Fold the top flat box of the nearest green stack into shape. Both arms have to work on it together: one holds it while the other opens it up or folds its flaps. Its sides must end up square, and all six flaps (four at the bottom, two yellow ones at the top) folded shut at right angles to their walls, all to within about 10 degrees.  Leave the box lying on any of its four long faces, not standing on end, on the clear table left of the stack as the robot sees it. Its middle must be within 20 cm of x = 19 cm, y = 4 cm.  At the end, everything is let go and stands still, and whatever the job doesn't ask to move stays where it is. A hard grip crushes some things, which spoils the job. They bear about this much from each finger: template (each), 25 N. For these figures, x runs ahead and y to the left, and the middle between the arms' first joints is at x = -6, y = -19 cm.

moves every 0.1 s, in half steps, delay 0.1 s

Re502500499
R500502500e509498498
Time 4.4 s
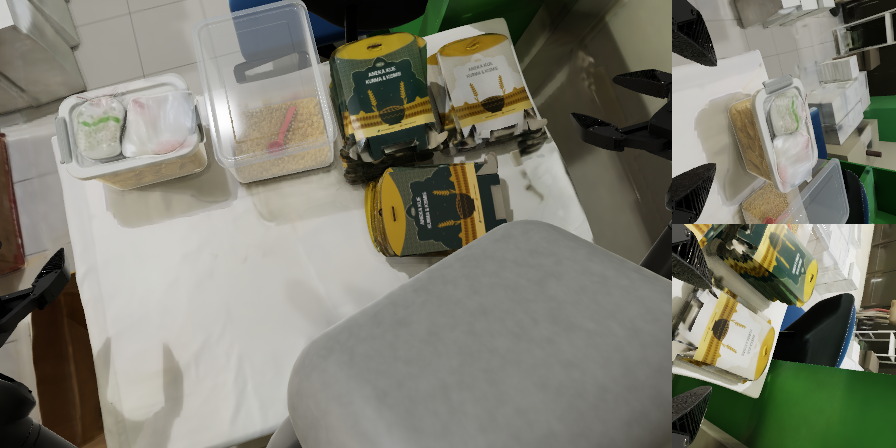C579 R597663335449559563577499564093e593656228 L386663275508559580600500490093e442652177

R501504498500496500500e518496494
R501506496498494501500e529492493
R503508497496494501500e537488491
R503510495496492501500e544486489
R502514492495490503500e549482486
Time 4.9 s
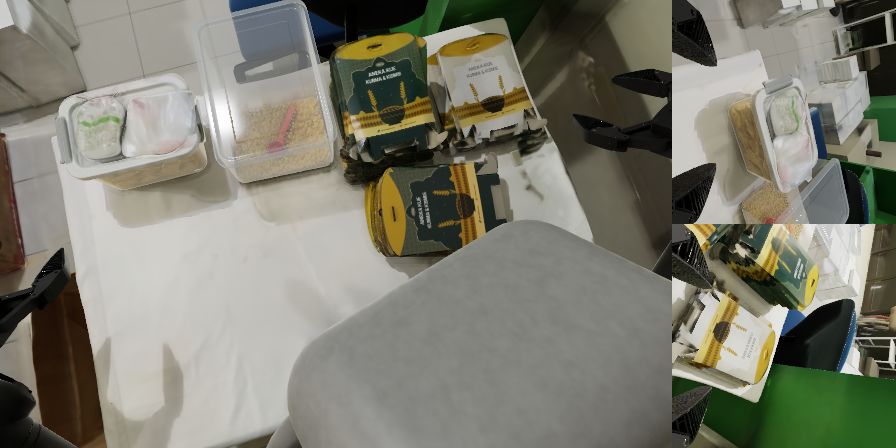C579 R598663335446559560574500567093e599654226 L386663275508559580600500490093e442652177

R503516490493490502500e555476486
R502518486491490504500e562470485
R500518484488488505500e566464486
R501520480486488505500e567458489
R500520477484490506500e569454489
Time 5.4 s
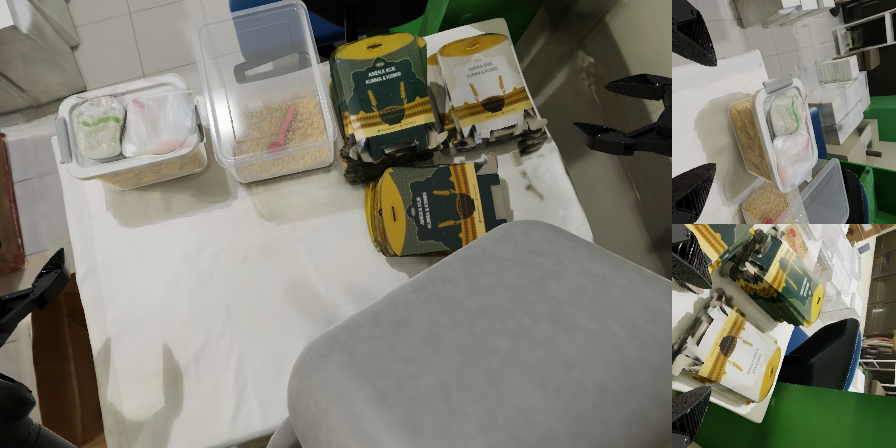C579 R597666333438559552568507573093e612648223 L386663275508559580600500490093e442652177

R498522475481490508500e568448493
R499520473480492507500e569442498
R497520470478492506500e566436501
R494520467475492508500e562432506
R494520467471496507500e559430513
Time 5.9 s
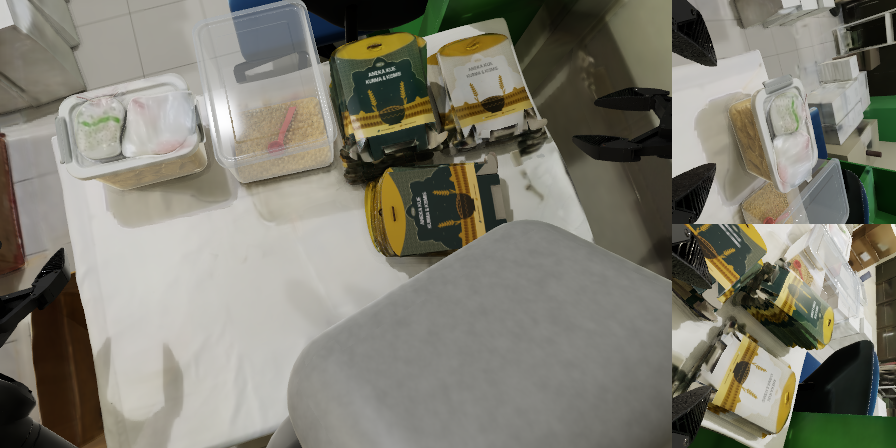C579 R596669327429561537560524576093e630634222 L386663275508559580600500490093e442652177

R494518467469498506500e553428518
R492516467471498507500e548426523
R490516466469500506500e542426528
R488516468467500506500e534428536
R487514470468502504500e528430543
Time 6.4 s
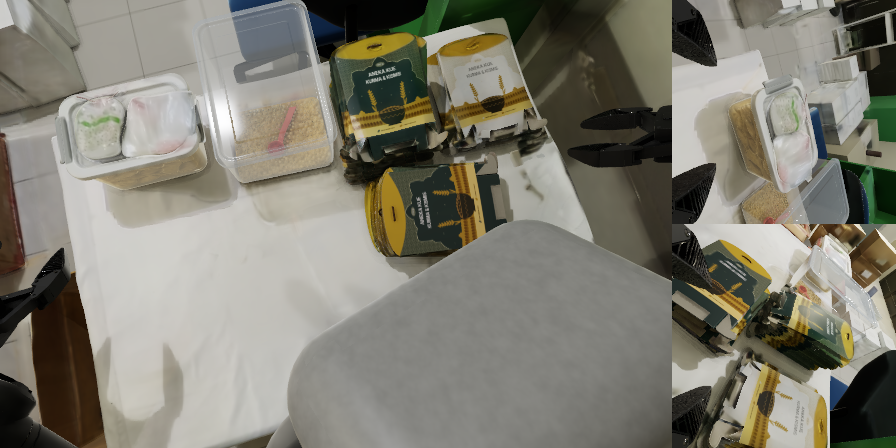C579 R592672319423561518555550567093e644613228 L386663275508559580600500490093e442652177

R487516472467504501500e521434545
R484514473467504501500e516438550
R481514476467504501500e509442552
R481516476467506500500e503448552
R479514478469506498500e499454551
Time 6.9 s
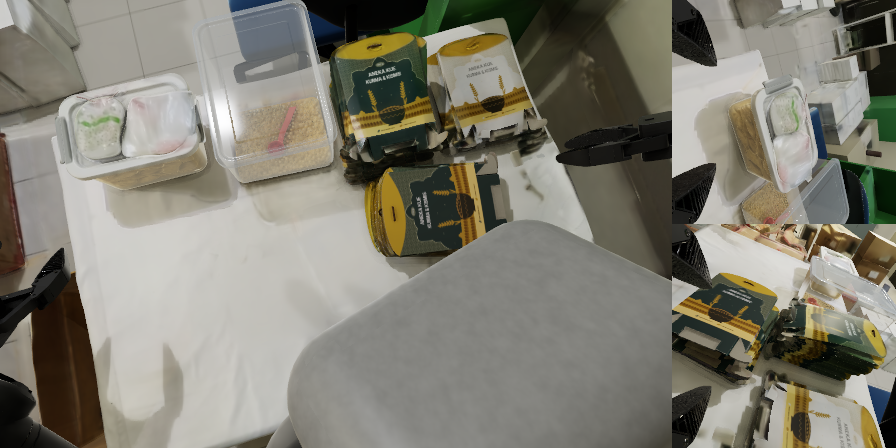C579 R586674313421561503555569548093e648597241 L386663275508559580600500490093e442652177

R478514480471506499500e495460550
R477512484473506499500e491466551
R479514486476504498500e489472549
R478512488478504498500e486478546
R478512488480504497500e487484540
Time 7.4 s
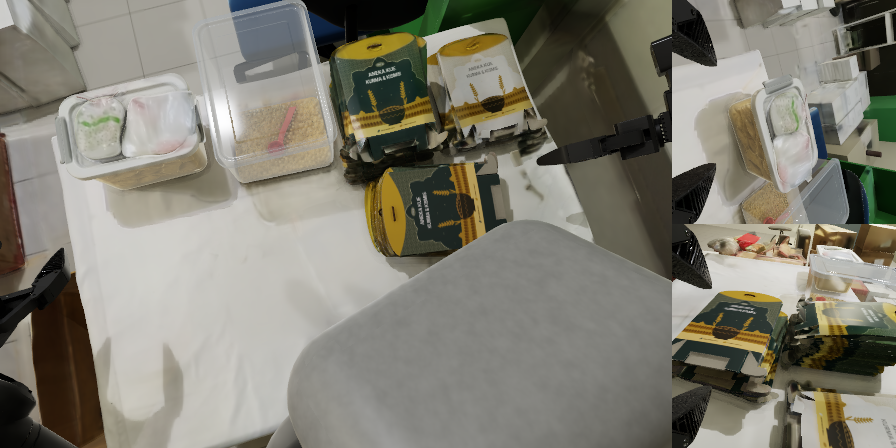C579 R580676309421561492557578527093e646588253 L386663275508559580600500490093e442652177

R482512489482504497500e487488534
R484508492484504498500e488490530
R487510493488502497500e489492524
R491506496492502498500e491494518
R496504499e495496511
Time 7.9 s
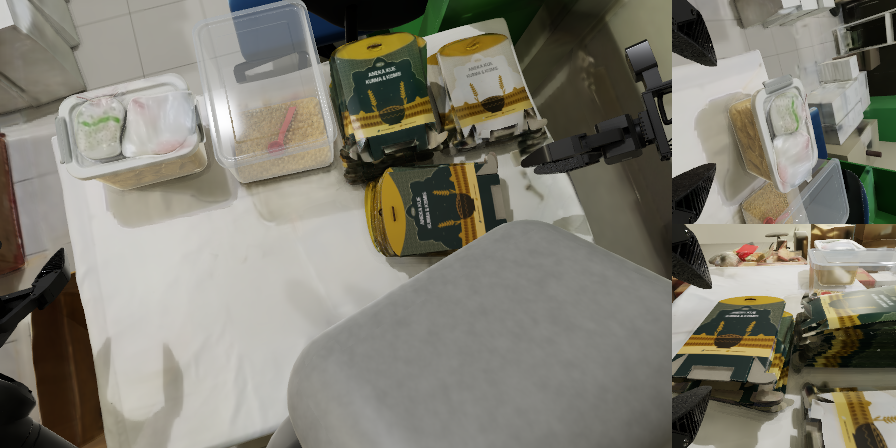C579 R575678307422561487559579515093e643585261 L386663275508559580600500490093e442652177

Re498500506
hold
hold
hold
hold
R498508508501500498486
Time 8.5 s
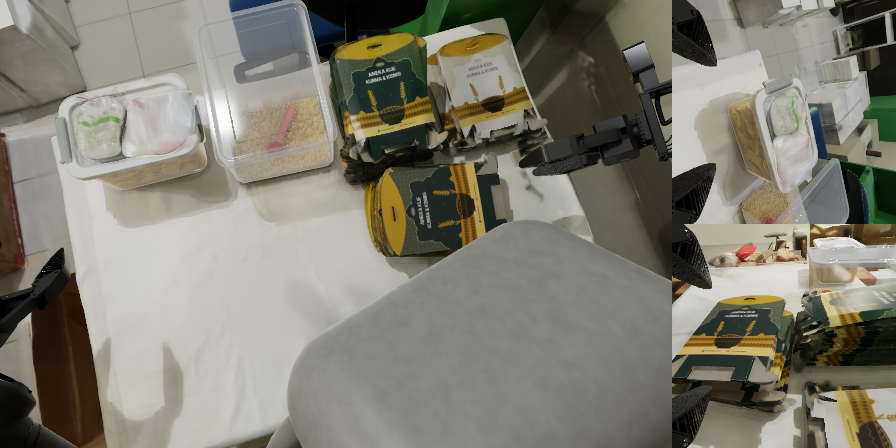C579 R575679307422561486559579513093e643585262 L386663275508559580600500490093e442652177

R494518515500500494486
R494526513500500494488
R498522508499500496495
R499520504499500496485
R496518507502500494486
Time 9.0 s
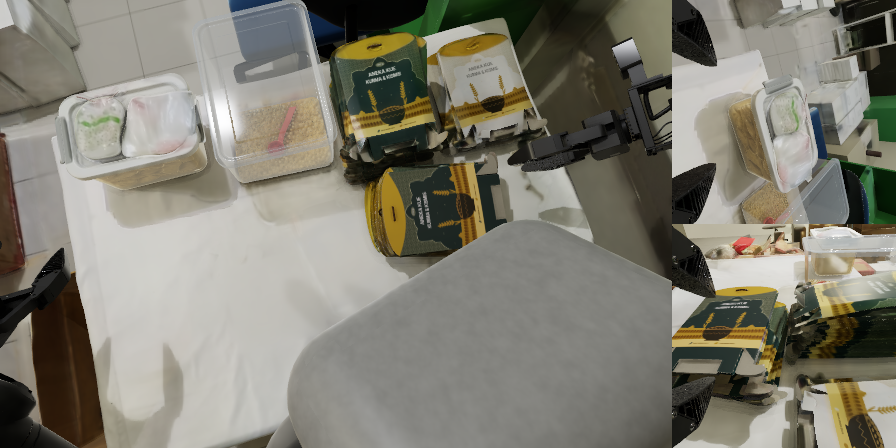C579 R573683310424563487562577513078e640583267 L386663275508559580600500490093e442652177

R496518507500500494489
R497516505499500496495
R498516506
R501512502
R499510502501500498486
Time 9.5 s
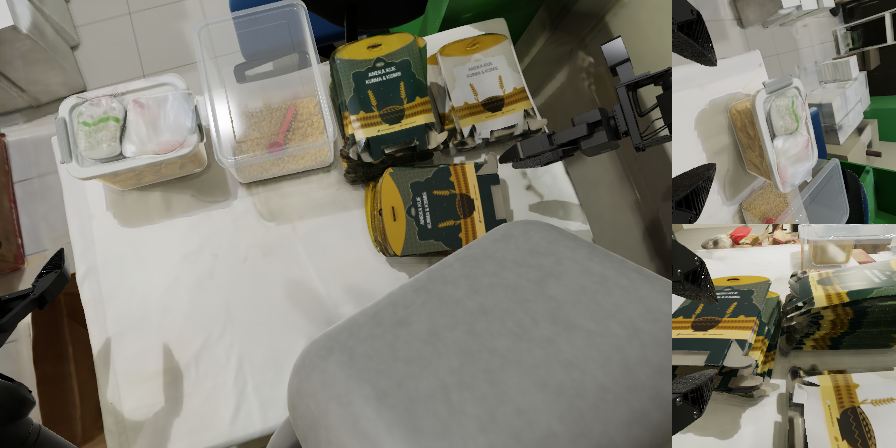C579 R572687313426566488565575514065e638583271 L386663275508559580600500490093e442652177

R499510504501500496486
R498510501499500496489
R497510503499500498495
R499510504
R499510502501500498500
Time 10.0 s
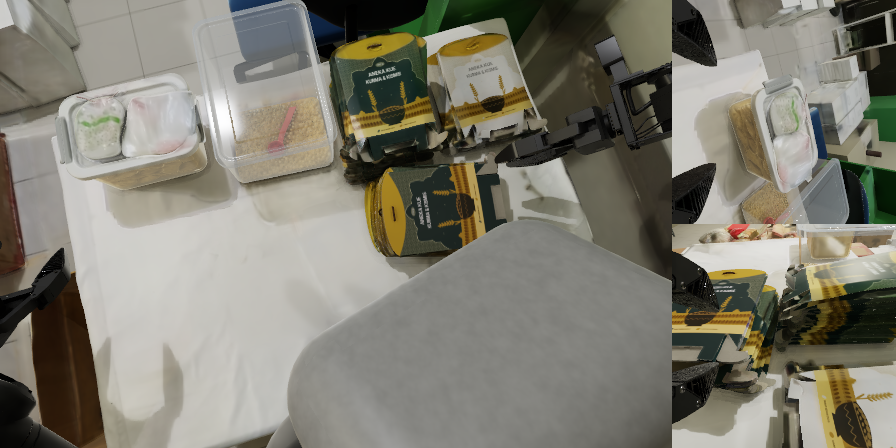C579 R572689314428568488567573514051e636583273 L386663275508559580600500490093e442652177

R498510501
R498508501501500498500
R499508502
R499508502499500498500
R496508501
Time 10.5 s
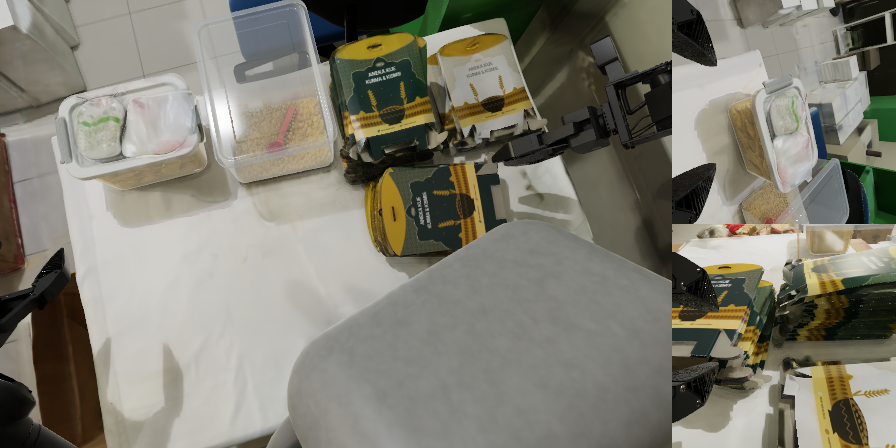C579 R571691315429569489568572514051e635583275 L386663275508559580600500490093e442652177

R496508499
R497508497
R496510499
R496508499
R499504498
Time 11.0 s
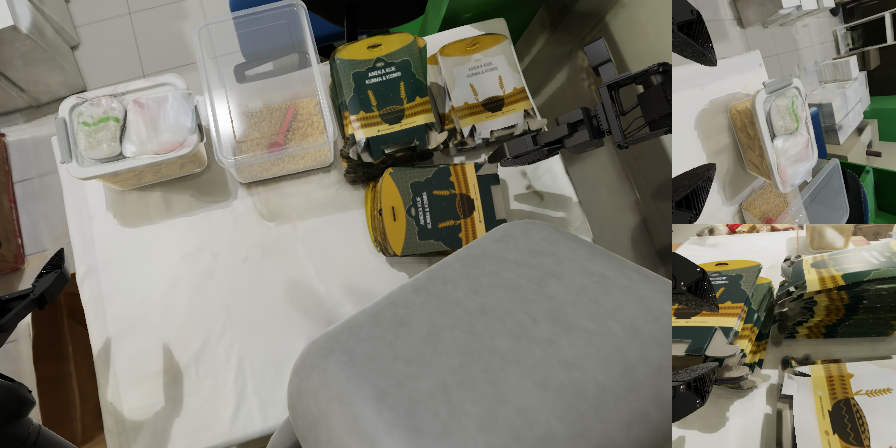C579 R570693315429570488568572514051e634583276 L386663275508559580600500490093e442652177

hold
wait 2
R497500497
R493498496500502500500
R493498496
R492498500
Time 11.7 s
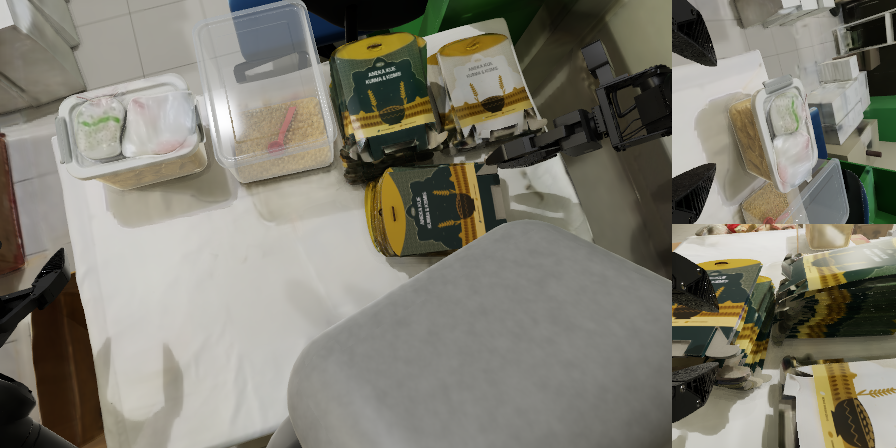C579 R569693315430570488569571513051e634583276 L386663275508559580600500490093e442652177

R492498500
R492494498
R494492498
R496488501
R496486499
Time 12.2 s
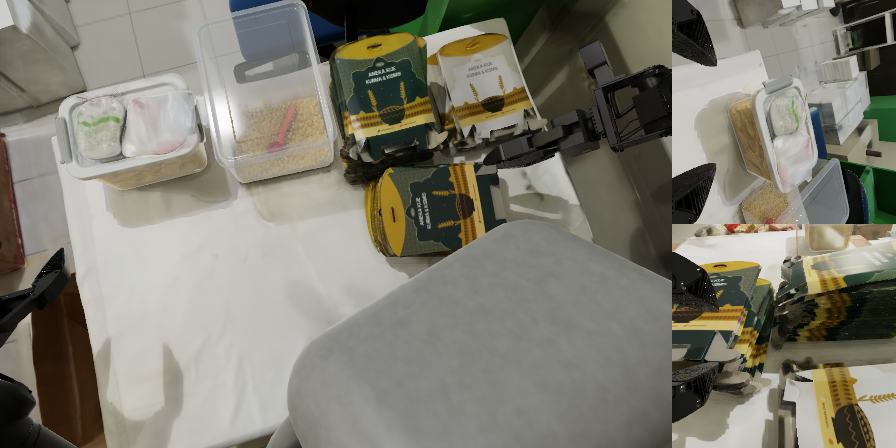C579 R568692314430570489569571513051e635583275 L386663275508559580600500490093e442652177

R494484500
R494484500
R496488501
R498494499
hold
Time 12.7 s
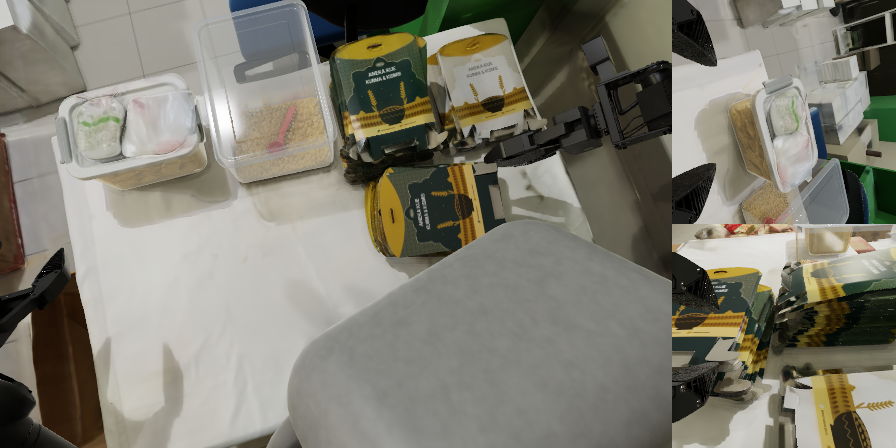C579 R567689314429570489569571513051e635583274 L386663275508559580600500490093e442652177

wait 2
R502504501499498504500
R504510501498496508500
R504514501498496508500
R497510497498496508500
R495494495498498508500
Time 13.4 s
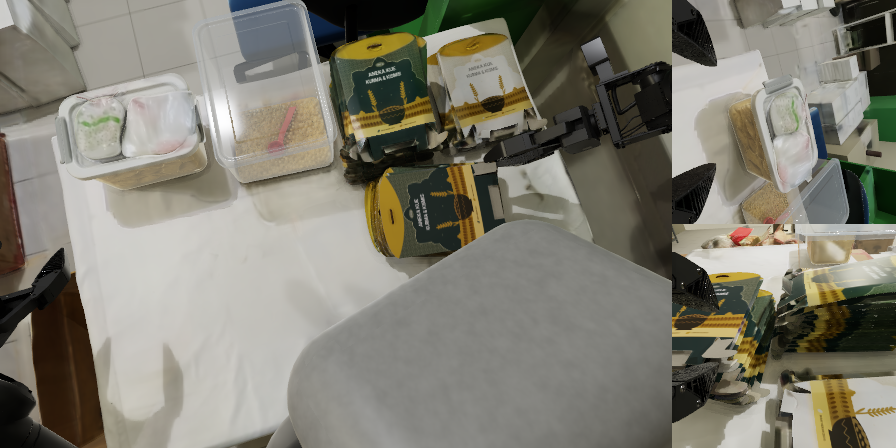C579 R567690315425565486564576514051e634583277 L386663275508559580600500490093e442652177

R493480496498500506500
R496482499
R490480499
R486478496
R490482499
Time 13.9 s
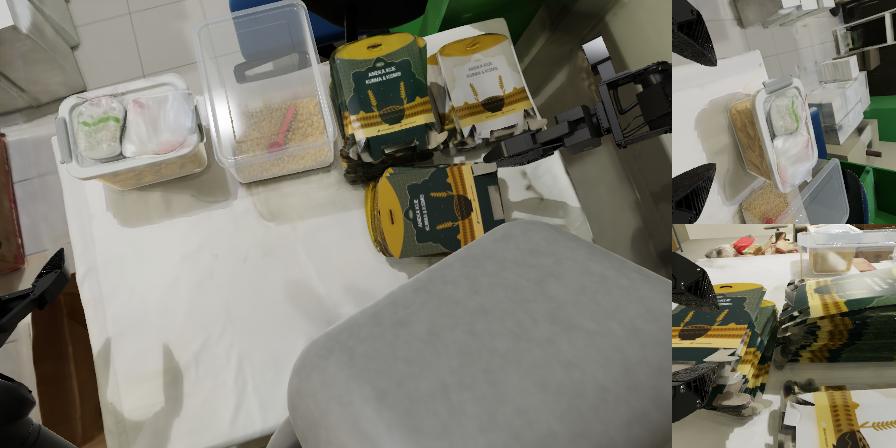C579 R565686313424563485561578514051e634583276 L386663275508559580600500490093e442652177

R497496505499498502494
R502508509499498502494
R504512509500498500489
R505512505501500498492
R503510505501500498494
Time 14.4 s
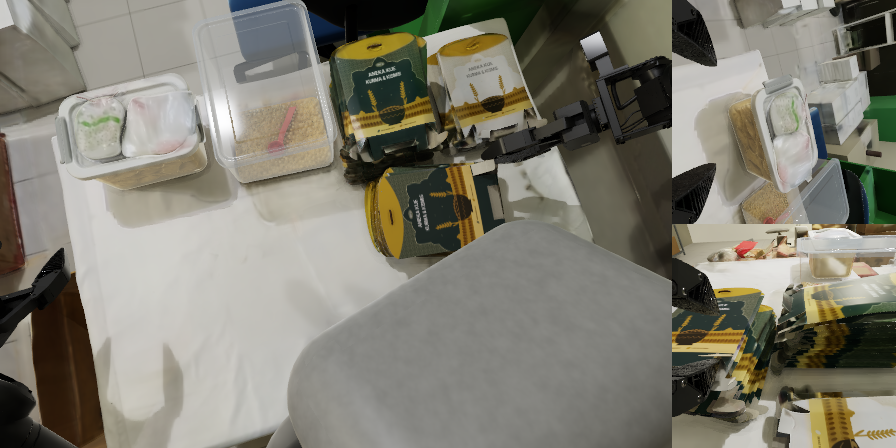C579 R564686315423562485560579514044e633583277 L386663275508559580600500490093e442652177

R501508502500500500488
R501508502500500500488
R502510501500500500488
R502510501500500500492
R502510501500500500495
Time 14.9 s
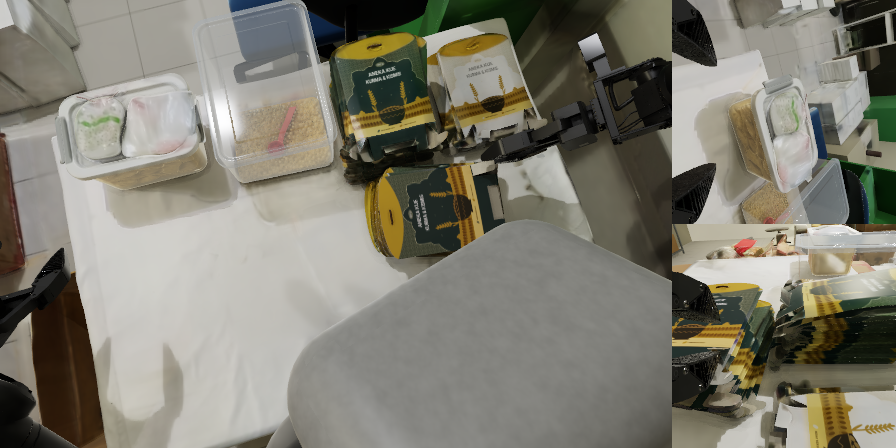C579 R565688315423562485560578514027e632583279 L386663275508559580600500490093e442652177

R504510501500500500488
R506510502500498500488
R506510500500498500488
R506512500501500498493
R506510500
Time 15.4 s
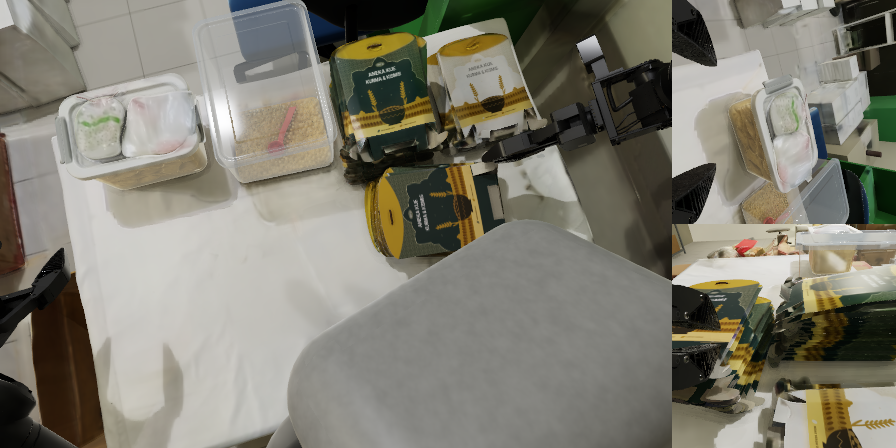C579 R565690316423562485560579515012e631584280 L386663275508559580600500490093e442652177

R504506499
R502504499
R502504499
R502504499
R502504499
R502502501500500500495
R502502501500500500495
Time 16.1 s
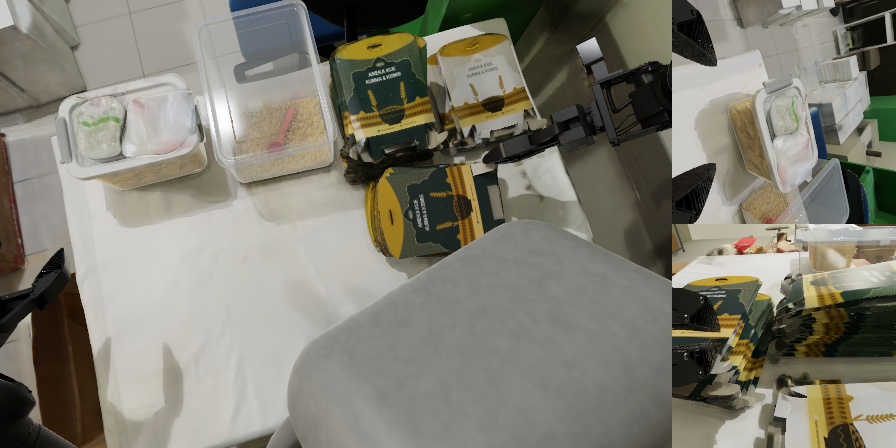C579 R566691316423562485561578515008e631584280 L386663275508559580600500490093e442652177

R500502500500500500495
hold
hold
hold
R500500500500500500504
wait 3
R498490499498500506500 L513498499505500497500
R498480499497502512500 L524498496512500495500
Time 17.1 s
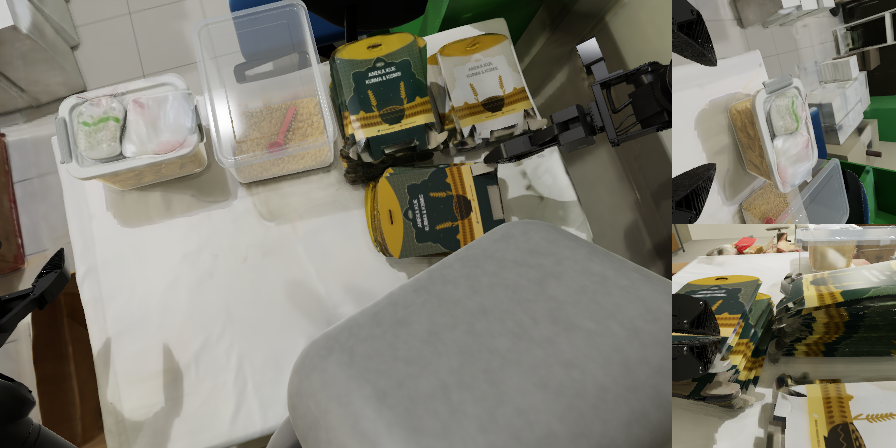C579 R566691316423561485560579514002e631585280 L386663275508558581599499490093e443652177

R500476500496502514500 L529498493514502493500
R500476500496502514500 L527498493515500491500e538504483
R500482500499502512500 L522498495512500493500e525498478
R500480500499502512500 L521500491510500494495
R499476502496502514500 L525498492512500495495
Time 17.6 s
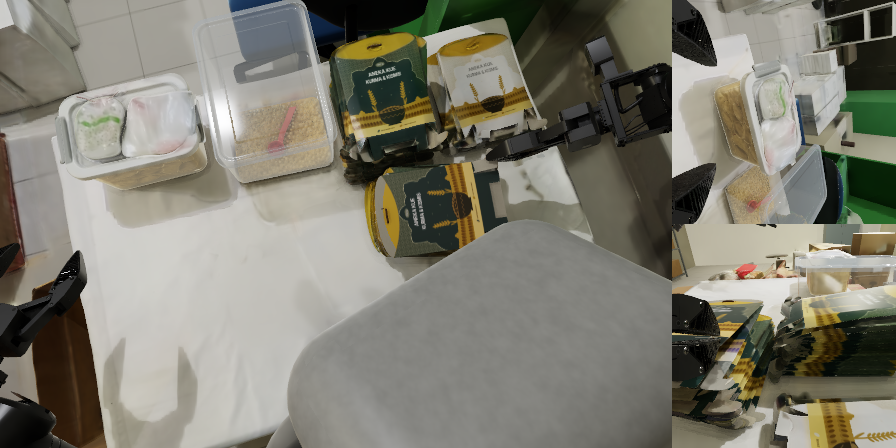C579 R565686315416552484551585512002e631585280 L392662274512548587599495489093e451653175

R499476504496502514500 L529498493514500493495
R498478501498502514500 L529498493515500491500e530492471
R498480499499502512500 L522500494510500492500e515486460
R500480500499502510500 L520506489508500494500
R499476502499502512500 L525500492512502495500
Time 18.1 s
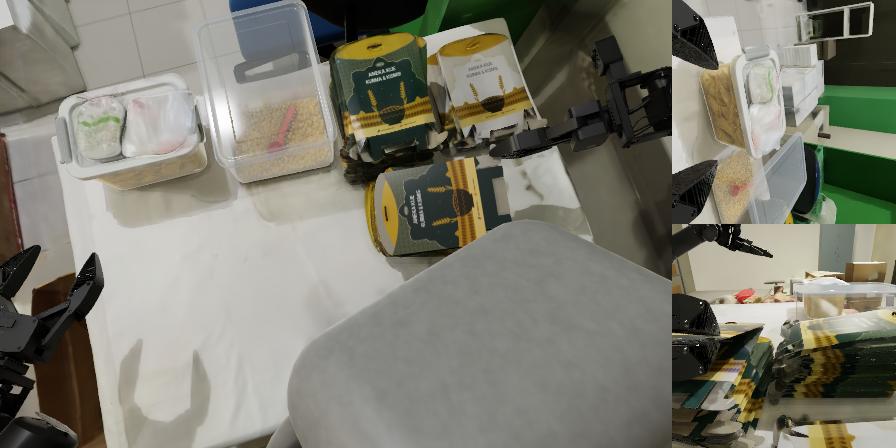C579 R564679315410540484539591509002e631586279 L400661273516536592599490487088e460653169

R497474503498502514500 L527502493512500493500e528488472
R499476502498502514500 L527500493513500491500e522484462
R499482502497500512500 L525506490508502492500
R498482501497500512500 L524506494510500494495
R498480501499502512500 L526502496512500495495e509478457
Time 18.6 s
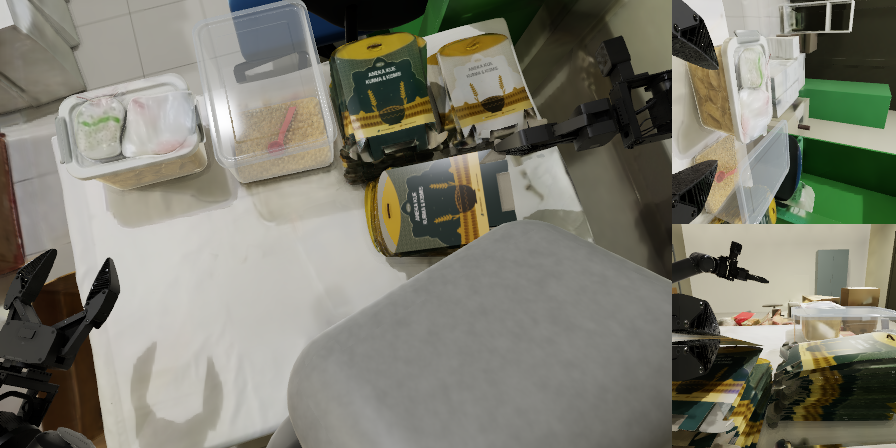C579 R564674315405529485528596506002e631588279 L406660272518524595598487485087e466651164

R498482499499502510500 L525508492508502492500
R499482502499502510500 L522506494508502494500
R499482504499502510500 L519502497508500494500e504482470
R499484502498502508500 L520506495506502493500e500480469
R498486501498500508500 L516506496505502497500
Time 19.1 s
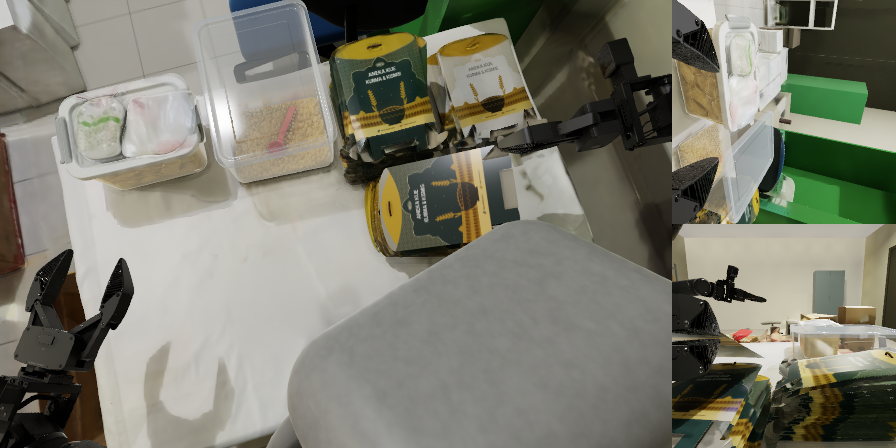C579 R564669315403520485520598504002e631589279 L411659271520514597597483483083e468646157

R497486503498500508500 L513504497505500497500
R497488503500502506500 L513502497505500495500e493482473
R497488503500502506500 L513502497505500495500e483476464
R498488501498500506500 L514508495502502499500
R498490501498500506500 L513504497503502497500
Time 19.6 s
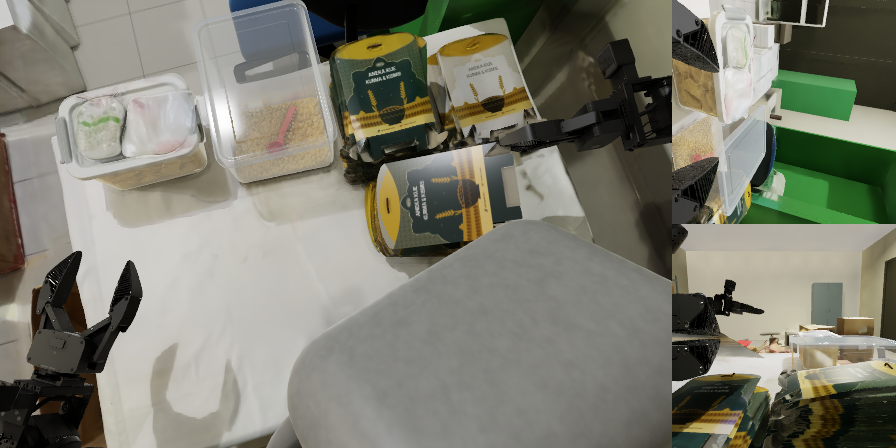C579 R564667315402514486514599503002e631589280 L414659270520509598597482482083e467642151

R498490501 L511502497e485482477
R499490502501502504500 L511502497505500497500e477476471
R498488501500502506500 L514506495
R498488501498502506500 L513506497503502497500
R498488501498500506500 L511500499e482484483
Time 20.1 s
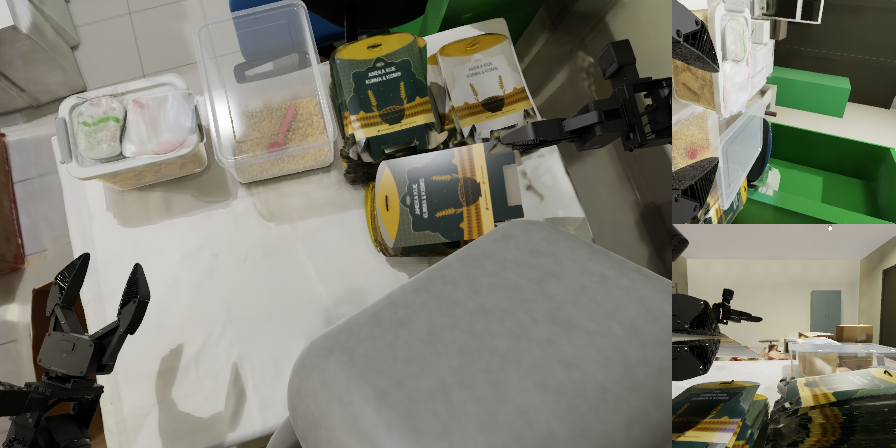C579 R563665315402511486511599502002e630590280 L417659270521505598596481480083e465639147

R498488501498500506500 L508502500503500495500e473478476
R498490501500500506500 L513506497503502497500
R498490501 L513506497503502497500
R499492502499502504500 L509504498e477482484
R499492502 L504502499e474480483
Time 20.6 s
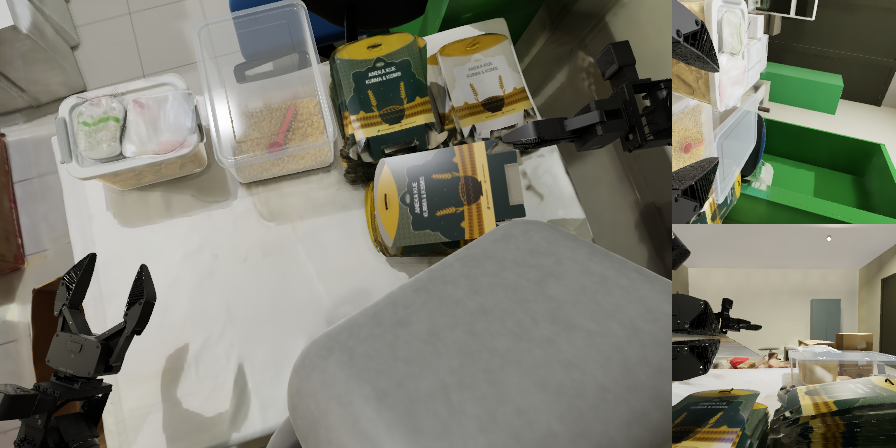C579 R563663315401506486506600501002e630590280 L419659270521500598596479479083e462636145

R499496502 L507506498
R498496501
R498496501
R499496502
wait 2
R487496501 L509500498500500492500
R475494500501504502500 L519500497498500483500
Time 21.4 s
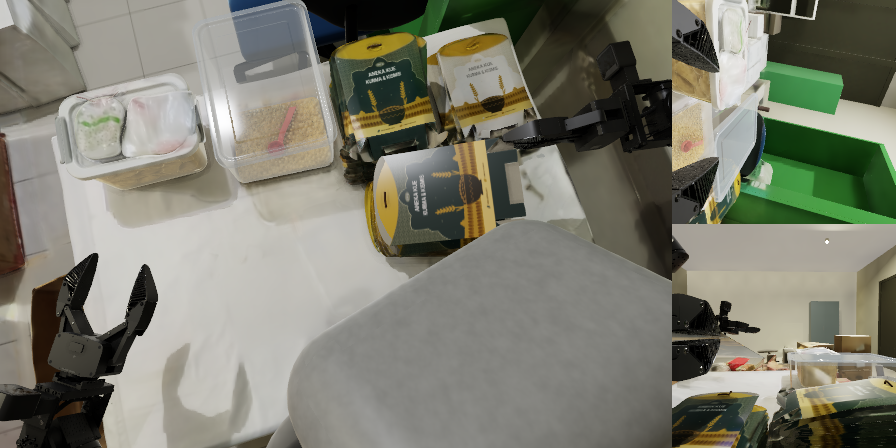C579 R563662315401506487505600501002e630590280 L420659269522500598595478479083e459634142

R471492501501506502500 L526500496495500478500e482468475
R480494499 L521496497496500484500e470464473
R477492500499504502500 L526500495495504486495
R473494501499506502500 L528498495497502481495
R471494499 L528500497495500480500e484472481
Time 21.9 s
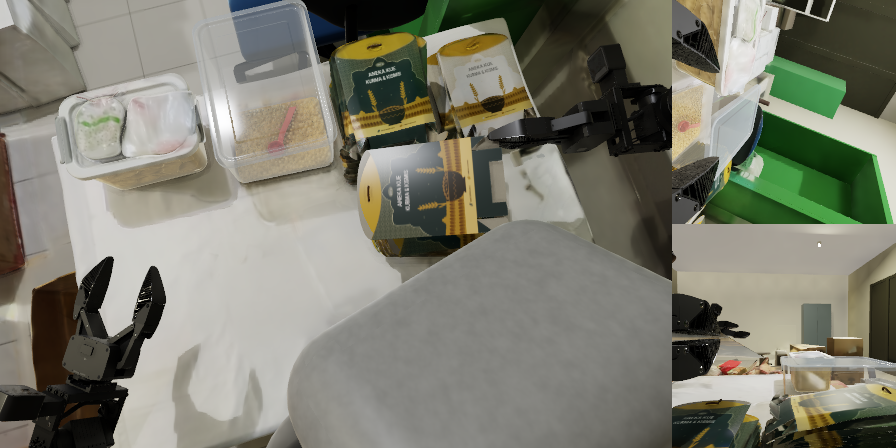C579 R556661315400504491504600501002e632589278 L425659268521500598590462480081e456628138

R479494501502504501500 L521498497496500484500e475470483
R479494501 L526498496496504484500
R475494500499504502500 L526498496496502482500
R469492500499506502500 L528498497497500481500
R478496498 L521498497496500484500e488480491
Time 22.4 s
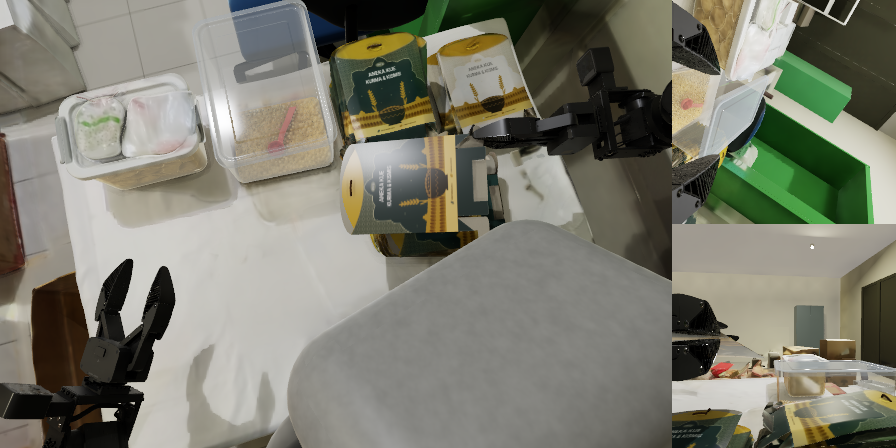C579 R550660315400504496503600501002e633589277 L430659268521500598583447482079e454623135

R480494499501504502500 L521498497496502484500e482476489
R475494502501506502500 L526496496496502482500
R472496497 L528498495495502480500
R478498496499502502500 L522498495496502484500
R478496496499504502500 L521498497498500485500
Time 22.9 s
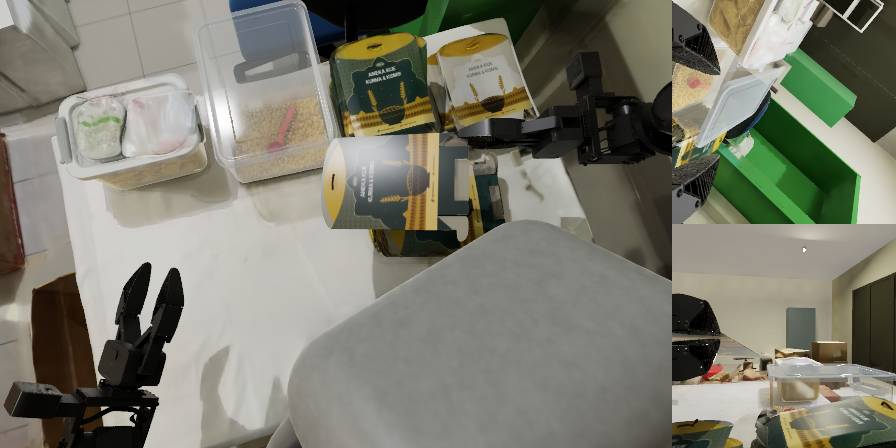C579 R544658315400502500502600501002e634589275 L435659267521500598573433484079e453619133

R472498495 L525496498497500481500
R470496494499504502500 L528496497495500478500e487480493
R478496496 L521496497498500485500e483480493
R479498492500504500500 L524498496498502485500
R474498497 L526498496496502482500
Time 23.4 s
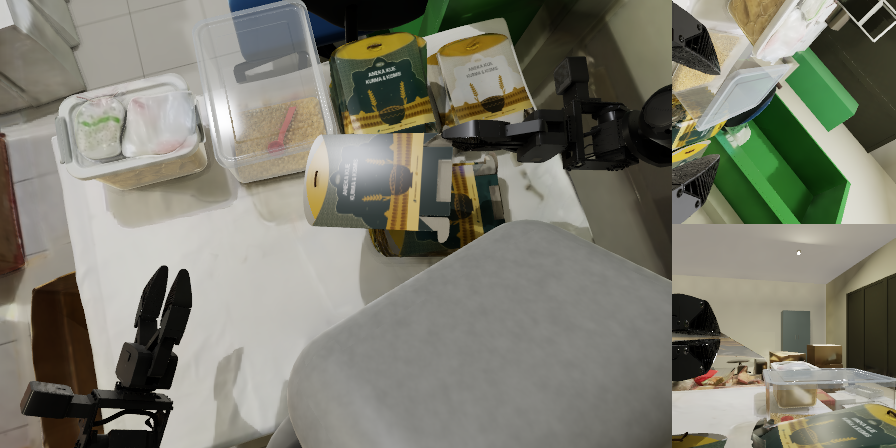C579 R538657314400501503501600501002e635589275 L440658266521500598561422487079e451615131

R471496492499504502500 L528498497495502480500
R477496494 L521496497496502484500
R478498490 L521496497496502484495
R475498493500502500500 L526496496497500481495
R471498492499504502500 L528496495497500481500
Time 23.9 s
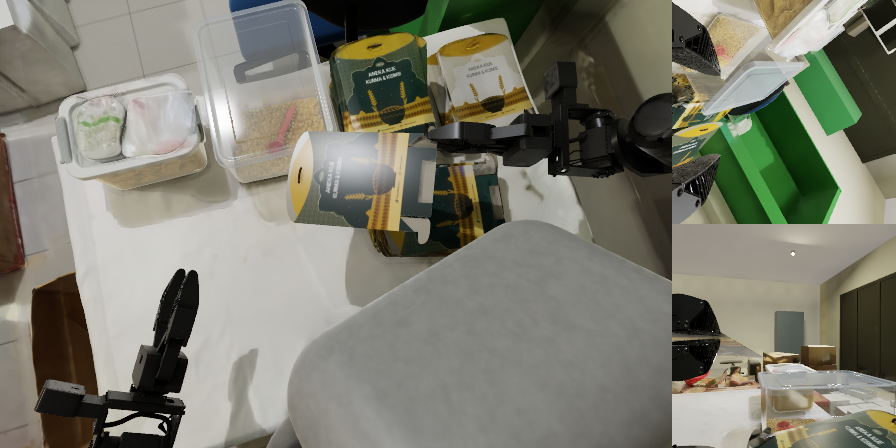C579 R532656314400500506501600501002e635590275 L446658265521500598548413490077e451613130

R477500492 L521496497498500485500
R476500488 L521496497496500484500
R474500489 L524496496495500480500
R470498488500502500500 L526496496497502479500
R477500492 L521496497498502485500
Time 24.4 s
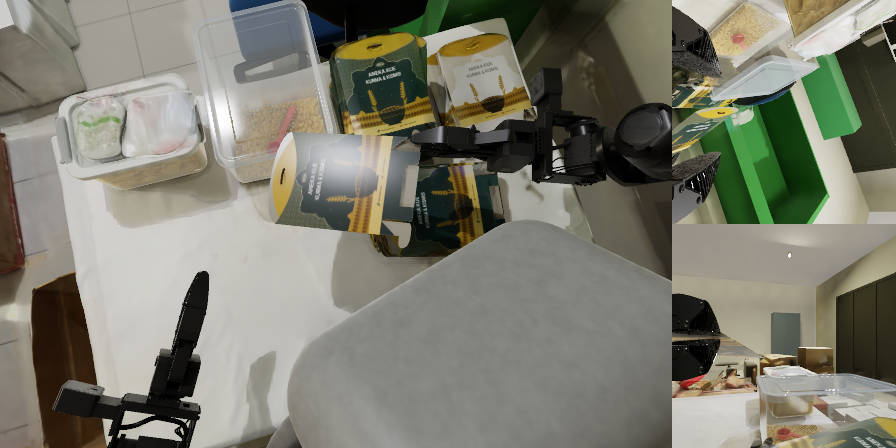C579 R525656312400500508500600501002e634590275 L451658264521500598532406493074e452611129

R478498488 L521498497498500485500
R474500489500502500500 L526496496497500481500
R471498486 L528496497495500478500e492490498
R479500486 L521496497496502484500e490490497
R478500488 L521496497498502485500
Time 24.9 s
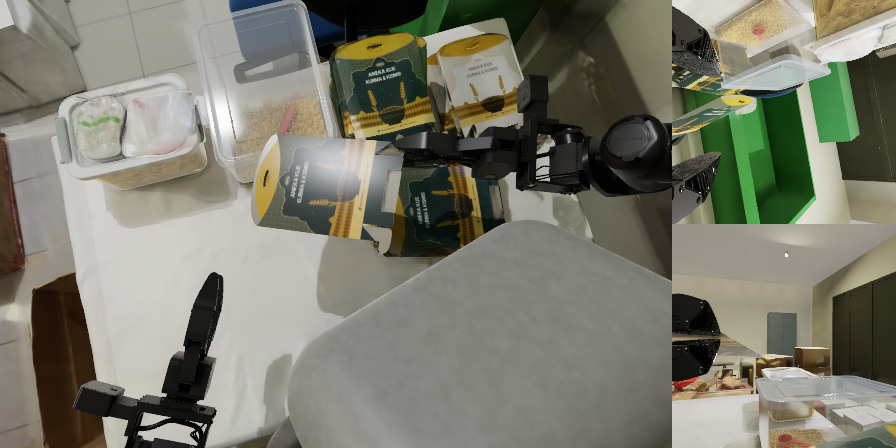C579 R520655310401500510500600501002e634591276 L456657263520500598518402496074e452610128

R474502489500502500500 L523496498496500482500
R473500485 L526496496496500482500
R479500486 L521494497498500483500
R480500489 L517496498498500485500
R482500491499500502500 L517496498497502487500
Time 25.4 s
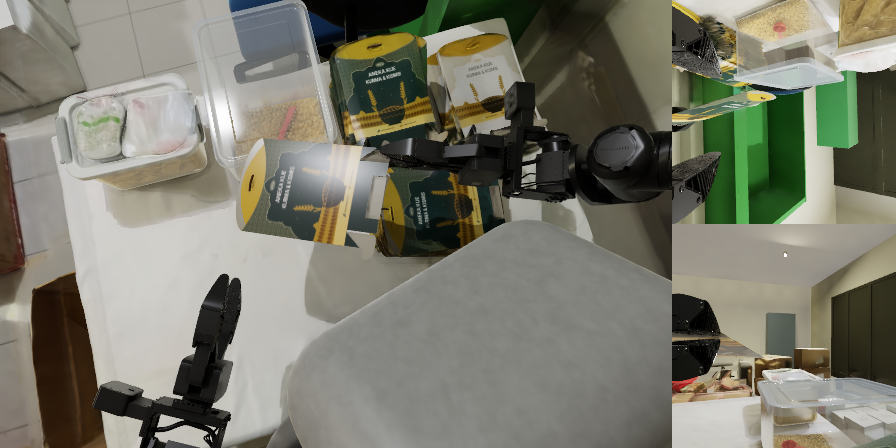C579 R514655307401499511499600501002e632592278 L461657262521500598502400500074e453609128

R482502489 L518496496497502487500
R484502490 L517496498499500489500
R486500492 L515496498499500489500
R487500493500502500500 L513496499499500489500
R489500493 L511496499500500494500
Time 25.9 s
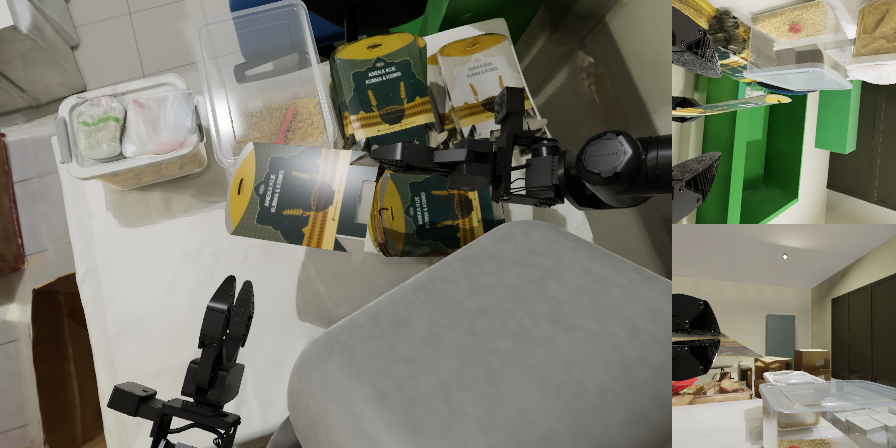C579 R510655306401498512498600501002e630593279 L465657262521500598491400502074e453608128

R490502491 L510496501500502494500
R489502495 L510496501500500494500
R489502495 L510496501500500494500
R491502494 L508496500500500494500e494496500
R491500494 L509496498500500494500
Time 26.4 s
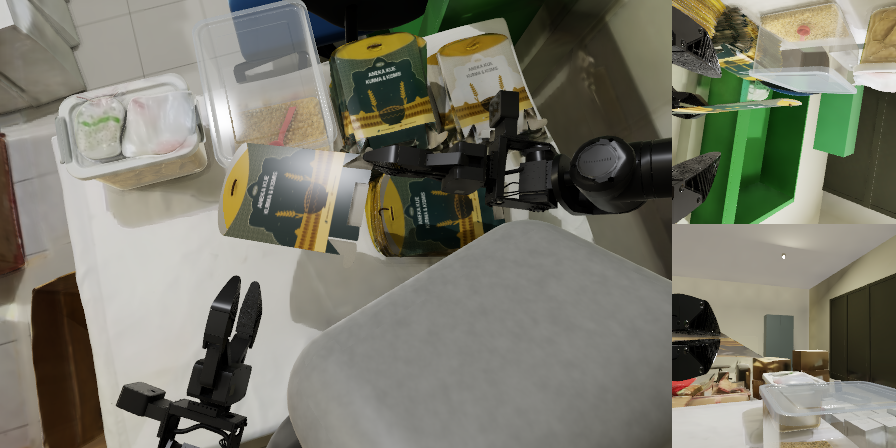C579 R508655304401498512498600501002e630594280 L467657261521500598485401503074e453608128

R489500495 L511496499500502494500
R489500495 L510494501500502494500
R491502494 L510496501500500494500
R491502494 L511494499500500494500
R489502495 L509496498500500492500
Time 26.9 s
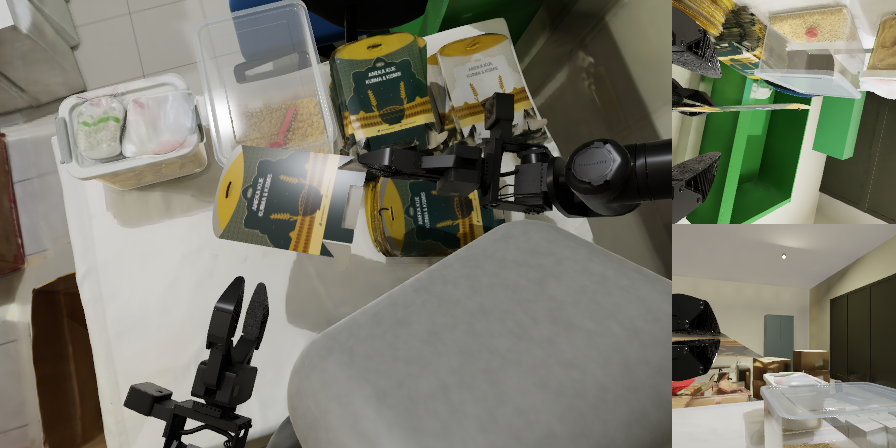C579 R506655303401498512498600501002e629594281 L469657261521500598480402505074e452607128

R489500495 L508496500500500492500
R495500495 L506498502
R499502498
hold
hold
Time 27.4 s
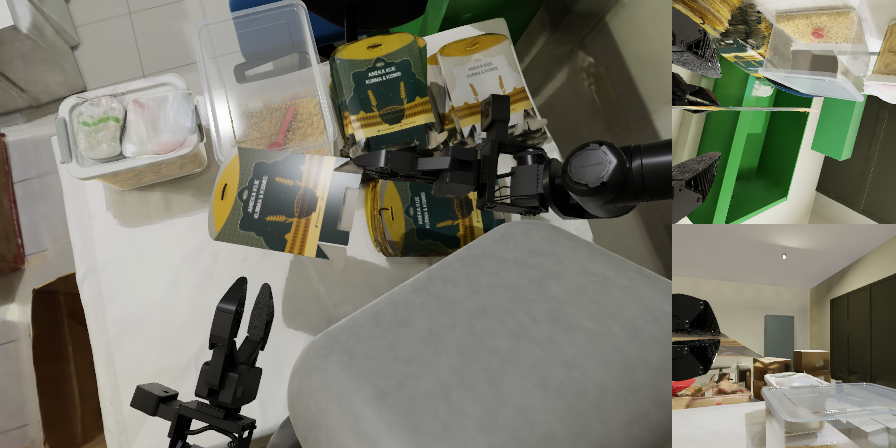C579 R504654303401498512498600501002e628594281 L470656261521500598476403505074e453608128

R500502500500502500500 L503498511500500500494
L506500522500500500494
R499500498498502499500 L506496531502500501493
L506496531502500501495
L504496530
R501500502500504500500 L504498530
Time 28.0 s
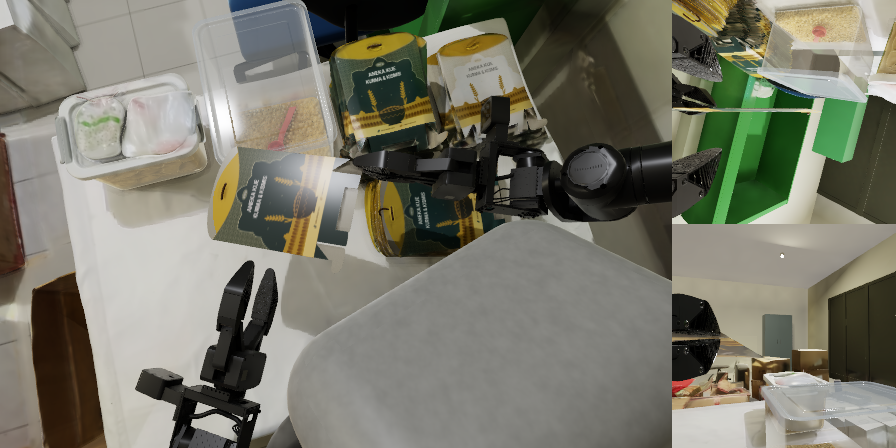C579 R504655303401499513499600500002e628594281 L472657267522500598476403505067e453613130

L504498524
L505498522
L504500526
L504500530
L504500530
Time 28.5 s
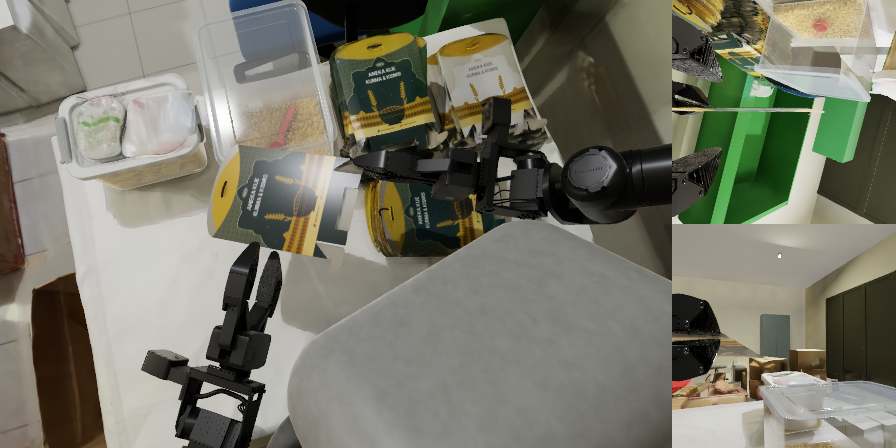C579 R504655303401498515499600500002e629595281 L473657273522500598476403505066e454619133

L507500529
L507500529
L504500524
L502498523500500500494e490520516
L504500526500500500494e489522518
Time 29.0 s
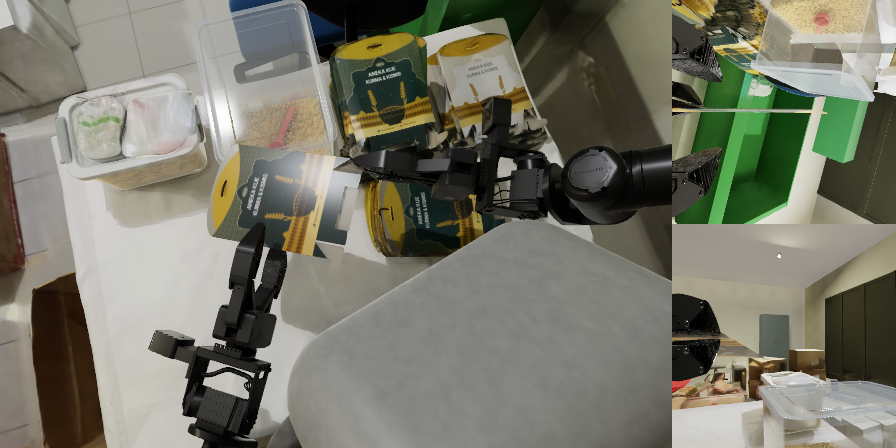C579 R504655303401498515499600500002e629595281 L474657280521500598476403505066e455626137

L509498529502500501493
L507500529
L507500529
L504500530
L504500524
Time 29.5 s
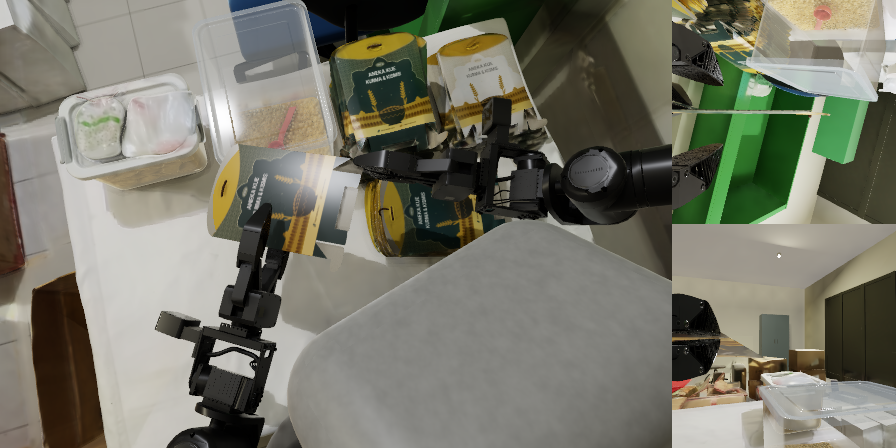C579 R504655303401498515499600500002e629595281 L476658287521500598476403505059e454632141

R498510499516496496500 L501500511e487508509
R498518501531492494500 Le482500504
R499524502536490491500
R500524500533490492500
R500516500520494495500 L499496502
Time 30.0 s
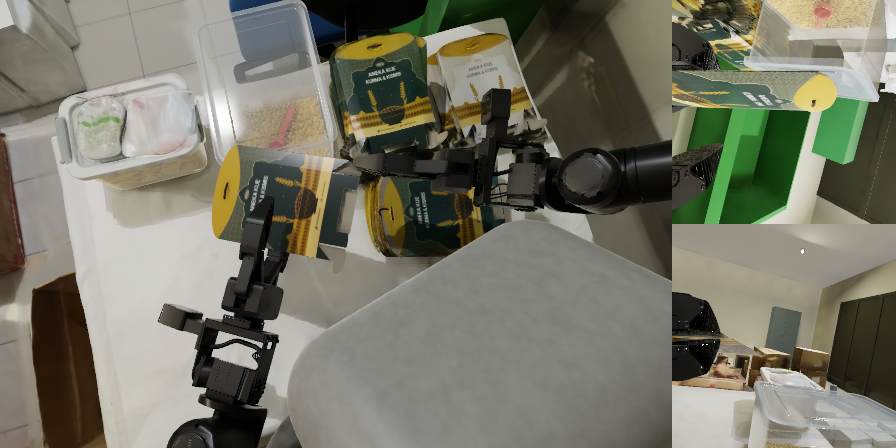C579 R504657303400500510502598522002e627595282 L477658289521500598476403505059e453634143

R500506500522494494500 L499496502
R499500498531492492500
R498494499535490493500
R500492500537490493500
R500494500537492491500
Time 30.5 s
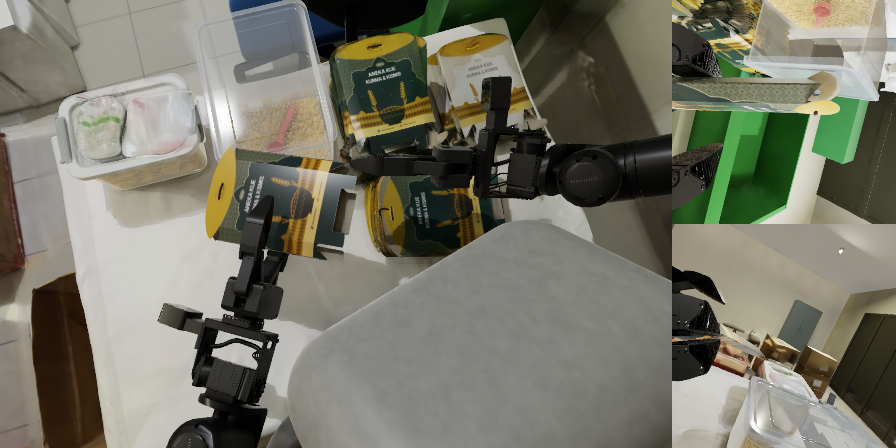C579 R503657303400504503505588547002e627594283 L477658289521500598476403505059e453634143

R499496502536492491500
R499492498536490491500
R499492498536490491500
R499492498535490493500
R499492498537490493500
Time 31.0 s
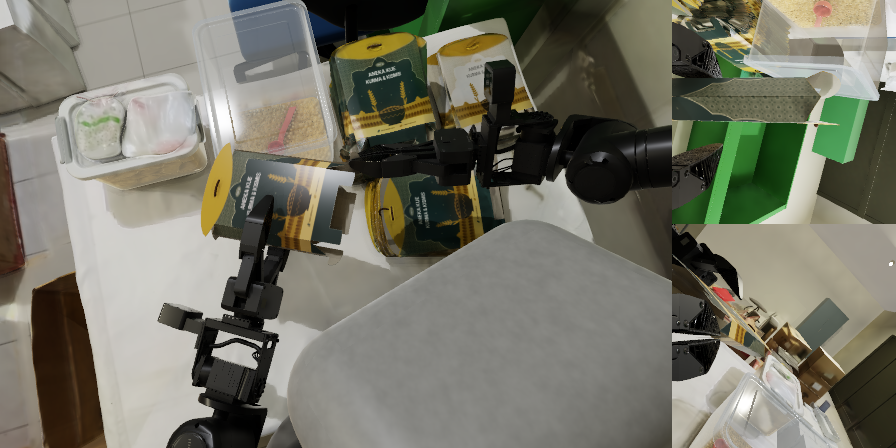C579 R503656303401512497506567574002e627591283 L477658289521500598476403505059e453634143

R501496498522496495500 Le489498501
R501498498520496495500 Le489498501
R500498494531492494500
R499496498520494495500
R499496498520494495500
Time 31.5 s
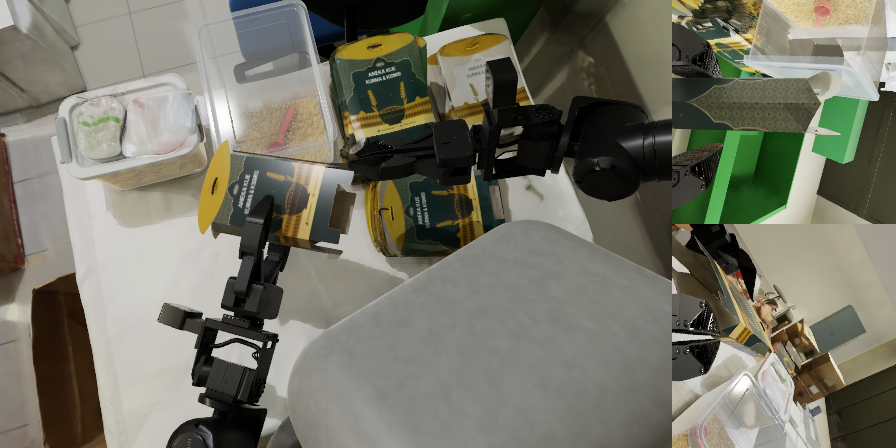C579 R502654302402518495504546589002e628589282 L477658289521500598476403505059e451633143

R500496494531492492500
R501496496520494495500
R499498496520494495500
R500500494531492492500
R499498496522494495500
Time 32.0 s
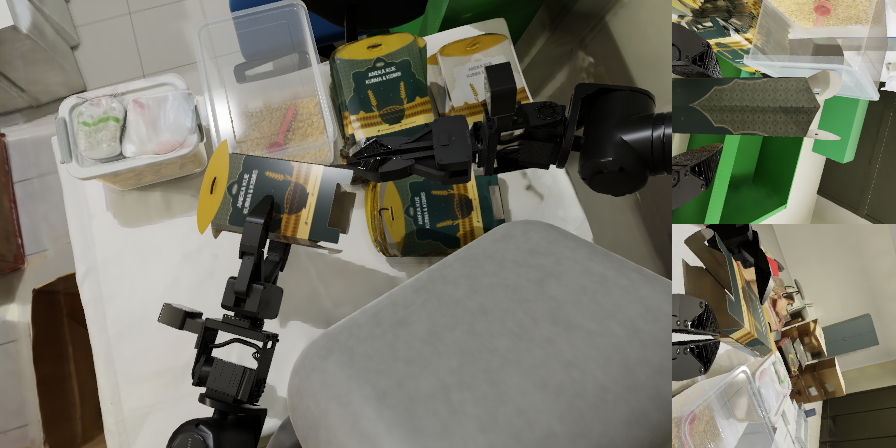C579 R502653301403524494501528596002e629587282 L477658289521500598476403505059e451633143

R499498496522494495500
R500500494531492492500
R499498496520494495500
hold
hold
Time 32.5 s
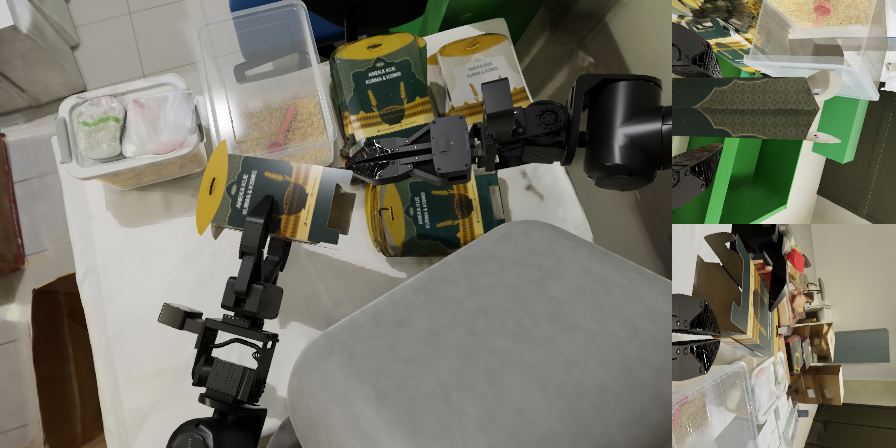C579 R501652300405530495496506600002e630585281 L477658289521500598476403505059e451633143

hold
hold
R501502498516496496500 L500502500500500500495
R499500496531492494500 L500504500500500500495
R499496496519494497500 L501508498500500500492
L502506499500500500494
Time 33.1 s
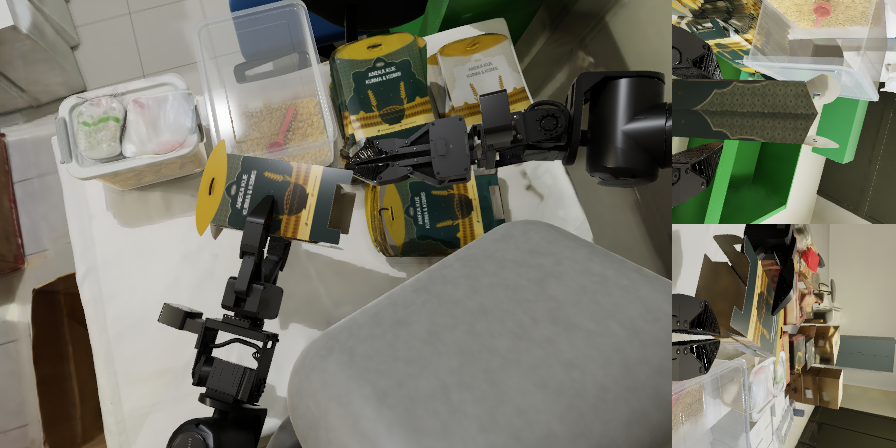C579 R501652299405532495493494600002e630584281 L477658289521500598476403505055e451634143

L502506499500500500488
R501504498 L502502501500500500488
L500502500500500500488
L500502500500500500488
L500502500500500500494
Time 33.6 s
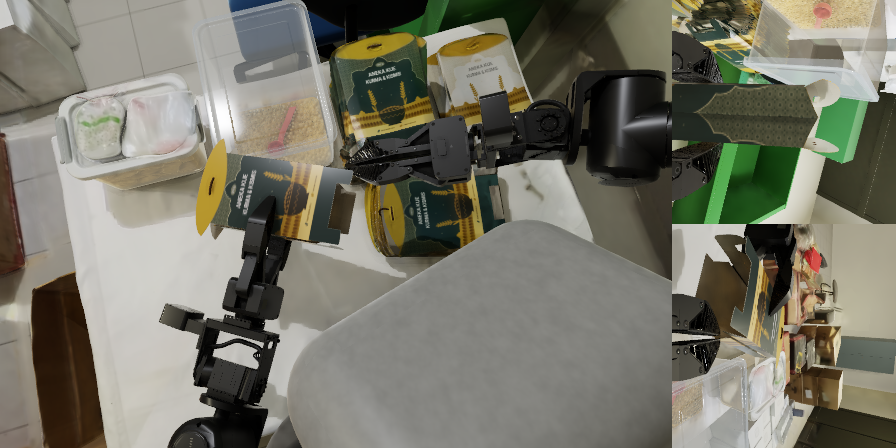C579 R501652299406533496493493599002e630584281 L477659289521499598476403504050e451634144

L500502500500500500494
L500500500500500500494
L500500500500500500504
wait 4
R501500498500500500521
R501498498500500500521
R499498502500502500517
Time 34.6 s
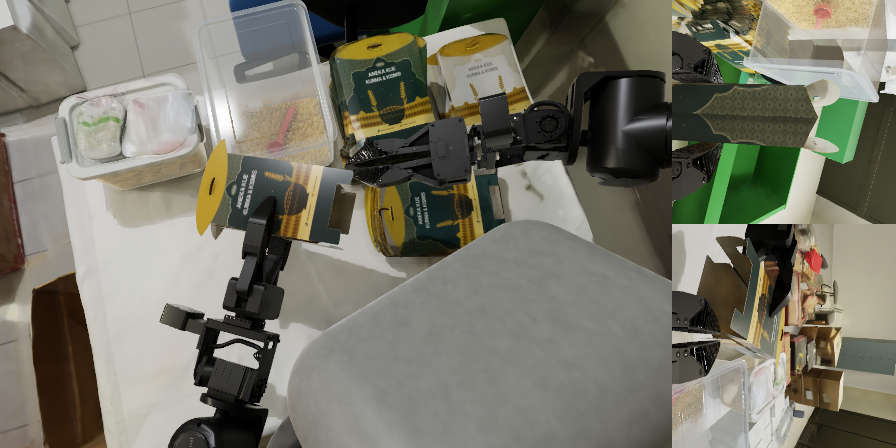C579 R501653299406533495492493599005e630584281 L477659289521499598476403505049e452634144

R501498504500502500507
R501498504
R501498504
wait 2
R511498497499502502500 L501500498499500504500
R523498492499502504500 L499500496498500508500
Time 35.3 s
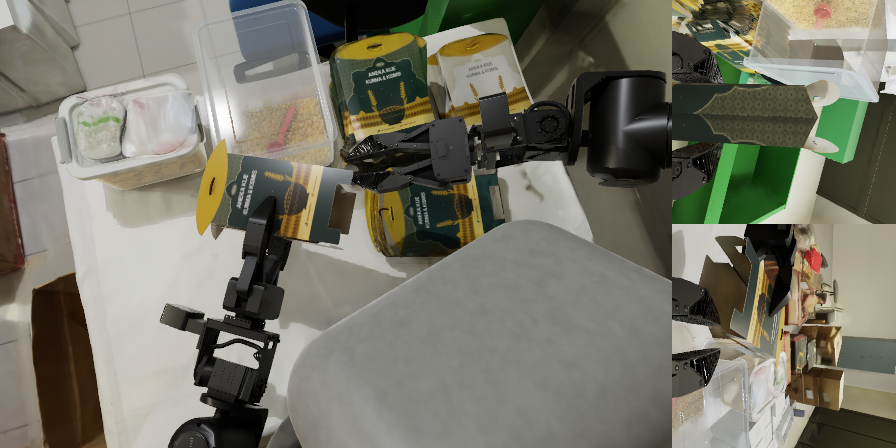C579 R502652299406533496493493600022e631584280 L477659289521500598476403505049e452634143

R528498489499502504500 L497502495500498508500
R528498489499504504500 L498502493499498510500
R519496491 L499502496498498506500
R510500484499504504500 L500502494500498508500
R506504477499508504500 L500502492500498515500
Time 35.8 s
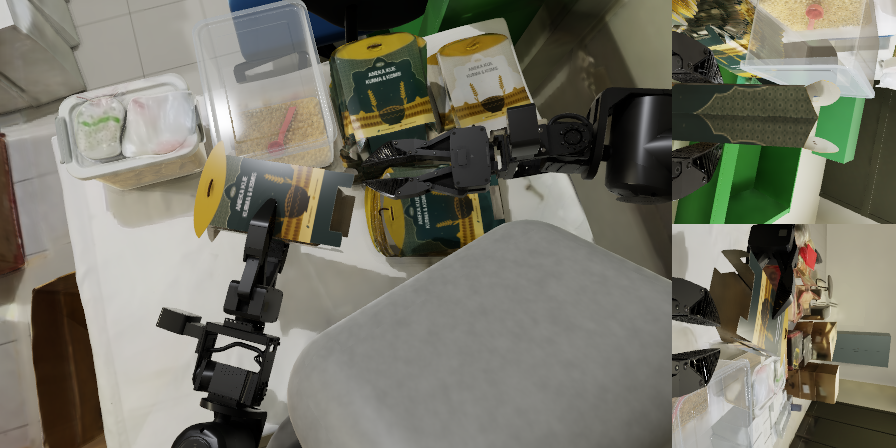C579 R507652297405530499496493600022e636585273 L476659288520501598483401505049e452632142

R507508475498508501500 L500502492499498510500
R503506474498508501496 L500500492499498510500
R501504473497508503500 L500502492499498512500
R502506469495508503500 L500502492499498510500
R501502482 L500502494500498506500
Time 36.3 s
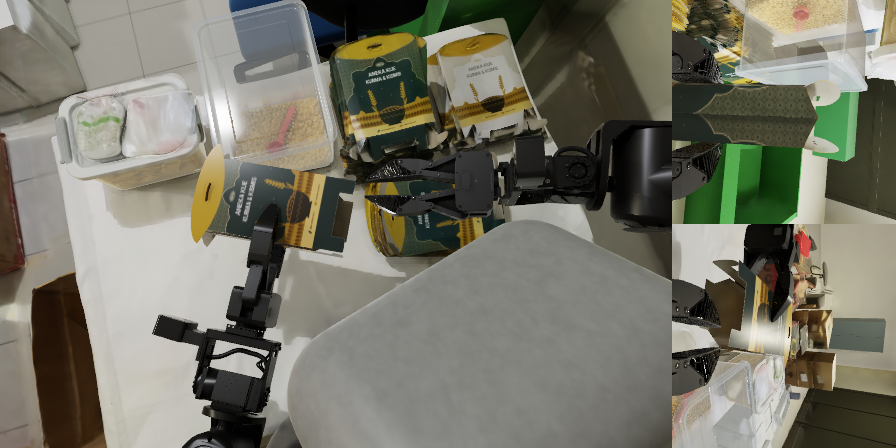C579 R508653291404528506504495600019e639587269 L476659286518503598494400505049e454630140

R499502481 L500500494500498506500
R497500481499504502500 L499500496498498506500
R497502479498506501500 L501500496498500506500
R497502479 L501500496500500506500e492494498
R499502481498502499500 L499502496
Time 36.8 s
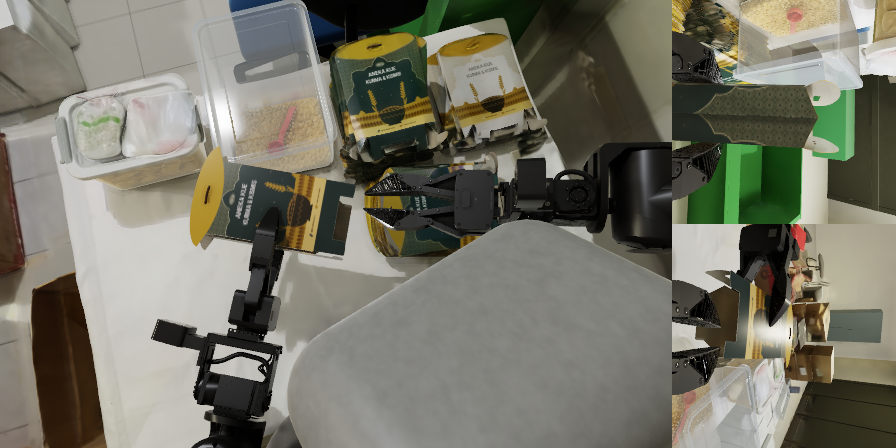C579 R508653286404527509508496600019e640588267 L476659285517504598500400505049e454629139

R498500483498504501500 L502502494499500504500
R499500487 L501502496
R499500487498502501494 L501500496499498504500
R499500489500502500494 L501500496500498506500
R497500487500502500495
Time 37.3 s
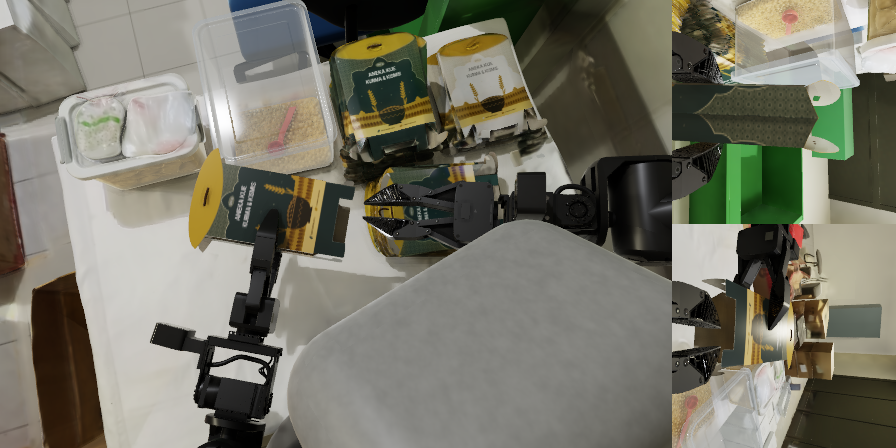C579 R508653283404526511511498599016e640589266 L476660284516505599504400505049e454628139

R499500489
R499502489498502501500 L501500498499500504500
R499502489 L501500496
R497500487 L501500496
R499500487498502499500 L499502498501500504500
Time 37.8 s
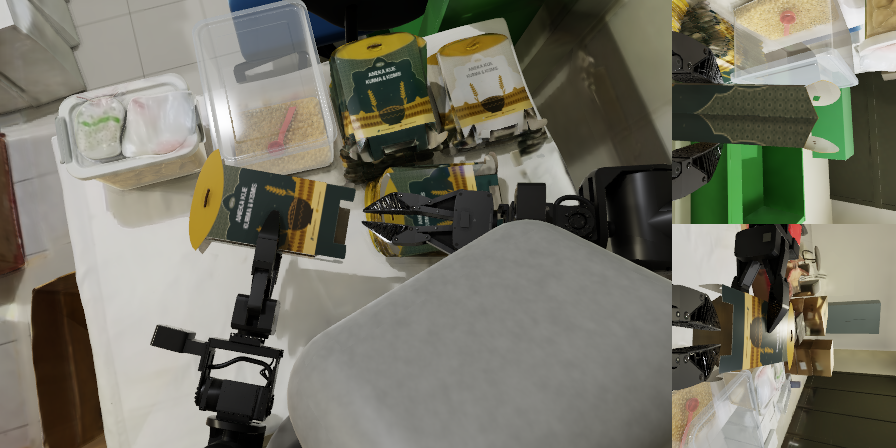C579 R507653281404526513513498599013e641590266 L476660283516506599506400505049e455628138

R499500489
R499500489 L499504498499498504500
R499500489499502502500 L499504496
R499502487 L501502496499500504500e490496499
R499502489 Le487498501
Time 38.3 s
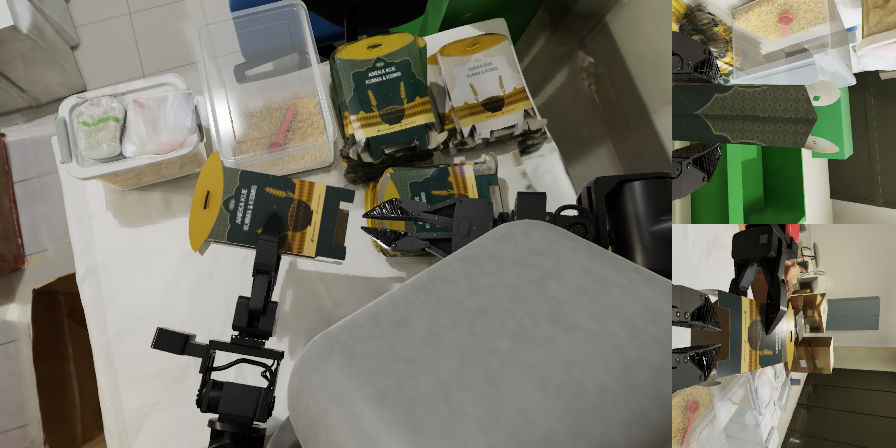C579 R507653279404526514515499599013e641590265 L476660283515506599507400505049e455628138

R499500496
hold
hold
hold
hold
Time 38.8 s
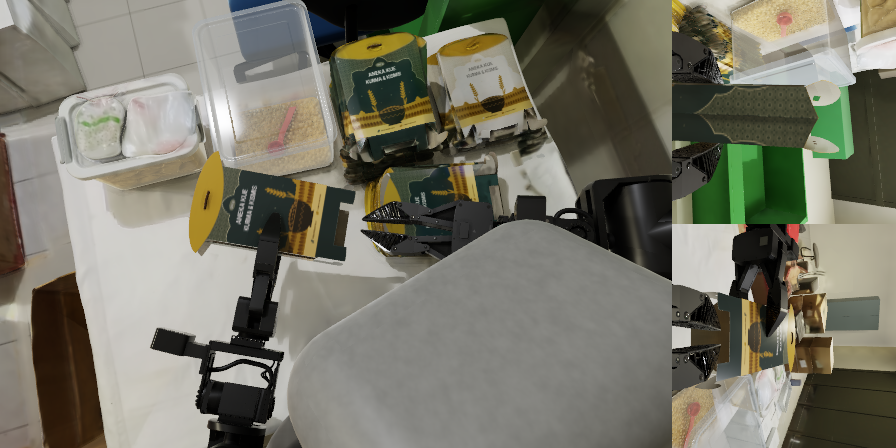C579 R507653278404526514515499599013e640590266 L476660283515506599509401505049e454627138

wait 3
R487498501
R476496504499502498500
R472492505
R470490504
R470492504
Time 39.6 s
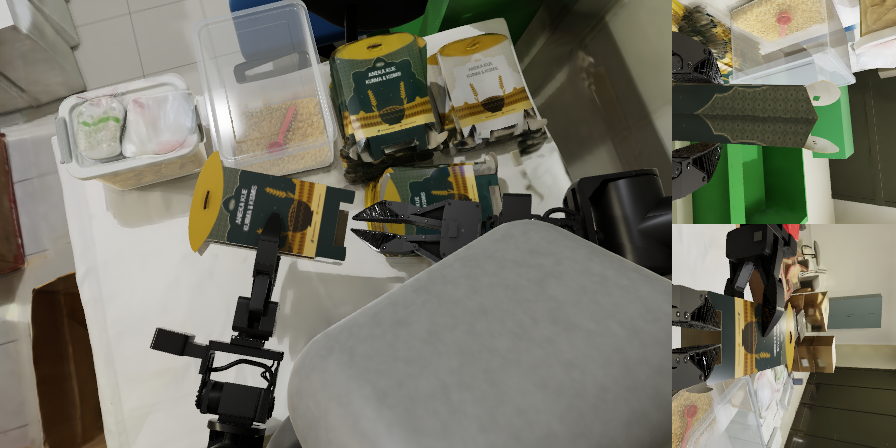C579 R503653279405527515516500599013e637590271 L476660283515506599509401505049e454627138

R472494505501500498500
R480496505
R485506502
R491520502
R493530502
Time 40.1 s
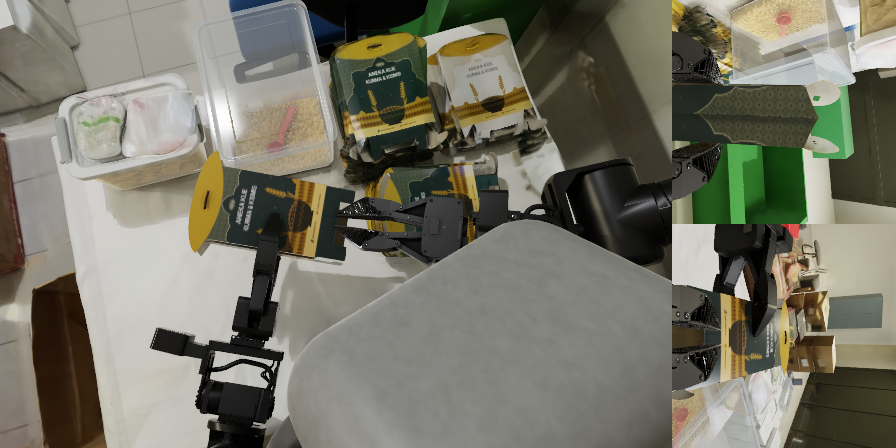C579 R497653280405527515516500599013e632590278 L476660283515506599509401505049e454627138

R493522502
R493518502
R491518504
R489516503
R489510503
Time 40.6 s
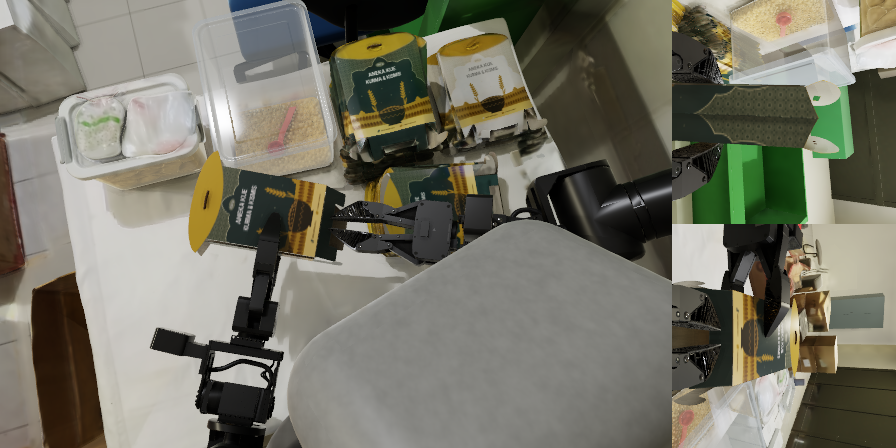C579 R495658280405527515516500599013e627593282 L476660283515506599509401505049e454627138

R505506503500500506500
R522506504501500513500
R532516504501500513500
R532518504503502513500
R522516504502502507500
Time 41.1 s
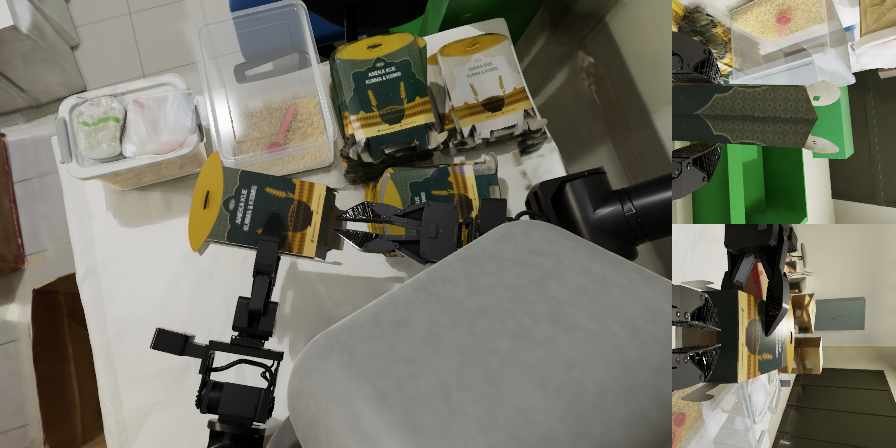C579 R498659280403519514515500599013e627597282 L476660283515506599509401505049e454627138

R518514511501500504522
R518504517501500511522
R523510523501502511516
R522512518502500509506
R522512520504500509500
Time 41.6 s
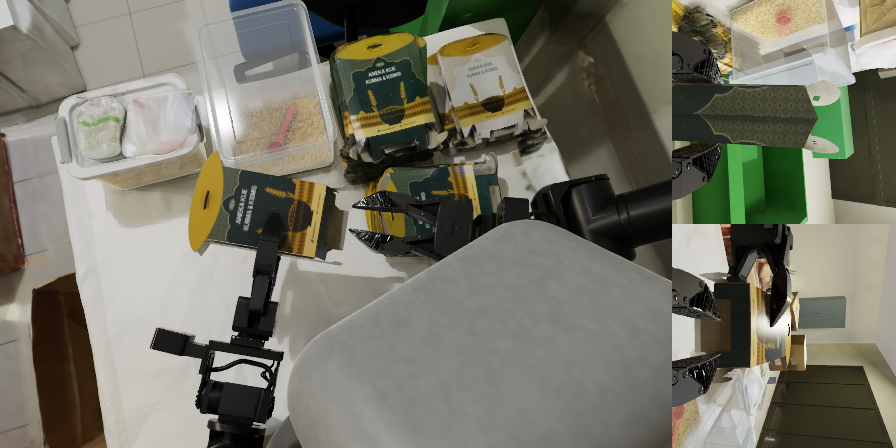C579 R503661283402510515516501599033e627601280 L476660283515506599509401505049e454627138

R520510520504500509500
R510508523502500509511
R505504528501500511511
R502504532503500511508
R502506532503500511500
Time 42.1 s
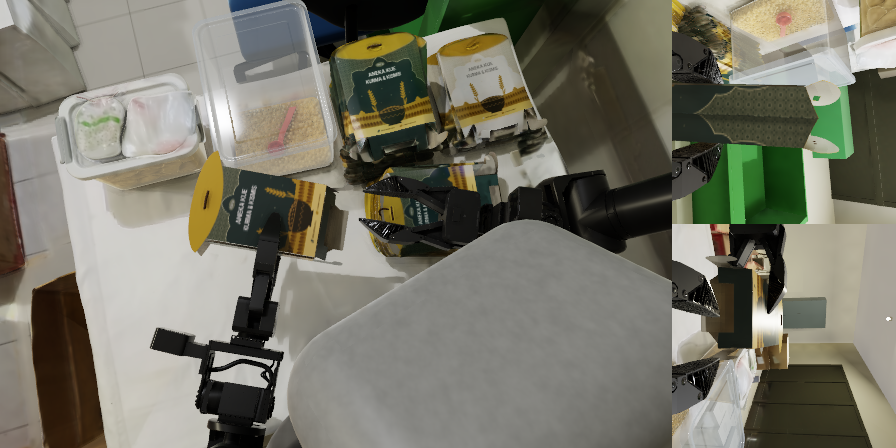C579 R507662289401498515515500599042e624607281 L476660283515506599509401505049e454627138

R502504532501500511500
R502504523502500507500
R488502515
R476500512501500502500
R472496513
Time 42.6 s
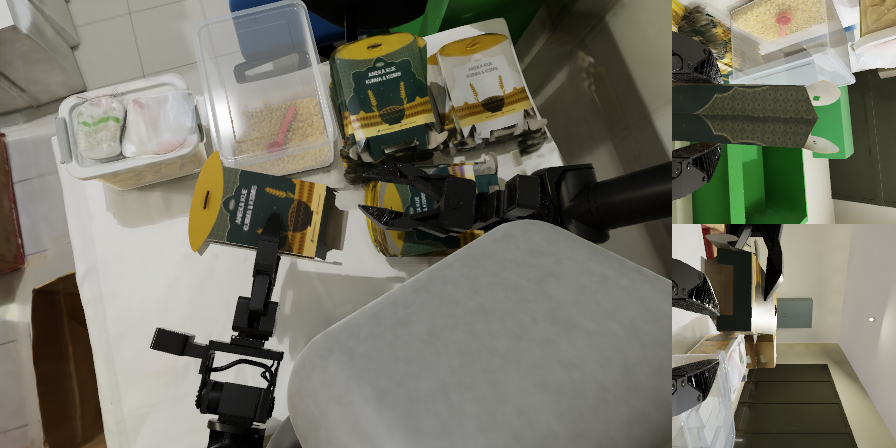C579 R506662294401492515515500599044e619612283 L476660283515506599509401505049e454627138

R476496512499502502500
R484498498499502502494
R491498481501500502494
R493500471500500500494
R493498473
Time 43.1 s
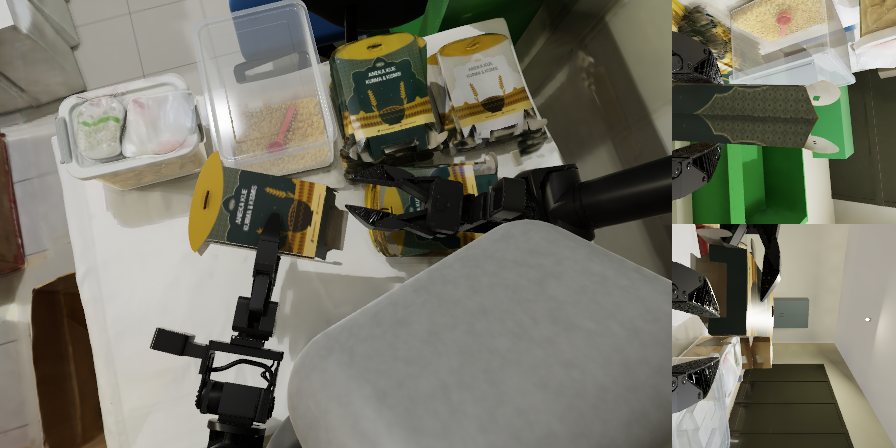C579 R502662292402490515515500599039e616614284 L476660283515506599509401505049e454627138

R496496482
R494498482500500500493
R493498480500500500494
R490498475500500500495
R493498486
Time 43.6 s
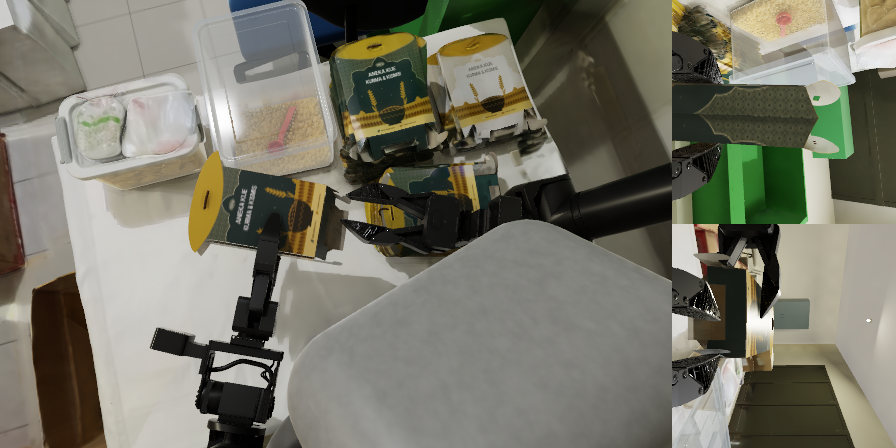C579 R500662287402490515515500599033e617615283 L476660283515506599509401505049e454627138

R488496491
R480496491
R479494486
R501496490
R519500492
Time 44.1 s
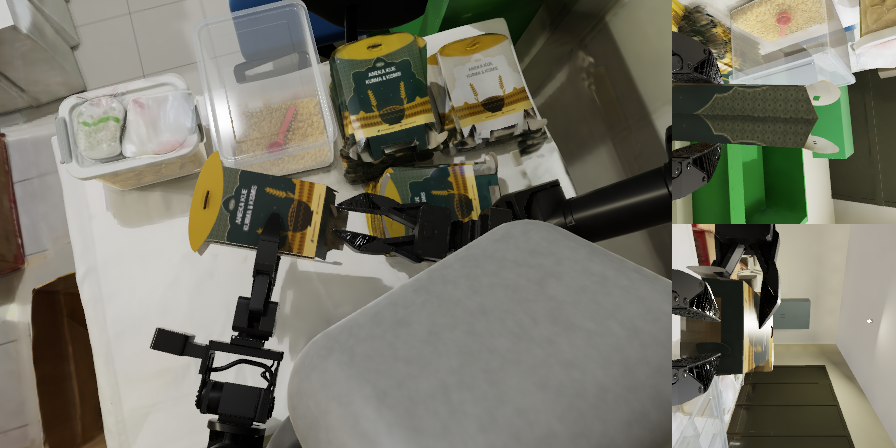C579 R497662282402490515515500599032e616616282 L476660283515506599509401505049e454627138

R528504495
R526504495
R520506487500500500509
R512504476500500500509
R511504476500502500507
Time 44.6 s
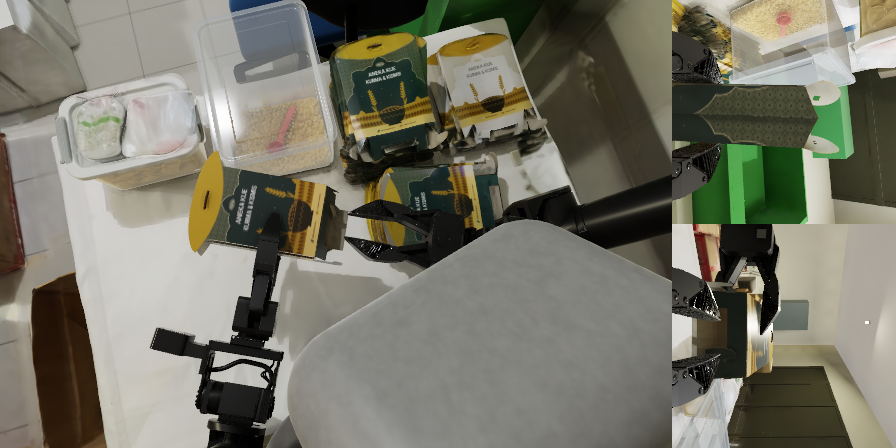C579 R502662279402490515515500599035e619616280 L476660283515506599509401505049e454627138

R509500475
R509500475
R509500475
R504500476
R498500475
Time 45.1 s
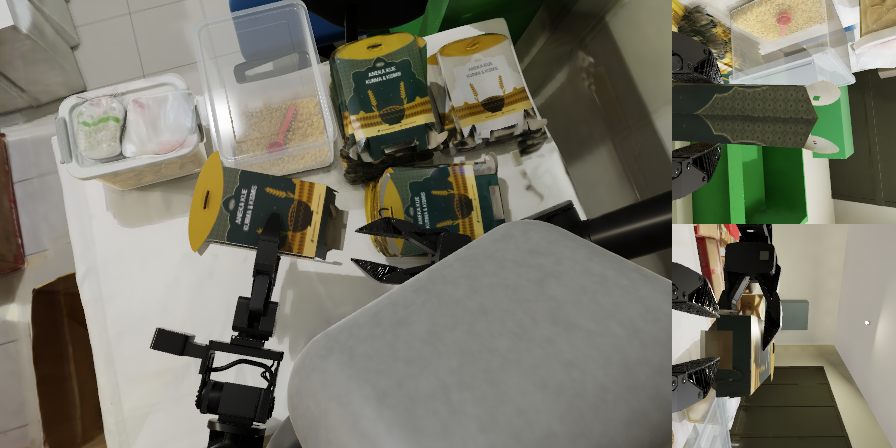C579 R504662272402490515515500599040e621617278 L476660283515506599509401505049e454627138

R494498476
R494498476
R493498473
R494498476
R484496490
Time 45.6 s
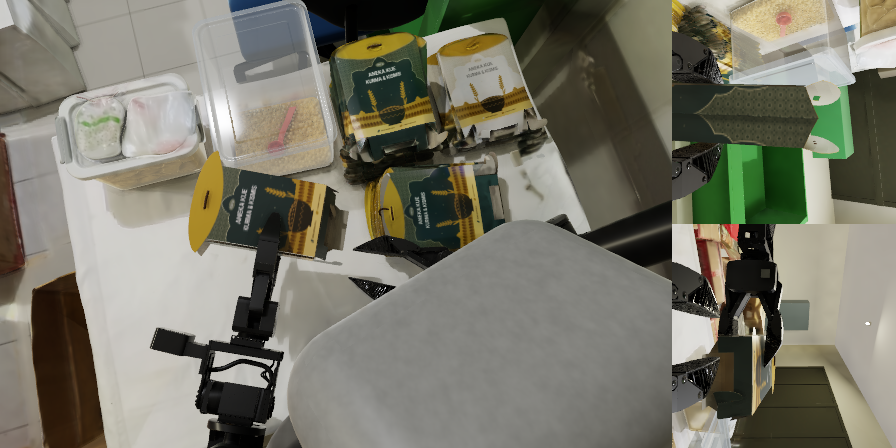C579 R503663265402490516516500599040e621619276 L476660283515506599509401505049e454627138

R473496499
R468494504
R476494504
R490494516500500500495
R499498529500500500495
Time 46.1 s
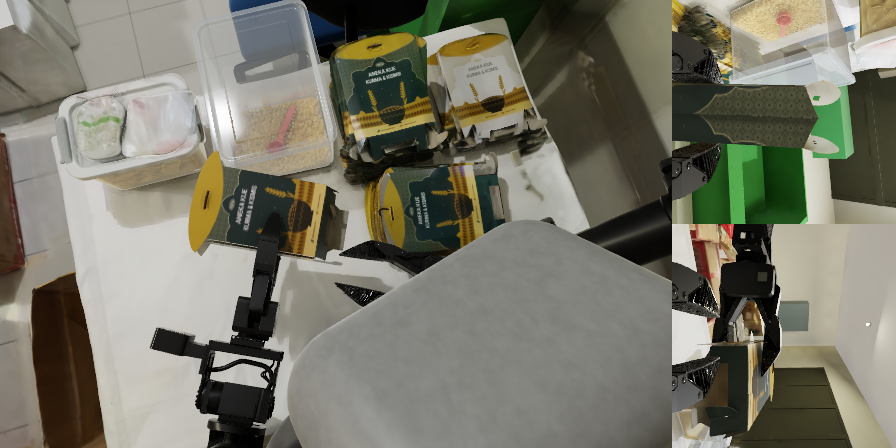C579 R498662264402490515515501599039e619620277 L476660283515506599509401505049e454627138

R503498534
R503502534
R503502521
R500502523502500499495
R497500528502500499495
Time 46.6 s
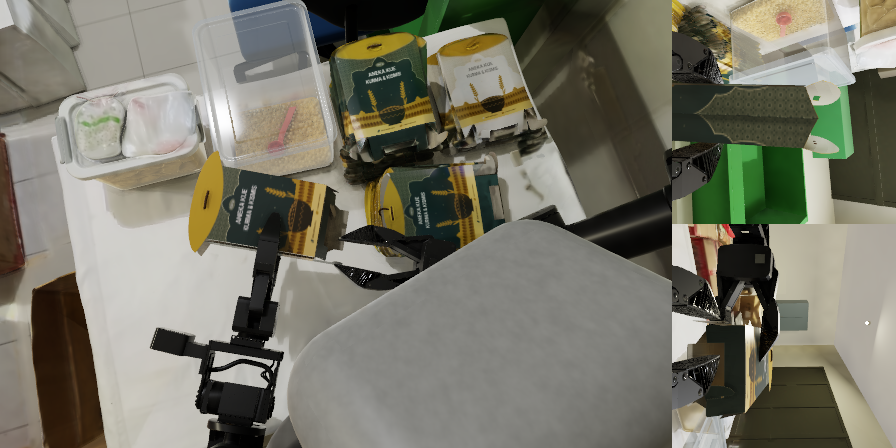C579 R498662270402490515515501599035e619619279 L476660283515506599509401505049e454627138

R497500534
R490498528
R483498526
R485496517
R506500510501500496500
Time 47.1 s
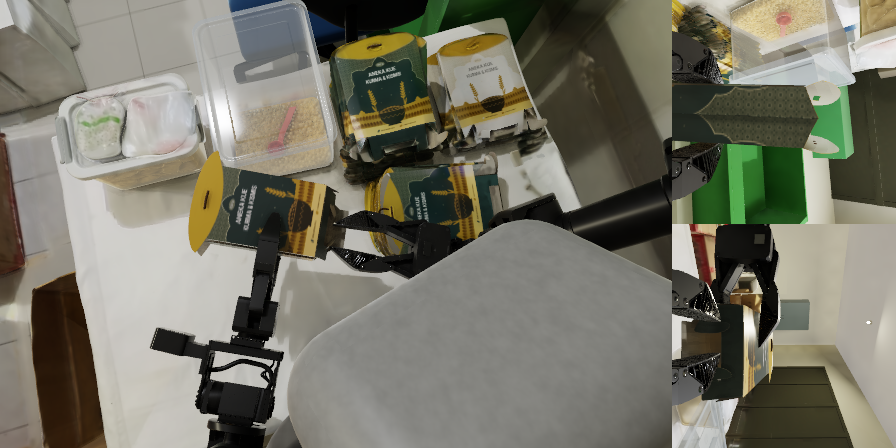C579 R496661276402490515515500599031e618617280 L476660283515506599509401505049e454627138

R521506506498500491500
R530506504499502489500
R524504502498502491500
R521508506498500491505
R522514510499500489505
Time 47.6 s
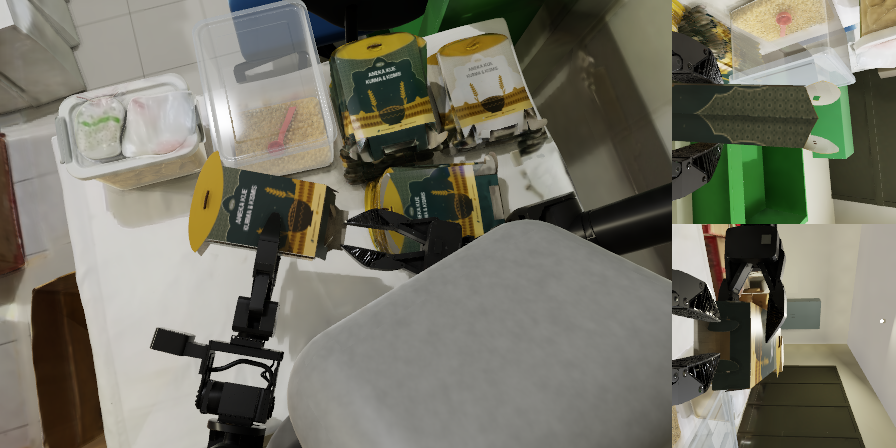C579 R501663277401497515515501599031e622613279 L476660283515506599509401505049e454627138

R524516511499500489500
R518514509500500492500
R509520506
R499526504
R495530503
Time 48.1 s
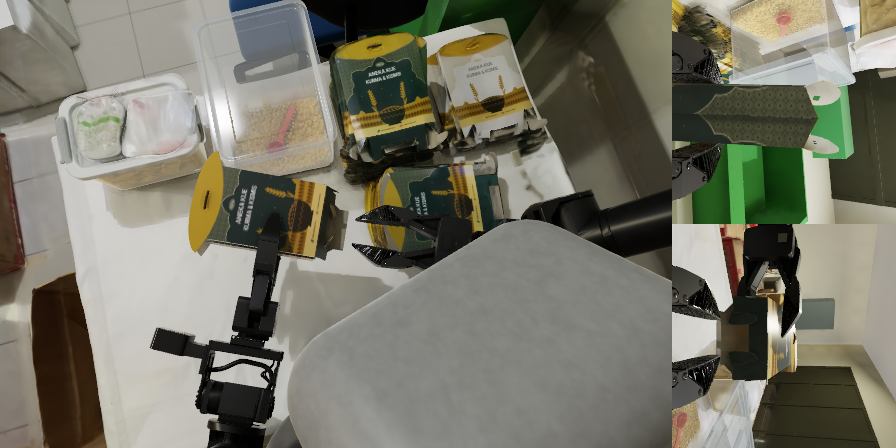C579 R505667278401504515515500599035e625611278 L476660283515506599509401505049e454627138

R495528503
R495528503
R497518503
R486504505
R475494508
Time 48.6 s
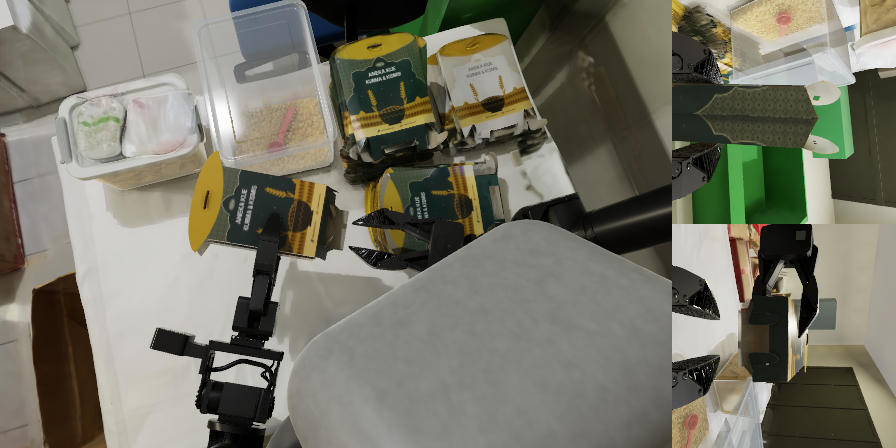C579 R503674278401504515515500599035e621615279 L476660283515506599509401505049e454627138

R471490509
R480492507
R493484504
R499474504
R501468504
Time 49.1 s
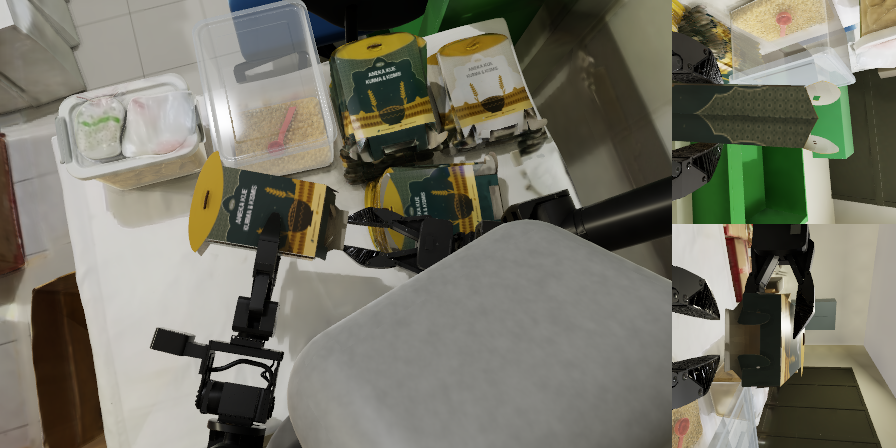C579 R499671279401504515515500599035e619615281 L476660283515506599509401505049e454627138

R501480504
R497480505
R493478504
R491470504
R493478504
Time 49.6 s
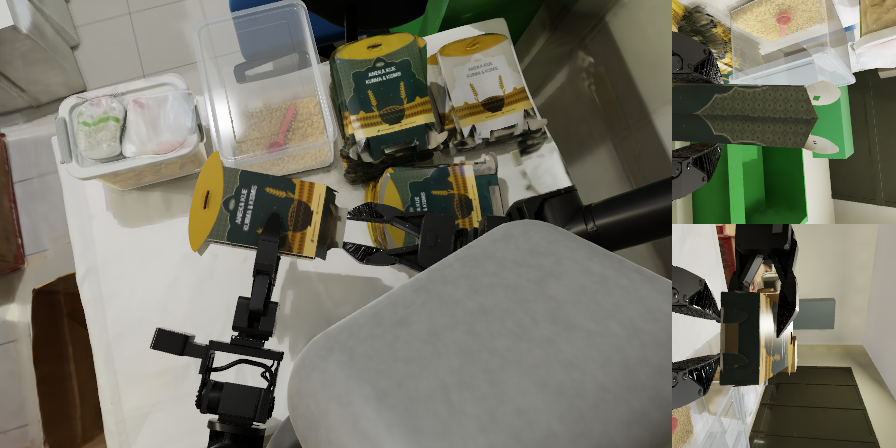C579 R498665279401504515515500599035e622611281 L476660283515506599509401505049e454627138

R493486504
R493494504
R493496504
R491496504
R489494503
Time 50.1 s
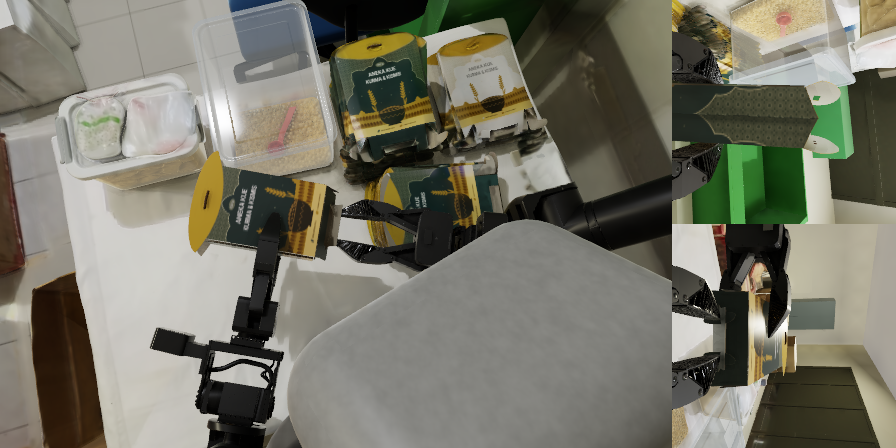C579 R496663280401504515515500599035e622610281 L476660283515506599509401505049e454627138

R490492506
R490492506
R493494504
R495496503
R497498503
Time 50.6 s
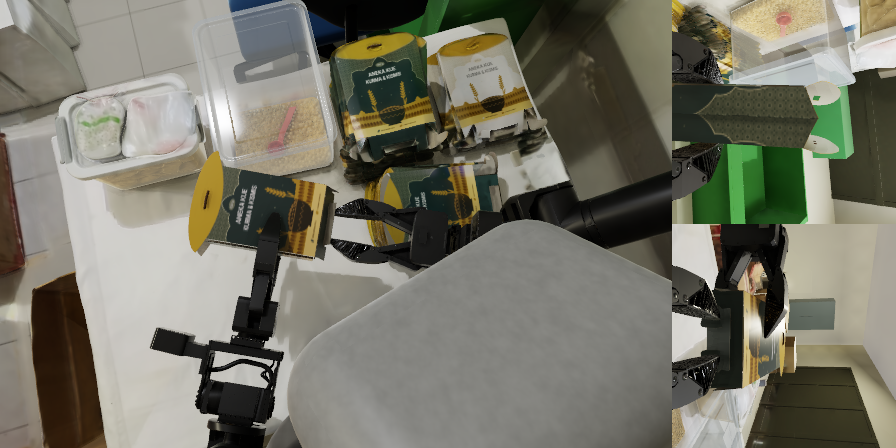C579 R495662280401504515515500599035e621610282 L476660283515506599509401505049e454627138

R497498503
R499498504
R499498504
R499498504
hold
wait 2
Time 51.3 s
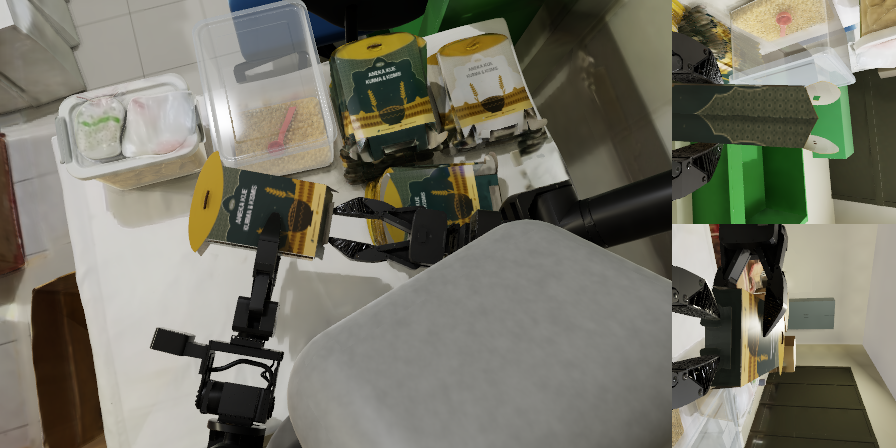C579 R494662280401504515515500599035e621610282 L476660283515506599509401505049e454627138

hold
R496498501
R494498500
R491496502
R491496502
R491496502
R494498500
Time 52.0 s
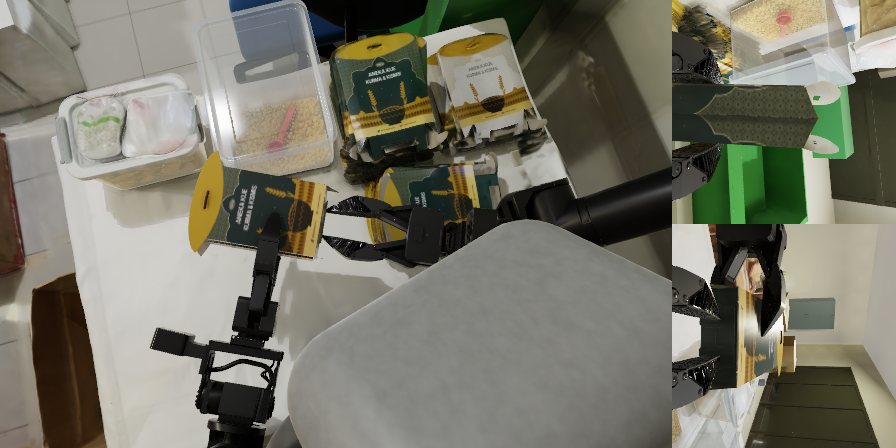C579 R493661281401504515515500599035e620610283 L476660283515506599509401505049e454627138

hold
hold
hold
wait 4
R513498497 L490500497
R524498496 L483498495
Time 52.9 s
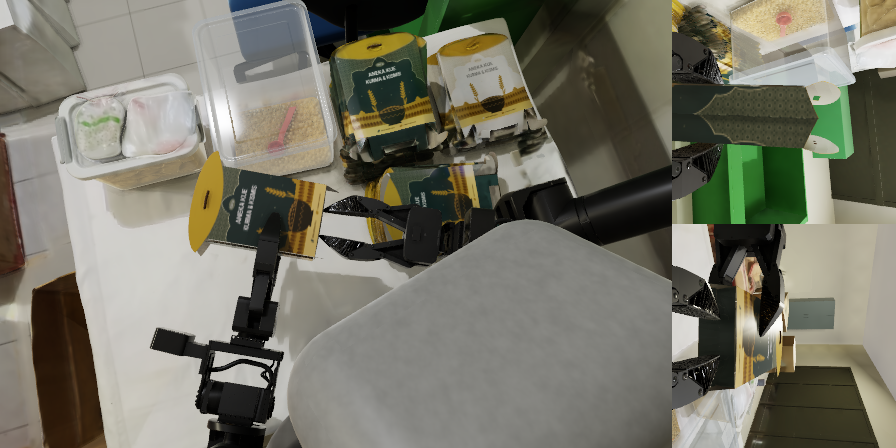C579 R493661281401504515515500599035e620610283 L476660283515506599509401505049e453627138

R531500494 L477498494
R531502494 L477498494
R531500494 L477498494
R529494493495500495500 L486498496504500526500
R527488493492498490500 L496498499508502550500
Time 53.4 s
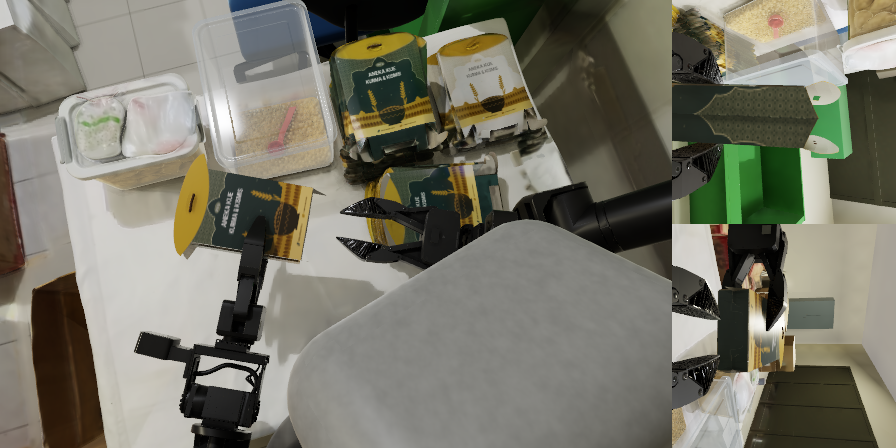C579 R499660280401504515516500599035e626607279 L471659282515506599513401504049e450625137

R524484496494498490500 L500500500508502550500
R521484497494500492500 L500502500507502545500
R513492497497500495500 L498504499502500523500
R509490498496500493500 L498502499503502530500
R511488497494498490500 L498500499506502547500
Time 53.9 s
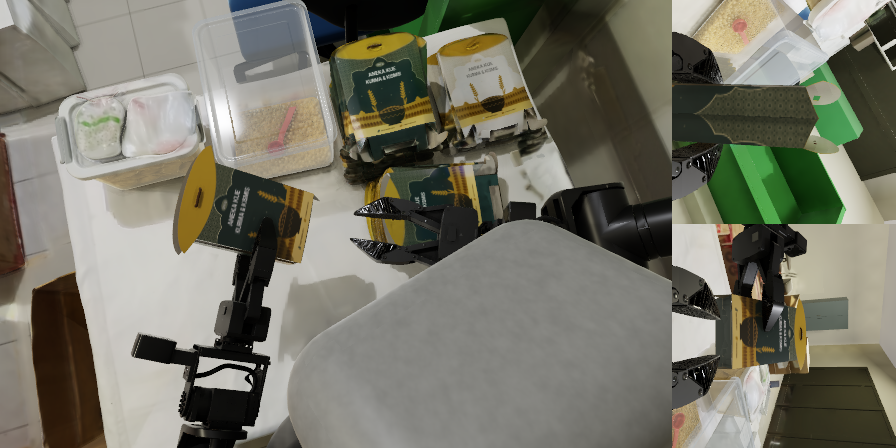C579 R504658279402513514515504599035e633599274 L471659281515506599550413498049e451625137

R511480497494498492500 L498500499508502550500e519502497
R511484499494500492500 L501504498505502543500e519502497
R506488500 L496506499504500526500
R504490499497500495500 L494504498504500524500
R507494496496498493500 L498502499504502532500
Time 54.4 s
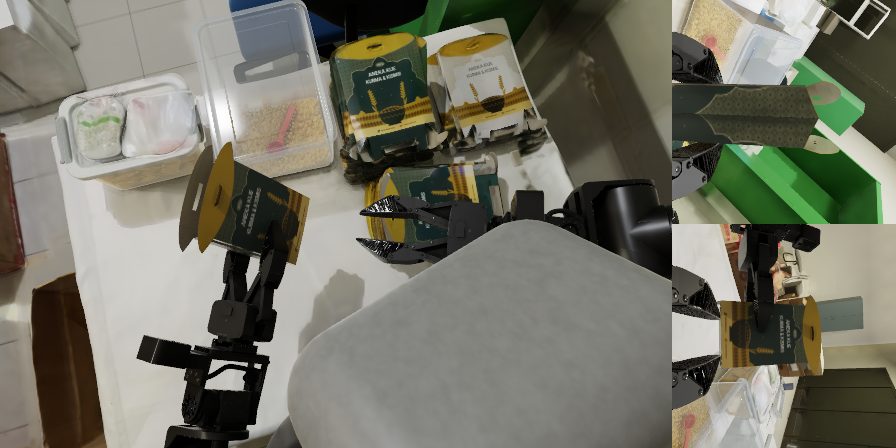C579 R506655278403520512514508599035e639594268 L471659281515506599578438492049e453625137

R507486498495500495500 L498502501504502532500
R506490500495500495500 L498502501505500528500
R506490500497500495500 L498502499504500526500
R506490502499500496500 L500502500502502523500
R504488501497498497500 L498500499504502524500
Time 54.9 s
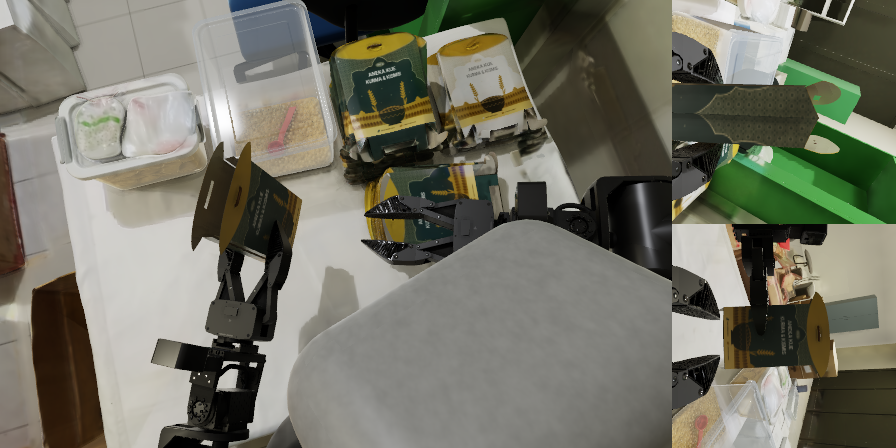C579 R507653277404527511514511598035e642591262 L471659281515506599592461489049e453626137

R502492501 L496500499504500516500
R499496502 L498504499508502550500
R498500501 L498502499511504590500
R496502501 L498500501515506599500e498500501
R496502501 L498500501515506599500e500500500
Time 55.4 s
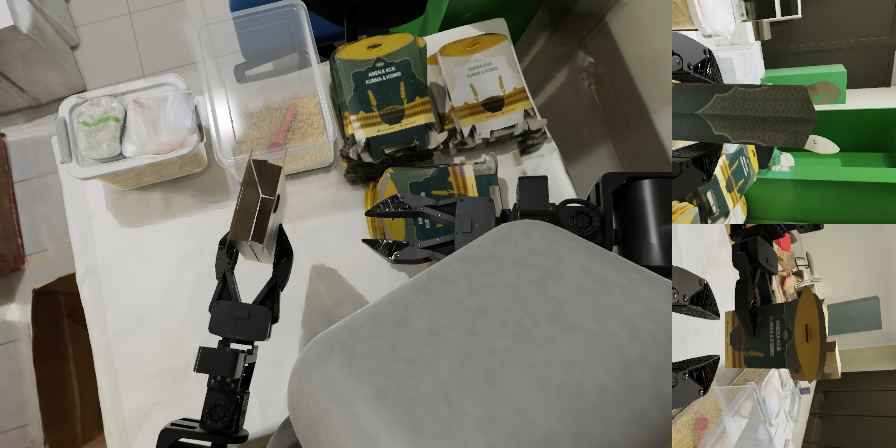C579 R507652277404528510513512598035e643591261 L471659281515507599598513484049e451626137

R495502503 L494500500515504599500
R495504503 L496498501515506601500
R496504501 L496498499515506601500
R496504501 L496496499515506599500
R495504503 L500498500515506599500
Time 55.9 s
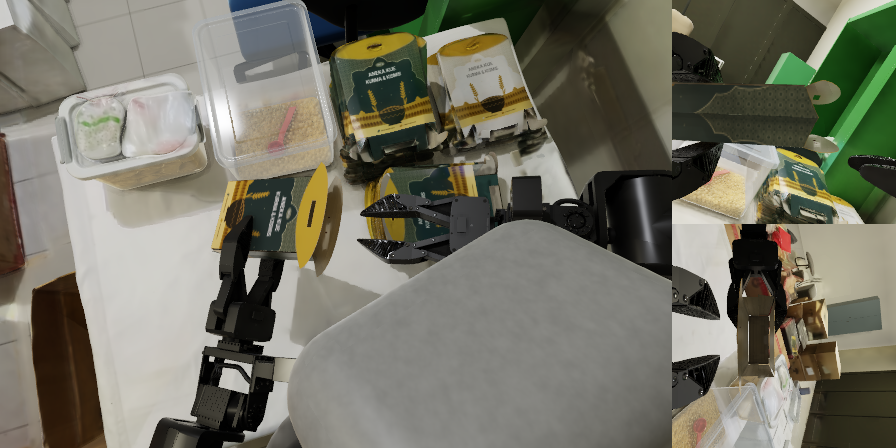C579 R506652277404528510513512598035e642591263 L470660281514507599542590488049e449625137

R495504503 L502498501515508599500
L502498501508504554500
L500498500502500509500e511500499
hold
hold
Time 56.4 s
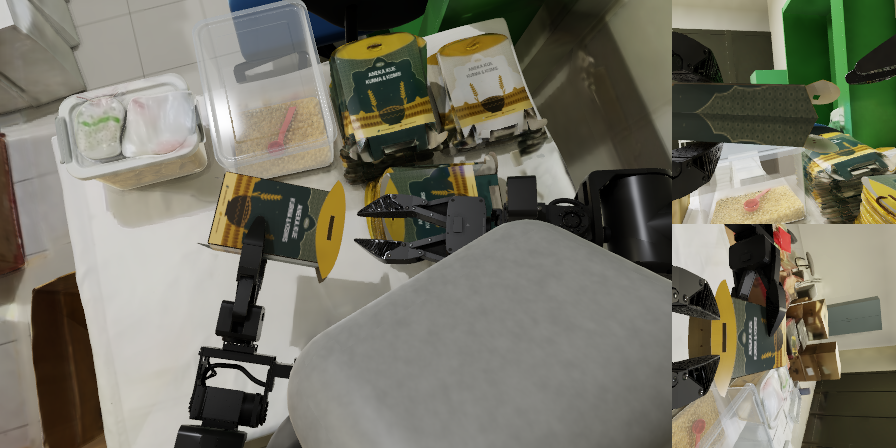C579 R505652277404528509513512598035e641591265 L470659281515507599490599495049e450625137

hold
hold
R489502501502502501500
R477502502501502502500
R471502499501500504500
R471504501
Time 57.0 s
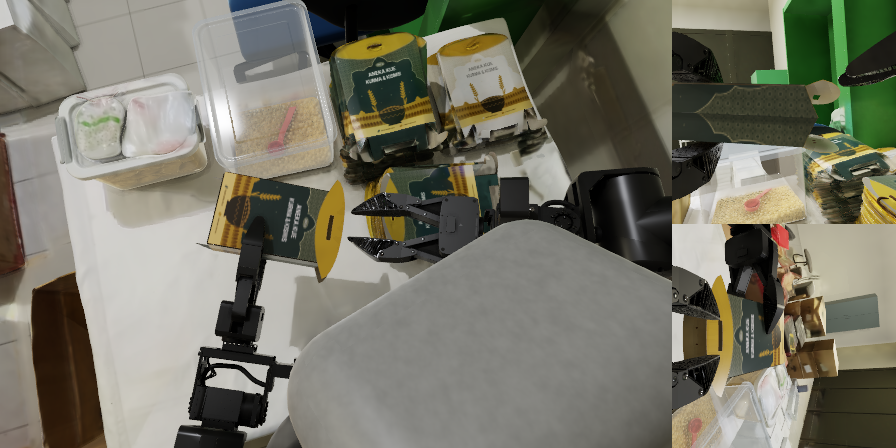C579 R502652278404526511515511598035e638592269 L470659281515507599491599495049e450625137

R475504500501500502500
R484512498
R491526496
R491530496
R491528496
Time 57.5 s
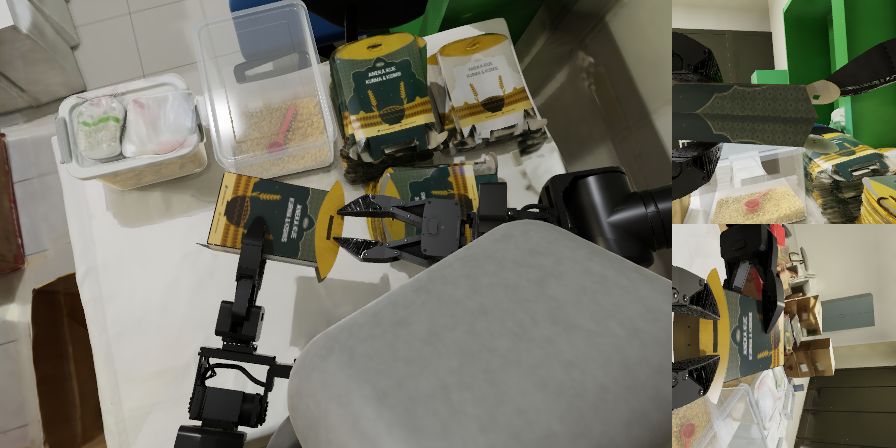C579 R497656278404525512515511598035e632595276 L470659281515507599491599495049e450625137

R488526497
R486526496
R488516497
R488510497
R485508500
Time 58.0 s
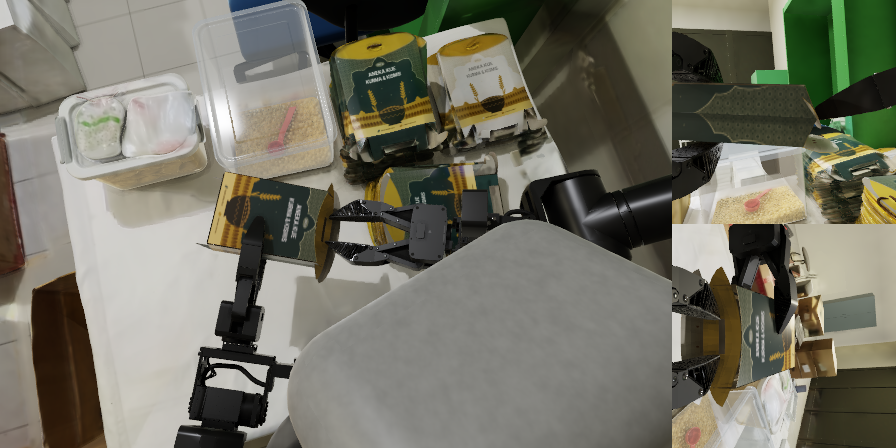C579 R494661278404525512515511598035e627599281 L470659281515507599491599495049e450625137

R502506499500500508494
R522504495502500517494
R533512494502502517494
R526514495501502511500
R520520493502502509506
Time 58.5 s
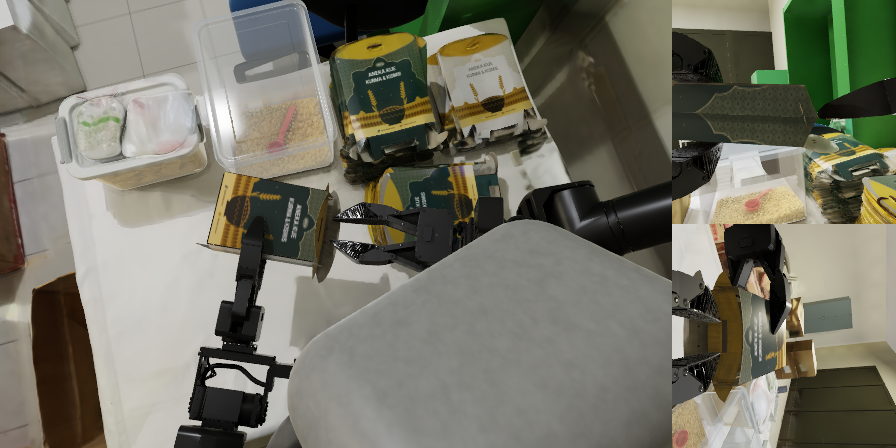C579 R497661278402513513514511598030e626604280 L470659281515507599491599495049e450625137

R520520493501502511507
R521526491501500511506
R520526493501500511500
R519526492501502511500
R508528492
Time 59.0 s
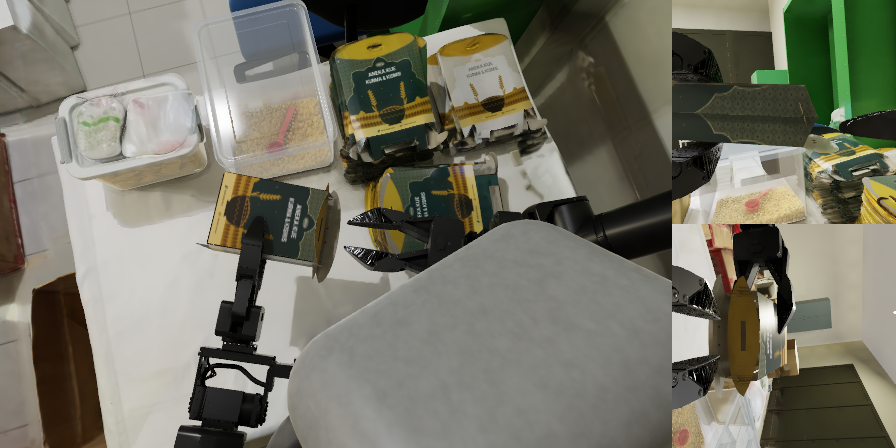C579 R502665277401502515515511598036e624612278 L470659281515507599491599495049e450625137

R498532493
R493528496
R493530494
R495530495
R497518495
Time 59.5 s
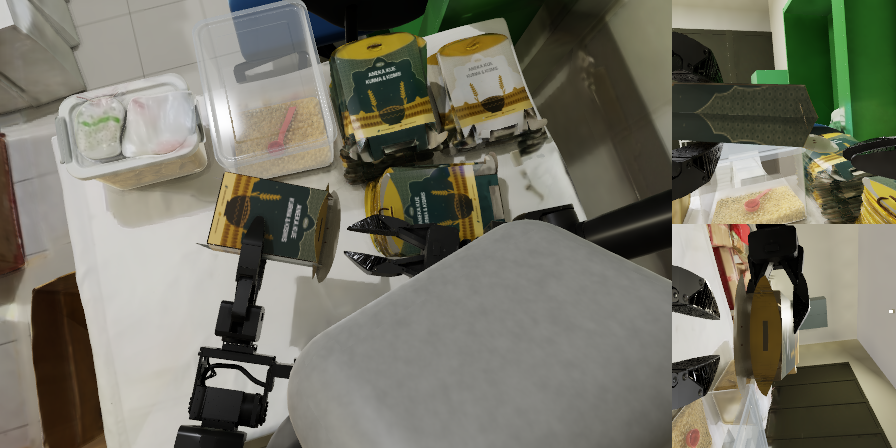C579 R502673276401501515515511598036e620618278 L470659281515507599491599495049e450625137

R487502501
R477494502
R470490504
R479492503
R491482502
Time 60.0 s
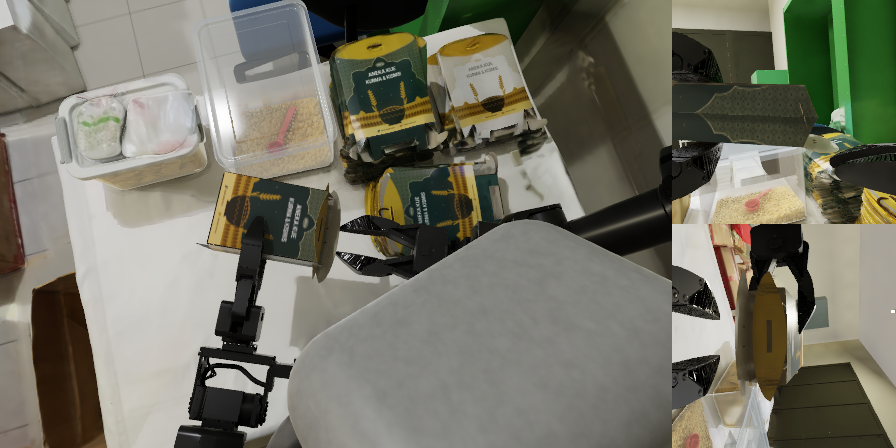C579 R498674276401501515515511598036e617620279 L470659281515507599491599495049e450625137

R499474502
R503470503
R504480501
R498480499
R494478500
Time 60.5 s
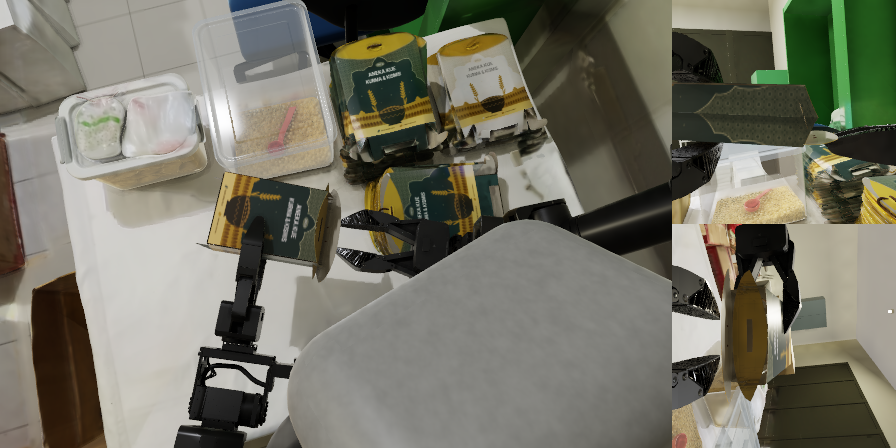C579 R497668277401500515515511598036e619617280 L470659281515507599491599495049e450625137

R491472502
R493478502
R494488500
R494496498
R494496498
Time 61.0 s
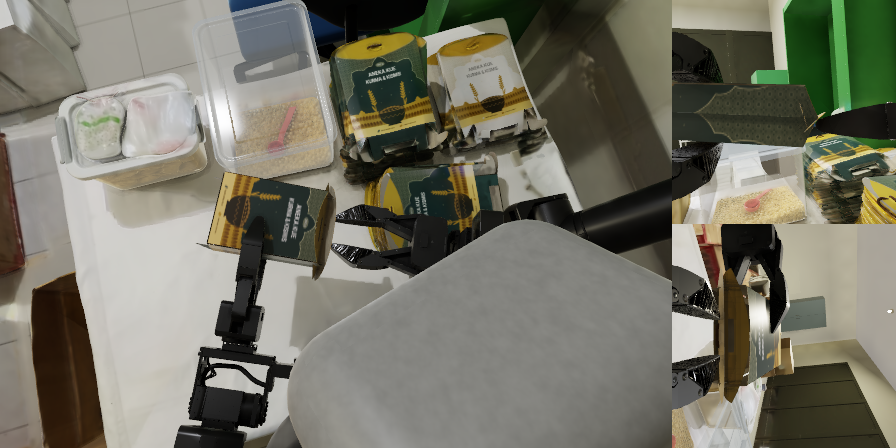C579 R495664278401500515515511598036e620614280 L470659281515507599491599495049e450625137

R492494500
R490494499
R489494501
R489494501
R492494500
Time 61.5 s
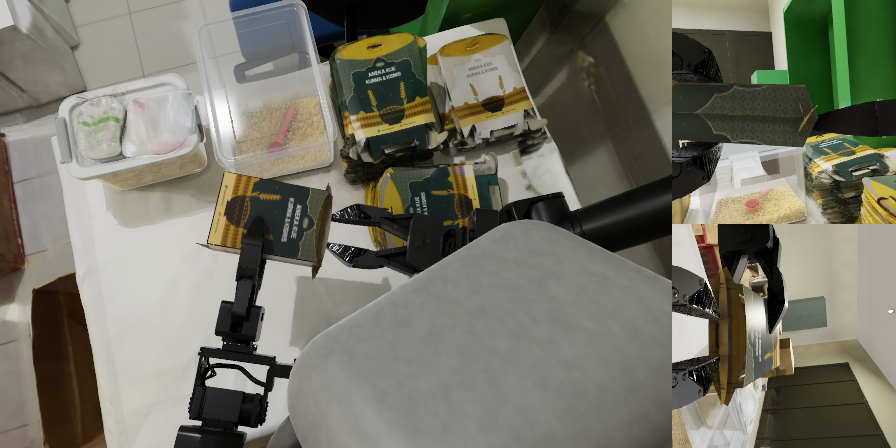C579 R493663278401501515515511598036e619614281 L470659281515507599491599495049e450625137

R496496499
hold
hold
hold
R496496501
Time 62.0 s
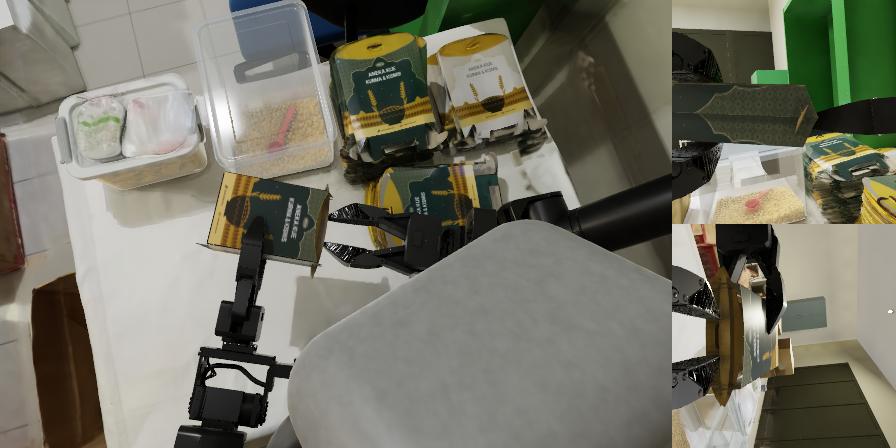C579 R493663278401501515515511598036e619614282 L470659281515507599491599495049e450625137

R492494500
R492494500
R491494502
R491494502
R494496500
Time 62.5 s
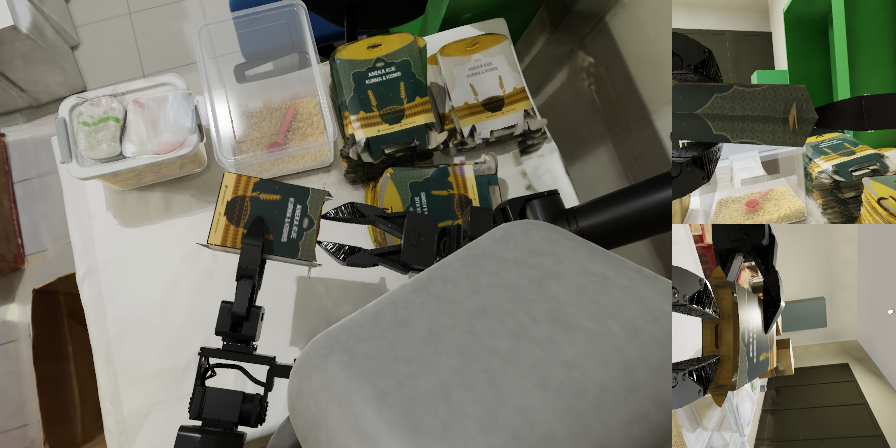C579 R491662278401501515515511598036e618614282 L470659281515507599491599495049e450625137

hold
hold
hold
hold
R506498500 L489504501
R511498499 L477508500498502501500
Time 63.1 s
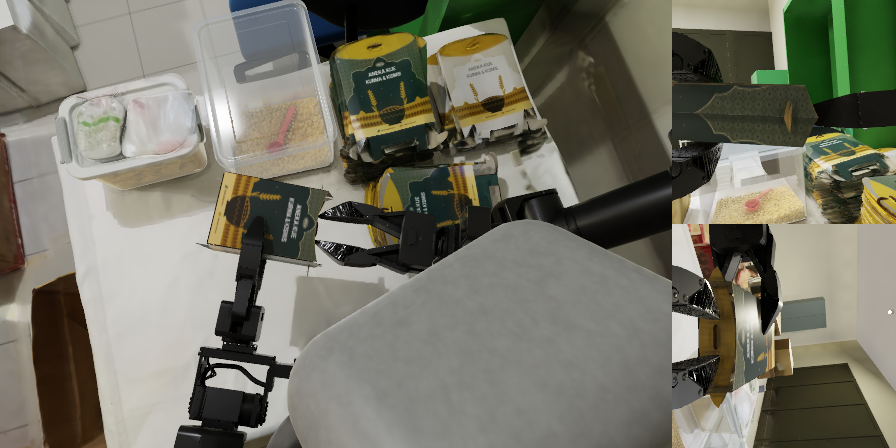C579 R491661279401500515515511598036e618614282 L470659281514507599491599495049e450625137

R515496498 L471510501
R516496494 L471512501496502501500
R516496496 L471514499
R516498496 L469512500496502501500
R512498495 L477510500
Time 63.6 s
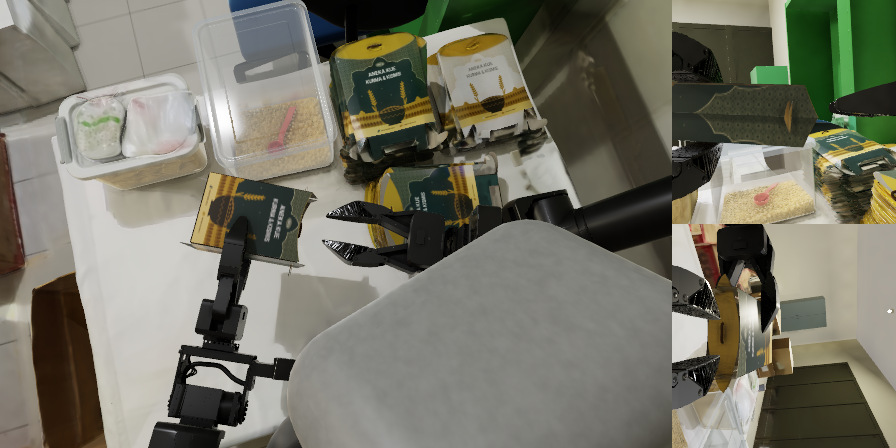C579 R494661279401501515515511598036e621612281 L463661282516509598492599492049e445624138

R512498495 L486518496495502503500
R512496495 L494528492491504502500
R514496495 L494532490490504499500
R514496495 L492530492492504500500
R514496495 L492532492492504500500
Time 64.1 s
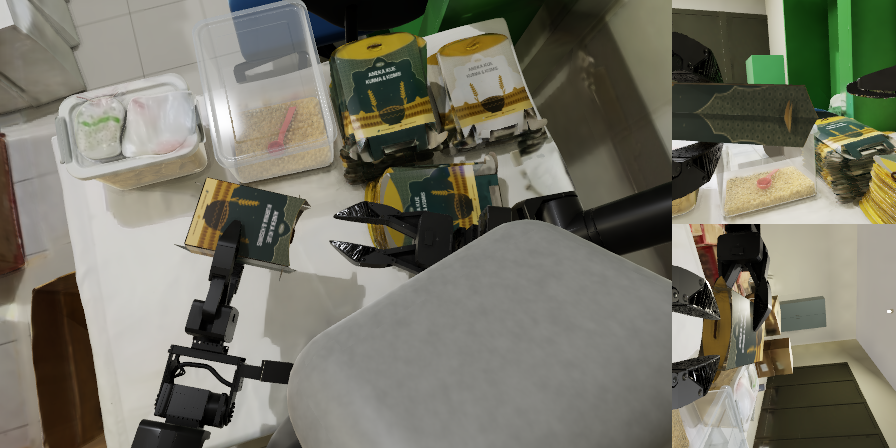C579 R497660278401501515515511598036e623611280 L461666280519514597492599487049e441623138

R514496495 L492532492492504500500
R514496495 L492532492491504502500
R512498495 L493526494493502502500
R512498495 L495524495494502500500
R512496495 L498528493492504498500
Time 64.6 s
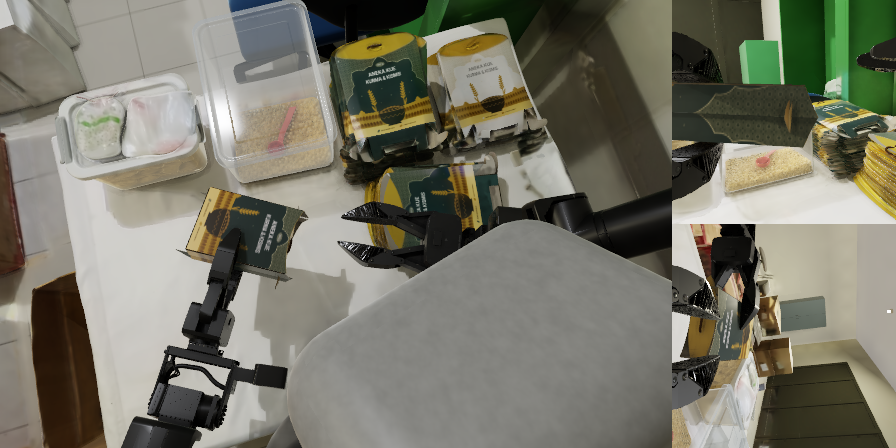C579 R499659278401501515515511598036e625610278 L459673278521521596491598481049e438622139

R514496495 L496530493492504500500
R514496495 L494530492493504502500
R514498495 L494530492492504500500
R512496495 L494532492492504500500
R514496495 L494530492494504500500
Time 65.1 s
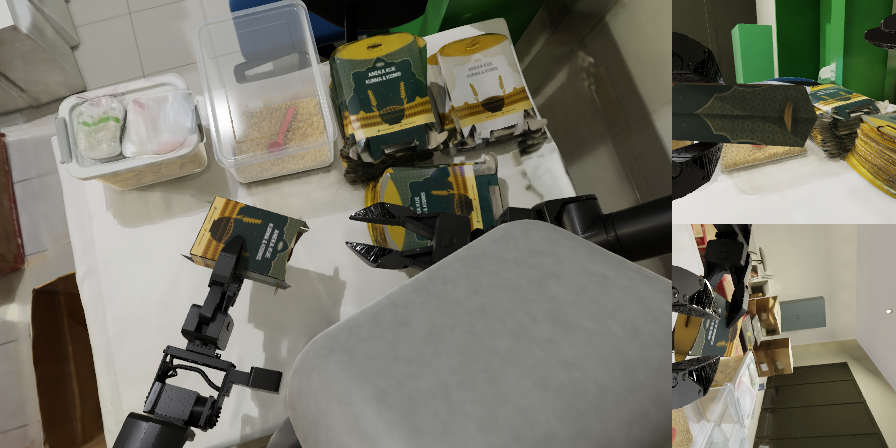C579 R502659278401501515515511598036e627608277 L459680276525527593492596474049e435621140

R511496497 L496524493494502500500
R511498497 L497524495494502500500
R512496495 L497528495494502500500
R514498495 L498532493494502500500
R514496495 L498532491494504498500
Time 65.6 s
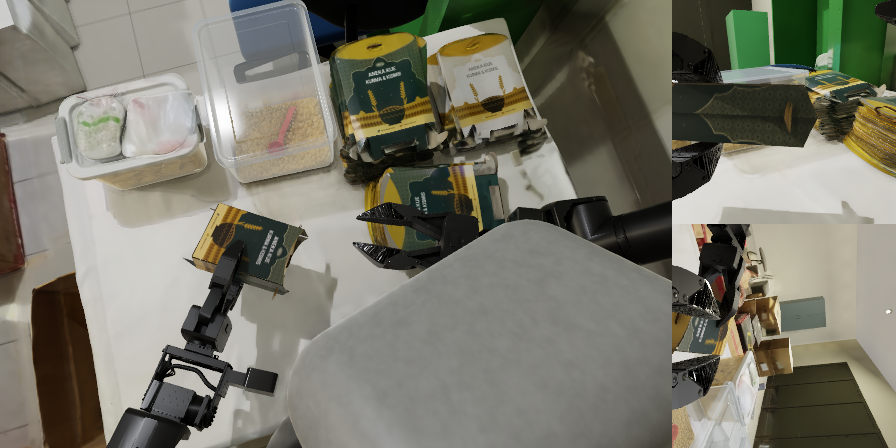C579 R505658277401501515515511598036e629607275 L458686275527532591491595470049e433622142

R514496495 L498532491492504498500
R512496495 L498532493494504500500
R512498495 L500530494494504500500
R512498495 L497526495494502500500
R510498494 L499524498
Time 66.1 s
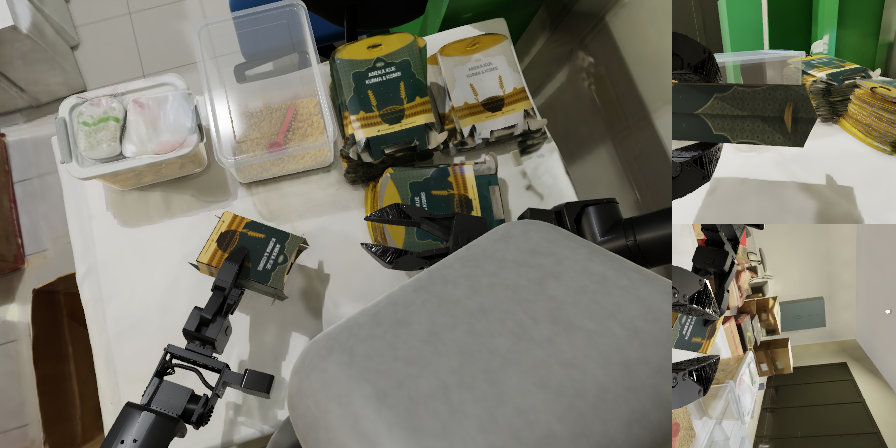C579 R508657277401501515515511598036e631606274 L458694273530536588491593465049e431623144

R509496496 L501522498
R509496496 L501522498
R509498496 L498520499
R507498496 L500518500
R507498496 L501516498
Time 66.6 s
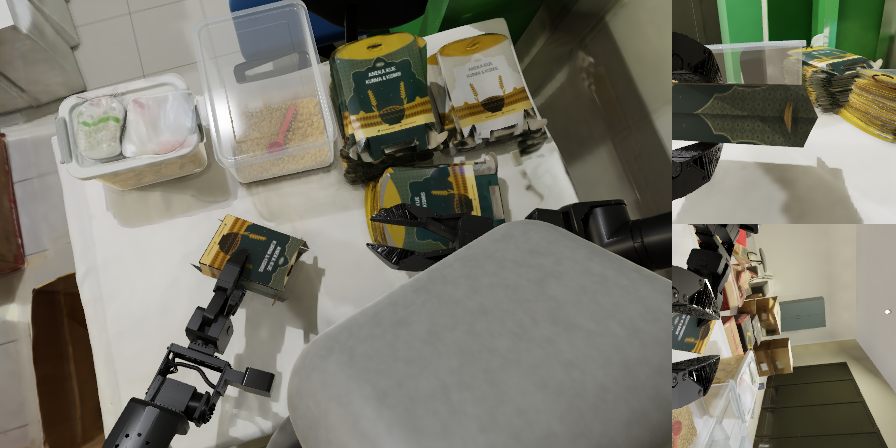C579 R510657277401501515515511598036e633605272 L458698273530537588491593464049e431625145

R507498496 L501516498
R505498495 L501516498
R505498495 L500512500
R505498495 L500512500
R505498497 L500512500
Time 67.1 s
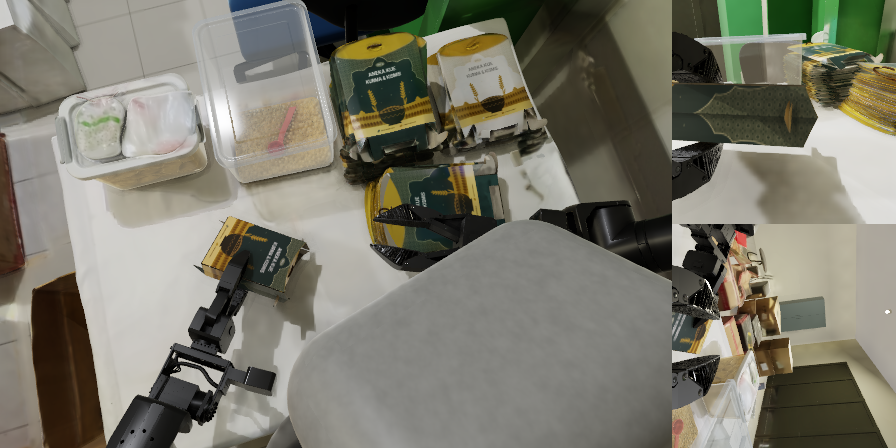C579 R511657277401501515515511598036e633604272 L458702273530537588491593464049e431627146

R505498497 L501512498498502499500
R505498497 L501512498
R505498495 L498512499
R505498495 L500512500
R505498495 L501510498
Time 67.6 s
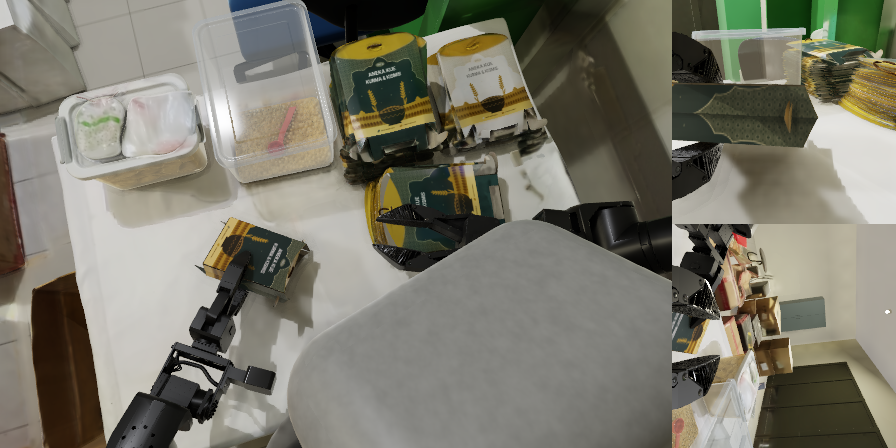C579 R512657276401501515515511598036e634604271 L458704273530538587491593463049e431628147

R505498497 L501510498
R505498497 L501512498
R505498497 L500510500
R503498497 L500506500
R501498496
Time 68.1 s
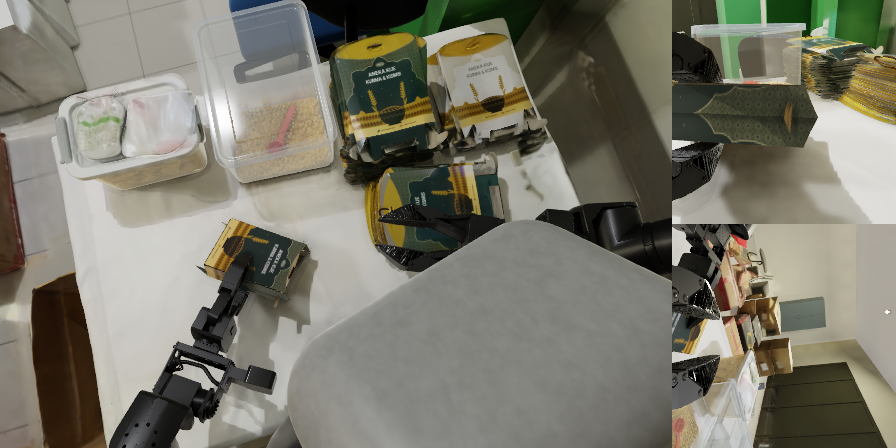C579 R513656276401501515515511598036e635603270 L458706272530538587491593463049e431628148

R501500496
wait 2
L501502502498500501516
L501502504496500501516
L502502509486500505528
L500506508477500508521
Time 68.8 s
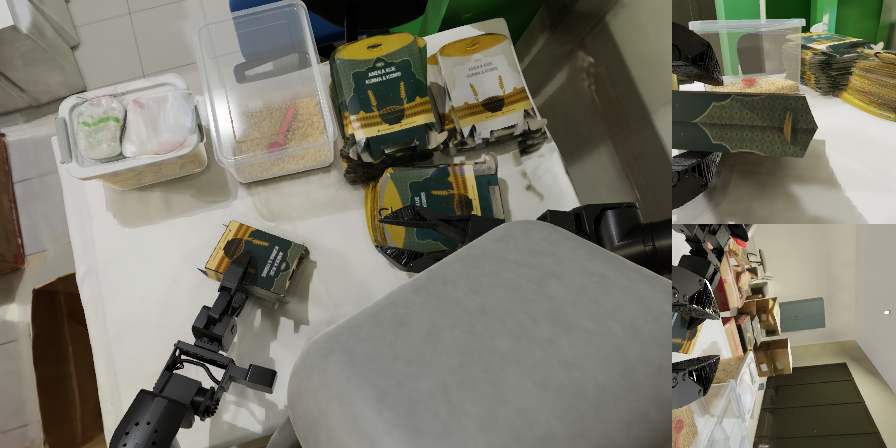C579 R513656276401500515515511598036e635603270 L458707272530542586490591459062e431629148

L498502506472500511526
L496506501468500512518
L496502493473500509511
L491500485477500508500
L491502481481500508500
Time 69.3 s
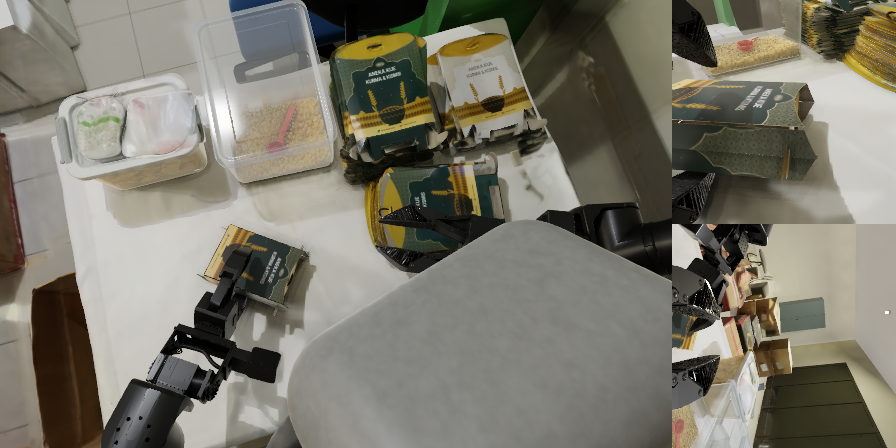C579 R513656276401501515515511598036e635603270 L457710271525565571482576437092e429628149

L491500481488500505500
L490502475491500504500
L489502472491500502500
L490502477493500502500
L488498476
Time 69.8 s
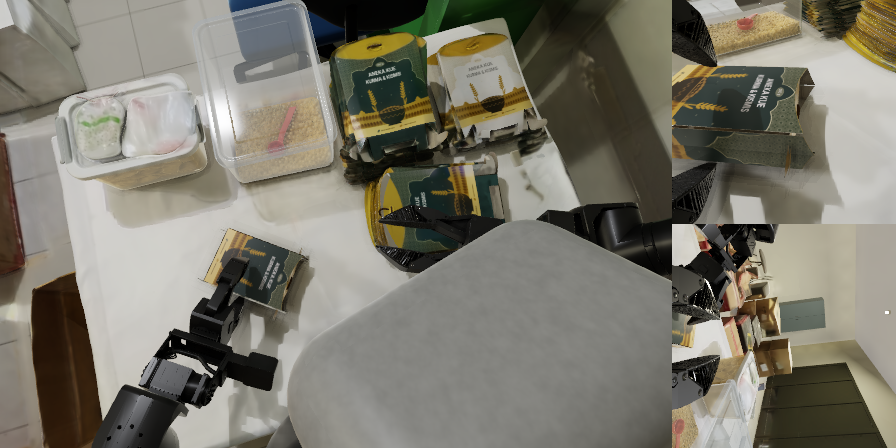C579 R513656276401501515515511598036e635603270 L455711265523573564480568430092e427624147

L489496472
L489498472
L490498475
L490498477
L491496479
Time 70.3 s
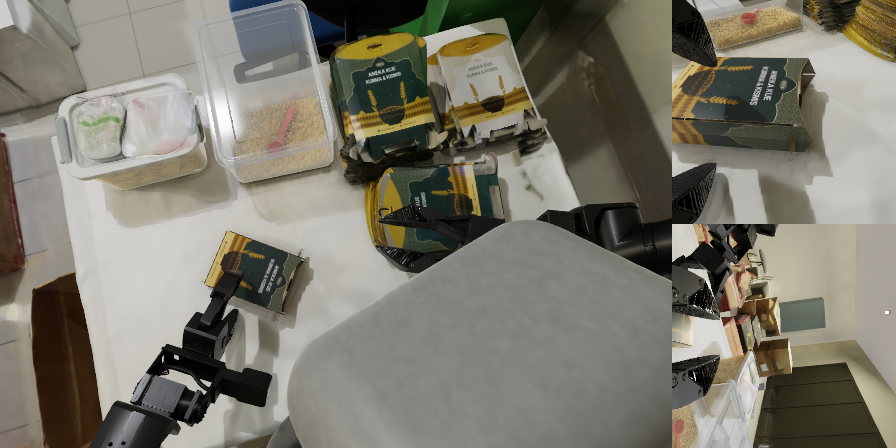C579 R513656276401501515515511598036e635603270 L453711259522574564479568429092e427619144

L492488481
L494480482
L494476482
L492476481
L492476481
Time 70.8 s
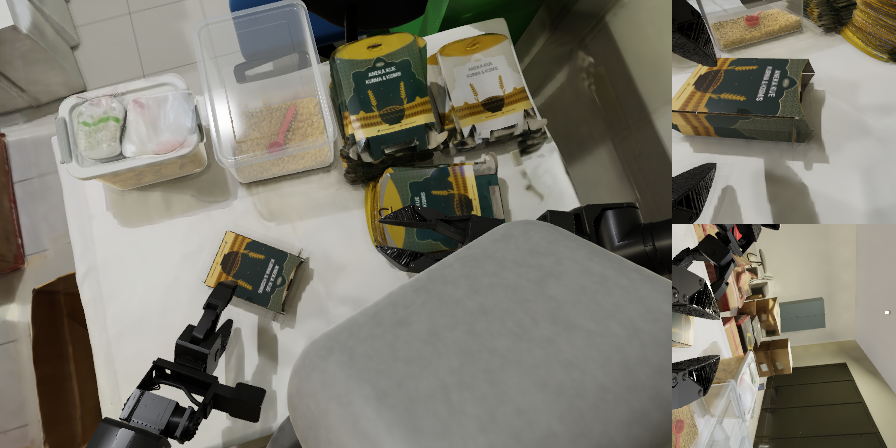C579 R513656276401501515515511598036e635603270 L451707255522574564479568429092e426613141

L494476482
L496486491
L497496497
hold
hold
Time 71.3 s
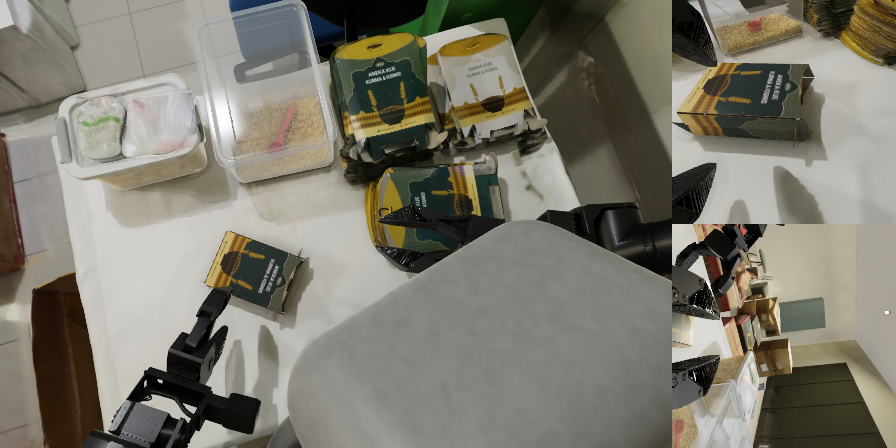C579 R513656276401501515515511598036e635603270 L450703252522574564479568429092e426609138

hold
hold
hold
hold
hold
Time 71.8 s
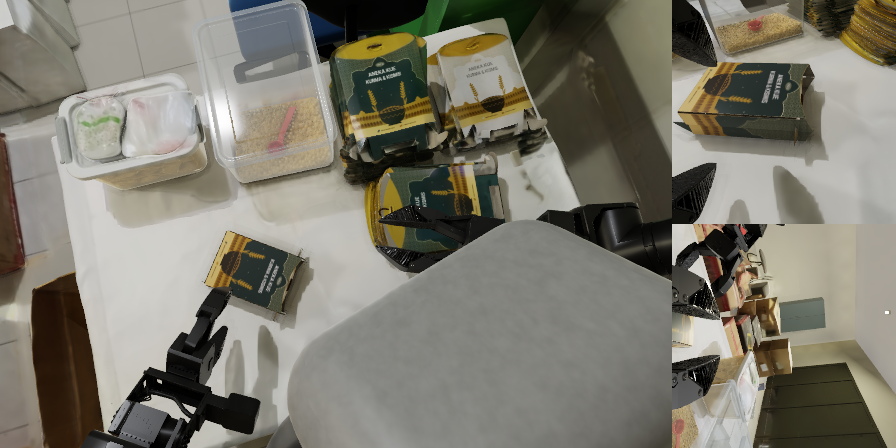C579 R513656276401501515515511598036e635603270 L450703252522574564479567429092e426609138

hold
hold
hold
hold
hold
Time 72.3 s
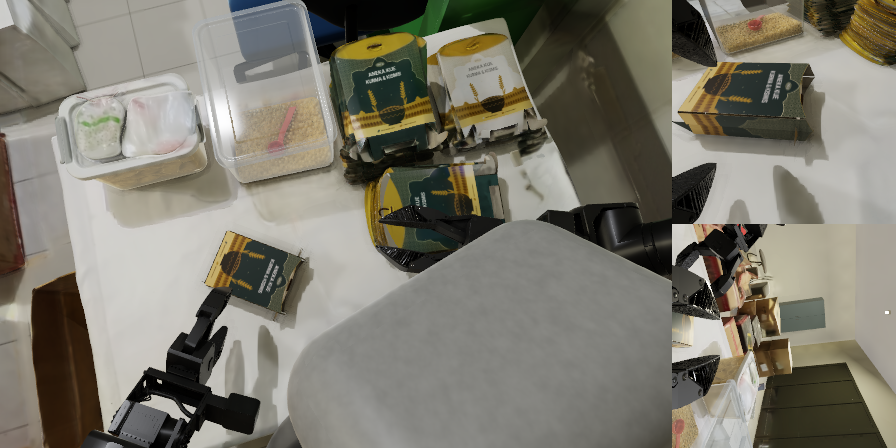C579 R513656276401501515515511598036e635603270 L450703252522574564479567429092e426609138

done
